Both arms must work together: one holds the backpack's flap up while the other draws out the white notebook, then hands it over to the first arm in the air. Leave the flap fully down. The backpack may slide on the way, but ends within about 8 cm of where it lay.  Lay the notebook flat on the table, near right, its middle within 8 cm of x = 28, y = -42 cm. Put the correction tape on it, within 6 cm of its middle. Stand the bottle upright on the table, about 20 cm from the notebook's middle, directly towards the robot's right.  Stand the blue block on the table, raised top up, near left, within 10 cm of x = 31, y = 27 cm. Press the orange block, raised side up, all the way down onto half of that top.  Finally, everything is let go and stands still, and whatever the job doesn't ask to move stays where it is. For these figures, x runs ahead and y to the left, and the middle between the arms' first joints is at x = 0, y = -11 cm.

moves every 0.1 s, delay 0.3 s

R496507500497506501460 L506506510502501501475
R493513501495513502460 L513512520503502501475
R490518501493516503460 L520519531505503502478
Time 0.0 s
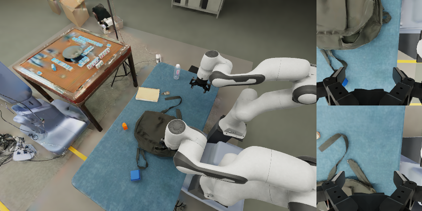C557 R574721426499600501590502456085e681637373 L519722315500600500589500455085e624638261

R490523502492517503467 L526525537506503503487
R490525501492517502477 L529527538506503503500
R493520501494513501486 L523521526505501502500
R493519500494513501500 L522520526505501502500
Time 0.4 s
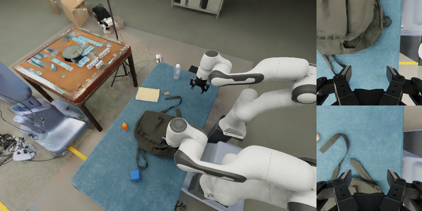C557 R572723426496600498585502447058e679637374 L521724321500600503588502453062e624638260

R492518500494513502500 L522521528506501503500
R492520500493515503500 L525524534507502503500
R494517501495512502500 L522520526505501503500
R495519501494513502500 L523521526505501502500
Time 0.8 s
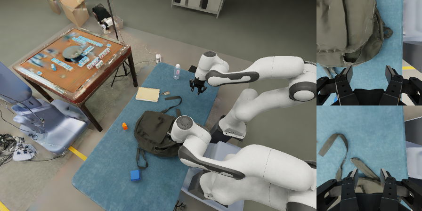C557 R569728427494600492577500436040e675635375 L528729330498600507586505450060e624639258

R494519500494514502500 L522522528505501503500
R492521500493515502500 L525525533506502503500
R494518500495512501500 L520521526505501502500
R494518501494512501500 L521523527505501501500
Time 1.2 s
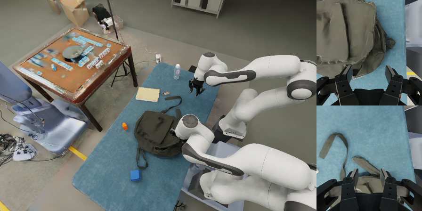C557 R567731427490599488569498428040e673634377 L533734339496599512584510447060e623639256

R493519501494513502500 L521524529505501501500
R492520501493515502500 L524527534506502501500
R495518501495512502500 L520524527504501501500
R495519501495513501500 L520526527503501501500
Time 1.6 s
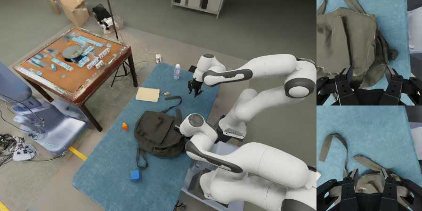C557 R565735427487598484560495420040e670633378 L539739347493598518583516446060e621638256

R494519500494514502500 L520529528504501501500
R493521500493515502500 L522532533504501501500
R495518500495512501500 L518528525503501500500
R495518501495512501500 L516532522
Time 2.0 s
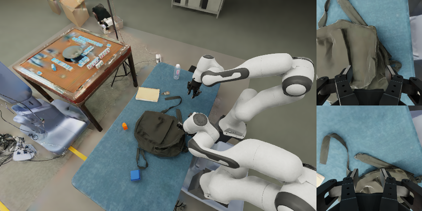C557 R563738427482597481550492414040e667632380 L545744356492597523580520444060e616636258

R495517500495512501500 L513534520502500499500e473488540
R495516500495511501500 L512535520
R496516499495510501500 L512534518
R496513499496508501500 L509528514500501500500
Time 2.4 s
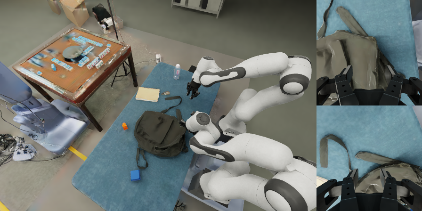C557 R561742428478595479540489409040e664631382 L549751363491596527579523443060e610632264

R498511498497505500500 L506524512
R498508497498503500500 L505520511
R499506497 L505517510
R498505497 L505516510
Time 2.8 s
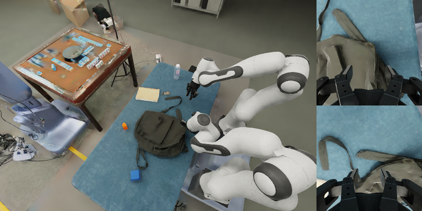C557 R560745428475594477532486406040e662630383 L552759367490596527579524444060e604630273

R499505497 L504515509
R499505497 L504515509
R500504498 L504515508
R500503499 L504514508
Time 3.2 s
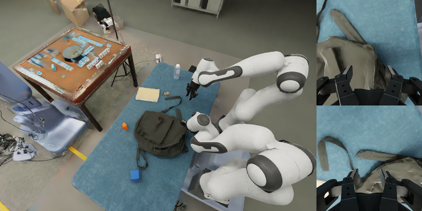C557 R560745428474594476531485406040e662630384 L553762369490596527579524443060e601629278

L504511507
L503508506
L503506505
L503504504
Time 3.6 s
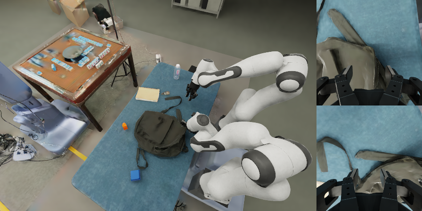C557 R560747427474594476530484406040e661630384 L553765370490596527579524443060e598629282

L503504503
L503504503
L502504503
L502503502
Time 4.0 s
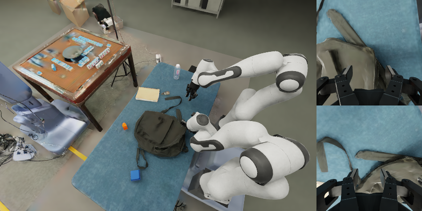C557 R559747427474594476530484406040e661630385 L553766370490596527579524443060e597629283

L500502501
hold
hold
hold
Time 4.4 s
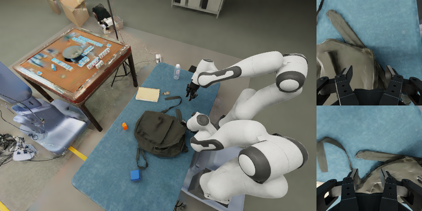C557 R559747427474594476530484406040e661630385 L554767371491596528579524444060e596629284

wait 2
L498510500
L496521501
L494532502
L492540503
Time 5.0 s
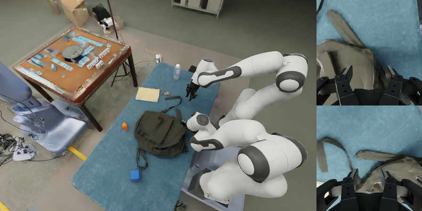C557 R559747427474594476530484406040e661630385 L554767371491596528579524444060e595629286

L489538505
L486533508
L486516511
L486502512
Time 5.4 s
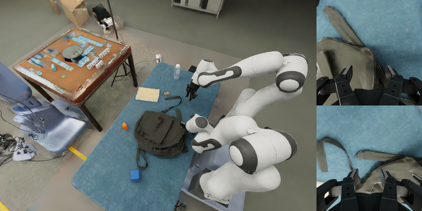C557 R559747427474594476530484406040e661630385 L553774371490595529579525444060e590630293

L486489511
L486482507
L488479504
L489476502
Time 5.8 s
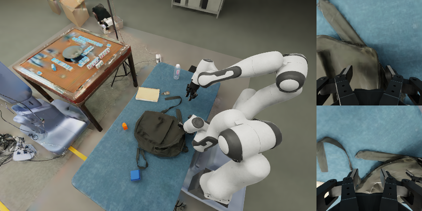C557 R559747428474594476530484406040e661630385 L550779373490596528579524443060e584633301

L491480499500499499460
L494485497500499499460
L496490496499499499460
L498494495499499498460
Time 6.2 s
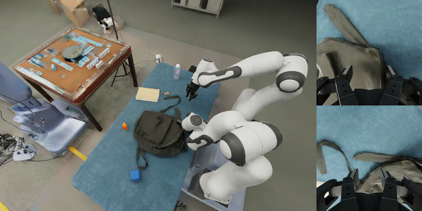C557 R559747428474594476530484406040e661630384 L547775376490595528578525443059e584632299

L498496494498499498462
L498497494498499498471
L500498494498499498481
L503501494498500498488
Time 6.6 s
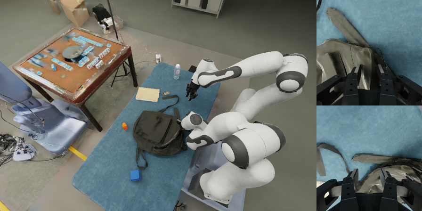C557 R559747428474594476530484406040e661630384 L546773377490595529578526443025e585631297

L503502495499500499488
L503502496499500500489
L502502497
L502502497
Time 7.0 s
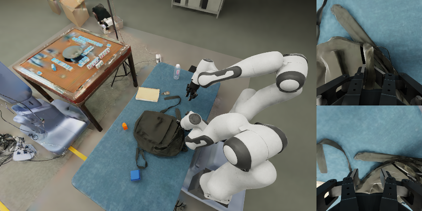C557 R559747428474594476530484406040e661630384 L545772376491595529579525444011e586631295

L502502497
L502502497
L502502497
L502502498
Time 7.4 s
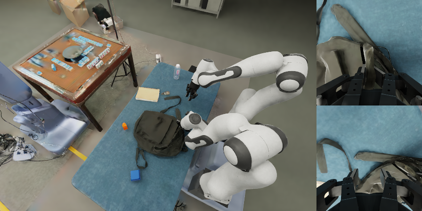C557 R559747428474594476530484406040e661630384 L545772376491595528579524444011e586631295

L501502498
L501502499
L501502499
L501502499
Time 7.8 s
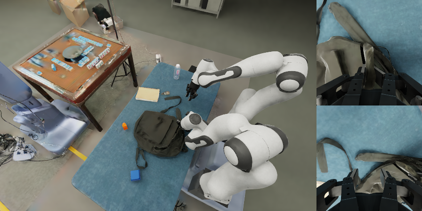C557 R559747428474594476530484406040e661630384 L545772375491596528579524443011e586631294

L501502499
L501502500
R497505493498506501500 L497491500498500496490
R494510486496511502500 L494479501496500492490
R491515481494515502500 L489466503494500487490
R490520478494518502500 L482453507494500486490
R492518482496515501500 L480454512498500490490
R492519482496515500500 L477452515498500489490
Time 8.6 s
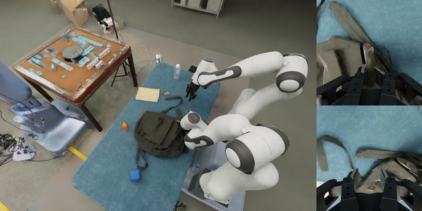C557 R558747426471592475526482405040e661630385 L546771374496597524580518443011e588630292

R492518482495516501500 L475452516497500487490
R493515486496514500500 L477460515497501489490
R492518484495515500500 L471459519497501487490
R491519482494517501500 L467460522495501485490
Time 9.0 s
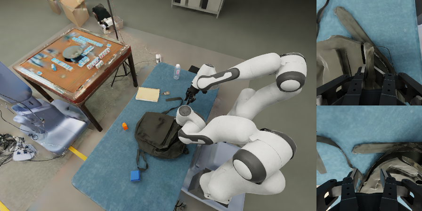C557 R556751420465590473513477404040e660630385 L543760373510598517582502443011e590629286

R493516486496514500500 L471469521497501488490
R494519484496514500500 L466473525496501486490
R492520483495516500500 L464476527495501483490
R490522480494519501500 L460477529493501480490
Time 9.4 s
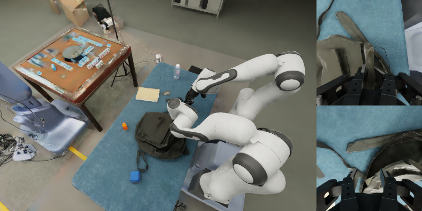C557 R553754415459587473500470405040e658629387 L539749374524596511581486444011e588629286

R491524479494519500500 L456478531492501478490
R491525479495518500500 L453483533492501478490
R490525481495517500500 L452488534492501478490
R491518488497512499500 L461494531495500485490
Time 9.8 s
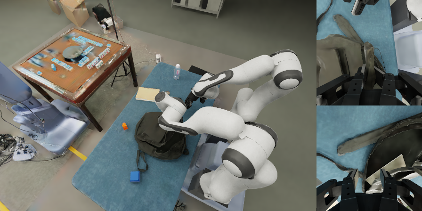C557 R550758409452584474485463408040e654629389 L533742376541591503577468446011e579631293

R492513496499507498500 L463497531496500486490
R494508502501504498500 L468497529497500487490
R495505504502502499500 L470494528497500487490
R496504503 L474494526499500490490
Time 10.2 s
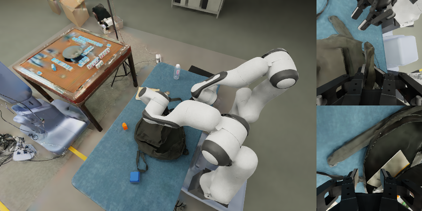C557 R549763403447581476472456415040e648629390 L525739379559581495568447450011e564638304

R497504503 L475495525500499492490
R498504502 L478495524501499493490
R499503500 L479495523501499493490
R499502500 L480495523501499493490
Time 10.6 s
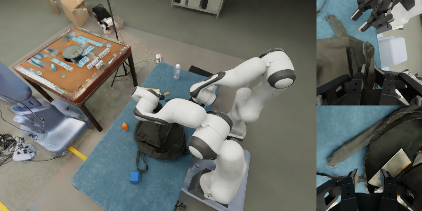C557 R548764403446581477470456415040e645629390 L519739382568573489561436453011e553646311

L480496523501499493490
L480497523501499493490
L483497522502499495490
L486498520503499497490
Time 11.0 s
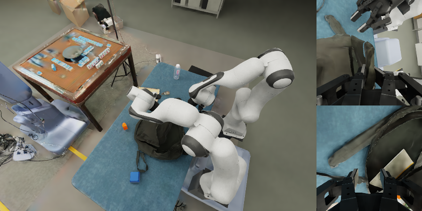C557 R547765403447582478470458415040e643629391 L516738383573567487556430456011e548652315

L488497519504499499490
L491495518504499500490
L492494517505499500490
L492494517505499500490
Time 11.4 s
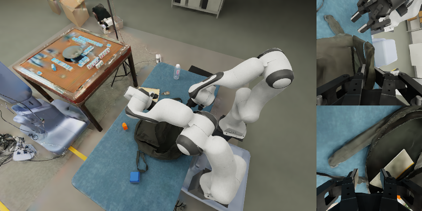C557 R547765404447582478470458415040e643629391 L514739384576563485553427457011e544657317

L494495516504499500490
L495497513504499500490
L498499509
L499500505
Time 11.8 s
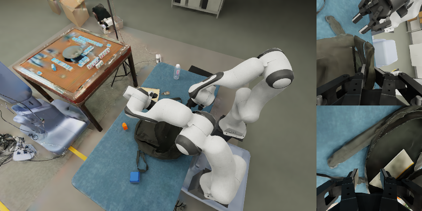C557 R547765404447582478470458415040e643629391 L513738386576563486553427457011e543658318

L501500502
hold
hold
hold
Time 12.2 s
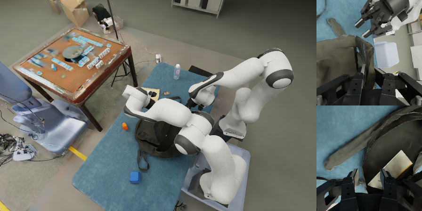C557 R547765404447582478470458415040e643629391 L511737389576563489553428456011e542659318

hold
hold
hold
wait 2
R502501500
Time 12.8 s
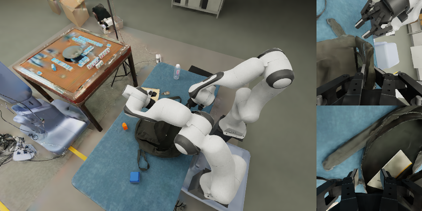C557 R547765404447582478470458415040e643629391 L512737389577563489553428455011e542660319

R495506492503496503460
R489510484505491507460
R481516475508486510463
R474520468510482511473
R468524466511480511482
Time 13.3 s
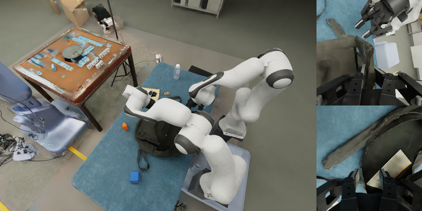C557 R547765403446581479472458414032e643629390 L512738389576563489553428455011e542660319

R466527466511480511492
R465528466511480511500
R466529467511480511500 L500502499
R466529466511480512500 L499502499
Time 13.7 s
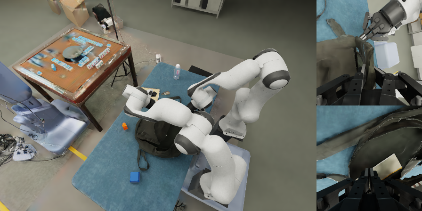C557 R543768395439576478491465407001e637630390 L512737389576564489553428455011e542659319

R466528465511480512499 L499502499
R465529464511481512499 L498501500
R463529463511481511499
R460528466509484509499
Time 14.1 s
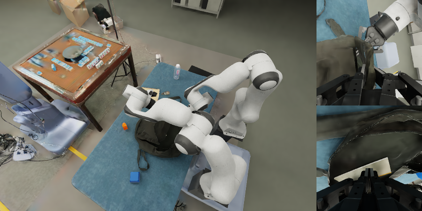C557 R535773386434570474513477404001e625632390 L512737389576563489553428455011e542659319

R456528469507488507499
R453526474504492504499
R452525477502495502499
R459524481
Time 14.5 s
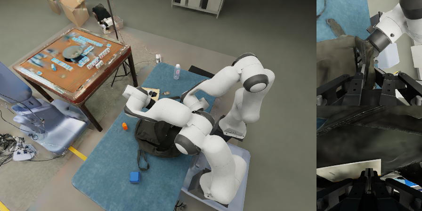C557 R526778377430565470531490406001e615636389 L512738389576564489553428455011e542659319

R467525485
R478527488
R485528491
R497528495
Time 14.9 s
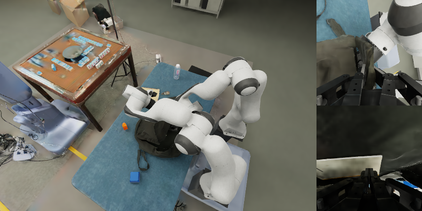C557 R515782372429563468536494407001e605641388 L512738389576564489553428455011e542659319

R505528499
R512527502
R518526505
R526529508
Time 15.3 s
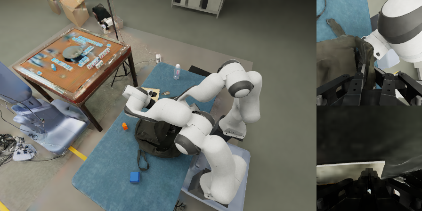C557 R512787371430564468536494407001e600645388 L512738389576564489553428455011e542659319

R533532511
R540532511500501493499
R546533511501502490499e496503498
R552533511501502486499e498501496
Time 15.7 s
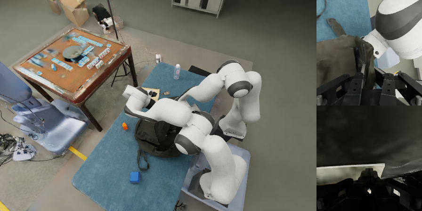C557 R513788371428561467537494407001e599645388 L512738389576564489553428455011e542659319

R556533509501502484499
R558533508501502482499
R500500500500500500499
R500500500
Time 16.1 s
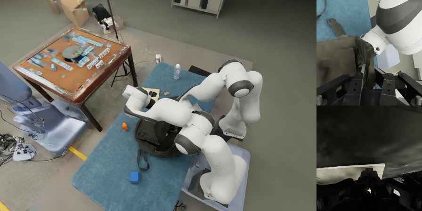C557 R517788373428562468536494407001e601644388 L512737389576564489553429455011e542659319

hold
hold
R497497498501499497499
R493492496501498495499
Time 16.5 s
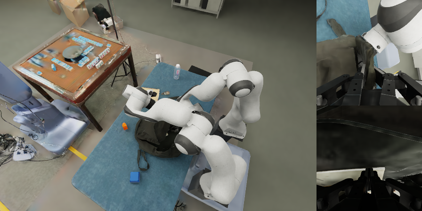C557 R518788374428562469536494407001e601643388 L512737389576564489553429455011e542659319

R485491491501497493499
R478492484500496493499
R476498482500497494499
R478504482500497494499
R484513485499498495499
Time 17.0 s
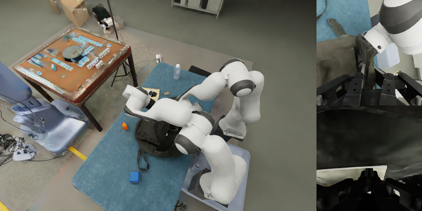C557 R517787374431566470536495407001e602643388 L512737389576564489553429455011e542659319

R488520488499498495499
R494525492499498495499 L503501500
R500529494500499493499 L503501500
R508529494500498492499 L503501500
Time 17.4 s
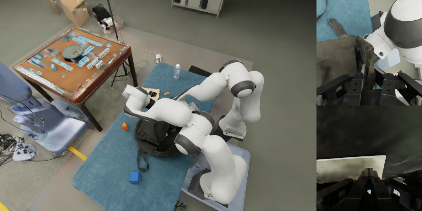C557 R512785371433568469538495408001e602643387 L511737389576564489554429455011e542659318

R513527493501498491499 L503501500
R519528492501498491499 L503500500
R525529491501499490499 L502500500
R525529491500499490499 L502499501
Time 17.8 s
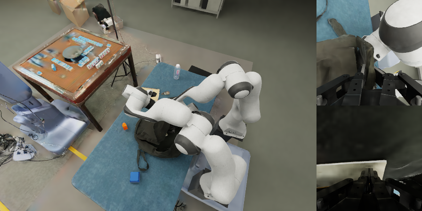C557 R512788371435569469538495408001e599645386 L511738389576564489554429455011e542659318

R529529491500500490499 L502499501
R533529490501500489499
R535529490501500489499
R535529490501500489499
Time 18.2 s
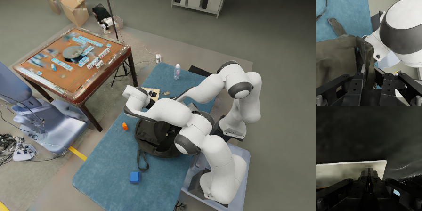C557 R512788371435570469538495408001e599645386 L511738389576564489553428455011e542659319

R537529490500500490499e494505488
R538529490500500490499e495505487
R540529490500500490499
R541529490500500489499
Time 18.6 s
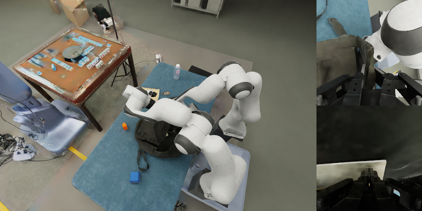C557 R513788371436571471537495407001e600645386 L512738389576564488553428455011e542659319

R538529491500500490499
R535529492500500490499
R532529493500500491499
R530529494500500491499
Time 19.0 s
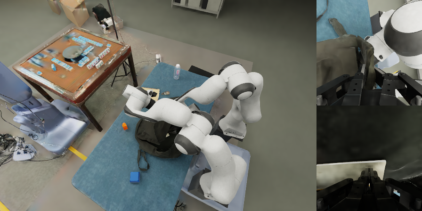C557 R516788370437572471537495407001e601644384 L512738389576564488553428455011e542659319

R530529494500499491499
R530529494500499491499
R530529494500499491499
R529529494500499491499
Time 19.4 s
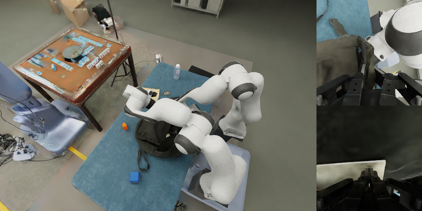C557 R517788369437572472536495407001e602644384 L512738389576564488553428455011e542659319

R535529497501500489499
R541528500502501486499
R547528503503502484499
R551528505504502483499
R554528505504502482499
R554528504504502482499
R548527502502501484499
R546527501502500485499
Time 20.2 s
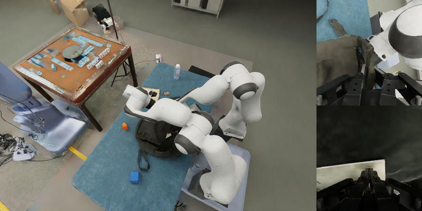C557 R520788370440576475534495406001e603643383 L512737389576563489553428455011e542659319

R545527500502500486499
R544527500502499486499
R541527500502499487499
R540527500501499487499e493505492
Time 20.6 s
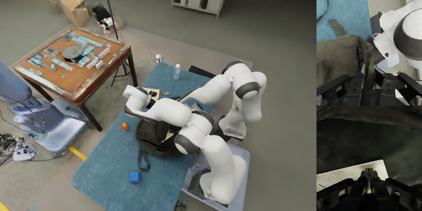C557 R526788372445581478532495405001e605641383 L512737389576563489553428455011e542659319

R540526500501500487499e493505492
R541526500502500487499
R542526500502500487499
R538525500502499488499
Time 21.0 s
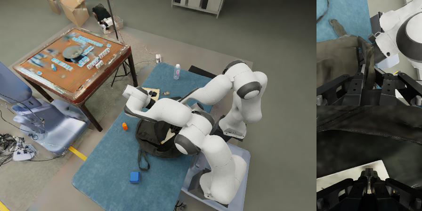C557 R529788372448583478531495405001e606641383 L512737389576563489553428455011e542659319

R535525500502499489499
R531524499501499490499
R522520496500499493499
R521520496500499493499
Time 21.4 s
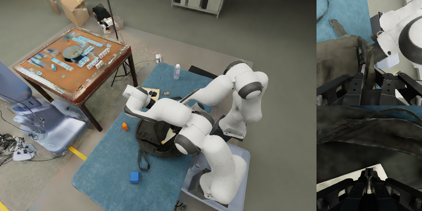C557 R533789373452586480530495405001e607640382 L512737389576564489553428455011e542659319

R521520496500499493499
R521520496500499493499
R521520496500499493499
R521520496500499493499
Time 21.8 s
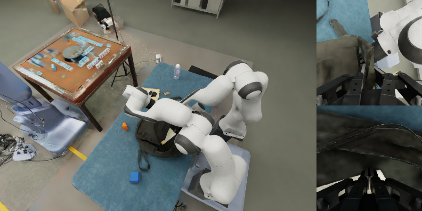C557 R534789373453586480530495405001e607640382 L512737389576564489553428455011e542659319

R516511497500499495499
R510501498500499497499
R499495496499499500499
R488488493498499503499
R473488487496499506499
R461490482494498509499
R454494478493497510499
R452499477493497510499
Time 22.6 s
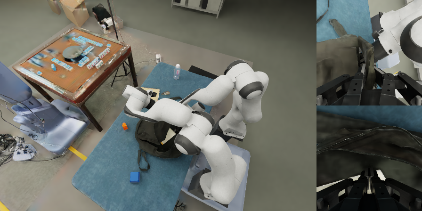C557 R534788373453586480531495405001e607640382 L512738389576564489554428455011e542659318

R459507481495498507499
R466514485496498505499
R476520489498498503499
R483524492
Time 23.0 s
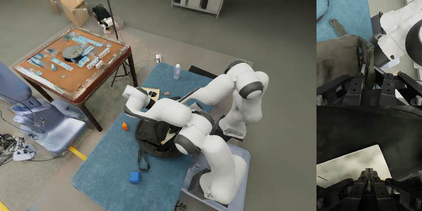C557 R523783368445579474533492406001e607640382 L512738389576564489554428455011e542659318

R492528495500499499499
R499531497501499497499
R507528496501499495499
R513527495501498494499
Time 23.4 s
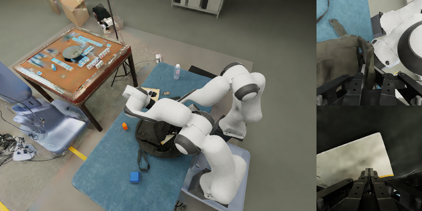C557 R517786365443577472534491406001e603643381 L512738389576564489554428455011e542659318

R521527494502498491499
R529527493502498489499e491508490
R536526493503497486499e493506491
R543526492503497483499
R541526492503497485499
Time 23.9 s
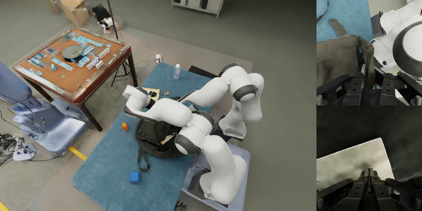C557 R518788366444578472534492406001e602644381 L512738389576564489554428455011e542659318

R543526492503497485499
R543526493502497486499
R543526493502497486499
R540526494501498487499
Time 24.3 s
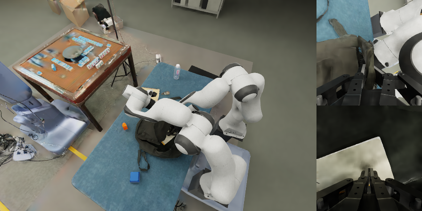C557 R521788365449582474535492407001e602643380 L512738389576564489553428455011e542659319

R538526495501498488499
R538525495501498488499
R538525495502497488499
R539525495502497487499
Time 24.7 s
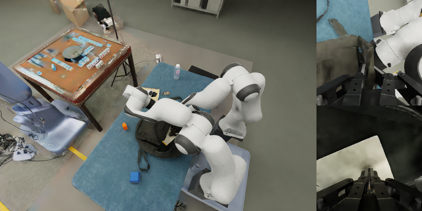C557 R525788364454585474536492407001e603643380 L512738389576564489553428455011e542659319

R539525495502497487499
R536525496501498489499
R533525496500499490499
R530525497500499491499
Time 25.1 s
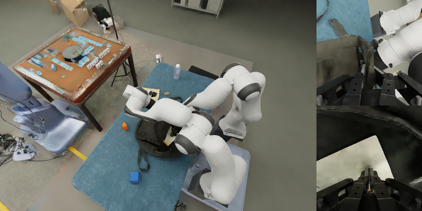C557 R528788363458587475538492408001e604642381 L512738389576564489553429455011e542659319

R529525497500499492499
R528525497500499492499
R528525497500499492499
R528525497500499492499
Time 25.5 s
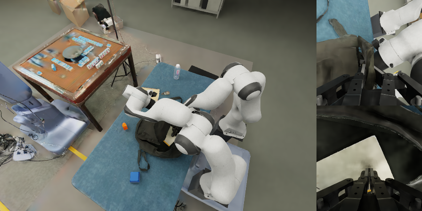C557 R529788363460588475538491408001e604642381 L512738389576564489553429455011e542659319

R528525497500499492499
R526524504501502492499
R524523511502505492499
R525523517502507492499
R525522523503508492499
R529522527503506492499
R532522530503504493499
R525511522501503495499
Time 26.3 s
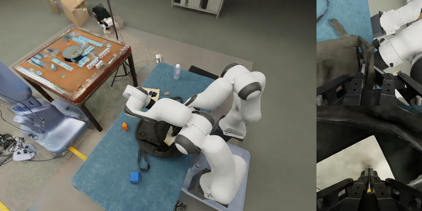C557 R530788364460588476535491407001e605642381 L512738389576564489553429455011e542659319

R517499512499502498499
R508493511495506501539
R499487511491510504539
R491485515487515507536
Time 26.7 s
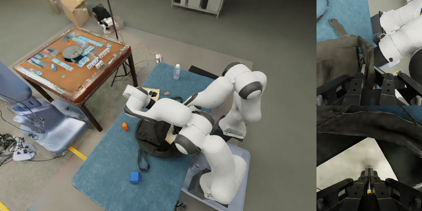C557 R532788369460589479532491406001e606641382 L512738389576564489553429455011e542659319

R487484520485519510527
R486487524484521511518
R486489527484521511509
R486495528485519510500
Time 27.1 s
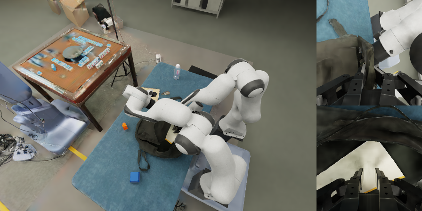C557 R532785373455587478522486403026e609639384 L512738389576564489553429455011e542659319

R487499526487516509500
R488501522489513508500
R491502514492508506500
R492505509494506504500
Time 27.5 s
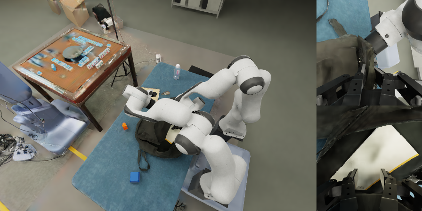C557 R528782382442578477502473404040e611638388 L512738389576564489553428455011e542659319

R493507507495505503500
R493508505495505503500
R493509506495504503500
R493510506496504502500
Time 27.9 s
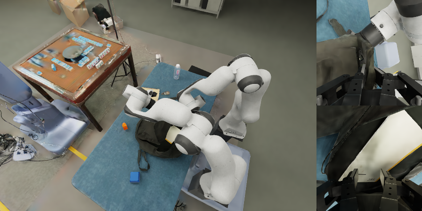C557 R525782388436574478495467406040e611638390 L512738389576564489553428455011e542659319

R494510507496504502500
R493510507496504502500
R493509505496503502500
R494509502497502502500
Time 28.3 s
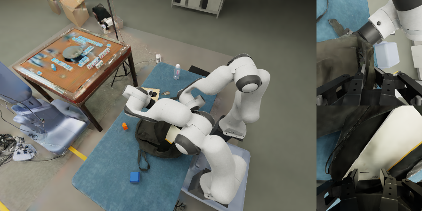C557 R524782390434572479491464407040e610638391 L512738389576564489553428455011e542659319

R495508500497501501500
R495507498
R495506498
R495506498
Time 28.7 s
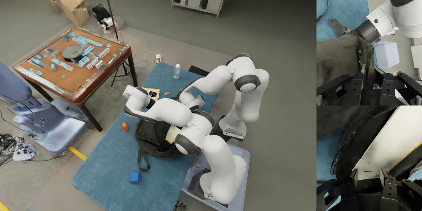C557 R524783392432571479489463408040e609639392 L512738389576564489553428455011e542659319

R496506499
R496505500
R497503500
R497501500
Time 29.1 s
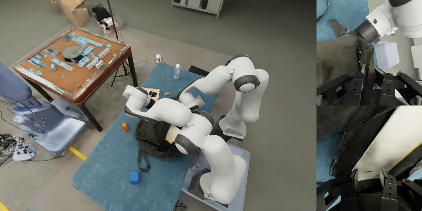C557 R523784392432570479489462408040e608639392 L512738389576564489553428455011e542659319

hold
hold
hold
R502499499
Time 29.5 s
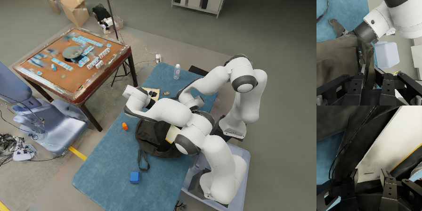C557 R522785392432570478489461409040e607640392 L512738389576564489553428455011e542659319

R502499499
R502499499
R502499499
R502499499
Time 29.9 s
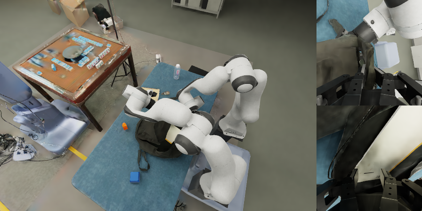C557 R522785392432570478489461409040e607640393 L512737389576564489553428455011e542659319

hold
hold
hold
hold
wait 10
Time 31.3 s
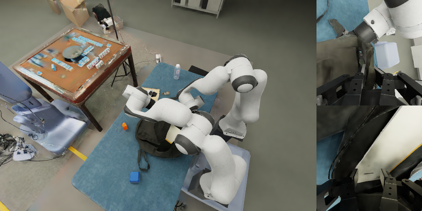C557 R523785392432570478489461409040e607640392 L512737389576564489553428455011e542659319

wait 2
R501501502504501496500
R503501504508502493500
R502503504509502492500
R498504503509502493500
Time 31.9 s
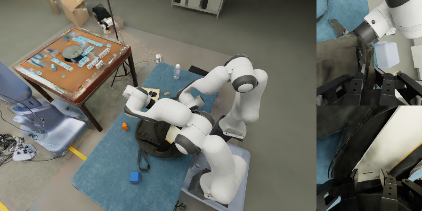C557 R523785392432570478489461409040e607640392 L512737389576564489553428455011e542659319

R496506503508501496500
R495506504506501498500
R494507505504501499500
R494507507503501499500
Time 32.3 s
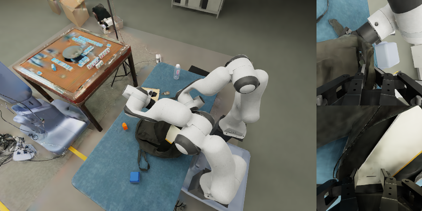C557 R525785392438577484485468406040e608639391 L512737389576564489553428455011e542659319

R494507507
R493507506
R494507505
R496506503
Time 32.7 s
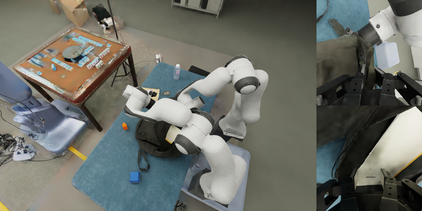C557 R526785392439578486484470406040e608640390 L512737389576564489553428455011e542659319

R498504501
R499502500
hold
R500498499
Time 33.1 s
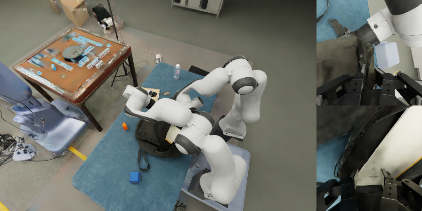C557 R524787393439578488484472405040e606641390 L512737389576564489553428455011e542659319

R501498500
R501498500
R501498500
R501498500
R501498500
R501498500
R501498500
R501498500
R501498500
R501498500
R501498500
R501498500
R502499500
R502500500
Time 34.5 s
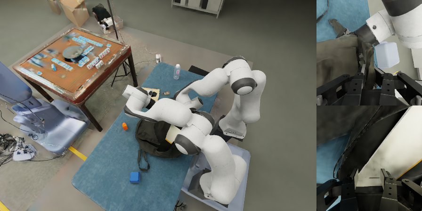C557 R524787393439578488484473405040e605641390 L512737389576564489553428455011e542659319

hold
R501502500
R500504500
R500505500
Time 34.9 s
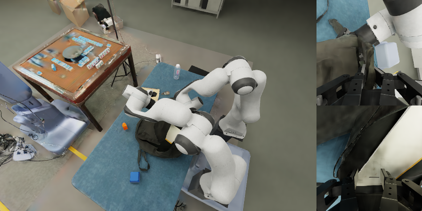C557 R524787393439578488484473405040e605641390 L512737389576564489553428455011e542659319

R499507500
R498508499
R498510499
R497510499
R497509499e492505495
R497509499e492505495
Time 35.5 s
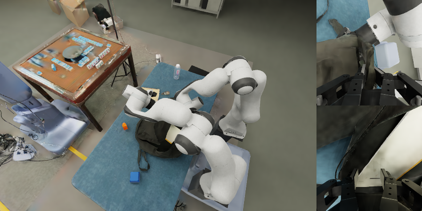C557 R525787394439579488483473405040e605641390 L512738389576564489553428455011e542659319

R496508498
R496508496
R496508496
R497508498
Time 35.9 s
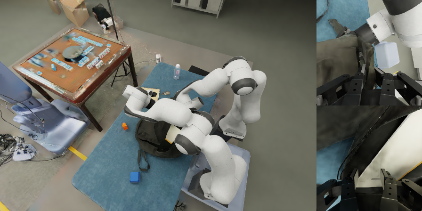C557 R525788394440579489483473405040e605641389 L512738389576564489553428455011e542659319

R497506499
R500500500
hold
hold
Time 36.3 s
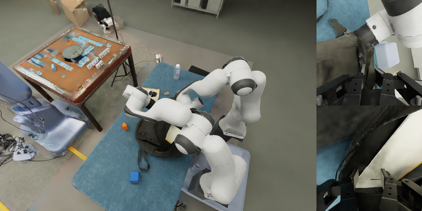C557 R524788394439578488483473405040e605641389 L512738389576564489553428455011e542659319

hold
R497500496500500501500
R494500492500500502500
R490500486500499504500
R487500480500497505500
R485501474500495506500
R485502473500494506500
R484503472501494506500e492506485
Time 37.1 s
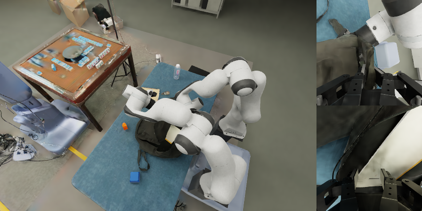C557 R523788392437577488484472405040e604641388 L512738389576564489553428455011e542659319

R483503473501493506500e492506484
R483503472501493506500
R500500500500500500500
R500500500500500500500
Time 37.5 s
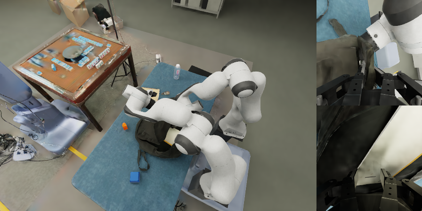C557 R520787385433573484490470405040e604642386 L512738389576564489553428455011e542659319

R502499505
R502499505
R500498500502500499500
R497498495503498500500
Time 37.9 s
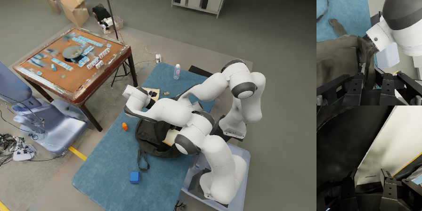C557 R519787382432571482493469405040e603642385 L512738389576564489553428455011e542659319

R494498488503497500500
R491498482503496501500
R488498477502496501500
R486499475502496501500
R485501475502496501500e493506485
R486502478502496501500e493507484
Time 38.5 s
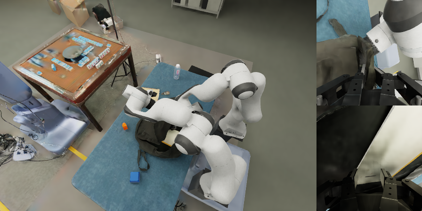C557 R518787380432571481495470405040e603642384 L512738389576564489553428455011e542659319

R488503483502497500500
R488502486501498500500
R489503490
R490503491501499500500
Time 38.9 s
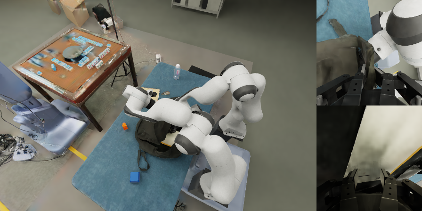C557 R515786373432570478500470405040e603643381 L512738389576564489553428455010e542659319

R492503494
R492503493
R492503492501498499500e496505488
R491503490e495506487
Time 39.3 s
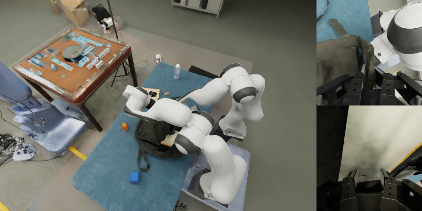C557 R514786370432569477503470405040e602644379 L512738389576564489553428455010e542659319

R492503491
R493503493
R495503497
R496503499
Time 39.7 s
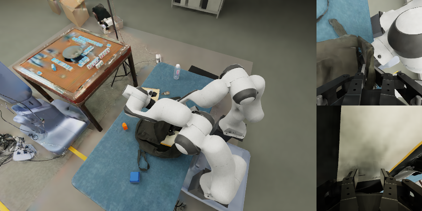C557 R512786368432569476504471404040e602644377 L512738389576564489553428455010e542659319

R497503499
R498503500
R499503500
R500503500
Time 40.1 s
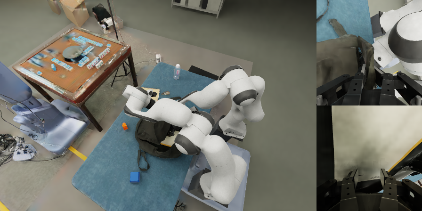C557 R511786367432569475505471405040e601645376 L512738389576564489553428455010e542659319

R501503500
R501503500
R501502500
R501502500
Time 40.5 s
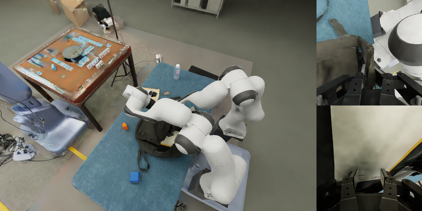C557 R511786367432569476505471404040e601645376 L512738389576564489553428455010e542659319

R502502500
R502502500
R502502500
R502502500
R510494504
R519487509500501498500
R529486513498503491500
R539485516496505484500
R545485517494506480500
R544485515493506479500
R534485510494505486500
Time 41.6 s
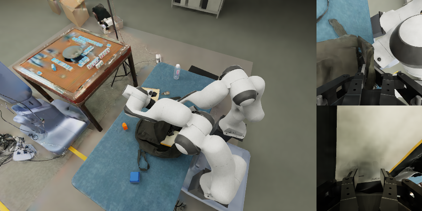C557 R513786369436573476502471404040e602644377 L512738389576564489553428455010e542659319

R529486508495505486500
R528488507496505486500
R527490506496505487500
R523493505498505486500
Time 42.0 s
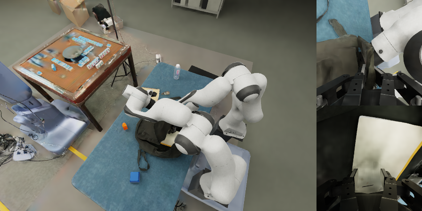C557 R522786373451584476490467406040e605642380 L512738389576564489553428455010e542659319

R520495505500505486500
R518497505502505486500
R516498505503505486500
R514498504503505486500
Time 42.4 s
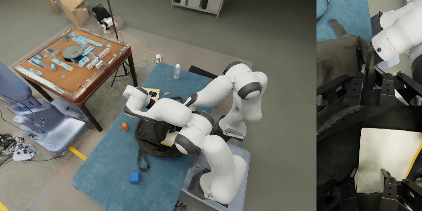C557 R526786375464590476481468407040e606641382 L512737389576564489553428455010e542659319

R513499504503505487500
R512497502501504491500
R511495501499502494500
R510494500498501497500
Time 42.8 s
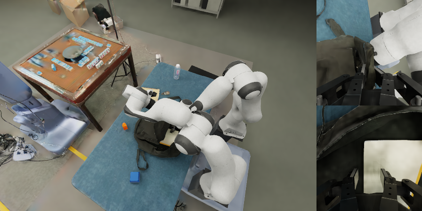C557 R528789376477596482472476407040e606641382 L512737389576564489553428455010e542659319

R510494500
R510494500
R510494500
R509494500
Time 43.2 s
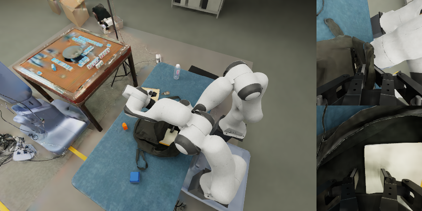C557 R528789376482597484468479408040e606641381 L512737389576564489553428455010e542659319

R508494500
R507494500
R505496500
R503498500
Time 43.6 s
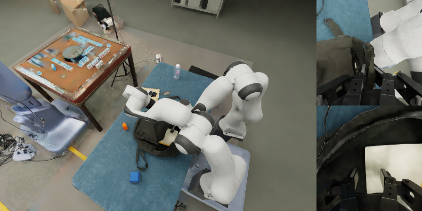C557 R529789377483597483468478408040e607640381 L512737389576564489553428455010e542659319

hold
hold
R498502501
R498502501
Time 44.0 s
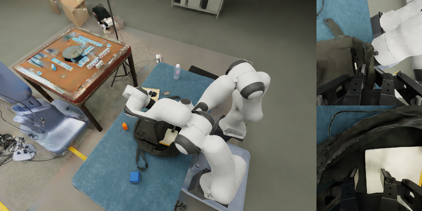C557 R531787376483597482468477408040e609639382 L512737389576564489553428455010e542659319

R498502500
R498502500
R498502500
R498502500
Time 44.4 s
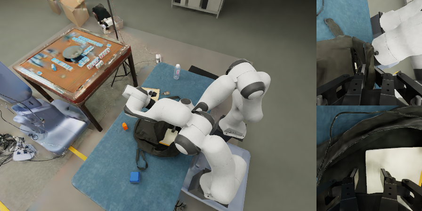C557 R531787376483597482468477408040e609639382 L512737389576564489553428455010e542659319

R498502500
R498502499
R498502499
R498502499
R498501499
R498501499
R498500500
R499502500
R499504500
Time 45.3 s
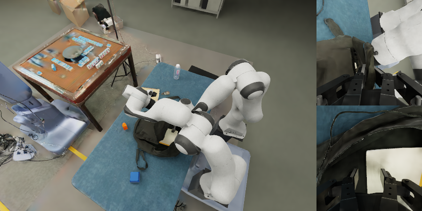C557 R531788377483597482469477408040e609639382 L512737389576564489553428455010e542659319

R500506500
R500507500
R499508501
R499508501
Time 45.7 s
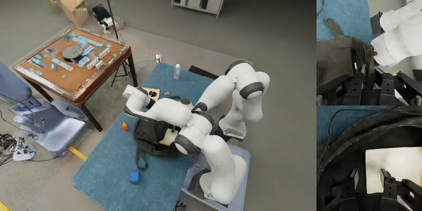C557 R531788376483597482468477408040e608640382 L512737389576564489553428455010e542659319

R500500500500500500500
hold
hold
hold
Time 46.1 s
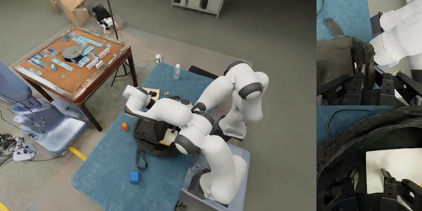C557 R531789376483597481468476408040e607640382 L512737389576564489553428455010e542659319

R498499496501500501500
R496499492501500502500
R493499487501501502500
R492499483502502503500
R491500482502503503500
R491500482503505502500
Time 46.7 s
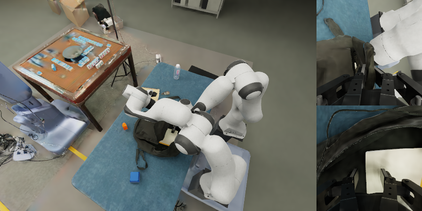C557 R531789375483597481468476408040e607640381 L512738389576564489553428455010e542659319

R491501483503505502500
R490500483503506502500
R490501484503505502500
R490501484503506502500
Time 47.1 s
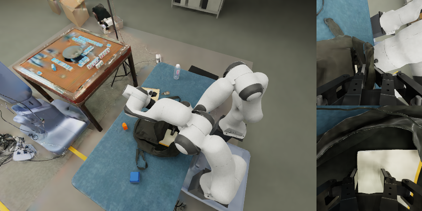C557 R529789371482596480468475408040e607641380 L512738389576564489553428455010e542659319

R489501487503505501500
R489500489503504501500
R491501493503503501500
R492501495502503501500
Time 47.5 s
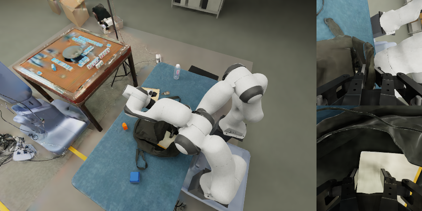C557 R526789364480596481465475410040e606642377 L512738389576564489553428455010e542659319

R492501496502502501500
R492501496503502501500
R492501495503502501500
R491501493503502501500
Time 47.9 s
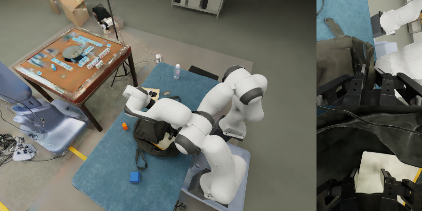C557 R525789361479596482463475410040e605643375 L512738389576564489553428455010e542659319

R492501494
R493501496
R495501499
R496501500
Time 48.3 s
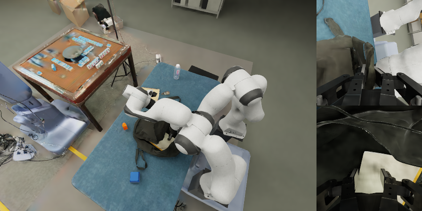C557 R523789360479596482463475411040e605643374 L512738389576564488553428455010e542659319

R497501501
R497501501
R498501501
R498501501
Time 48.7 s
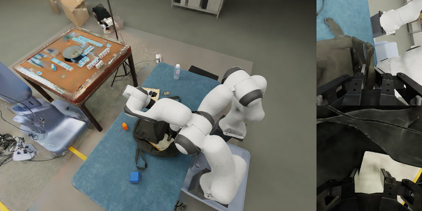C557 R522789359479596482463475411040e604643373 L512738389576564488553428455010e542659319

R499501501
hold
hold
hold
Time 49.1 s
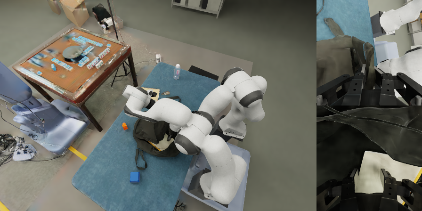C557 R522789358478596484462477411040e604644372 L512738389576564488553428455010e542659319

hold
R499501501499507499500
R498501500499514498500
R497501498499515498500
R497501495499513498500
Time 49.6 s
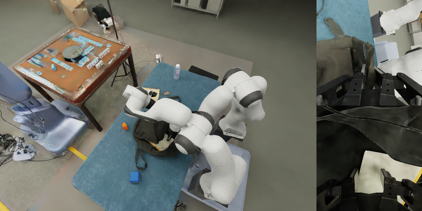C557 R521789359478596484461477411040e604644372 L512738389576564488553428455010e542659319

R497501491499508498500
R497501488499504499500
R498501488
R499501489
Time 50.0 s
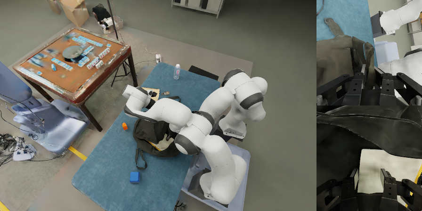C557 R520789359477597487449477417040e605644370 L512738389576564489553428455010e542659319

R499501489
R500501490
R500501490
R500501490
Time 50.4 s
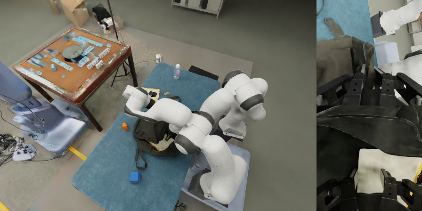C557 R520789358477597488447477418040e605645369 L512738389576564489553428455011e542659319

R500501490
R500501490
R500501490
R499497488497500500500
R499493486496500500500
R498490485493500502500
R498486484489500504500
R498482483484499507500
R498478482480497509500
R498476482477496511500
R496474483476495513500
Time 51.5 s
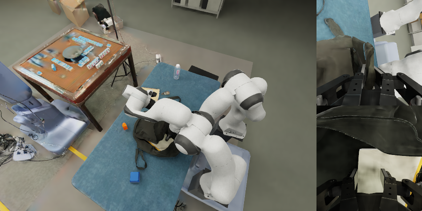C557 R520789358475596485446473420040e604644370 L512738389576564489553428455011e542659319

R495473485475495514500
R493471486475495516500
R492470486475495517500
R494469485475495517500
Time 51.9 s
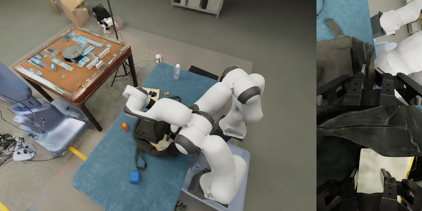C557 R521787357469589468448456427040e603644377 L512737389576564489553428455010e542659319

R496469485475495517500
R497469484475495517500
R497469484475495518500
R497469483475495518500
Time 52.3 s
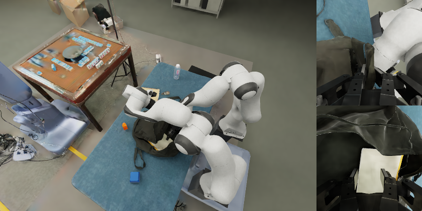C557 R520786357461577450455437437040e603643384 L512737389576564489553428455010e542659319

R497472482475496518500
R496475482475496519500
R494479479481498516500
R493483478486499513500
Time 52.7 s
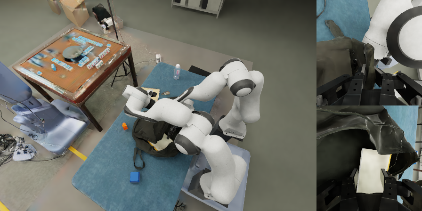C557 R521783357455560434465420451040e602643389 L512738389576564489553428455010e542659319

R491483475490499511500e494505506
R490482473491498511500
R489480475492499510500
R489480478493499509500
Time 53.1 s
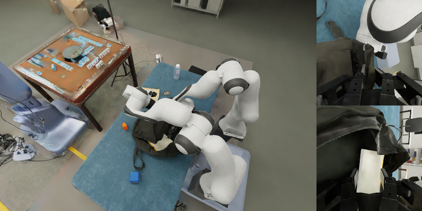C557 R521783356452546425472411463040e598646393 L512738389576564489553428455010e542659319

R489481480494499508500
R489481480495499508500
R489481481495499508500
R490481481495499508500
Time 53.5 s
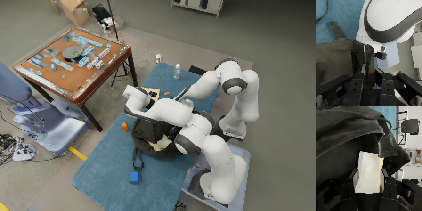C557 R521783355451543424474410466040e597647394 L512738389576564489553428455010e542659319

R490481481495499508500
R490481481495499508500
R490481481495499508500
R486483485497500506500
R482485489499501505500
R479488493502502503500
R477490497504503502500
R482491504509504498500
R489492509512505495500
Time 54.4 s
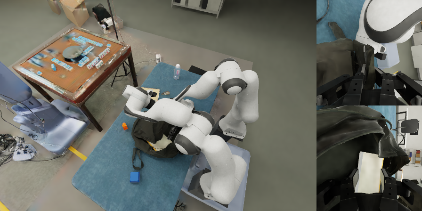C557 R521783355451543424474410466040e597647394 L512738389576564489553428455010e542659319

R493489506510504497500
R497487503512504495500 L497501499
R500488502515504494500 L494501497
R501489501519505491500 L491501496
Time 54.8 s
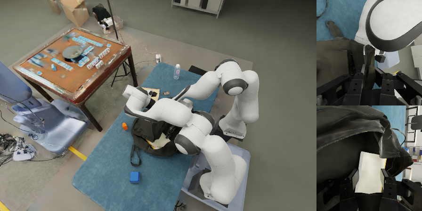C557 R518785358452553430468415458040e597647392 L512737389576564489553429454011e542659319

R501491499521505490500 L489501496
R502491497521505489500 L487501495
R502493496520504489500 L485501495
R501495495520503489500 L483501495
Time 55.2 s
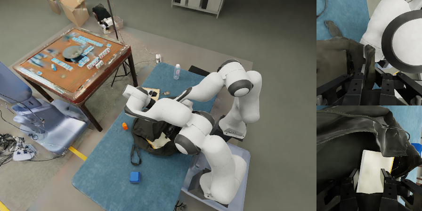C557 R518786360455568442459426446040e600644388 L512737389577563489553429454011e542659319

R500496494519503489500 L482502494
R498498493519503489500 L483503494
R497499493516503490500 L485504494
R499500493513503492500 L487504494
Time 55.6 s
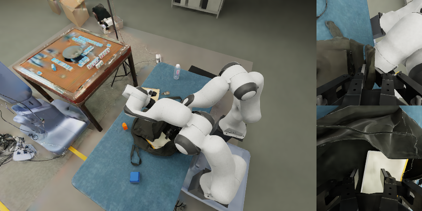C557 R519787360463585462448447433040e602644382 L511737390576564490553429454011e542659318

R503502496514503490500 L488504494
R506503499516503489500 L489504494
R508501500512502491500 L490504494
R510499498506502494500e512498480 L492502494
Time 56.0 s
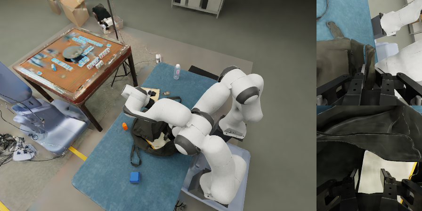C557 R516787358472593478442465426040e602645376 L510737390576564491554430454011e541660318

R510498498501502496500 L495501495
R510497501499501496500 L498499497
R509496502498501496500 L500499498
R509496501498500497500 L501499499
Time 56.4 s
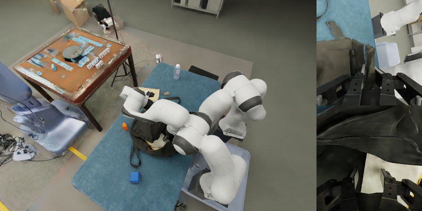C557 R516789357477597491440478423040e603646367 L508738389577563490553428455011e540662319

R508496499498500497500
R508496498 L502500499
R507496498 L502500500
R505496498 L502500500
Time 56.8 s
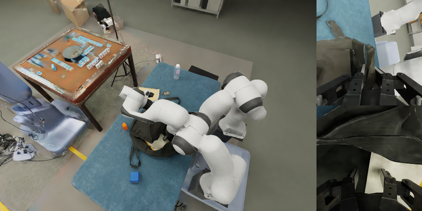C557 R516789358478597492438480424040e604646366 L507738388577563489553428455011e539662319

R504496498 L502499500
R503496499 L502499500
R502497499 L502499500
L502499500
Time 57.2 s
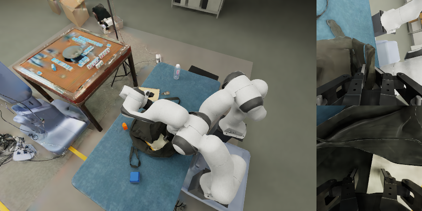C557 R518789358480598490438480424040e604645367 L507738388576564489553428455011e539662319

L502499500
L502499500
R499501501 L502499500
R498501501 L502499500
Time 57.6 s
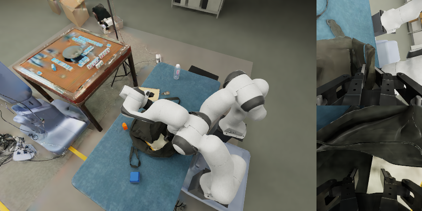C557 R518788357480598490438480424040e605645367 L507738388576564488553428455011e540662319

R498501501 L502499500
R498501500 L502499500
R499501500
hold
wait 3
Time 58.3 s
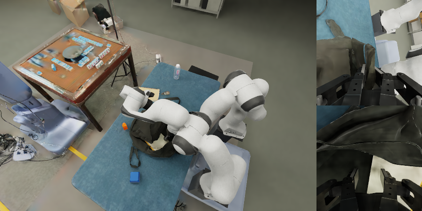C557 R518788357480598490438480424040e605644367 L507737388576564488553428455011e540662319

L499501502
L499501502
R496502498498503500500 L499501502
R494502496497506499500 L499501502
R494502496496506499500 L499501502
R491502494495508499500 L499501502
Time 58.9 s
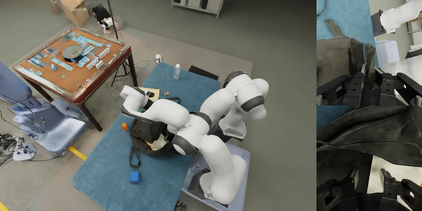C557 R518788357480598490438480424040e605644367 L508737387576564488553428455011e540662319

R490503493494509498500e495507489 L499501502
R490504493494508498500e496508487 L499501502
R490505494495506498500 L499501502
R491506494497503499500
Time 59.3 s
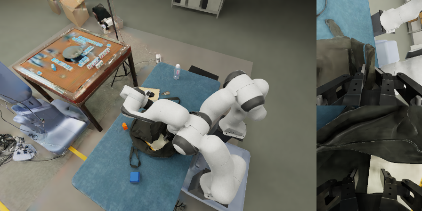C557 R518787357480597489434478428040e605645367 L508737387576564488553428455011e540662319

R493508496
R494509497
R495509498
R495509498
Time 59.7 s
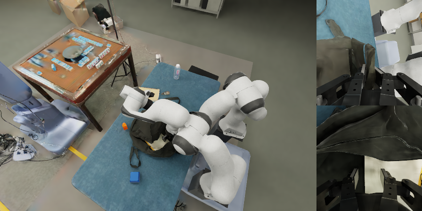C557 R517788356481597486428477434040e605646365 L508737388576564489553428455011e540662319

R495507497
R500500500500500500500
hold
hold
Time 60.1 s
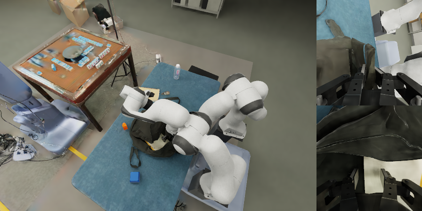C557 R516789356481597486427477435040e604647364 L508737388576564489554428455011e540662319

hold
hold
hold
hold
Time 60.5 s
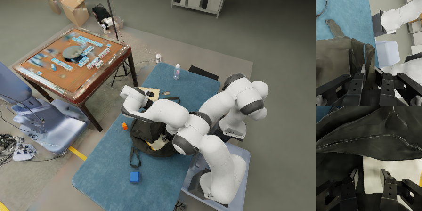C557 R516789356481597487428477435040e604646363 L508737388576564489554428455011e540662319

hold
hold
hold
hold
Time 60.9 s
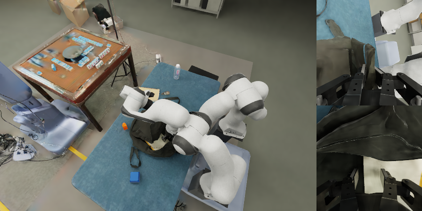C557 R516789356481597487427477435040e605647363 L508738388576564489553428455011e540662319

hold
R497501497499499500500 L500496499
R494501494498498500500 L499493497
R494501494 L499492497
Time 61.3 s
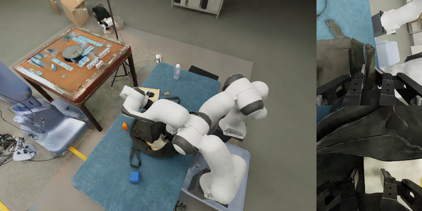C557 R516789356481597487427477436040e604647363 L508738388576564489553428455011e540662319

R492501493 L499490496
R491501493e497505492 L500487495
R491501493499499501500e497505492 L500486494
R492501495e496504496 L500487494e502495496
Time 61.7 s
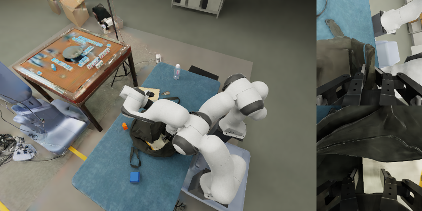C557 R516789355482597486427477436040e604647363 L508738388576564489553428455011e540662319

R491502495499498502500 L501488494
R493502497e495503501 L501490494e501496497
R491502496 L501491494
R491502496 L501492494
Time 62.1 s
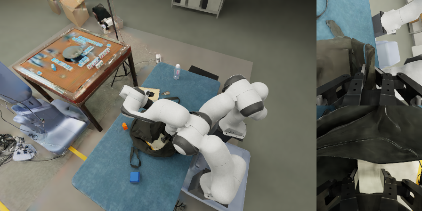C557 R515789353481597484427476436040e604647362 L507736388576564490554429455011e540661319

R492502496 L502492494
R492502497 L501492494
R492502497 L501493495
R493502497 L501496496
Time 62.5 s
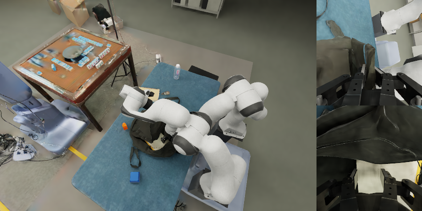C557 R515789353481597484428475435040e604648362 L507736388576564490554429455011e540661318

R494502498 L500499497
R494502498
R495502499 L501502500
R496502499 L501503501
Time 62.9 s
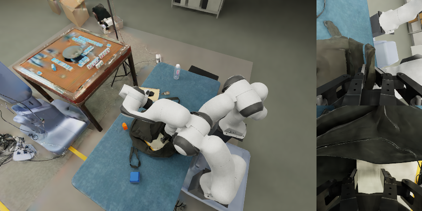C557 R514789352481597484428475435040e604648362 L507734387576564489553429455011e541660318

R497502500 L501503501
R497502500 L501503501
R498502500 L501503501
R498502500 L501502501
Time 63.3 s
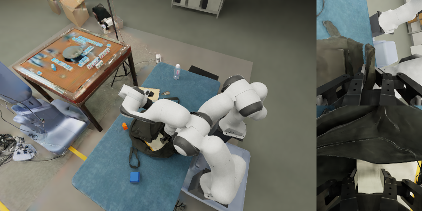C557 R513789352481597483428474435040e603648362 L507733386576564489553428455011e540660318

R498502500 L501502502
R498502500 L500502502
R498502500 L500502502
R498502500 L500501502
R498502499 L500501502
R499502499 L499501502
R499502499 L499501502
R499502499 L499501502
R499502499 L499501502
R499502499 L499501502
R499502499
R499502499
R499502499
R499502499
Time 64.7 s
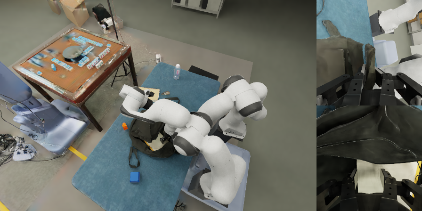C557 R513789352481597483428474435040e603648362 L507734386576564489553428455011e540660318

R498498498500500501500 L500496499
R496494497499500502500 L499492496
R495490496496501506500 L499492496
R494486495493501509500 L499492496
R494482494489500514500 L500492496
R495479494486499517500 L500492497
R496476493484499519500 L500492497
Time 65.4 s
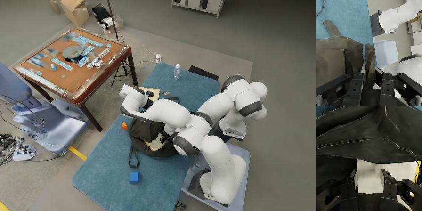C557 R512788352479596481429472436040e603648363 L507734386576564489553428455011e540660318

R496474493482498520500 L501493497
R495473493481497520500 L501496497
R495472493480496521500 L502498497
R496472494480496521500 L502500498
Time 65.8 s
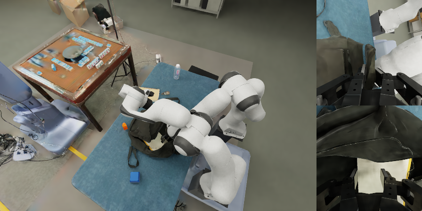C557 R512787352466589470433454442040e601647369 L507733386575565489554429455011e541660317

R500474495480495520500 L502501500
R503476496480495519500 L502501500
R506478499481495518500 L502501500
R509481501481495517500 L502501500
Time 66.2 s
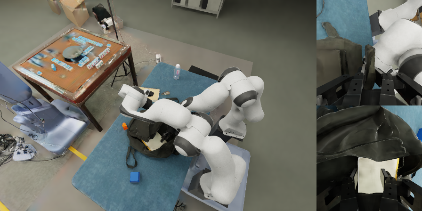C557 R510784351451573453445432452040e600646375 L507732385576565489554429455011e541659317

R510485502481495517500 L502501500
R507490500485495514500 L502501500
R504494498489496510500
R501496495492497507500
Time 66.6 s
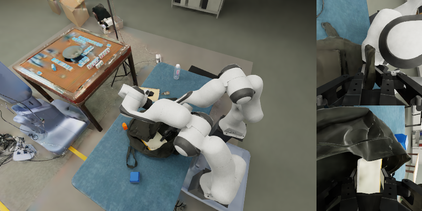C557 R508780350443553437461415465040e599646380 L507732385576564489554429455010e541659317

R501495494494498505500
R501495495496498503500
R502495496498499502500
R502494498
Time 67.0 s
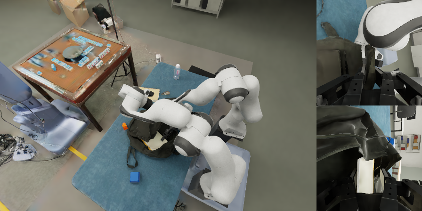C557 R509780350440539430471408474040e595649382 L507732385576564489553429455010e541659317

R503494498
R503494498
R503494498
R503495498
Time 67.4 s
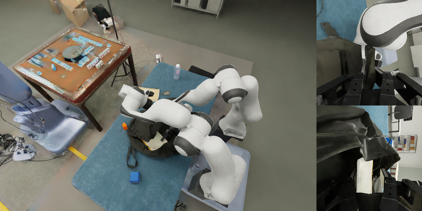C557 R508780349440537429473407475040e594650383 L507732385576564489553428455010e541659317

R504496499
R504496499
R504497500
R503497500
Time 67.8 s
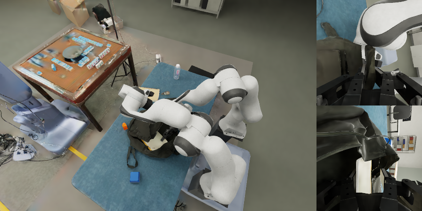C557 R508780349440536429473407476040e594650382 L507732385576564489553428455010e541659317

R503497500
R502497500
R502497499
R501498499
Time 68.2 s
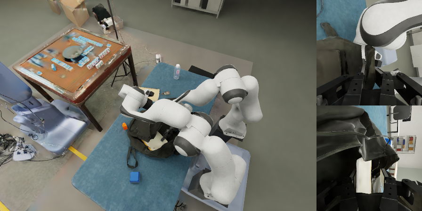C557 R509780349440536429473407476040e594650382 L508732385576564489553428455010e541659317

L498501500
L498501500
L498501500
L498501500
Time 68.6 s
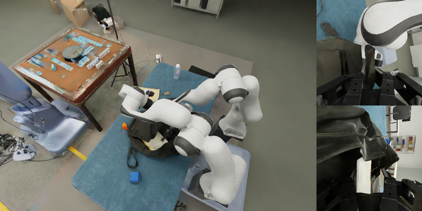C557 R509779349440535429474407476040e595649382 L508732385577563489553428455010e541659317

L498501500
L498501500
R501505502500500501460 L498501500
R501507503499499502460 L498501500
R501509504499499503463 L498501500
R501511504499499505473
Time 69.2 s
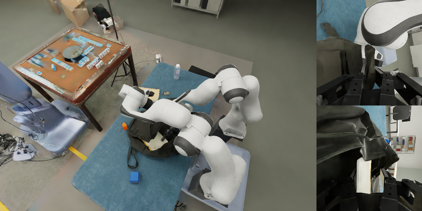C557 R509779349440535429474407476038e595649382 L508732385577563489553428455010e541659317

R500512504499499506482
R499514505499499506491
R498512505500499505492
R498511505501500504492
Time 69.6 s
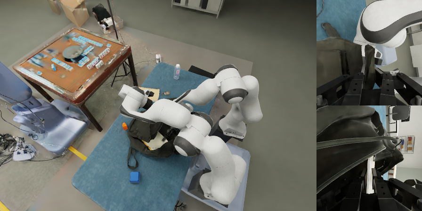C557 R510780350439534428475406477009e594649382 L507732385576563489553428455010e541659317

R497509505
R496508504
R496508504
R496508504
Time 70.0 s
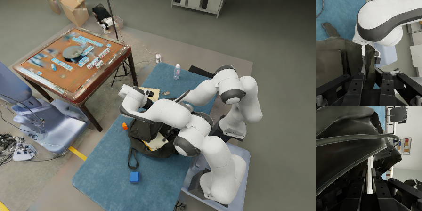C557 R511781350439532427478405477007e592651383 L507732385576564489553428455010e541659317

R496507504
R496506504
R496504503
R496502502
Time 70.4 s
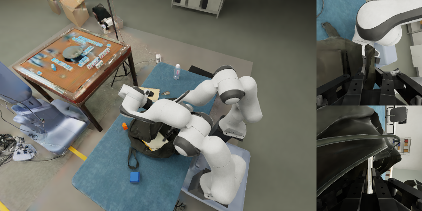C557 R511782350439531427479405477007e592652383 L507732385576564489553428455010e541659317

R497500501
R498499500
R499498499
R500498499
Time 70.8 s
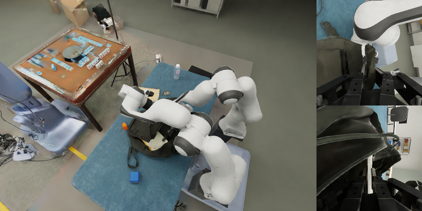C557 R510783351439531428480405476007e591653383 L507732385576564489553428455010e541659317

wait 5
R501496506498499496493
R501492513497498493493
R503487521496497490493
R506483527496495488493
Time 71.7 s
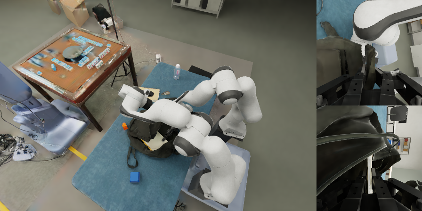C557 R510783351438531428480405476007e591653383 L507732385576564489553428455010e541659317

R509480533496494487493 L501499498
R512479538495494487493 L501498495
R517481545493493489493 L501497492
R522483552490492492493 L500496489497501498490
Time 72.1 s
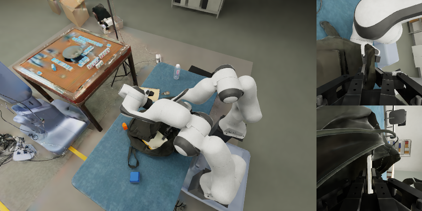C557 R510780353443532424475405479007e592651385 L507733387575565490554430454010e541660317

R520488547490495495493 L500496485497501498490
R522491553488496497493 L498497479496502497490
R524493560487498498493 L496497472496503497490
R523494562487499499493 L494498468496503497490
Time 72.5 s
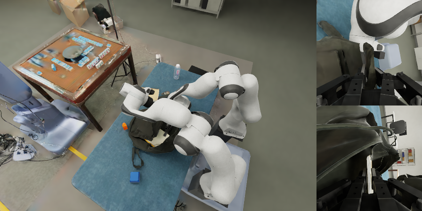C557 R514775359455533417469407480007e594649389 L508733391575566493556431454011e541660318

R523495571487501500493 L492499463496504497490
R525494578486502501493 L490499457495505497490
R520494573487505501492 L488499452494505497490
R520492578487506501492 L486500447493506497490
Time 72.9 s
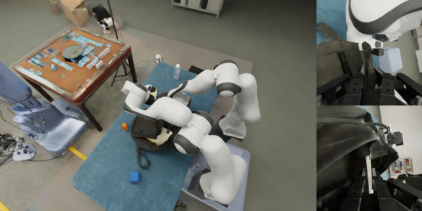C557 R520774364464529411471406482008e593650394 L510732397575566495557432454012e541660319

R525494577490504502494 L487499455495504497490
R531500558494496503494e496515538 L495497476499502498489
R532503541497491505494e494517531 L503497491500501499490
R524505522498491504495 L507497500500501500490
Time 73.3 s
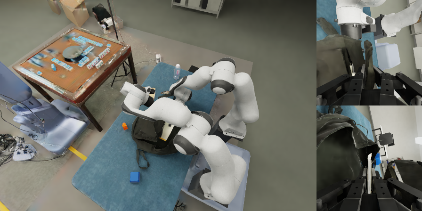C557 R524772381461518410471405493006e591654402 L507733390575565490555429455011e541661319

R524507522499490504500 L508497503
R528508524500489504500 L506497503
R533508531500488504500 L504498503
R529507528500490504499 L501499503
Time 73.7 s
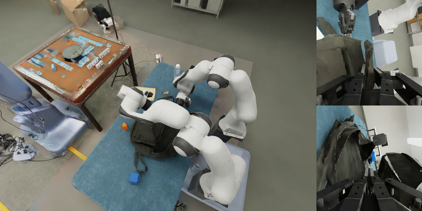C557 R530770395461513409474404498001e591656411 L506733384577563489554428456011e540660317

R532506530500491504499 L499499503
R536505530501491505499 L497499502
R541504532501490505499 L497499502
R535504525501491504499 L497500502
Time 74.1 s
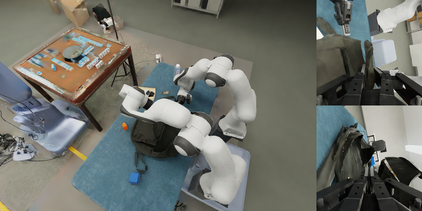C557 R537770404467510406478403498001e590659417 L508732385576563487553428455010e541659317

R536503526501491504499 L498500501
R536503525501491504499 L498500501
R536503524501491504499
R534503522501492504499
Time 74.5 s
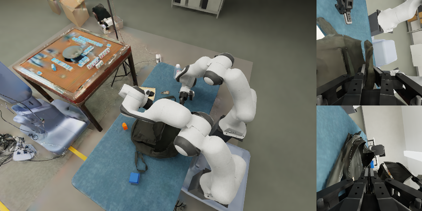C557 R545769413471509405482402497001e591661422 L508732385576564488553428455011e541659317

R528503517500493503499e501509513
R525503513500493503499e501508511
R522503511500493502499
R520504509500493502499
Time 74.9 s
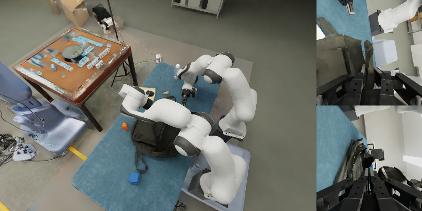C557 R552768420475508404486401495001e592663426 L507732385576564488554428455011e541659317

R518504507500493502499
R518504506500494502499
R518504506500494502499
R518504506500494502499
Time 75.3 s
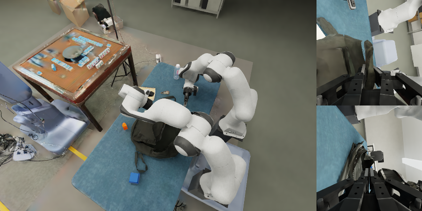C557 R556768423477508403488401495001e594663428 L507732385576564488554428455010e541659317

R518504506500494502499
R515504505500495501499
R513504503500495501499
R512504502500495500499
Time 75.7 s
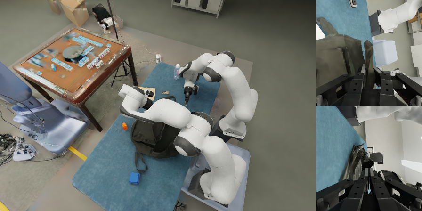C557 R558768425478507403489401495001e594664429 L507732385576564489554428455010e541659317

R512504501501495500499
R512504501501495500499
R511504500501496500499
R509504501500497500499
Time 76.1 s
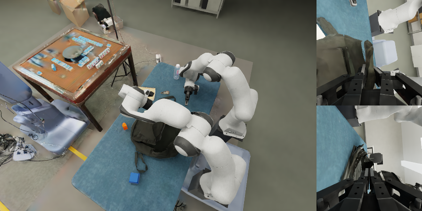C557 R559768426479507403490401495001e594664430 L507732385576564489554428456010e541659317

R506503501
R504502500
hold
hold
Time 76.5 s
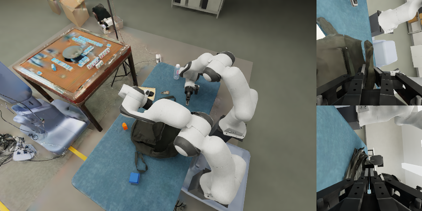C557 R561768426481507402490401494001e594665430 L507732385576564489554428456010e541659317

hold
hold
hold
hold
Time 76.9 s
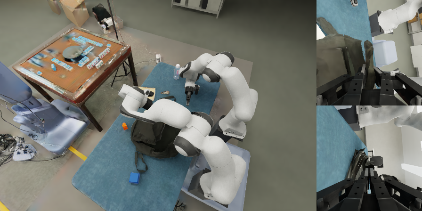C557 R562769426482507402490401495001e593666430 L507732385576564489554428456010e541659317

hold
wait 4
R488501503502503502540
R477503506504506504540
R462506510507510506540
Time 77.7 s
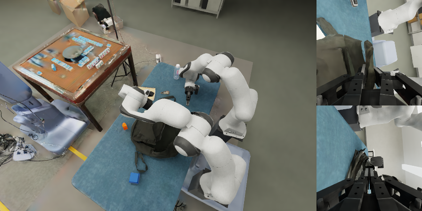C557 R562769426483507402490401494001e593666430 L507732385576564489554428456010e541659317

R453509513510512506540
R458509511509511505534
R456509510509511505525
R453509511510512506516
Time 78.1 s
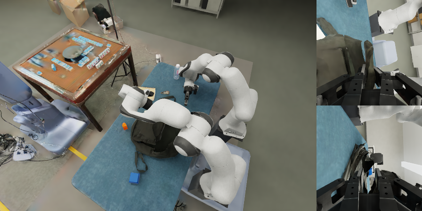C557 R557769428477509403493401492026e593666430 L507732385576564489554428456010e541659317

R458509510509511505507
R460508510509511505500
R463507509508511504500
R465506509507511504500
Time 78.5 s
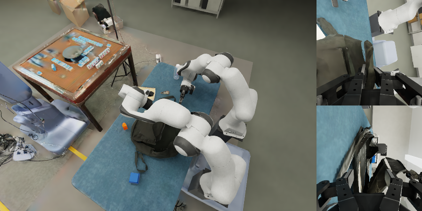C557 R545772431467515407498401485056e592666429 L507732386576564489554428456010e541659317

R469505508506509503500
R477504506505507502500
R480503505505506502500e505495501
R481503505504506502500e505495501
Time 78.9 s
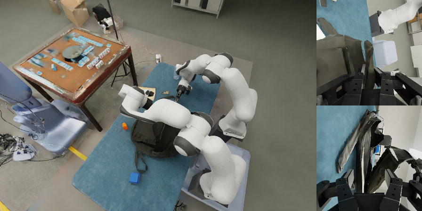C557 R535773434458519411501402479056e591665427 L507732386576564489554428456010e541659317

R482503505504506502500
R483502506503506502500
R484502507503506502500
R484501507503507502500
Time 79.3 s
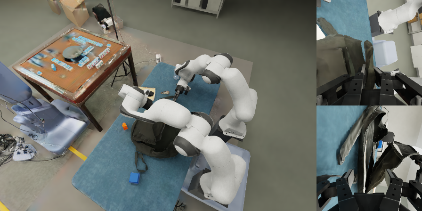C557 R531775434455521413502403475056e591665427 L507732386576564489554428456010e541659317

R484502507503507502500
R487501506503506501500
R490501505502504500500
R492500504502504500500
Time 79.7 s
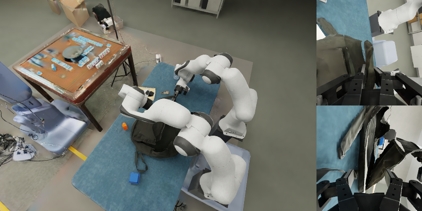C557 R528775435452522415504404473056e591665427 L507732386576564489554428456010e541659317

R492500504501504500500
R493500503501504500500
R493500503501504500500
R495499502501503500500
R497498502
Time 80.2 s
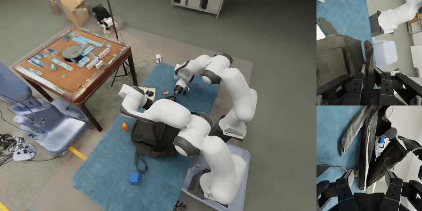C557 R526775436450522416504404472056e591665427 L507732386576564489554428456010e541659317

R499498501
hold
hold
R501500498
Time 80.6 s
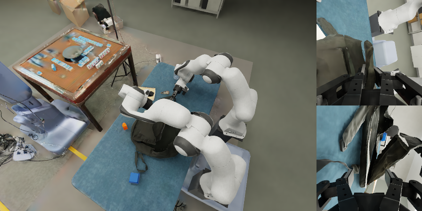C557 R525776436449523417504404471056e592665427 L507732386576564489554428456010e541659317

hold
hold
hold
hold
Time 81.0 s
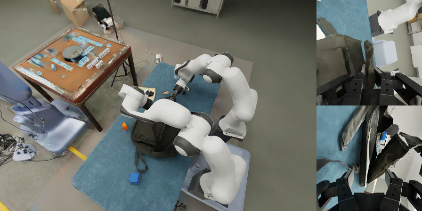C557 R525775437448523418504404471056e592664427 L507732385576564489554428456010e541659317

hold
R495503493499498497484
R489507485498495494484
R484510478498493492487
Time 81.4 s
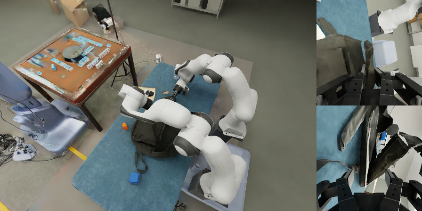C557 R525775436448523418503404471056e592664427 L507732385576564489554428456010e541659317

R480512474498491491500
R481514475499492493500
R484515478500493495500
R491515487501495497500
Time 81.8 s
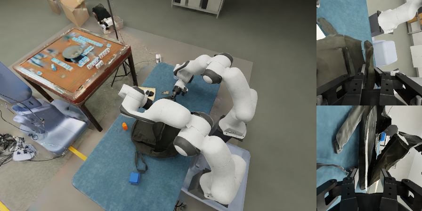C557 R523775433449523417500404474040e592664426 L507732385576564489554428456010e541659317

R493514490501497498500
R494513492
R493512492
R494511494
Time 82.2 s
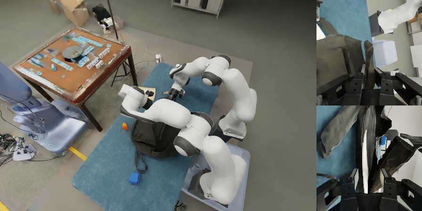C557 R518777425455525414496403474040e589665423 L507732385576564489554428455010e541659317

R494511493
R495511493
R495511493
R495511492
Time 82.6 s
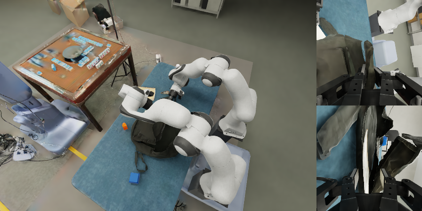C557 R516778422456525414495404474040e588665422 L507732385576564489554428455010e541659317

R495511491
R496511493
R498511495
R499511496500498499460
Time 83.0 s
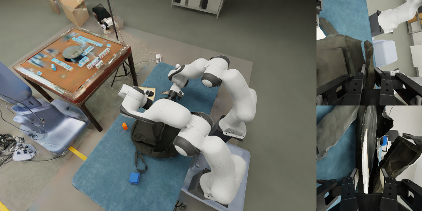C557 R515778421456525414495404474040e588665421 L507732385576564489554428455010e541659317

R499511498500499499460
R499511498500499499463
R499509499500499500473
R498505500500499500482
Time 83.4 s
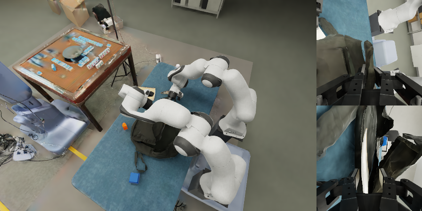C557 R515779419456525414495404474032e587665421 L507732385576564488554428456010e541659317

R498503500500498501492
R498502500500498501494
R499502500500499501494
R500501500500499501494
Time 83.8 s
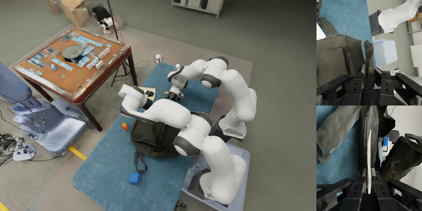C557 R515781419456526414494404474006e587667421 L507732385576564488554428456010e541659317

hold
hold
hold
hold
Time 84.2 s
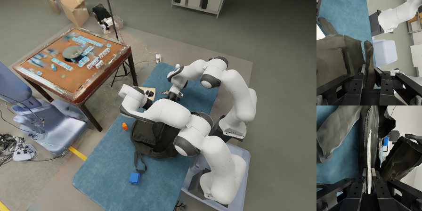C557 R514781419456526414495404474006e586667421 L507732385576564488554428456010e541659317

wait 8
R506496502498500499494
R512492505497500498494
R519488508496501497494
R524484509495501496494
R534482512493501496494
R543479514491500497494 L499502498
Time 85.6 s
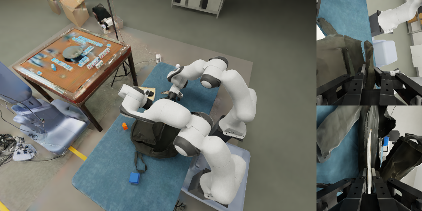C557 R514781420456526414494404474006e586667421 L507732385576564489553428455010e541659317

R548476518490500498494 L499502498
R551475520490501499494 L499502498
R553476521491501500494 L499502498
R554477521492501500494 L499502498
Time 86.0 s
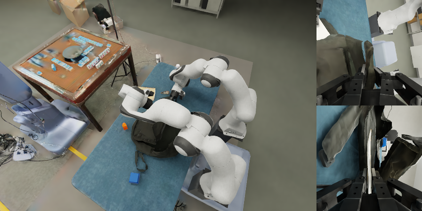C557 R521779423457523413491403479006e588667422 L507732386577563489553428455010e541659317

R547479516493501501494 L499502498
R548481516494501502494 L498502497
R548480516494501503494 L498502497
R544481513495501503494 L498502497
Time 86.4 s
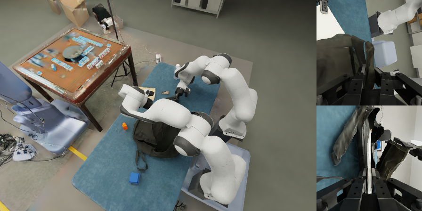C557 R533776431456517412489402486006e591666428 L508732386577563489553428455010e541659317

R544481514495501504494 L498502497
R542482513496501505494 L499501498
R539482511496501505494e521492516
R535484509496501505494e520493515
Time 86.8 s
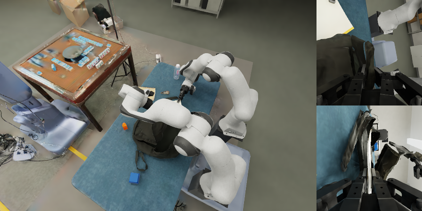C557 R544774437454514412488401490006e594666432 L507732386576564489553428455010e541659317

R526485504497500504494
R522485502497500504494
R519486500497500504494
R519486499497499504494
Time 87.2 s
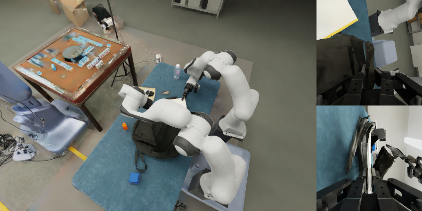C557 R553773442452512413490401492006e598666436 L507732385576564489553428455010e541659317

R519486500497499504494
R519486500497500504494
R519487501497500504494
R519487501497500504494
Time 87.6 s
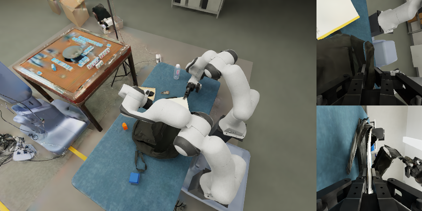C557 R556772443452510413491401493006e599666438 L507732385576564489553428455010e541659317

R519487501497500504494
R516487500498500504494
R513488499498499503494
R511488497498499503494
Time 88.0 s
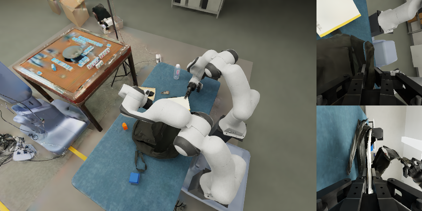C557 R559772444451509413492400494006e600666439 L507732385576564489553428455010e541659317

R510488496498499503494
R510488496498499503494
R510488496498499503494
R509490497
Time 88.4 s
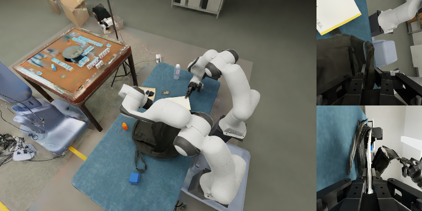C557 R560772445451508413492400495006e601666440 L507732385576564489553428455010e541659317

R506492499
R503494499
R501495499
R499496498
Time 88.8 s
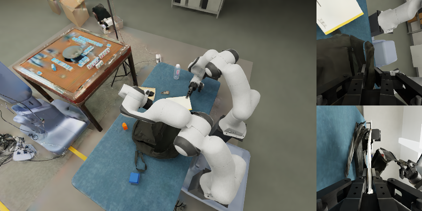C557 R562770444452506413494400496006e602666440 L507732385576564489553428455010e541659317

R498497498
R498499499
hold
R499502499
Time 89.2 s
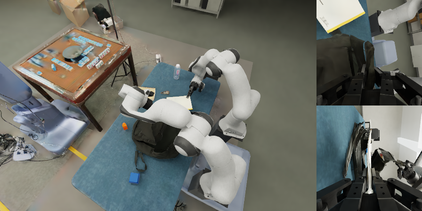C557 R563769444451505413495400497006e602666440 L507732385576564489554428456010e541659317

R499503499
R499503499
R499503500
R499503500
R499503501
R500503501
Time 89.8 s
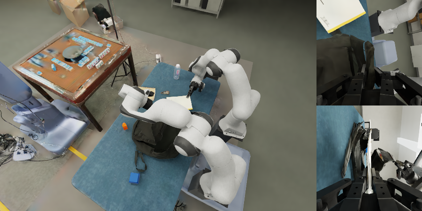C557 R563768444451505413496400497006e603665440 L507732385576564489554428456010e541659317

R500503501
R500502501
hold
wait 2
R508500501502500504494 L507507497503498505490
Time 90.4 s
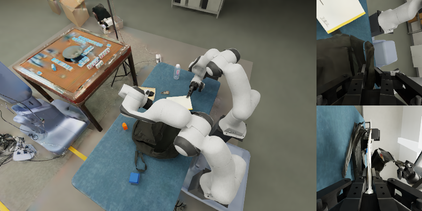C557 R563768444451505413495400496006e603665440 L507732385576564489554428456010e541659317

R517499501504500508494 L515514494506496511490
R525497502507500512494 L525517490508496517490
R530495504508501515494 L535515485510497521490
R533493505508501516494 L541511481510500523490
R533490504508502517494 L545509478511502524490
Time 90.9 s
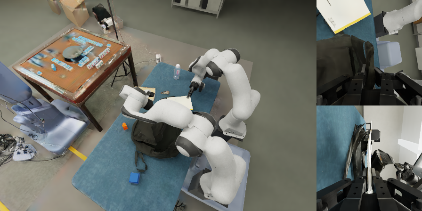C557 R565769444452506412498400494006e603665440 L507735386572569493560433456010e544655315

R532488503508502517494 L545510477511502524490
R531487502507502518494 L544514477511503525490
R530486502507501518494 L542519478511503525490
R530485502507501518494 L541524478511503525490
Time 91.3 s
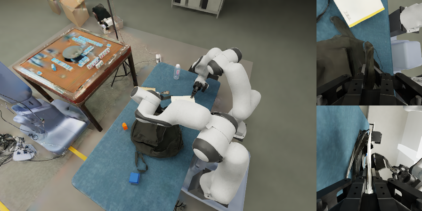C557 R574770445452507413510401487006e606664442 L515739384555583502574452454010e560641306

R530485501507501518494 L538530480511503524490
R529484501507501518494 L536534481510503523490
R522485501505501515494 L527525485508502517490
R521485501504501514494 L524528488507502516490
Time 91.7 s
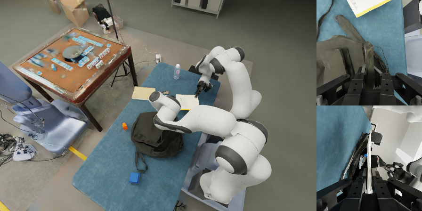C557 R582769446451507413524405479006e610663444 L526745380532594510583477450010e577632294

R521485500504501514494 L520528492507501515490
R518486500504501513494 L516526496507501512490
R513487500502502510494 L516526498506500511490
R507488499501502507494 L513523500506500510490
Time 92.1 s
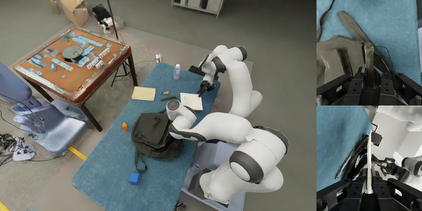C557 R589768447451507413535410473006e613662445 L534754375513598517585497447010e587629287

R504488499500501506494 L511520502505500509490
R502489498499501505494 L509515503504499506490
R502489498499501504494 L508514505504499504490
R502489499499501504494 L506513507503498503490
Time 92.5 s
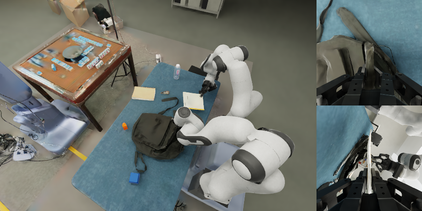C557 R593767447450506413540413471006e614662446 L538762373501598522584511446010e590629287

R502491499499501503494 L506514507503499503490
R502493500 L506515508502499503490
R502496500 L506515508502499503490
L506515508502499502490
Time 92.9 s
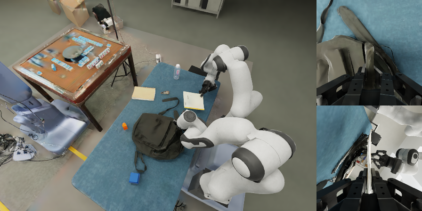C557 R593766447450504413543414471006e615662446 L539765372494597525582519446010e590629288

L506513509502499502490
L505511509
L504508509
L504506510
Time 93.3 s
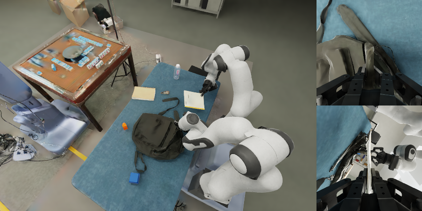C557 R593764447449503414544415471006e615661446 L540768372490596526581523447010e589630290

L504505510
L504505510
L504504509
L503503508
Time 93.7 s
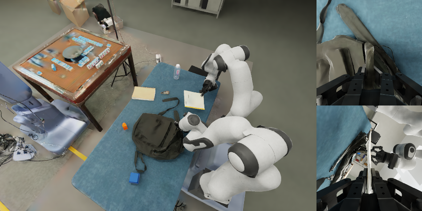C557 R593764447449503414544415471006e616661446 L540769372489596527581525447010e588630291

L501501507
L499500506
L498499504
L498499502
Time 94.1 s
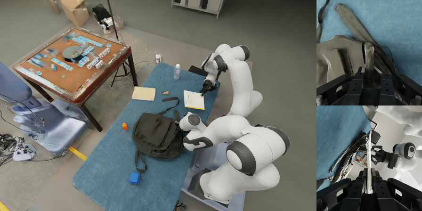C557 R593764447449503414544415471006e616661446 L542770373489596527582524448010e587630292

hold
hold
L499499498
L499500498
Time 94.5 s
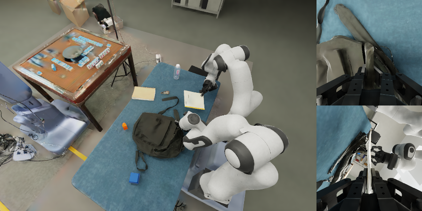C557 R593764447449503414544415471006e616661446 L541770374489596527582524448010e586630293

L499500498
L499500498
L499500498
L499500498
L499500498
L499500498
L499500498
L499500498
L499500498
L500500498
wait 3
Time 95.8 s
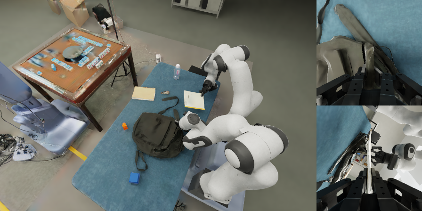C557 R593764446449503414543415471006e615661446 L541770374489596528582524448010e586630293

L500500498500500500540
L500500498500500500540
L500500499500500500539
L501500499500500500531
L502499500500500500522
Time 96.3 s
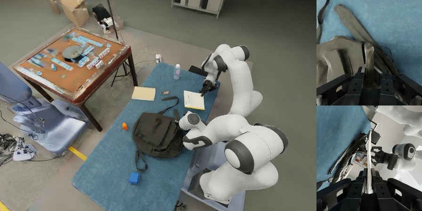C557 R593764446449503414543415471006e615661446 L541770374489596528582524448015e586630293

L503499500500500500513
L503499500
L502499500
L502499500
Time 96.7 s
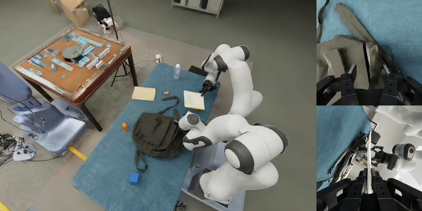C557 R593764447449503414544415471006e615661446 L541770374489596528582524448049e586630293

L502499500
hold
hold
hold
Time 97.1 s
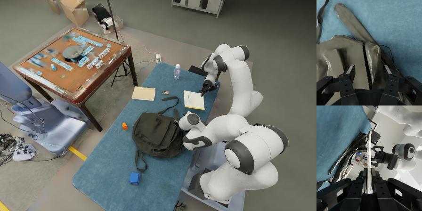C557 R593764447449503414543415471006e615661446 L541770374489596528582524447051e586630293

hold
L502487497
L503475493
L504458494499499496500
L503445495498498493500
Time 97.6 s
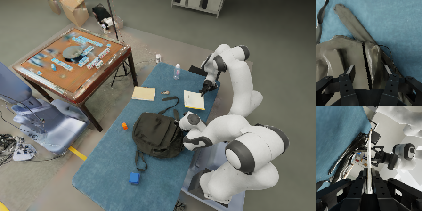C557 R593764447449503414543415471006e615661446 L541770374489595528581525447051e587630292

L497448507497497487500
L490455519496496482500
L485469531495496478500
L482481539494496474500
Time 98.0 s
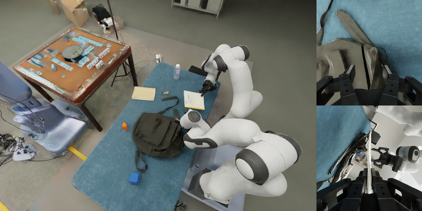C557 R593764447449503414543415471006e615661446 L544761373494596526583520447051e593629284

L480489545493496473500
L479495548493496472500
L477497550493496471500
L477497551493496471500
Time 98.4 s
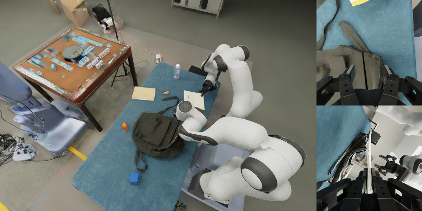C557 R593764446449503414543415471006e615661446 L543749378509597524586504450051e595629280

L476496551493496471500
L475495551493496472500
L475494551493496472500
L475494551493496472500
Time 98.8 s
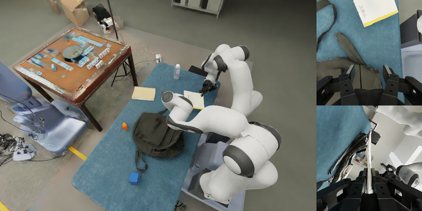C557 R593764446449503414543415471006e615661446 L541744390537591519585475454051e581631294

L475494550493496471500
L475495549493496471500
L481501548493496471500
L487506547493496472500
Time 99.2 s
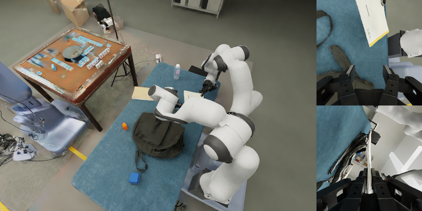C557 R593764446449503414543415471006e615661446 L538739403560579515576450459051e567638307

L500517543494497474500
L511524538494497476500
L514526530495498480500
L518525524496498484500
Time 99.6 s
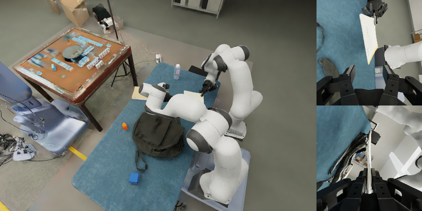C557 R593764446449503414543415471006e615661446 L537737415578561514562429465051e554650318

L519523519497498488500
L512516513498498492500
L512514510499499495500
L511514508
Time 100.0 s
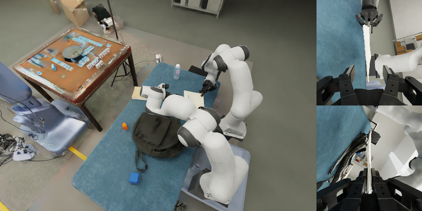C557 R593764446449503414543415471006e615661446 L545744423588546513548418470051e548660326

L511515507
L508515506
L507516505
L505515504499497500500
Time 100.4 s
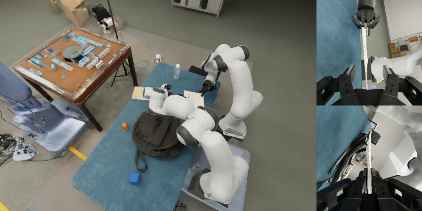C557 R593764446449503414543415471006e615661446 L551747425590541512543415470051e547663328

L503515504500497500500
L503514504
L502513503
L503513503
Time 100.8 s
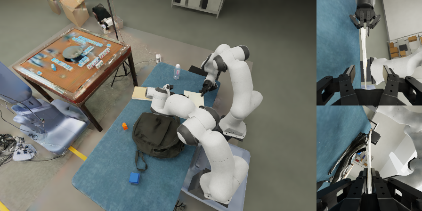C557 R593764446449503414543415471006e615661446 L555748426591541512542414470051e548663329

L502512503
L500511502
L497510502
L495509501501498501460
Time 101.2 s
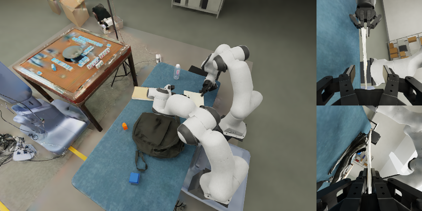C557 R593764446449503414543415471006e615661446 L558750427591540512542414471051e549663329

L494508501501498501460
L494508501501498501460
L494508501501498501462
L495507501501498501471
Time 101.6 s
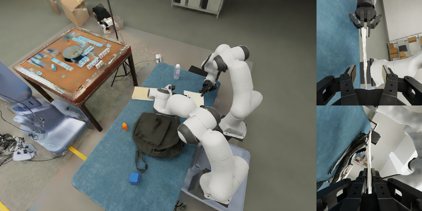C557 R593764446449503414543415471006e615661446 L559751427591540512542414471043e549663329

L496505500501499500481
L496503500501499500490
L498500499501500499494
L498500499501500499495
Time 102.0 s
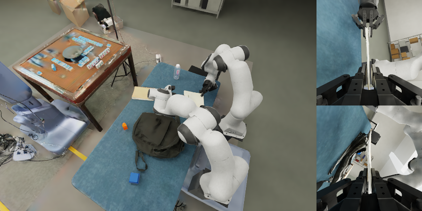C557 R593764446449503414543415471007e615661446 L558752428590542513544415472008e549663329

L498499499501500499495
L498499499
hold
hold
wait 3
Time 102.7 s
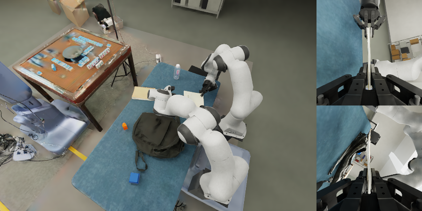C557 R593764446450503414543415471007e615661446 L558753428590541514544415472006e549663329

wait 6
R501500500501500501535
R501500500501500501535
R501500501501500501534
R500500500501500501525 L502499500
R500500499501500501516 L506499502
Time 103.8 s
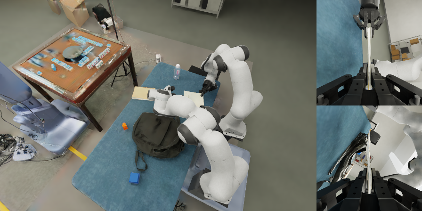C557 R593764447450503414543415471013e615661446 L557753428590541515544415471005e549663329

R499500499501499500507 L508500503
L507500503
L505501503
L502501502
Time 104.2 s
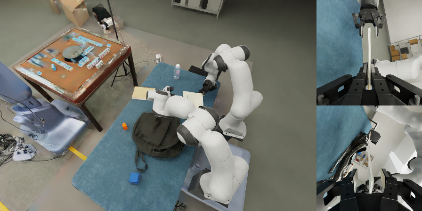C557 R593764447449503414543415471042e616661446 L556752427590540515543415470005e548663328

hold
L498501501
L497501501
L497501501
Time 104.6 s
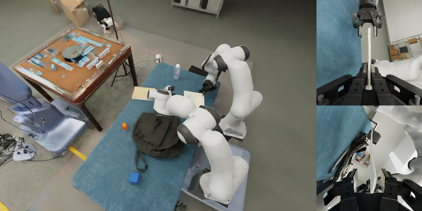C557 R593764447449503414544415471042e616661446 L558752427590540514543414470005e548663329

R505500508 L497501501
R508499517 L498501501
R512497525
R513496529
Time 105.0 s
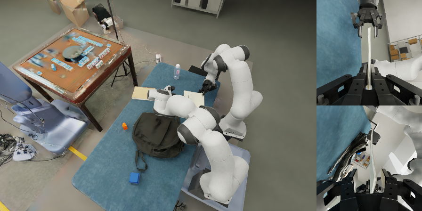C557 R593764447450504414544415471042e615661446 L558752427590540514543414471005e548663329

R513495528
R512496524496501500500
R509498517495501500500
R508499513494500500500
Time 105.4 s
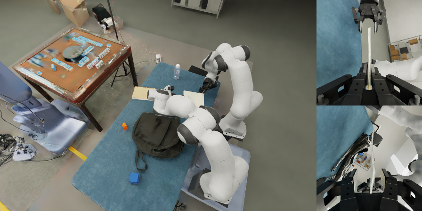C557 R595763452450507414544416468042e617661446 L557752427590541514543414471005e548663329

R507500511494500499500
R506500511495500499500
R506499512495500499500
R507498513495500499500
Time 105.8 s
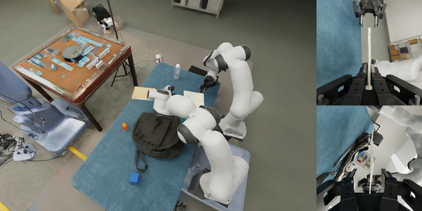C557 R597762457449507414544417467042e618662448 L558752428590541514543414471005e549663329

R507498513495500499500
R506498510495500499500
R505499507495500499500
R504499504495500499500
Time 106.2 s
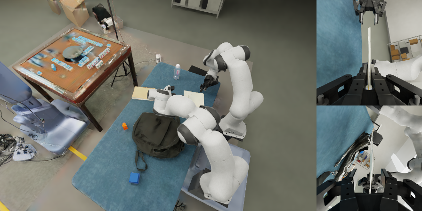C557 R598762460449507414544417467042e619663449 L558752428590541514543415471005e549663329

R504500503495500500500
R504500502495500500500
R504501502496500500500
R503501502
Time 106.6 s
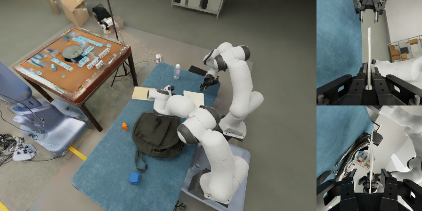C557 R598762461449507414544416468042e619664450 L558752428590541514543415471005e549663329

hold
hold
R498498500
R498498500
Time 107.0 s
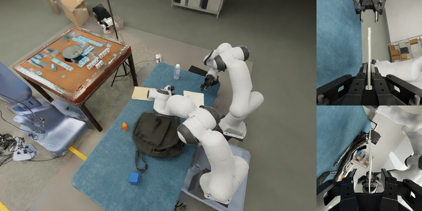C557 R599762461449503414544415471042e619666452 L558752428590541514543414471005e549663329

R498499499
R498499499
R499499498
R499499498
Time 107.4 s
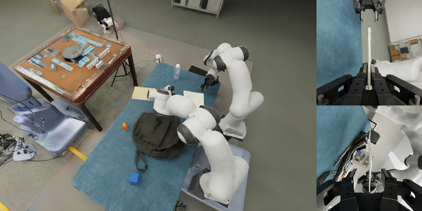C557 R599762462450503414544415471042e619667452 L557752428590541514543415471005e549663329

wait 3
L509504505495501504495
L517507510490502507495
L527510517485502511495
L533511521482503513495
L535513522481503514495
L532515522481502513495
L522518517486501510495
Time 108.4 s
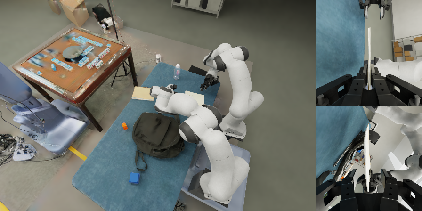C557 R599762462450503414544415471042e619667452 L562755430587548508549415479005e552663332

L512521513489500507495
L502524507493499504495
R500502501 L496525503496499502495
R500502501 L490524503498499501540
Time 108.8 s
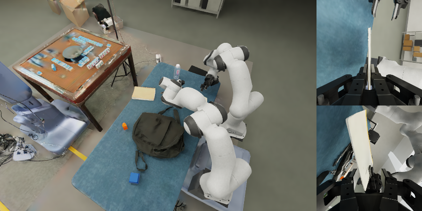C557 R599761461449503414544415471042e619666452 L574758436580560496559420491005e558666338

L487523504499499500540
L485522506500499500538
L485522507500499500529
L485524506501500500520
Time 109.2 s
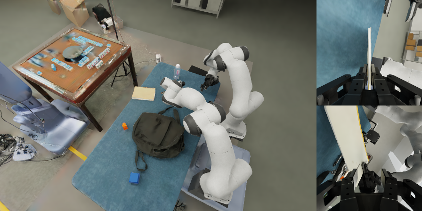C557 R599762461449503414544415471042e619666452 L574766437579561493561421495011e559670341

L484526505501500500512
L484528504
L484530504
L483530504
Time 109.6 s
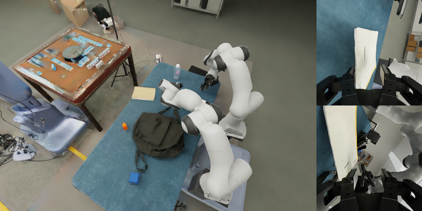C557 R599762462449503414544415471042e619666452 L570772438578562493562421497044e557676344

L483529504
L486521504
L483511504
L481503503
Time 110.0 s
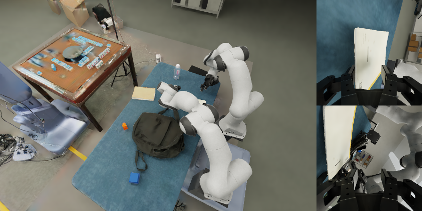C557 R599762461449503414544415471042e619666452 L566781438578562493562422497045e555682346

L480497503
L484495500502502498500
L486494499501502497500
L488495498501502497500
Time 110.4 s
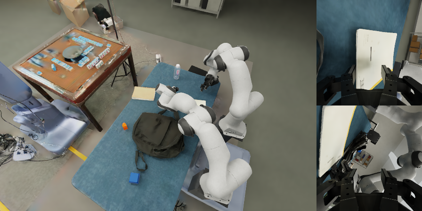C557 R599762461449503414544415471042e619666452 L562786440577563494563422497045e554687347

L488495498501502498500
L487496497
L487495497
L488495497
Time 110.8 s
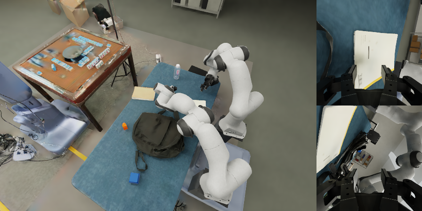C557 R599762461449503414544415471042e619666452 L559785440577563494563422496045e553689347

L491496496500501497500
L494497496500501497500
L497497496500501497500
L498497496
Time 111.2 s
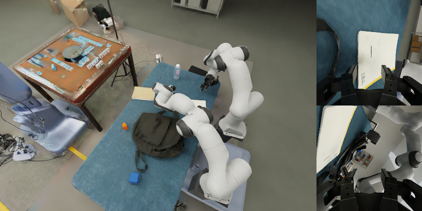C557 R599762461449503414544415471042e619666452 L556785441577563494563423496045e552691347

L498497496
L498497497
L498498498
hold
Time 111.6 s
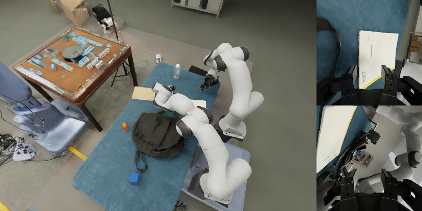C557 R599762461449503414544415471042e619666452 L555785440578563494563422496045e551692347

hold
L502499501
L502499501
hold
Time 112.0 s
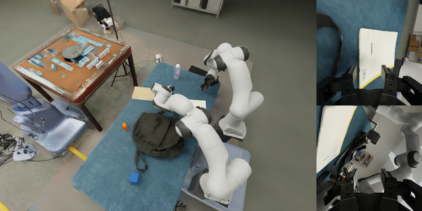C557 R599762462449503414544415471042e619666452 L554784439578562494562421496045e551692347

hold
hold
hold
R494493507505502495530 L497487500500501503500
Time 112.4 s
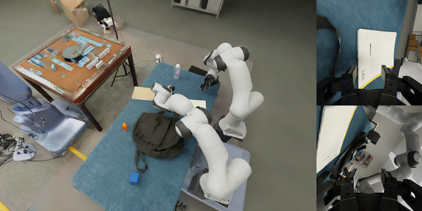C557 R599762462449503414544415471042e619666452 L555784440579561494561421495045e551692347

R489485515509503490530 L495473500501502506500
R485479519513504488527 L493459499502503509500
R483474520514505488518 L493449498502504511500
R482473518514506489509 L494444495501504512500
R487480509510506492500 L498457492500503510500
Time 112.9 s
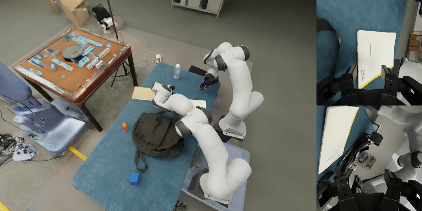C557 R598762464450510414539414467058e619664450 L554781441578563494562422494045e551691346

R488483507509507492500 L496462484499503510540
R489485507509507492500 L493465477499502511540
R488485510510507491500 L490463473499503513537
R489487507508506493500 L492470475499502511528
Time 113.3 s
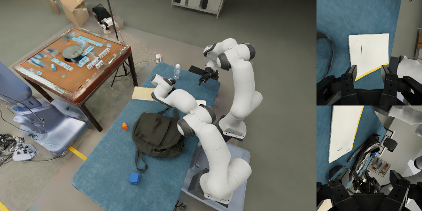C557 R594754471450527418529416455072e620654442 L551767443572570494569428487047e553682344

R488485507508506493500 L490472469500502512519
R489484508509506492500 L487477462501503512510
R489483510510506491500 L483480455502503513500
R492486506508505493500 L487485462502502511500
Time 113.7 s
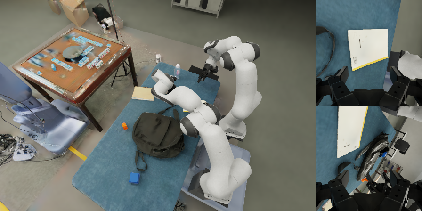C557 R591750475450540423519418445072e621648435 L547757439565576492574435485079e555673341

R493485506508505492500 L486487458502501511500
R494485506509504491500 L486490455503502511500
R493485508510505489500 L483492449503502511500
R495487504508503492500 L487494456503501509500
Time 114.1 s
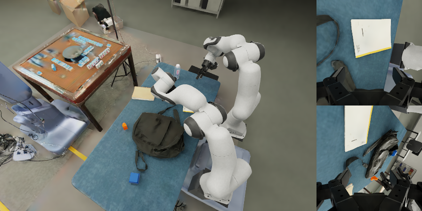C557 R586746480450551430510423437072e623644429 L542751430557581491579442481085e558662335

R493487505508503492500 L486492454503501509500
R493488507508504491500 L485492452503501510500
R492489511510505490500 L482492448504502511500
R494491507508503492500 L486492456503501509500
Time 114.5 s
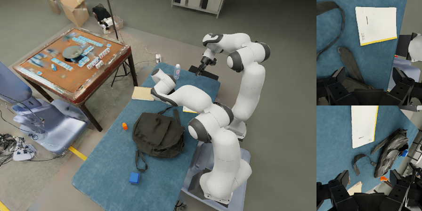C557 R583742484453561436501429430072e626640424 L537749422551585490583448478085e560655329

R493491509508503492500 L486491454504501508500
R492492512508503491500 L485492452504501509500
R490492517510504489500 L482492448504502510500
R492493513508503491500 L487493456504501509500
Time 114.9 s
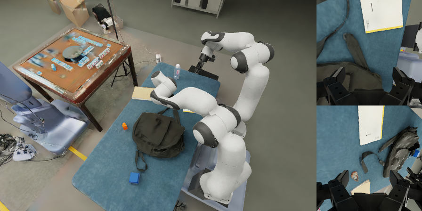C557 R579738488457572445492437423072e628637419 L531747410543590490586456475085e564647321

R489494515508503491500 L487492455504501509500
R487495518508503490500 L486492453504501509500
R485497522510504488500 L484492449504502510500
R488498518508503490500 L488494456504501508500
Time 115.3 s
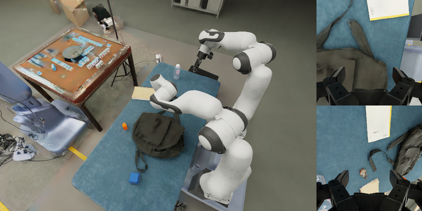C557 R576735493462580454484446418072e629636416 L526744400536593491588463471085e567641314

R484501520508502490500 L487493455505501508500
R482504524508503489500 L486493453505502509500
R480507529510503488500 L484493449505502510500
R484509525508502489500 L489494457504501508500
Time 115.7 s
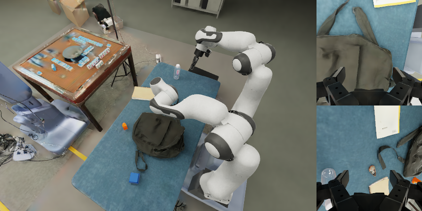C557 R571732499468587464477455414072e628636415 L520742389529595492590470468085e571637306

R481511527508502488500 L489494456505501508500
R480512529508503487500 L488494454505502509500
R477512534510504486500 L485494450505502510500
R481511528508503488500 L489495458504502508500
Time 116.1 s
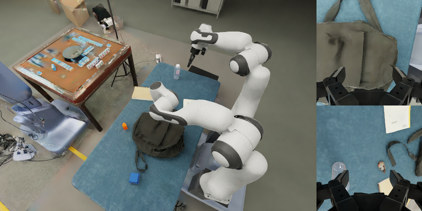C557 R564731505474593473471466411072e623637415 L514740378522597493591477466085e574633299

R480512530509503488500 L489494457505502508500
R481511530509503488500e472520513 L490495458505502508500
R482511531509503488500e472521514 L490496459505502509500
R484510528507502489500 L492497462505501508500
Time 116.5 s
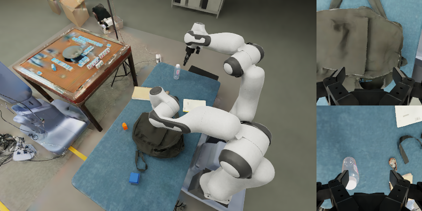C557 R557732512482597482465477409072e616640417 L509737368514599494591485463085e578631291

R489510523505502492500 L497498469504501506500
R493510522504502492500 L499499474504501505500
R495509520504502493500 L500500477504501504500
R496508518504502493500 L499501480504501504500
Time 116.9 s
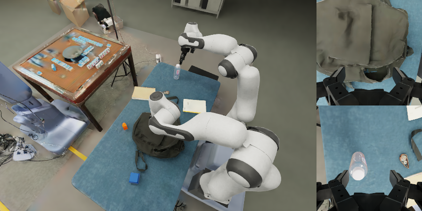C557 R551733518490599491461488408072e610644419 L504735359507600496591492460085e582630285

R496508516503501494500 L500502481503500504500
R497508514503501494500 L500502482503500504500
R497509513503501495500 L500502483503500504500
R497509513502501495500 L500502483504500503500
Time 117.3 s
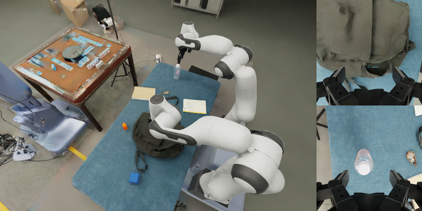C557 R548734522494600496460494409072e606647421 L502734354504600497591495459085e584629282

R497508512502501495500 L501502483504500503500
R499508510502501495500 L502503485503500502500
R502508508501501496500 L504503488503500502500
R503507506500501496500 L505504491503500502500
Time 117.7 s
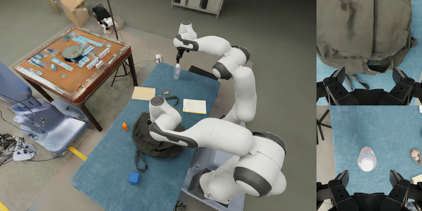C557 R546734525497600499459497409072e604649421 L500734351502600497591497458085e585629280

R504507505500500497500 L505504492503500502500
R505507504500500497500 L505504492503500502500
R505507504500500497500 L505504492503500502500
R504506503 L505504492
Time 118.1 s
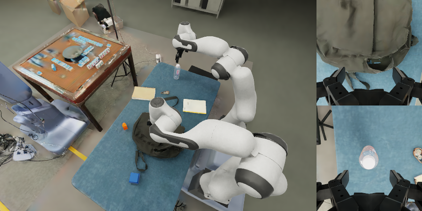C557 R545734526498600500458499409072e603651422 L500733350502600498591498458085e586629279

R503504503 L505503494
R502502502 L503501497
L502500500
R501498499 L500500501
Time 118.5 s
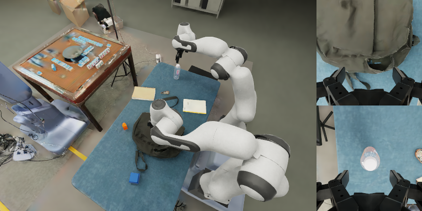C557 R546736527500600500458500409072e602651422 L501734349500600500591500458085e587629278

R501498498 L499501502
R501498498 L499501502
R501499497 L499501502
R501499498 L499501502
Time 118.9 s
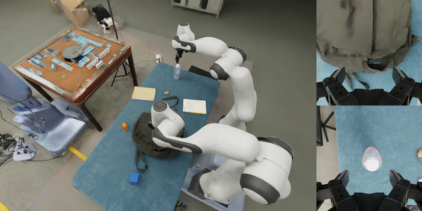C557 R546736528500600501458501409072e602652423 L502734348499600501591501458085e589629276

R500500498 L499501502
L499501502
L499501502
L499501502
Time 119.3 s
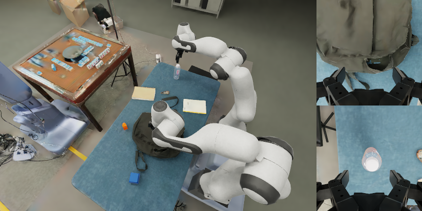C557 R546736527501600500458500409072e602652423 L502734348499600501591501458085e589629276

L498501502
L498500502
L498499501
L498499501
L498499501
hold
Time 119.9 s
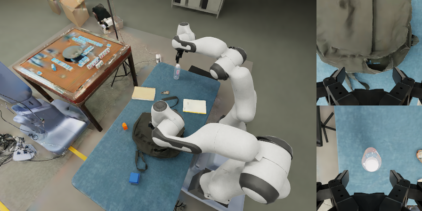C557 R546736527501600500458500409072e602652423 L502735348500600500591500458085e588629276

hold
hold
hold
hold
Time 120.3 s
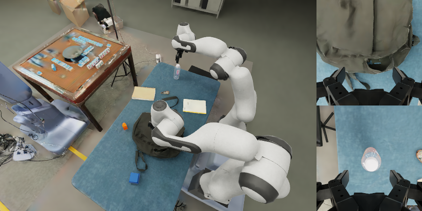C557 R546736527501600500458500409072e602652423 L501734348499600500591501458085e588629277

R500512497
R499523496
R499523496
R498528499
R496529502
R495529503
R494527503
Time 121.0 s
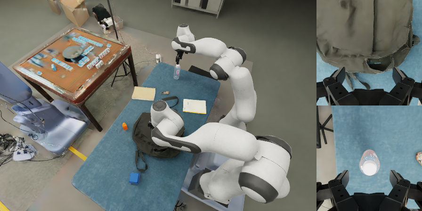C557 R547740526502600499458500409072e601652423 L501734348500600500591501458085e588629277

R494523503
R494520504501500503500
R494517504501500503500
R494516504501499503500
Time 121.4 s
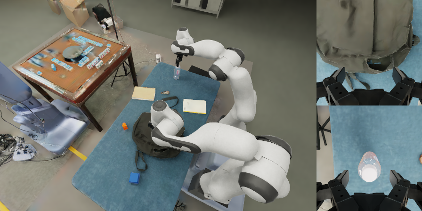C557 R547746525503600499458500409072e600654423 L501734348500600500591501458085e588629277

R494516504501499503500
R494517504501499503500
R494515504501499504500
R495513505501499504500
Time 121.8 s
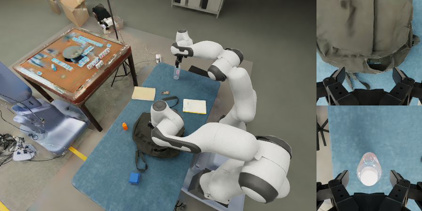C557 R547749525504600499457500410072e599655423 L501734348500600500591501458085e588629277

R495510505501499504500
R495508505501499503460
R495507505501499503460
R495507505501499503460
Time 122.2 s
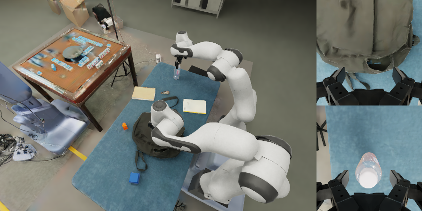C557 R547752525504600499457500410072e598655423 L501734348500600500591501458085e588629277

R496507504501499503460
R498505503500499502460
R500503502500499501460
R500501501500499501467
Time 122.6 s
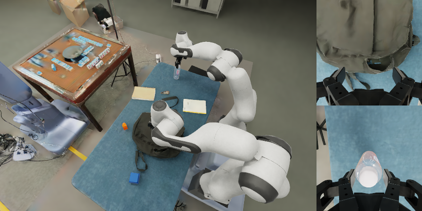C557 R546752525502600499457500410045e598656424 L501734348500600500591501458085e588629277

R500501500500499500467
R500501500500499500467
hold
hold
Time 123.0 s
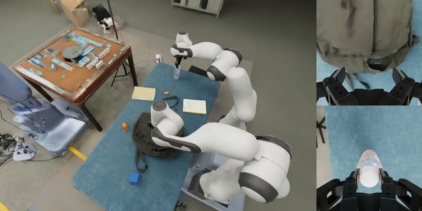C557 R546753526501600500458500409033e598656424 L501734348500600500591501458085e588629277

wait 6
R501489499
R503476498
R514472489
R525467481
R534466474
R541471467
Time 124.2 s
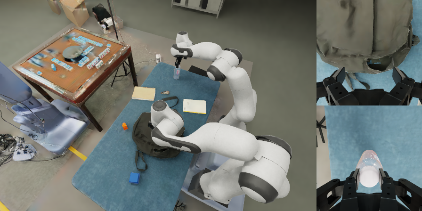C557 R546753526501600500458500409033e599655424 L501734348500600500591500458085e588629277

R544477463
R545483460
R546487458
R546488457
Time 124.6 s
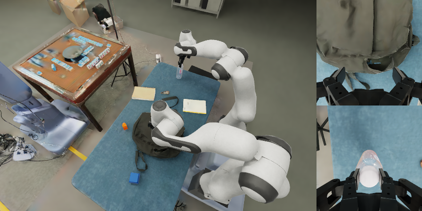C557 R553748522501600500458500409033e604649420 L501734348500600500591500458085e588629277

R545488457
R544488457
R543488458
R542489458500502503490
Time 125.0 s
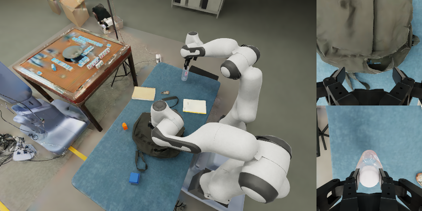C557 R566747514502600500459501409033e614640414 L501734348500600500591500458085e588629277

R541489458500502503490
R540489458500502503490
R539490459500502504490
R539490460500502504490
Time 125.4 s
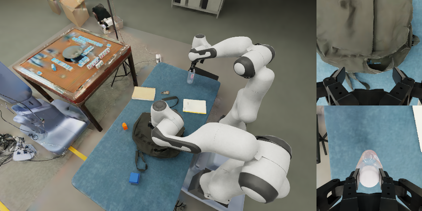C557 R579746505504600500459501409033e629634409 L501734348500600500591500458085e588629277

R540491461500502504490
R540491463500502504490
R528491471501502504490
R523494474501501503490
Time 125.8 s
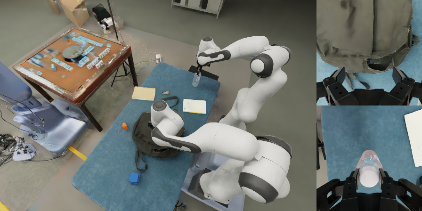C557 R591746495504600499459501409033e646631405 L501734348500600500591500458085e588629277

R520497477e538504480
R519501480
R514500486
R509503492
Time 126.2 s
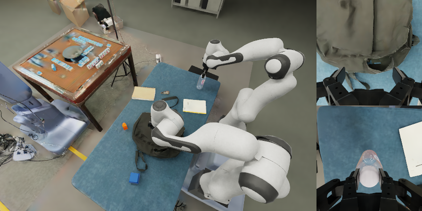C557 R600746488501600499459499409033e661631401 L501734348500600500591500458085e588629277

R504505496
R502507499
R502507500
R503507501
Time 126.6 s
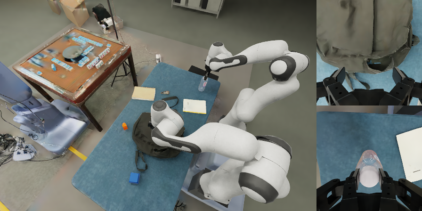C557 R604748483500600498459498409033e665631398 L501734348500600500591500458085e588629277

R504508502
R504508503501503499490
R504508504
R504505504
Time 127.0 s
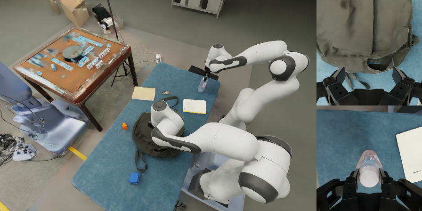C557 R604751482500600499460499408033e665631398 L501734348500600500591500458085e588629277

R503502503
R501500503
R502500502
R502500502
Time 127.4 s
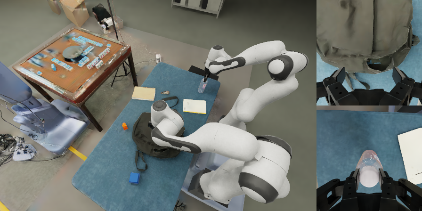C557 R604753483500600499459499409033e663631399 L501734348500600500591500458085e588629277

R502500502
R502500502
R502500502
hold
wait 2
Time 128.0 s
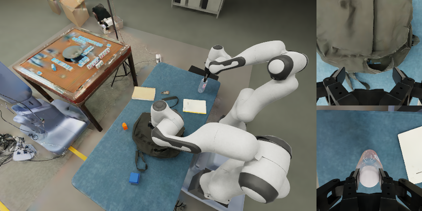C557 R604753483500600499458499409033e663631399 L501734348500600500591500458085e588629277

hold
R501500500500499499539
R502500500500499499539
R502500500500499499539
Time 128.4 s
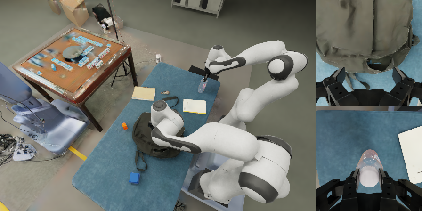C557 R604753483500600500457500410033e664631399 L501734348500600500591500458085e588629277

R501500499500500500531
R499500499499500500522
R498500498499500500513
R499500498
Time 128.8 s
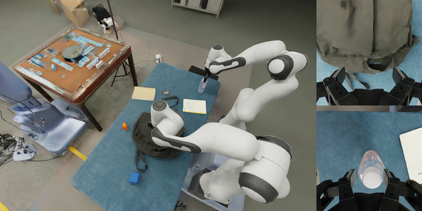C557 R605753484501600500458500409054e664631399 L501734348500600500591500458085e588629277

R499500498
R499500498
R499500498
R499500498
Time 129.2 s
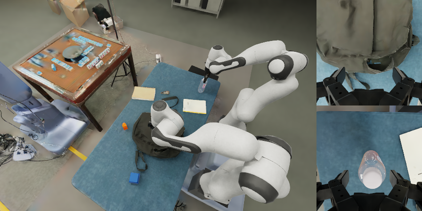C557 R605753484501600500458500409072e664631399 L501734348500600500591500458085e588629277

R499500498
R498500499
R498499499
R499486500
R500472500
R485460500501497501500
R472452499501494502500
R461463497501492502500
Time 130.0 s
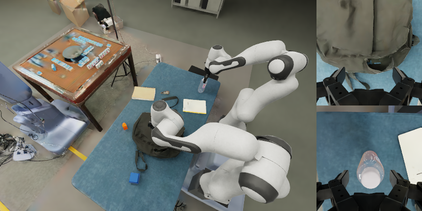C557 R605753483501600499458500409072e664631399 L501734348500600500591500458085e588629277

R454478495501491501500
R452492495500490500500
R466500498500492499500
R467505501500492498500
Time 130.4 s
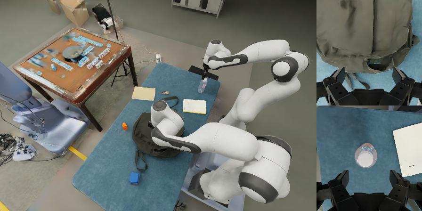C557 R596741482500600500464500407072e666631398 L501734348500600500591500458085e588629277

R465506504500491499500
R459506504501490499500
R466505506502491500500
R464508507502491500500
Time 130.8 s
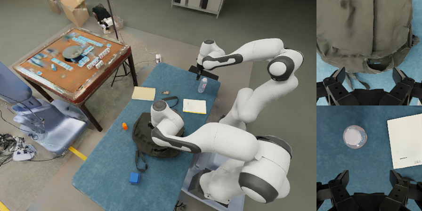C557 R584740479500600499471499404072e660630400 L501734348500600500591500458085e588629277

R462511508502491500500
R457513508502490501500
R465512510503492500500
R464515510503492500500
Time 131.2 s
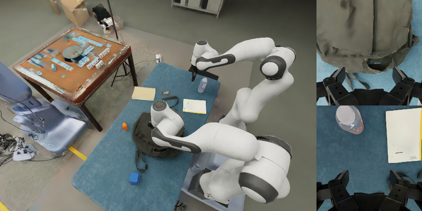C557 R573741477501600498480498402072e651630403 L501734348500600500591500458085e588629277

R463518510503491500500
R459521510503490501500
R468518511503492501500
R467520511503492500500
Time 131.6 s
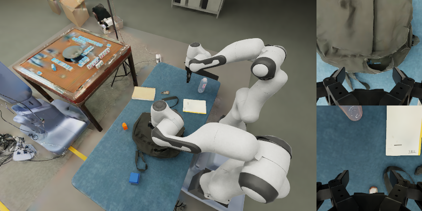C557 R561745476501600497488498401072e639631403 L501734348500600500591500458085e588629277

R465522511503492500500
R460523511503491501500
R468519512503493501500
R466521513503492501500
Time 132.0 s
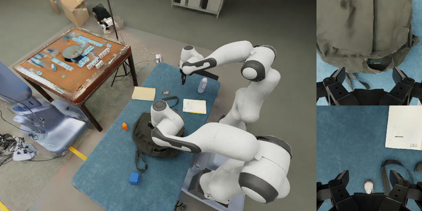C557 R551750474501600497497497400072e628633404 L501734348500600500591500458085e588629277

R465522513503492501500
R460523513503491501500
R468519514504493501500
R469523515504493501500
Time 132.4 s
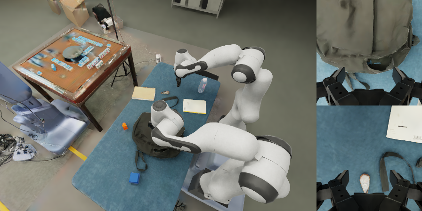C557 R541756473501600497504497400072e617636403 L501734348500600500591500458085e588629277

R471524516503493501500
R473524516503493501500
R475522517503494501500
R481517517503496502500
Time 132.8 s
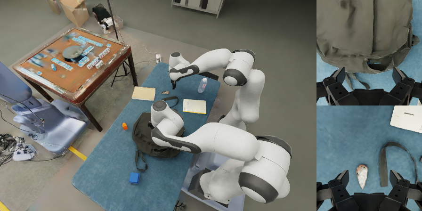C557 R531762471502600497512497401072e607641403 L501734348500600500591500458085e588629277

R487515517503497502500e487512511
R492513518503498502500
R496512518503499502500
R498510518503499502500
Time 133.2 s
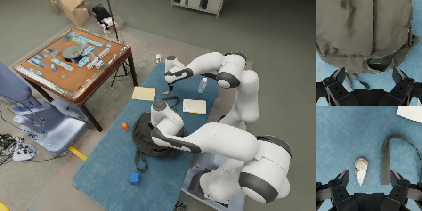C557 R524769471503600498517497402072e600646404 L501734348500600500591500458085e588629277

R498509516503499502500
R497509515503499503500
R496509515503499503500
R496508515502499503500
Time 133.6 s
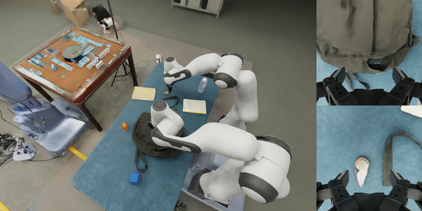C557 R523773472503600498518497402072e597648406 L501734348500600500591500458085e588629277

R497505515502500502500
R498502515503500502500
R498500515503500503500
R498499515503500503500
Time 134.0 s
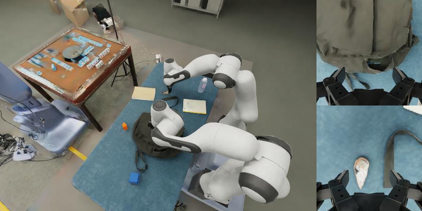C557 R522776471503600498519497402072e596650406 L501734348500600500591500458085e588629277

R499499514503500503500
R499499514502500502500
R500499512
R500500508
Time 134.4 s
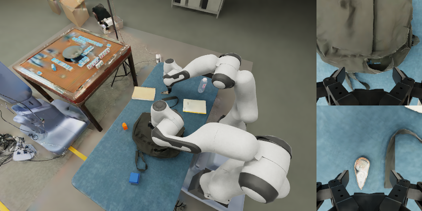C557 R522776472503600498519498402072e596650407 L501734348500600500591500458085e588629277

R499500504
hold
hold
hold
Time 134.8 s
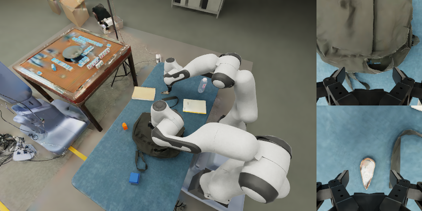C557 R522776475501600499518499402072e596650408 L501734348500600500591500458085e588629277

hold
hold
hold
R499511501501503500500
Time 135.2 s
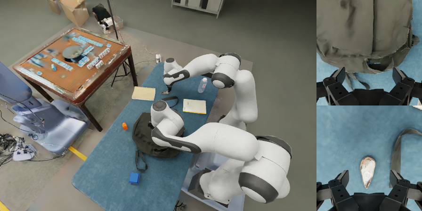C557 R522776475501600499519499402072e596651408 L501734348500600500591500458085e588629277

R496522502501506500500
R496522502500506500500
R496526501500505500500
R496524501500504500500
R497522501500504500500
R497518501500503500500
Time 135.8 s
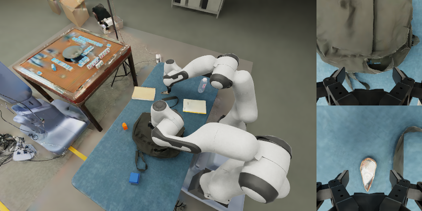C557 R521781475501600500516499401072e593653408 L501734348500600500591500458085e588629277

R498515502
R497512502
R497510501
R498509501
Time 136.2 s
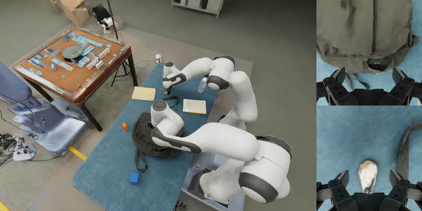C557 R521787475501600500515499401072e590656409 L501734348500600500591500458085e588629277

R498509501
R498508501
R498506501
R498503501
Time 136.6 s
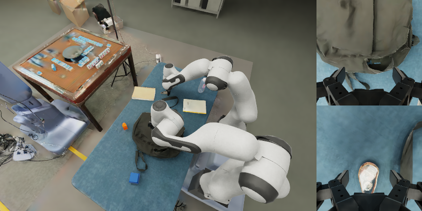C557 R521790475501600500514500401072e589658410 L501734348500600500591500458085e588629277

R498501500500501501460
R498500500500501501460
R499499500500501501460
R499499500500501500460
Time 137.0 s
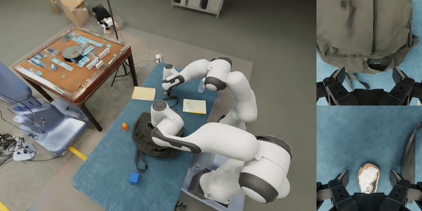C557 R521792476501600500514500401070e588659410 L501734348500600500591500458085e588629277

R500499500500501500460
R501500498500501500460
R501501497500500500464
R501501498500500500464
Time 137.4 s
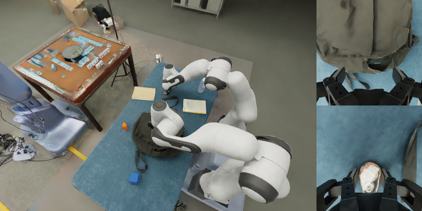C557 R520792476500600500513500401038e588659410 L501734348500600500591500458085e588629277

R501500498500500500464
R501500498
R501500498
R502500498
R502500498
R502500498
R502500498
R502500498
R502500498
R502500498
R502500498
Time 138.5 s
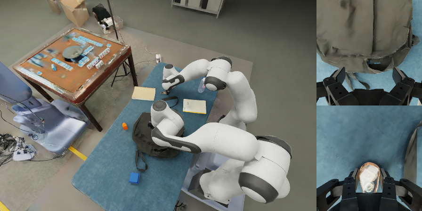C557 R520792476500600500513500401035e588659410 L501734348500600500591500458085e588629277

R502500498
R501501499
hold
hold
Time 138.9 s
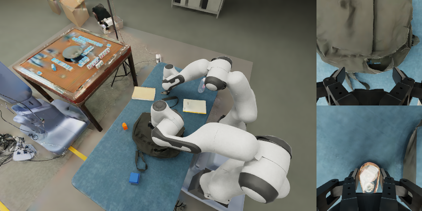C557 R520792476500600500513500401035e588659410 L501734348500600500591500458085e588629277

R501488500
R502475500
R513459494
R523445488
R536451482
R544462476
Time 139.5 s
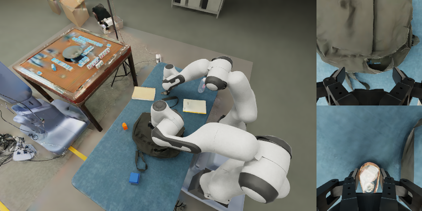C557 R520791475500600500513500401035e589657410 L501734348500600500591500458085e588629277

R549476473
R550485474
R549490476
R547491477
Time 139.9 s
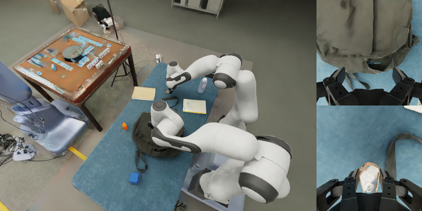C557 R528780470500600500513500401035e598648406 L501734348500600500591500458085e588629277

R532490485
R531489485
R532488485
R537489483
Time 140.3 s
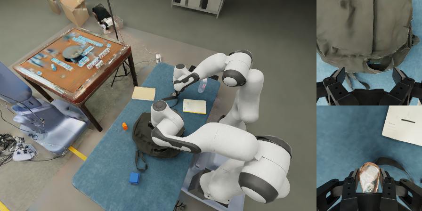C557 R543780462502600499513498401035e607641403 L501734348500600500591500458085e588629277

R527490488
R529490486
R530489485
R535490483
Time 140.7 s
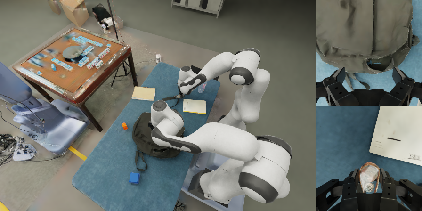C557 R553780456502600499513499401035e615637402 L501734348500600500591500458085e588629277

R526490487
R527490486
R528490485
R533491482
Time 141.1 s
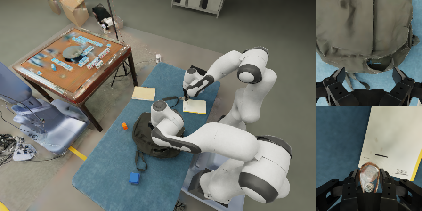C557 R563780451503600500513499401035e623634401 L501734348500600500591500458085e588629277

R524491488
R527491487500501503490
R529491488501501503490
R534491487501502503490
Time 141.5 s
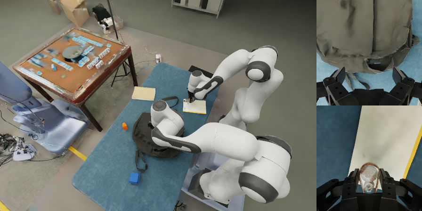C557 R573780444503600500514499401035e633631402 L501734348500600500591500458085e588629277

R531500488501502503490
R523507490501502503490
R515510494
R507514501
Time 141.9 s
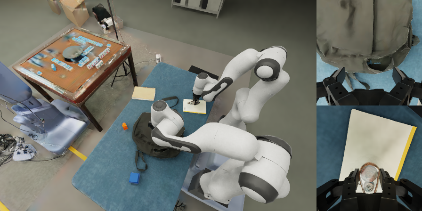C557 R583780439503600499514499401035e643630402 L501734348500600500591500458085e588629277

R501514507
R498515512
R497514513
R496513514
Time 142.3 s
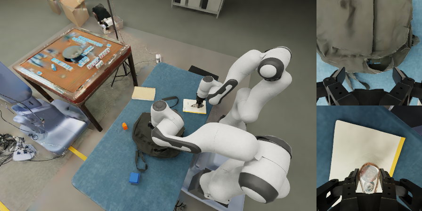C557 R588783433500600498513498401035e646630401 L501734348500600500591500458085e588629277

R496510514
R496509515
R495509515
R495509515
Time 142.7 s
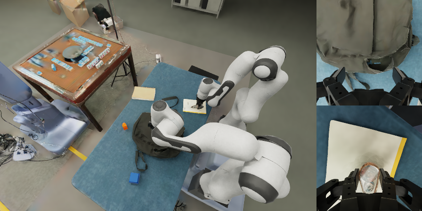C557 R589787433500600499511499401035e640630402 L501734348500600500591500458085e588629277

R495507515
R495505515502498499490
R494502515
R492501515
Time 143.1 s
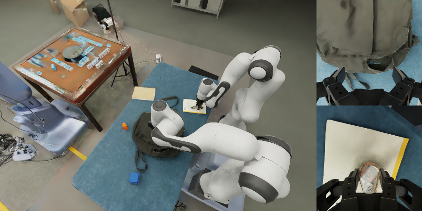C557 R589790433500600498511498401035e635631402 L501734348500600500591500458085e588629277

R491500515
R491499515
R492500513
R496500509
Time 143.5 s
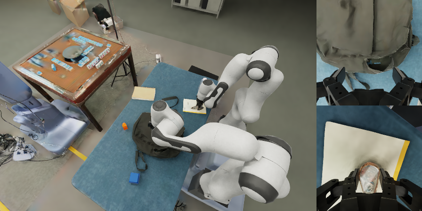C557 R590791433501600498511498401035e633631402 L501734348500600500591500458085e588629277

R499501505
hold
R502500499
R501499498
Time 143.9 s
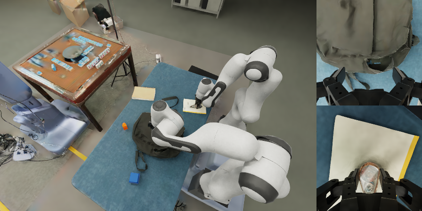C557 R587791436501600500513500401035e631632402 L501734348500600500591500458085e588629277

R501499498
R501499498
R501499497
R501499497
R501499497
R501499497
R501499497
R501499497
R501499497
R501499498
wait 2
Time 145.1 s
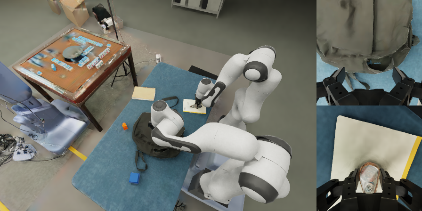C557 R588791437501600501513500401035e630632402 L501734348500600500591500458085e588629277

hold
hold
hold
hold
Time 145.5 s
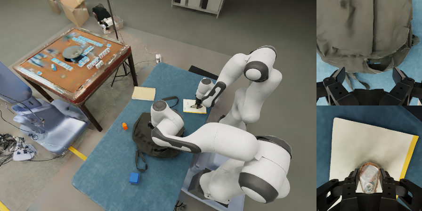C557 R588791436501600500513500401035e631632402 L501734348500600500591500458085e588629277

R499500501500500501524 L494503490500498500500
R499500501500500500524 L488507481500497500500
R499492501500500500524 L481511469500495500500
R499484501500500500518 L476515461499495500500
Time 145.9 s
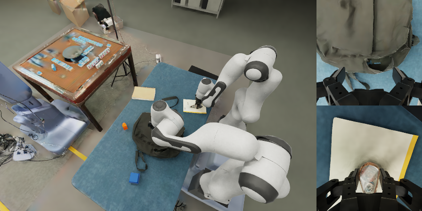C557 R588791436501600500513500401035e631632402 L501734348500600500591500458085e588629277

R499478501500500501509 L474516460499495500500
R498467503 L473517459499495501500
R496459503 L472518460499495501500
R495454503 L472518460498496501500
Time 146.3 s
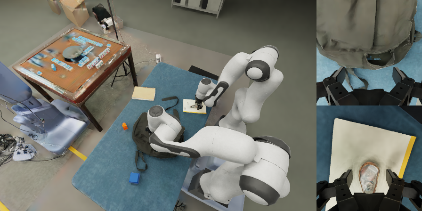C557 R588789436502600500514500401060e635631402 L497737341501600501593500463085e587629276

R490450504 L471519459498496501500
R486449506 L470519458497496501500
R485451507 L471519459497496501500
R483453510 L471519459497496501500
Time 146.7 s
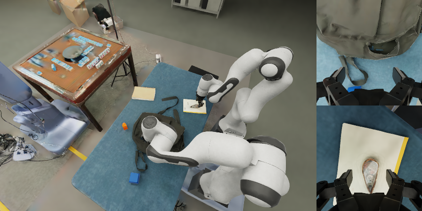C557 R588780437502600499513499401060e651630401 L490741329501600502595500469085e586629276

R481454512 L470519459497496501500
R480457512 L470518459498496500500
R478458512 L468518459498496500500
R477459511 L467517459498495500500
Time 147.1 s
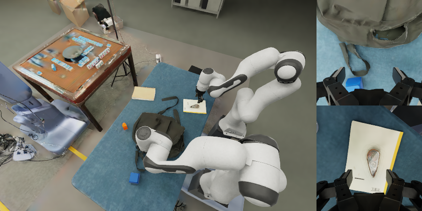C557 R584766439500600500513500401060e667631398 L483745317500600502597500475085e582629276

R476461509 L467517461498495500500
R478466507 L466518462498495500500
R480471505 L466519462499495500500
R482476503 L466520463499496499500
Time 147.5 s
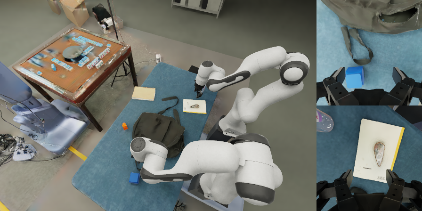C557 R579753444500600501512501401060e672633396 L477749305500600501598500480085e578630278

R486484500 L467525467499496499500
R489491498 L469527473498497499500
R492496496498498499500 L472528479
R494499495498498499500 L475527484
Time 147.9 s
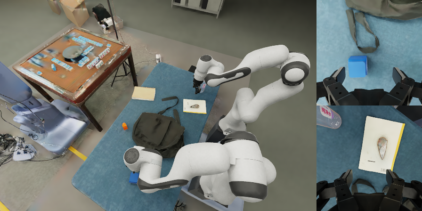C557 R575745447500600501511502401060e673633396 L470754294500600502599501486085e572631280

R494499495498498499500 L479521488498499500500
R493499496 L481519491
R494499497 L484516494
R495500499 L486515495
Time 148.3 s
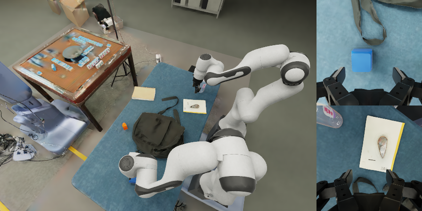C557 R575743447500600501511501401060e672633396 L465760288500600501599500489085e564634284

R497501501 L487514496
R499502502 L487514496
R500502502 L487514496
L488514497
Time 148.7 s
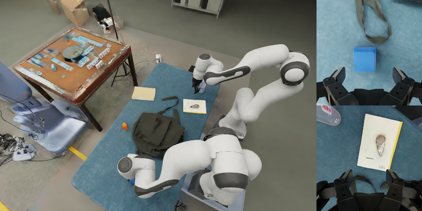C557 R573743446500600500512500401060e671633397 L463764286500600500599500490085e560635286

L489512498
L490509499
L491507499
L491505499
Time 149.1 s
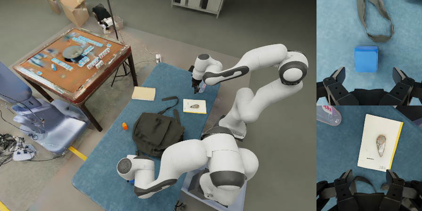C557 R573743446501600500513500401060e670632397 L461767286500600500599500490085e558636287

L491504499
L492504499
L495504499
L498503500
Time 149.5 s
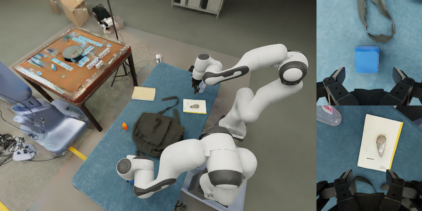C557 R573743446501600500513500401060e670632397 L461768286500600500599500490085e557637287

hold
hold
L501498500
L501498500
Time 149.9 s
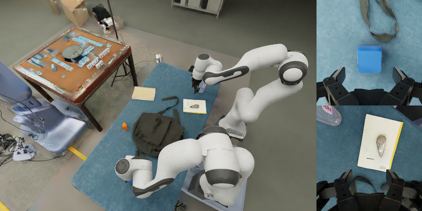C557 R573743446501600500513500401060e670632397 L459769285500600499599500489085e555638288

L501498500
L501498500
L501498500
L501498500
L501498500
L501498500
L501498500
L501498500
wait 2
L502500500
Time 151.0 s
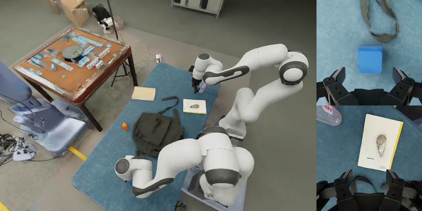C557 R573743446501600500512500401060e670632397 L459769285500600499599500489085e555638288

L502501500
L502501500
L502501500
L502501500
L503511500
L503520500
L502532500
L499540500
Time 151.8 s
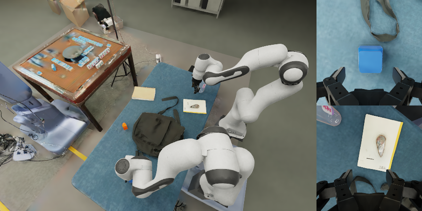C557 R573743446501600500512499401060e670632397 L459769285500600500599500489085e555638288

L496541500
L495538500
L494532500
L493527500
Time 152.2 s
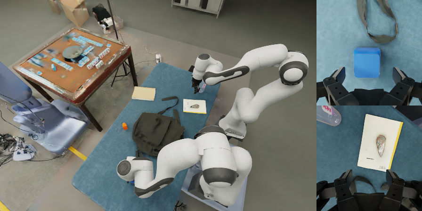C557 R573743446501600500512499401060e670632397 L461775285501600501599499490085e552640289

L492522500
L492516500
L491514500
L491514501
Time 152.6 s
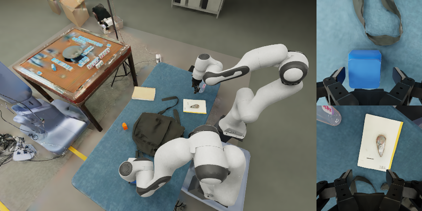C557 R573743446500600500512500401060e670632397 L461783285501600500599499490085e547643292

L491515501
L491516501
L491515501
L490512501
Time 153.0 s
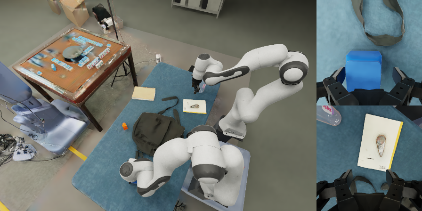C557 R573743446500600500512500401060e670632397 L462786285501600500599499490085e546644292

L490509501
L489507501500500501460
L490506501500500501460
L490506501500501501460
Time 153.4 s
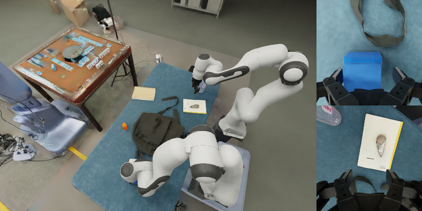C557 R573743446500600500512500401060e670632397 L462789285501600500599499490085e544645293

L492506501500501501460
L494506501500500501460
L497505500499500500460
L498505500499500500460
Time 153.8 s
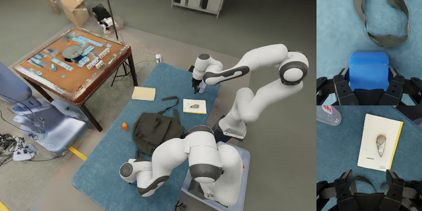C557 R573743446500600500512500401060e670632397 L460789285501600500599500490062e543646293

L499505500499500500460
L500505500
L500505500
L500505500
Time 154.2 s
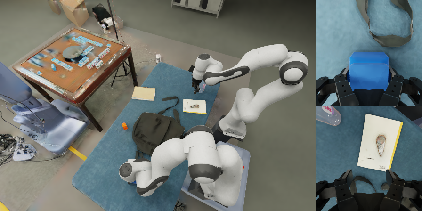C557 R573743446500600500512500401060e670632397 L459789285500600501599500490060e543646292

L500505500
L500505500
L500505500
L500505500
L500505500
L500505500
L500505500
L500505500
L501505500
L501492500
L502478500
L516462500499503500490
L532447501499506499490
L550450503500508499490
L564459505501508498490
L573472505501508498490
L562482504501506497490
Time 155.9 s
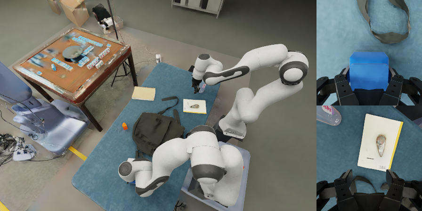C557 R573743446500600500512500401060e670632397 L459783285498600499599501485060e547643291

L560488504501506498490
L559490504501507499490
L562491505500509500490
L552491505501507501490
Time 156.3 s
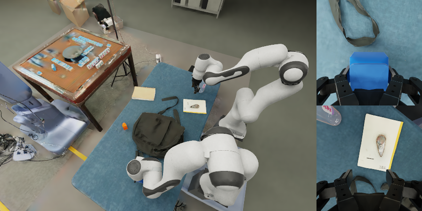C557 R573743446500600500512500401060e670632397 L472776286500600499597500476060e559636286

L554491506501506501490
L556492506502507501490
L561494506502508501490
L555506506502507501490
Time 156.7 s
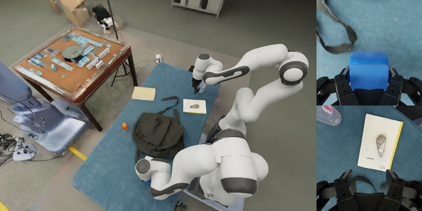C557 R573743446500600500512500401060e670632397 L485776286501600499595499468060e567633282

L545514505502504501490
L535520504501503501490
L525522503
L518521503
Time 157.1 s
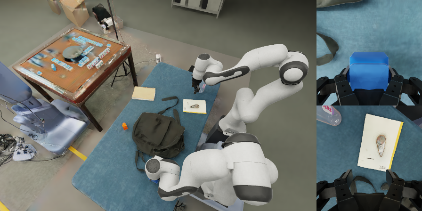C557 R573743446500600500512500401060e670632397 L496777287500600499592499460060e574631278

L513519503
L511517503
L510515503
L510510503
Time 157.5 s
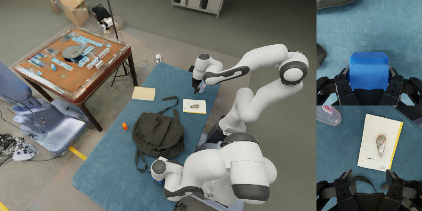C557 R573743446500600500512500401060e670632397 L501782287499600499591501459060e573631279

L509509503
L509509504
L508510504
L508509505
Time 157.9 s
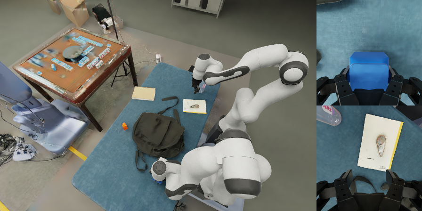C557 R573743446500600500512500401060e670632397 L502786287499600499591500459060e568632282

L508506504
L507503504
L506501504
L506501504
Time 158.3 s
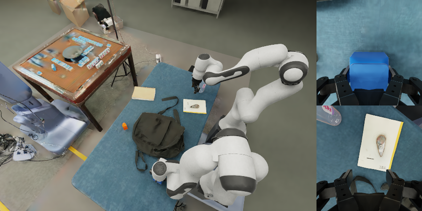C557 R573743446500600500512500401060e670632397 L502788287499600499591500459060e566633284

L507501504
L507501504
L507501503
L507501502
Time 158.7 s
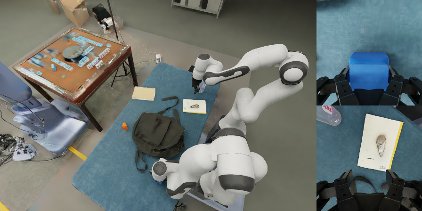C557 R573743446500600500512500401060e670632397 L502789287499600499591500458060e566633284

L506501501
L506501500
L506501500
L506501500
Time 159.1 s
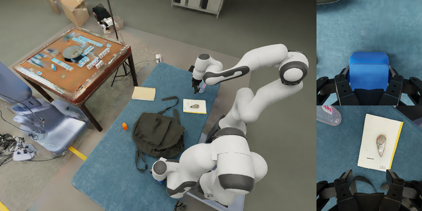C557 R573743446500600500512500401060e670632397 L502789288499600499591501458060e566633284

L506501500501499499525
L506500500501499499525
L506500500500500499525
L504500500500500499519
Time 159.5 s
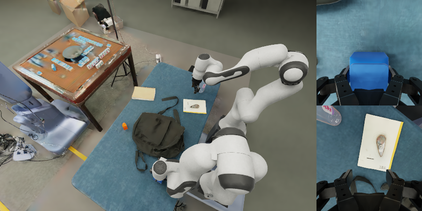C557 R573743446500600500512500401060e670632397 L502789288499600500591501458060e566633284

L500498500500500500510
L497497500
L497497500
L497497500
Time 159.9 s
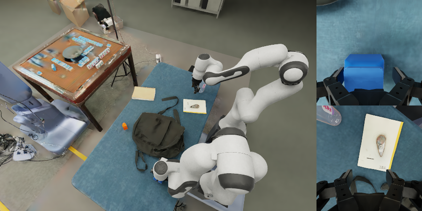C557 R573743446500600500512500401060e670632397 L505790288501600500591499458085e566633285

L497497500
L497497500
L497498499
L498499499
hold
L500486499
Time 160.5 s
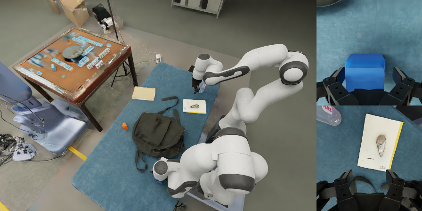C557 R573743446500600500512500401060e670632397 L504789288500600500591500458085e566633284

L500473499
L500450501
L501432504
L492427517503496500463
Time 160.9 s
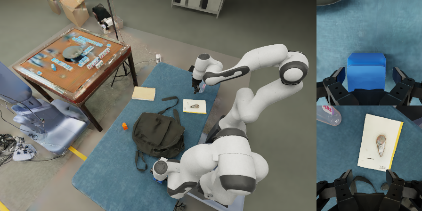C557 R573743446500600500512500401060e670632397 L504788287500600499591500458085e568632283

L485429528503493501463
L479451538502491501466
L477473542500491500475
L476492545499491498485
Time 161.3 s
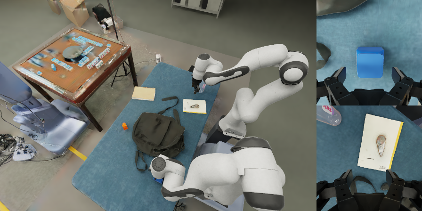C557 R573743446501600500512500401060e670632397 L501772289500600499592499460078e582630273

L483504537499493496494
L480509537499493496500
L477510538499492496500
L473509543500491496500
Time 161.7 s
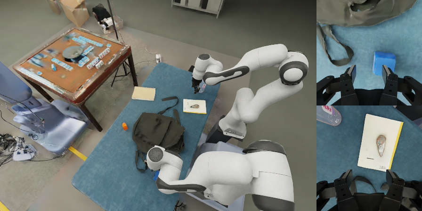C557 R573743446501600500512500401060e670632397 L494759299496600501595504469048e588629271

L478508537500493496500
L477508539499492496500
L476509540499491496500
L473508544500490497500
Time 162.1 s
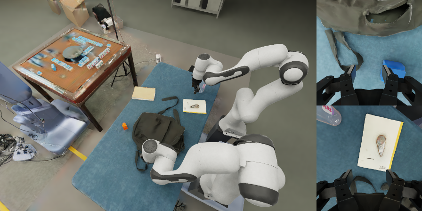C557 R573743446501600500512500401060e670632397 L487760308497600500597503476048e580630277

L478508538500493497500
L477509540500493497500
L476509542500492496500
L473508546500491496500
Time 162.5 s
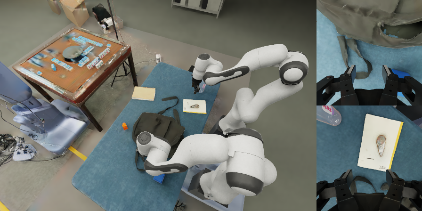C557 R573743446501600500512500401060e670632397 L480760317497600499599503485048e573631284

L478508540500493497500
L477509542500493497500
L477510543501492497500
L474509547501490497500
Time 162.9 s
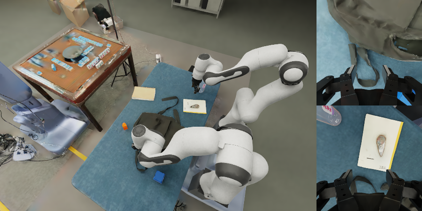C557 R573743446501600500512500401060e670632397 L473760326497600499600502493048e567633290

L479509540501492497500
L478509542500492496500
L477509544501492496500
L473509549501491497500
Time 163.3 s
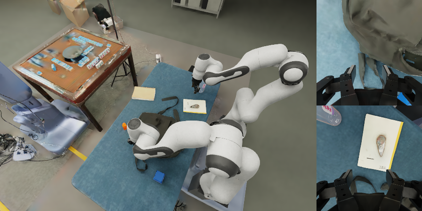C557 R573743446501600500512500401060e670632397 L466760336497600499600503501048e561637296

L478509542501493497500
L478510544501493497500
L477510546501492497500
L474509550501491497500
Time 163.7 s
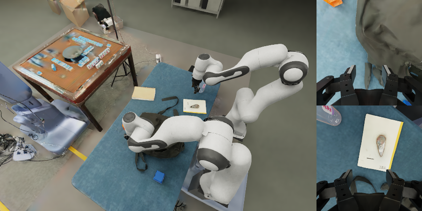C557 R573743446501600500512500401060e670632397 L459759345497600498600503509048e556641302

L479509543501493497500
L478510545501493497500
L477511547501492496500
L474510551501491497500
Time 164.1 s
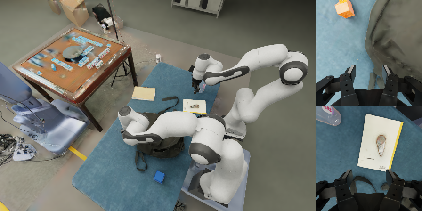C557 R573743446501600500512500401060e670632397 L451759354497600498598503518048e550646308

L478510545501493497500
L477511547501493497500
L477511549502493497500
L474510552502492497500
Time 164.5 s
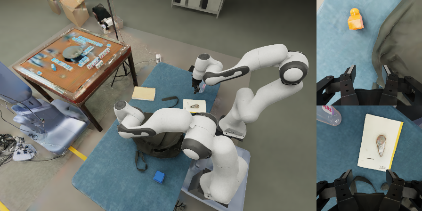C557 R573743446501600500512500401060e670632397 L444759363498600497597503526048e545653314

L479510546502494497500
L478516546502494497500
L479521545502494497500
L479523543502494497500
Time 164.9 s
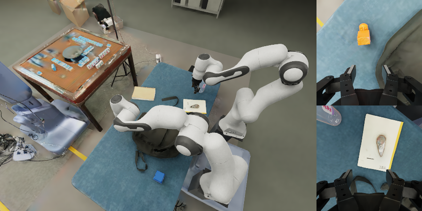C557 R573743446501600500512500401060e670632397 L437759373498600497594503534048e539663319

L480523540503495498500
L485520533503497498500
L490521526503499497500
L494520521503500497500
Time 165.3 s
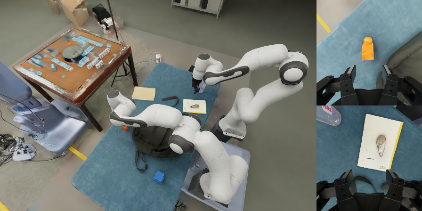C557 R573743446501600500512500401060e670632397 L431762381499600496591503540048e534674323

L497520519504500497500
L499519518504500497500
L502518517504500497500
L503517517504501497500
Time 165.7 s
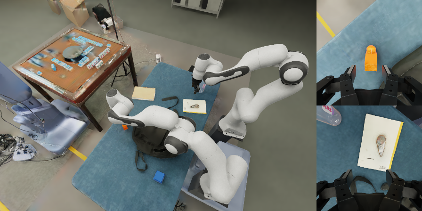C557 R573743446501600500512500401060e670632397 L427766385498600495590504543048e530685326

L503517517504501497500
L504516516504501497500
L504513515504501497500
L505511515504501496500
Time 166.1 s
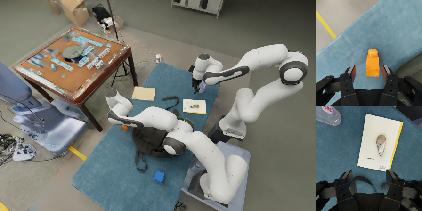C557 R573743446501600500512500401060e670632397 L426769386498600495590504543048e528689326

L506508514504501496500
L506507514505501497500e496512499
L506507514505501497500
L506507513504501497500
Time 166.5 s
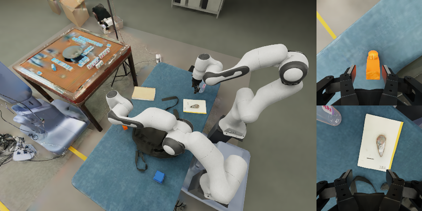C557 R573743446501600500512500401060e670632397 L426771387498600494590504543048e528693326

L504506511504501498500
L503505507
L502504504
hold
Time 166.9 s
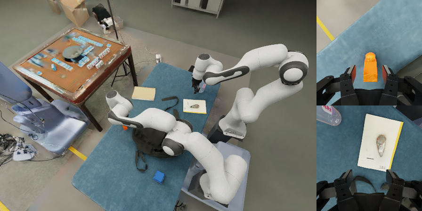C557 R573743446501600500512500401060e670632397 L426772389500600497590502543048e527694326

hold
hold
hold
hold
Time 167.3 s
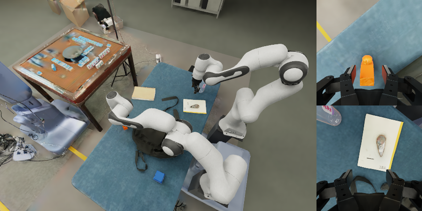C557 R573743446501600500512500401060e670632397 L427773390501600498590500543048e527695326

hold
L498509500500499500500
L496518500
L496528500
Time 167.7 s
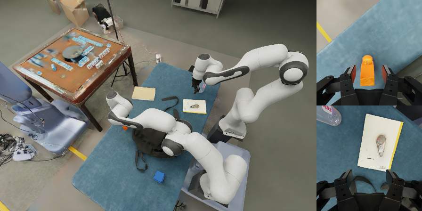C557 R573743446501600500512500401060e670632397 L427773390501600499590500543048e527695326

L496533500
L497531501
L497526502
L497519503
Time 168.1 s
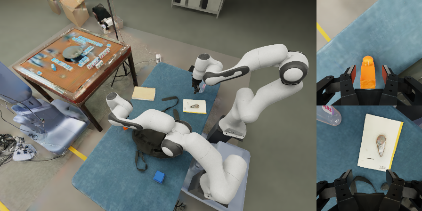C557 R573743446501600500512500401060e670632397 L427777389502600498590499543048e526698326

L497514503
L497511503
L497508503
L497508502
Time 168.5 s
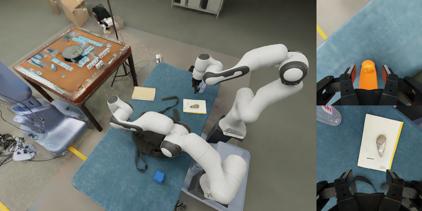C557 R573743446501600500512500401060e670632397 L427785389502600498590499543048e525703326

L498508502
L498510502
L498510502
L498507502
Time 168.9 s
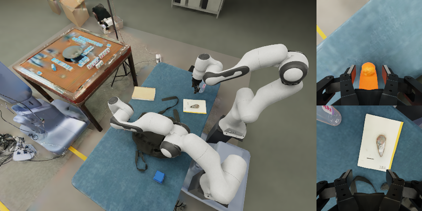C557 R573743446501600500512500401060e670632397 L427788389502600498590499543048e525705326

L498504502
L498502502500498501460
L498501502500498501460
L499501502500498501460
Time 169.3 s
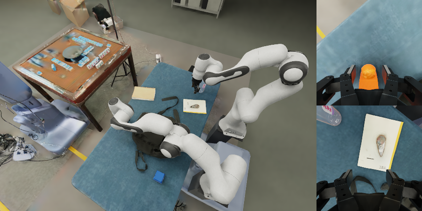C557 R573743446501600500512500401060e670632397 L427790389502600498590499543048e525706326

L499501501500498501464
L500501501500499500473
L500501500500499500478
L501501500499499500478
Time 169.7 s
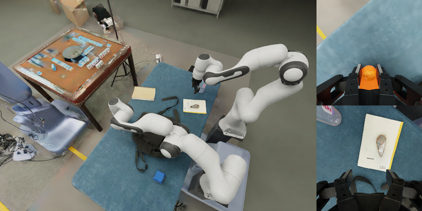C557 R573743446501600500512500401060e670632397 L426790390501600499590500543025e525707326

L501501499499500500478
hold
hold
hold
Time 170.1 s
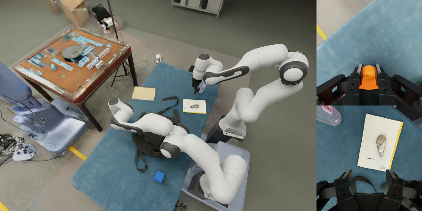C557 R573743446501600500512500401060e670632397 L426790390501600499590500544022e525707326

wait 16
L503487497
L505474495
L510451491
L513430488502500500490
L520423479507502500490
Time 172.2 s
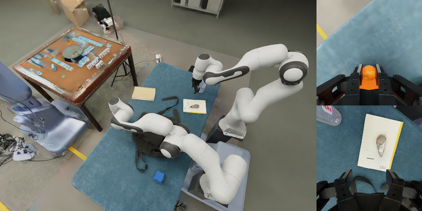C557 R573743446500600500512500401060e670632397 L426790390501600498590500544022e525706326

L521435478508503500490
L532443467513505499490
L541462462517506498490
L547474459521507498490
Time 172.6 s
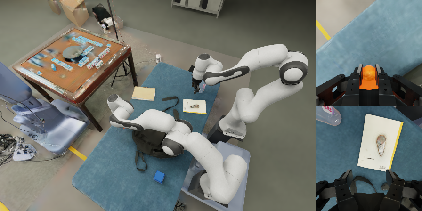C557 R573743446500600500512500401060e670632397 L427776388500600499590501543022e528692325

L548484460520507497490
L551490458520507498490
L549490460522508499490
L543487467520507501490
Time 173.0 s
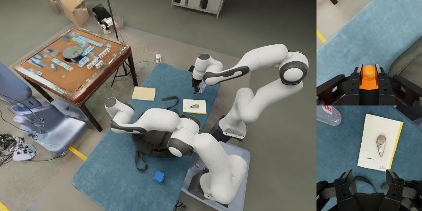C557 R573743446500600500512500401060e670632397 L431766379500599512593496537022e533670319

L541484465520507502490
L540482464521507503490
L536482469519506503490
L536483465519506504490
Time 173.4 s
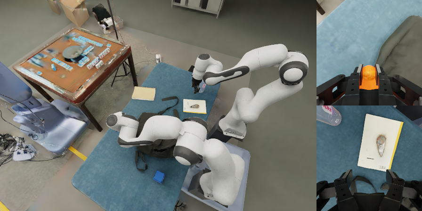C557 R573743446500600500512500401060e670632397 L441767367506595529595486528022e537657308

L536483464520506504490
L532484468518505504490
L534485466518506503490
L536484465519507503490
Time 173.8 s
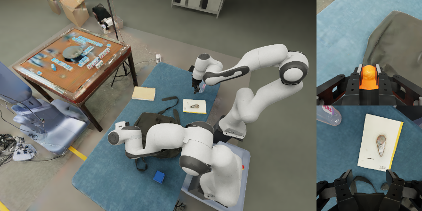C557 R573743446500600500512500401060e670632397 L449765358509588546596481518022e541650298

L534484470518506502490
L534484468518506502490
L535484467519507502490
L531484471518506503490
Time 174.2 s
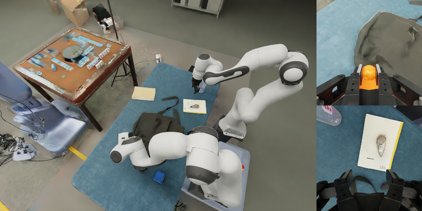C557 R573743446500600500512500401060e670632397 L457765347512579561598480508022e543646290

L532485469519506503490
L532485467519506503490
L529486471518505503490
L529486469518505503490
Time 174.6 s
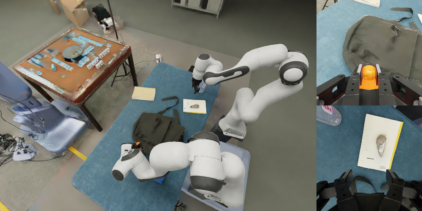C557 R573743446501600500512500401060e670632397 L464763337517567572598479497022e544644284

L530487468519505503490
L527489472518505502490
L527491470519505502490
L527493468519506502490
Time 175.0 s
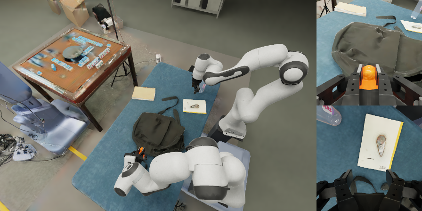C557 R573743446501600500512500401060e670632397 L473761327523554581597481486022e544644278

L525495471517506502490
L526496468518507502490
L526495467519508502490
L522495470517507502490
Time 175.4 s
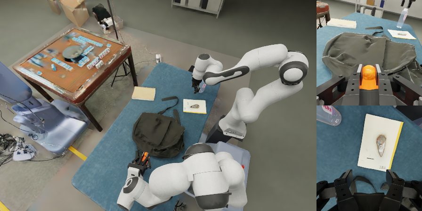C557 R573743446501600500512500401060e670632397 L480759318527538588596485477022e542645272

L521496467518507502490
L521496466519507502490
L520496469517507502490
L517502473515506501490
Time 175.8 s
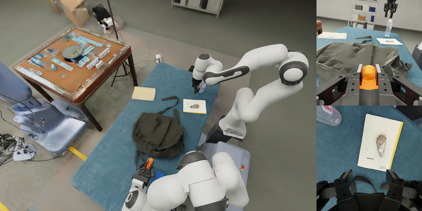C557 R573743446500600500512500401060e670632397 L489758308533523591594489468022e538650266

L514506478512505502490
L511508483510504502490
L508507488508503502490
L505506491505502502490
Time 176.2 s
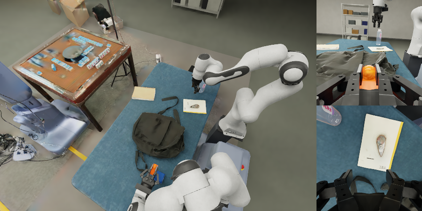C557 R573743446500600500512500401060e670632397 L496758299539509592592495461022e534655259

L504506493504501502490
L503505494503501502490
L503504495502501502490
L502505495502500502490
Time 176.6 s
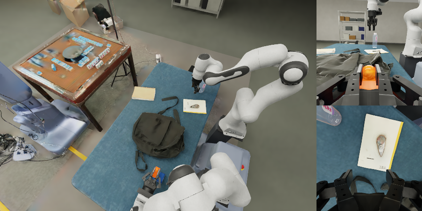C557 R573743446500600500512500401060e670632397 L499762295541503591591497459022e531660256

L502505495502500502490
L502504496502500502490
L501502496
L500500497
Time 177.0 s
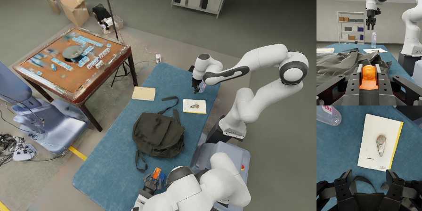C557 R573743446500600500512500401060e670632397 L500764294542502591591497458022e530662255

L500498498
L499497499
L499497499
L500497499
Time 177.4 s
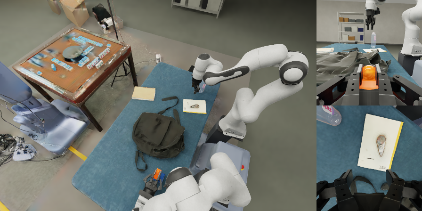C557 R573743446500600500512500401060e670632397 L501766293542502591591497458022e529663255

L500497499
L500497500
L500498501
L500498502
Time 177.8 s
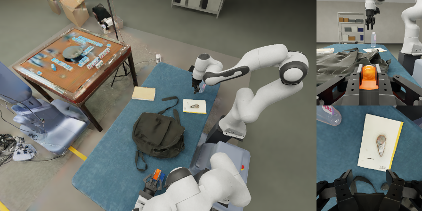C557 R573743446500600500512500401060e670632397 L500766293542502591591499458022e529663255

hold
hold
hold
hold
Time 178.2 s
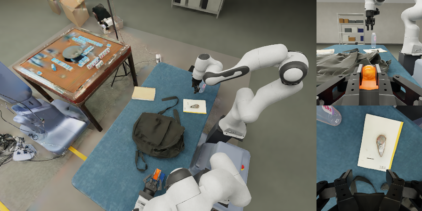C557 R573743446500600500512500401060e670632397 L500765293542501591591500458022e529663254

hold
L501505500
L501511500
L500516500
L500521500
L500524500
L499525499
L498524499
L497523499
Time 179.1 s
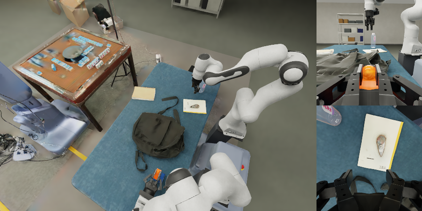C557 R573743446500600500512500401060e670632397 L501766293542501591591500458022e529664254

L497522499
L497522499
L498520500
L498517500
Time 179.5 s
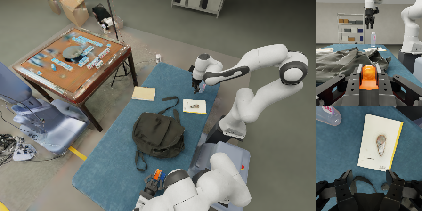C557 R573743446500600500512500401060e670632397 L501770293542500591591499458022e527667253

L498514500
L498513500
L497512500
L498511500
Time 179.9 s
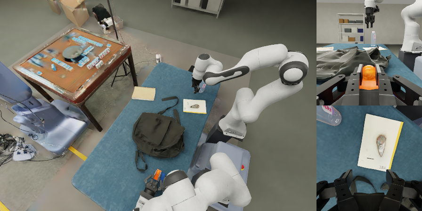C557 R573743446500600500512500401060e670632397 L501773293542500591591499458022e526669253

L498511500
L498511500
L498511500
L498506500
L498502500
L498502500499500501540
L498502500499500501540
L498502500499500501540
L499501500499500500536
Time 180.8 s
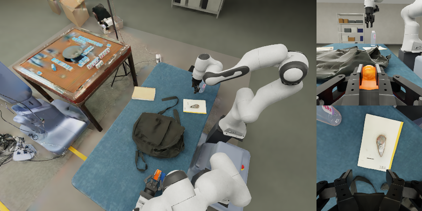C557 R573743446500600500512500401060e670632397 L501773293542500591591500458022e526669253

L500500501500500500527
L500500501500500500518
L500499501500500500509
hold
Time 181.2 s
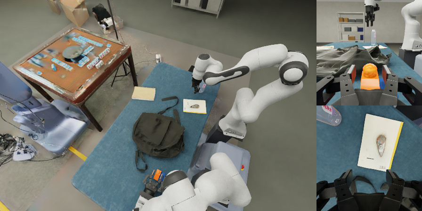C557 R573743446500600500512500401060e670632397 L500774293542501591591500458053e526669253

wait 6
L497491493497500501500
L493483485494500502500
L489477475488500505500
L487474468483500507500
L489477473484499506500
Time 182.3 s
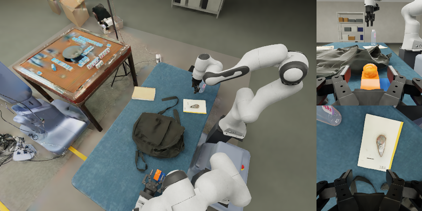C557 R573743446500600500512500401060e670632397 L500773292542502591591500458067e526668253

L491480477483499506500
L494486482484499505500
L498491485485500504500
L501493490488500502500
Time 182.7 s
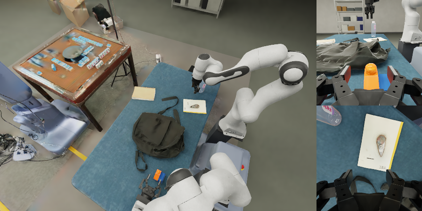C557 R573743446500600500512500401060e670632397 L495768284541516590591502458067e531662254

L502494492489499502500
L503494494490499501500
L503495493490499501500
L503494493491499501500
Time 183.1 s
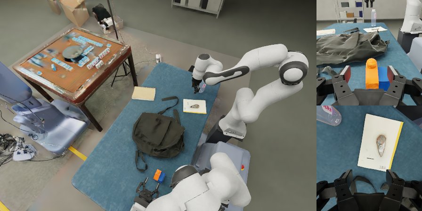C557 R573743446500600500512500401060e670632397 L492766279540529587590502457067e535656256

L503493493491499501500
L503493493491499501500
L503494495492499501500
L504495498494499500500
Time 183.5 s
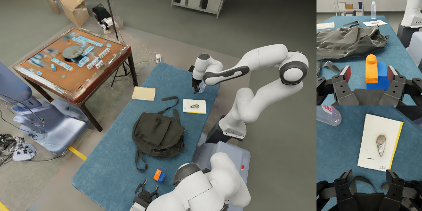C557 R573743446500600500512500401060e670632397 L491765276539537584590502457067e537653257

L506496501496498499500
L507497502497498498500
L507498502498498498500
L506498501498499498500
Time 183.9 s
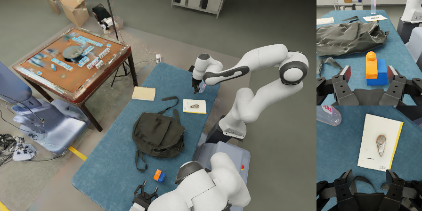C557 R573743446500600500512500401060e670632397 L490764274539542582590502457067e539651258

L505497501
L503497501
L501498501
hold
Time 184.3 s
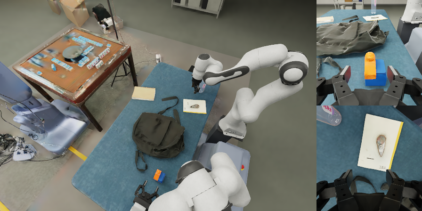C557 R573743446500600500512500401060e670632397 L492764274538543582590500457067e540650259

hold
hold
hold
hold
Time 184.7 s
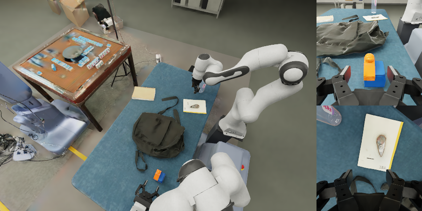C557 R573743446500600500512500401060e670632397 L492763275538543582591499458067e541649260

hold
hold
hold
hold
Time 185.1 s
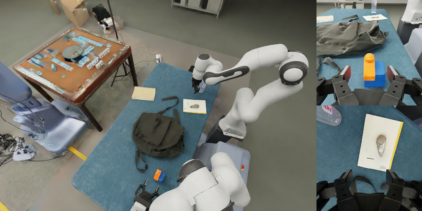C557 R573743446501600500512500401060e670632397 L492763275538543582591499458067e541649260

hold
hold
hold
hold
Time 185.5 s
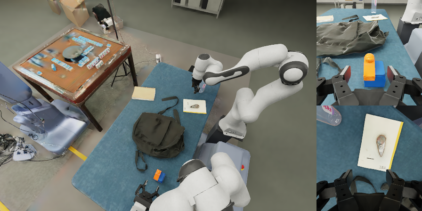C557 R573743446501600500512500401060e670632397 L492763275538543582591499458067e541649260

hold
hold
hold
hold
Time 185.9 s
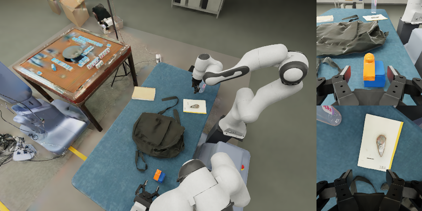C557 R573743446501600500512500401060e670632397 L492763275538543582591499458067e541649260

done
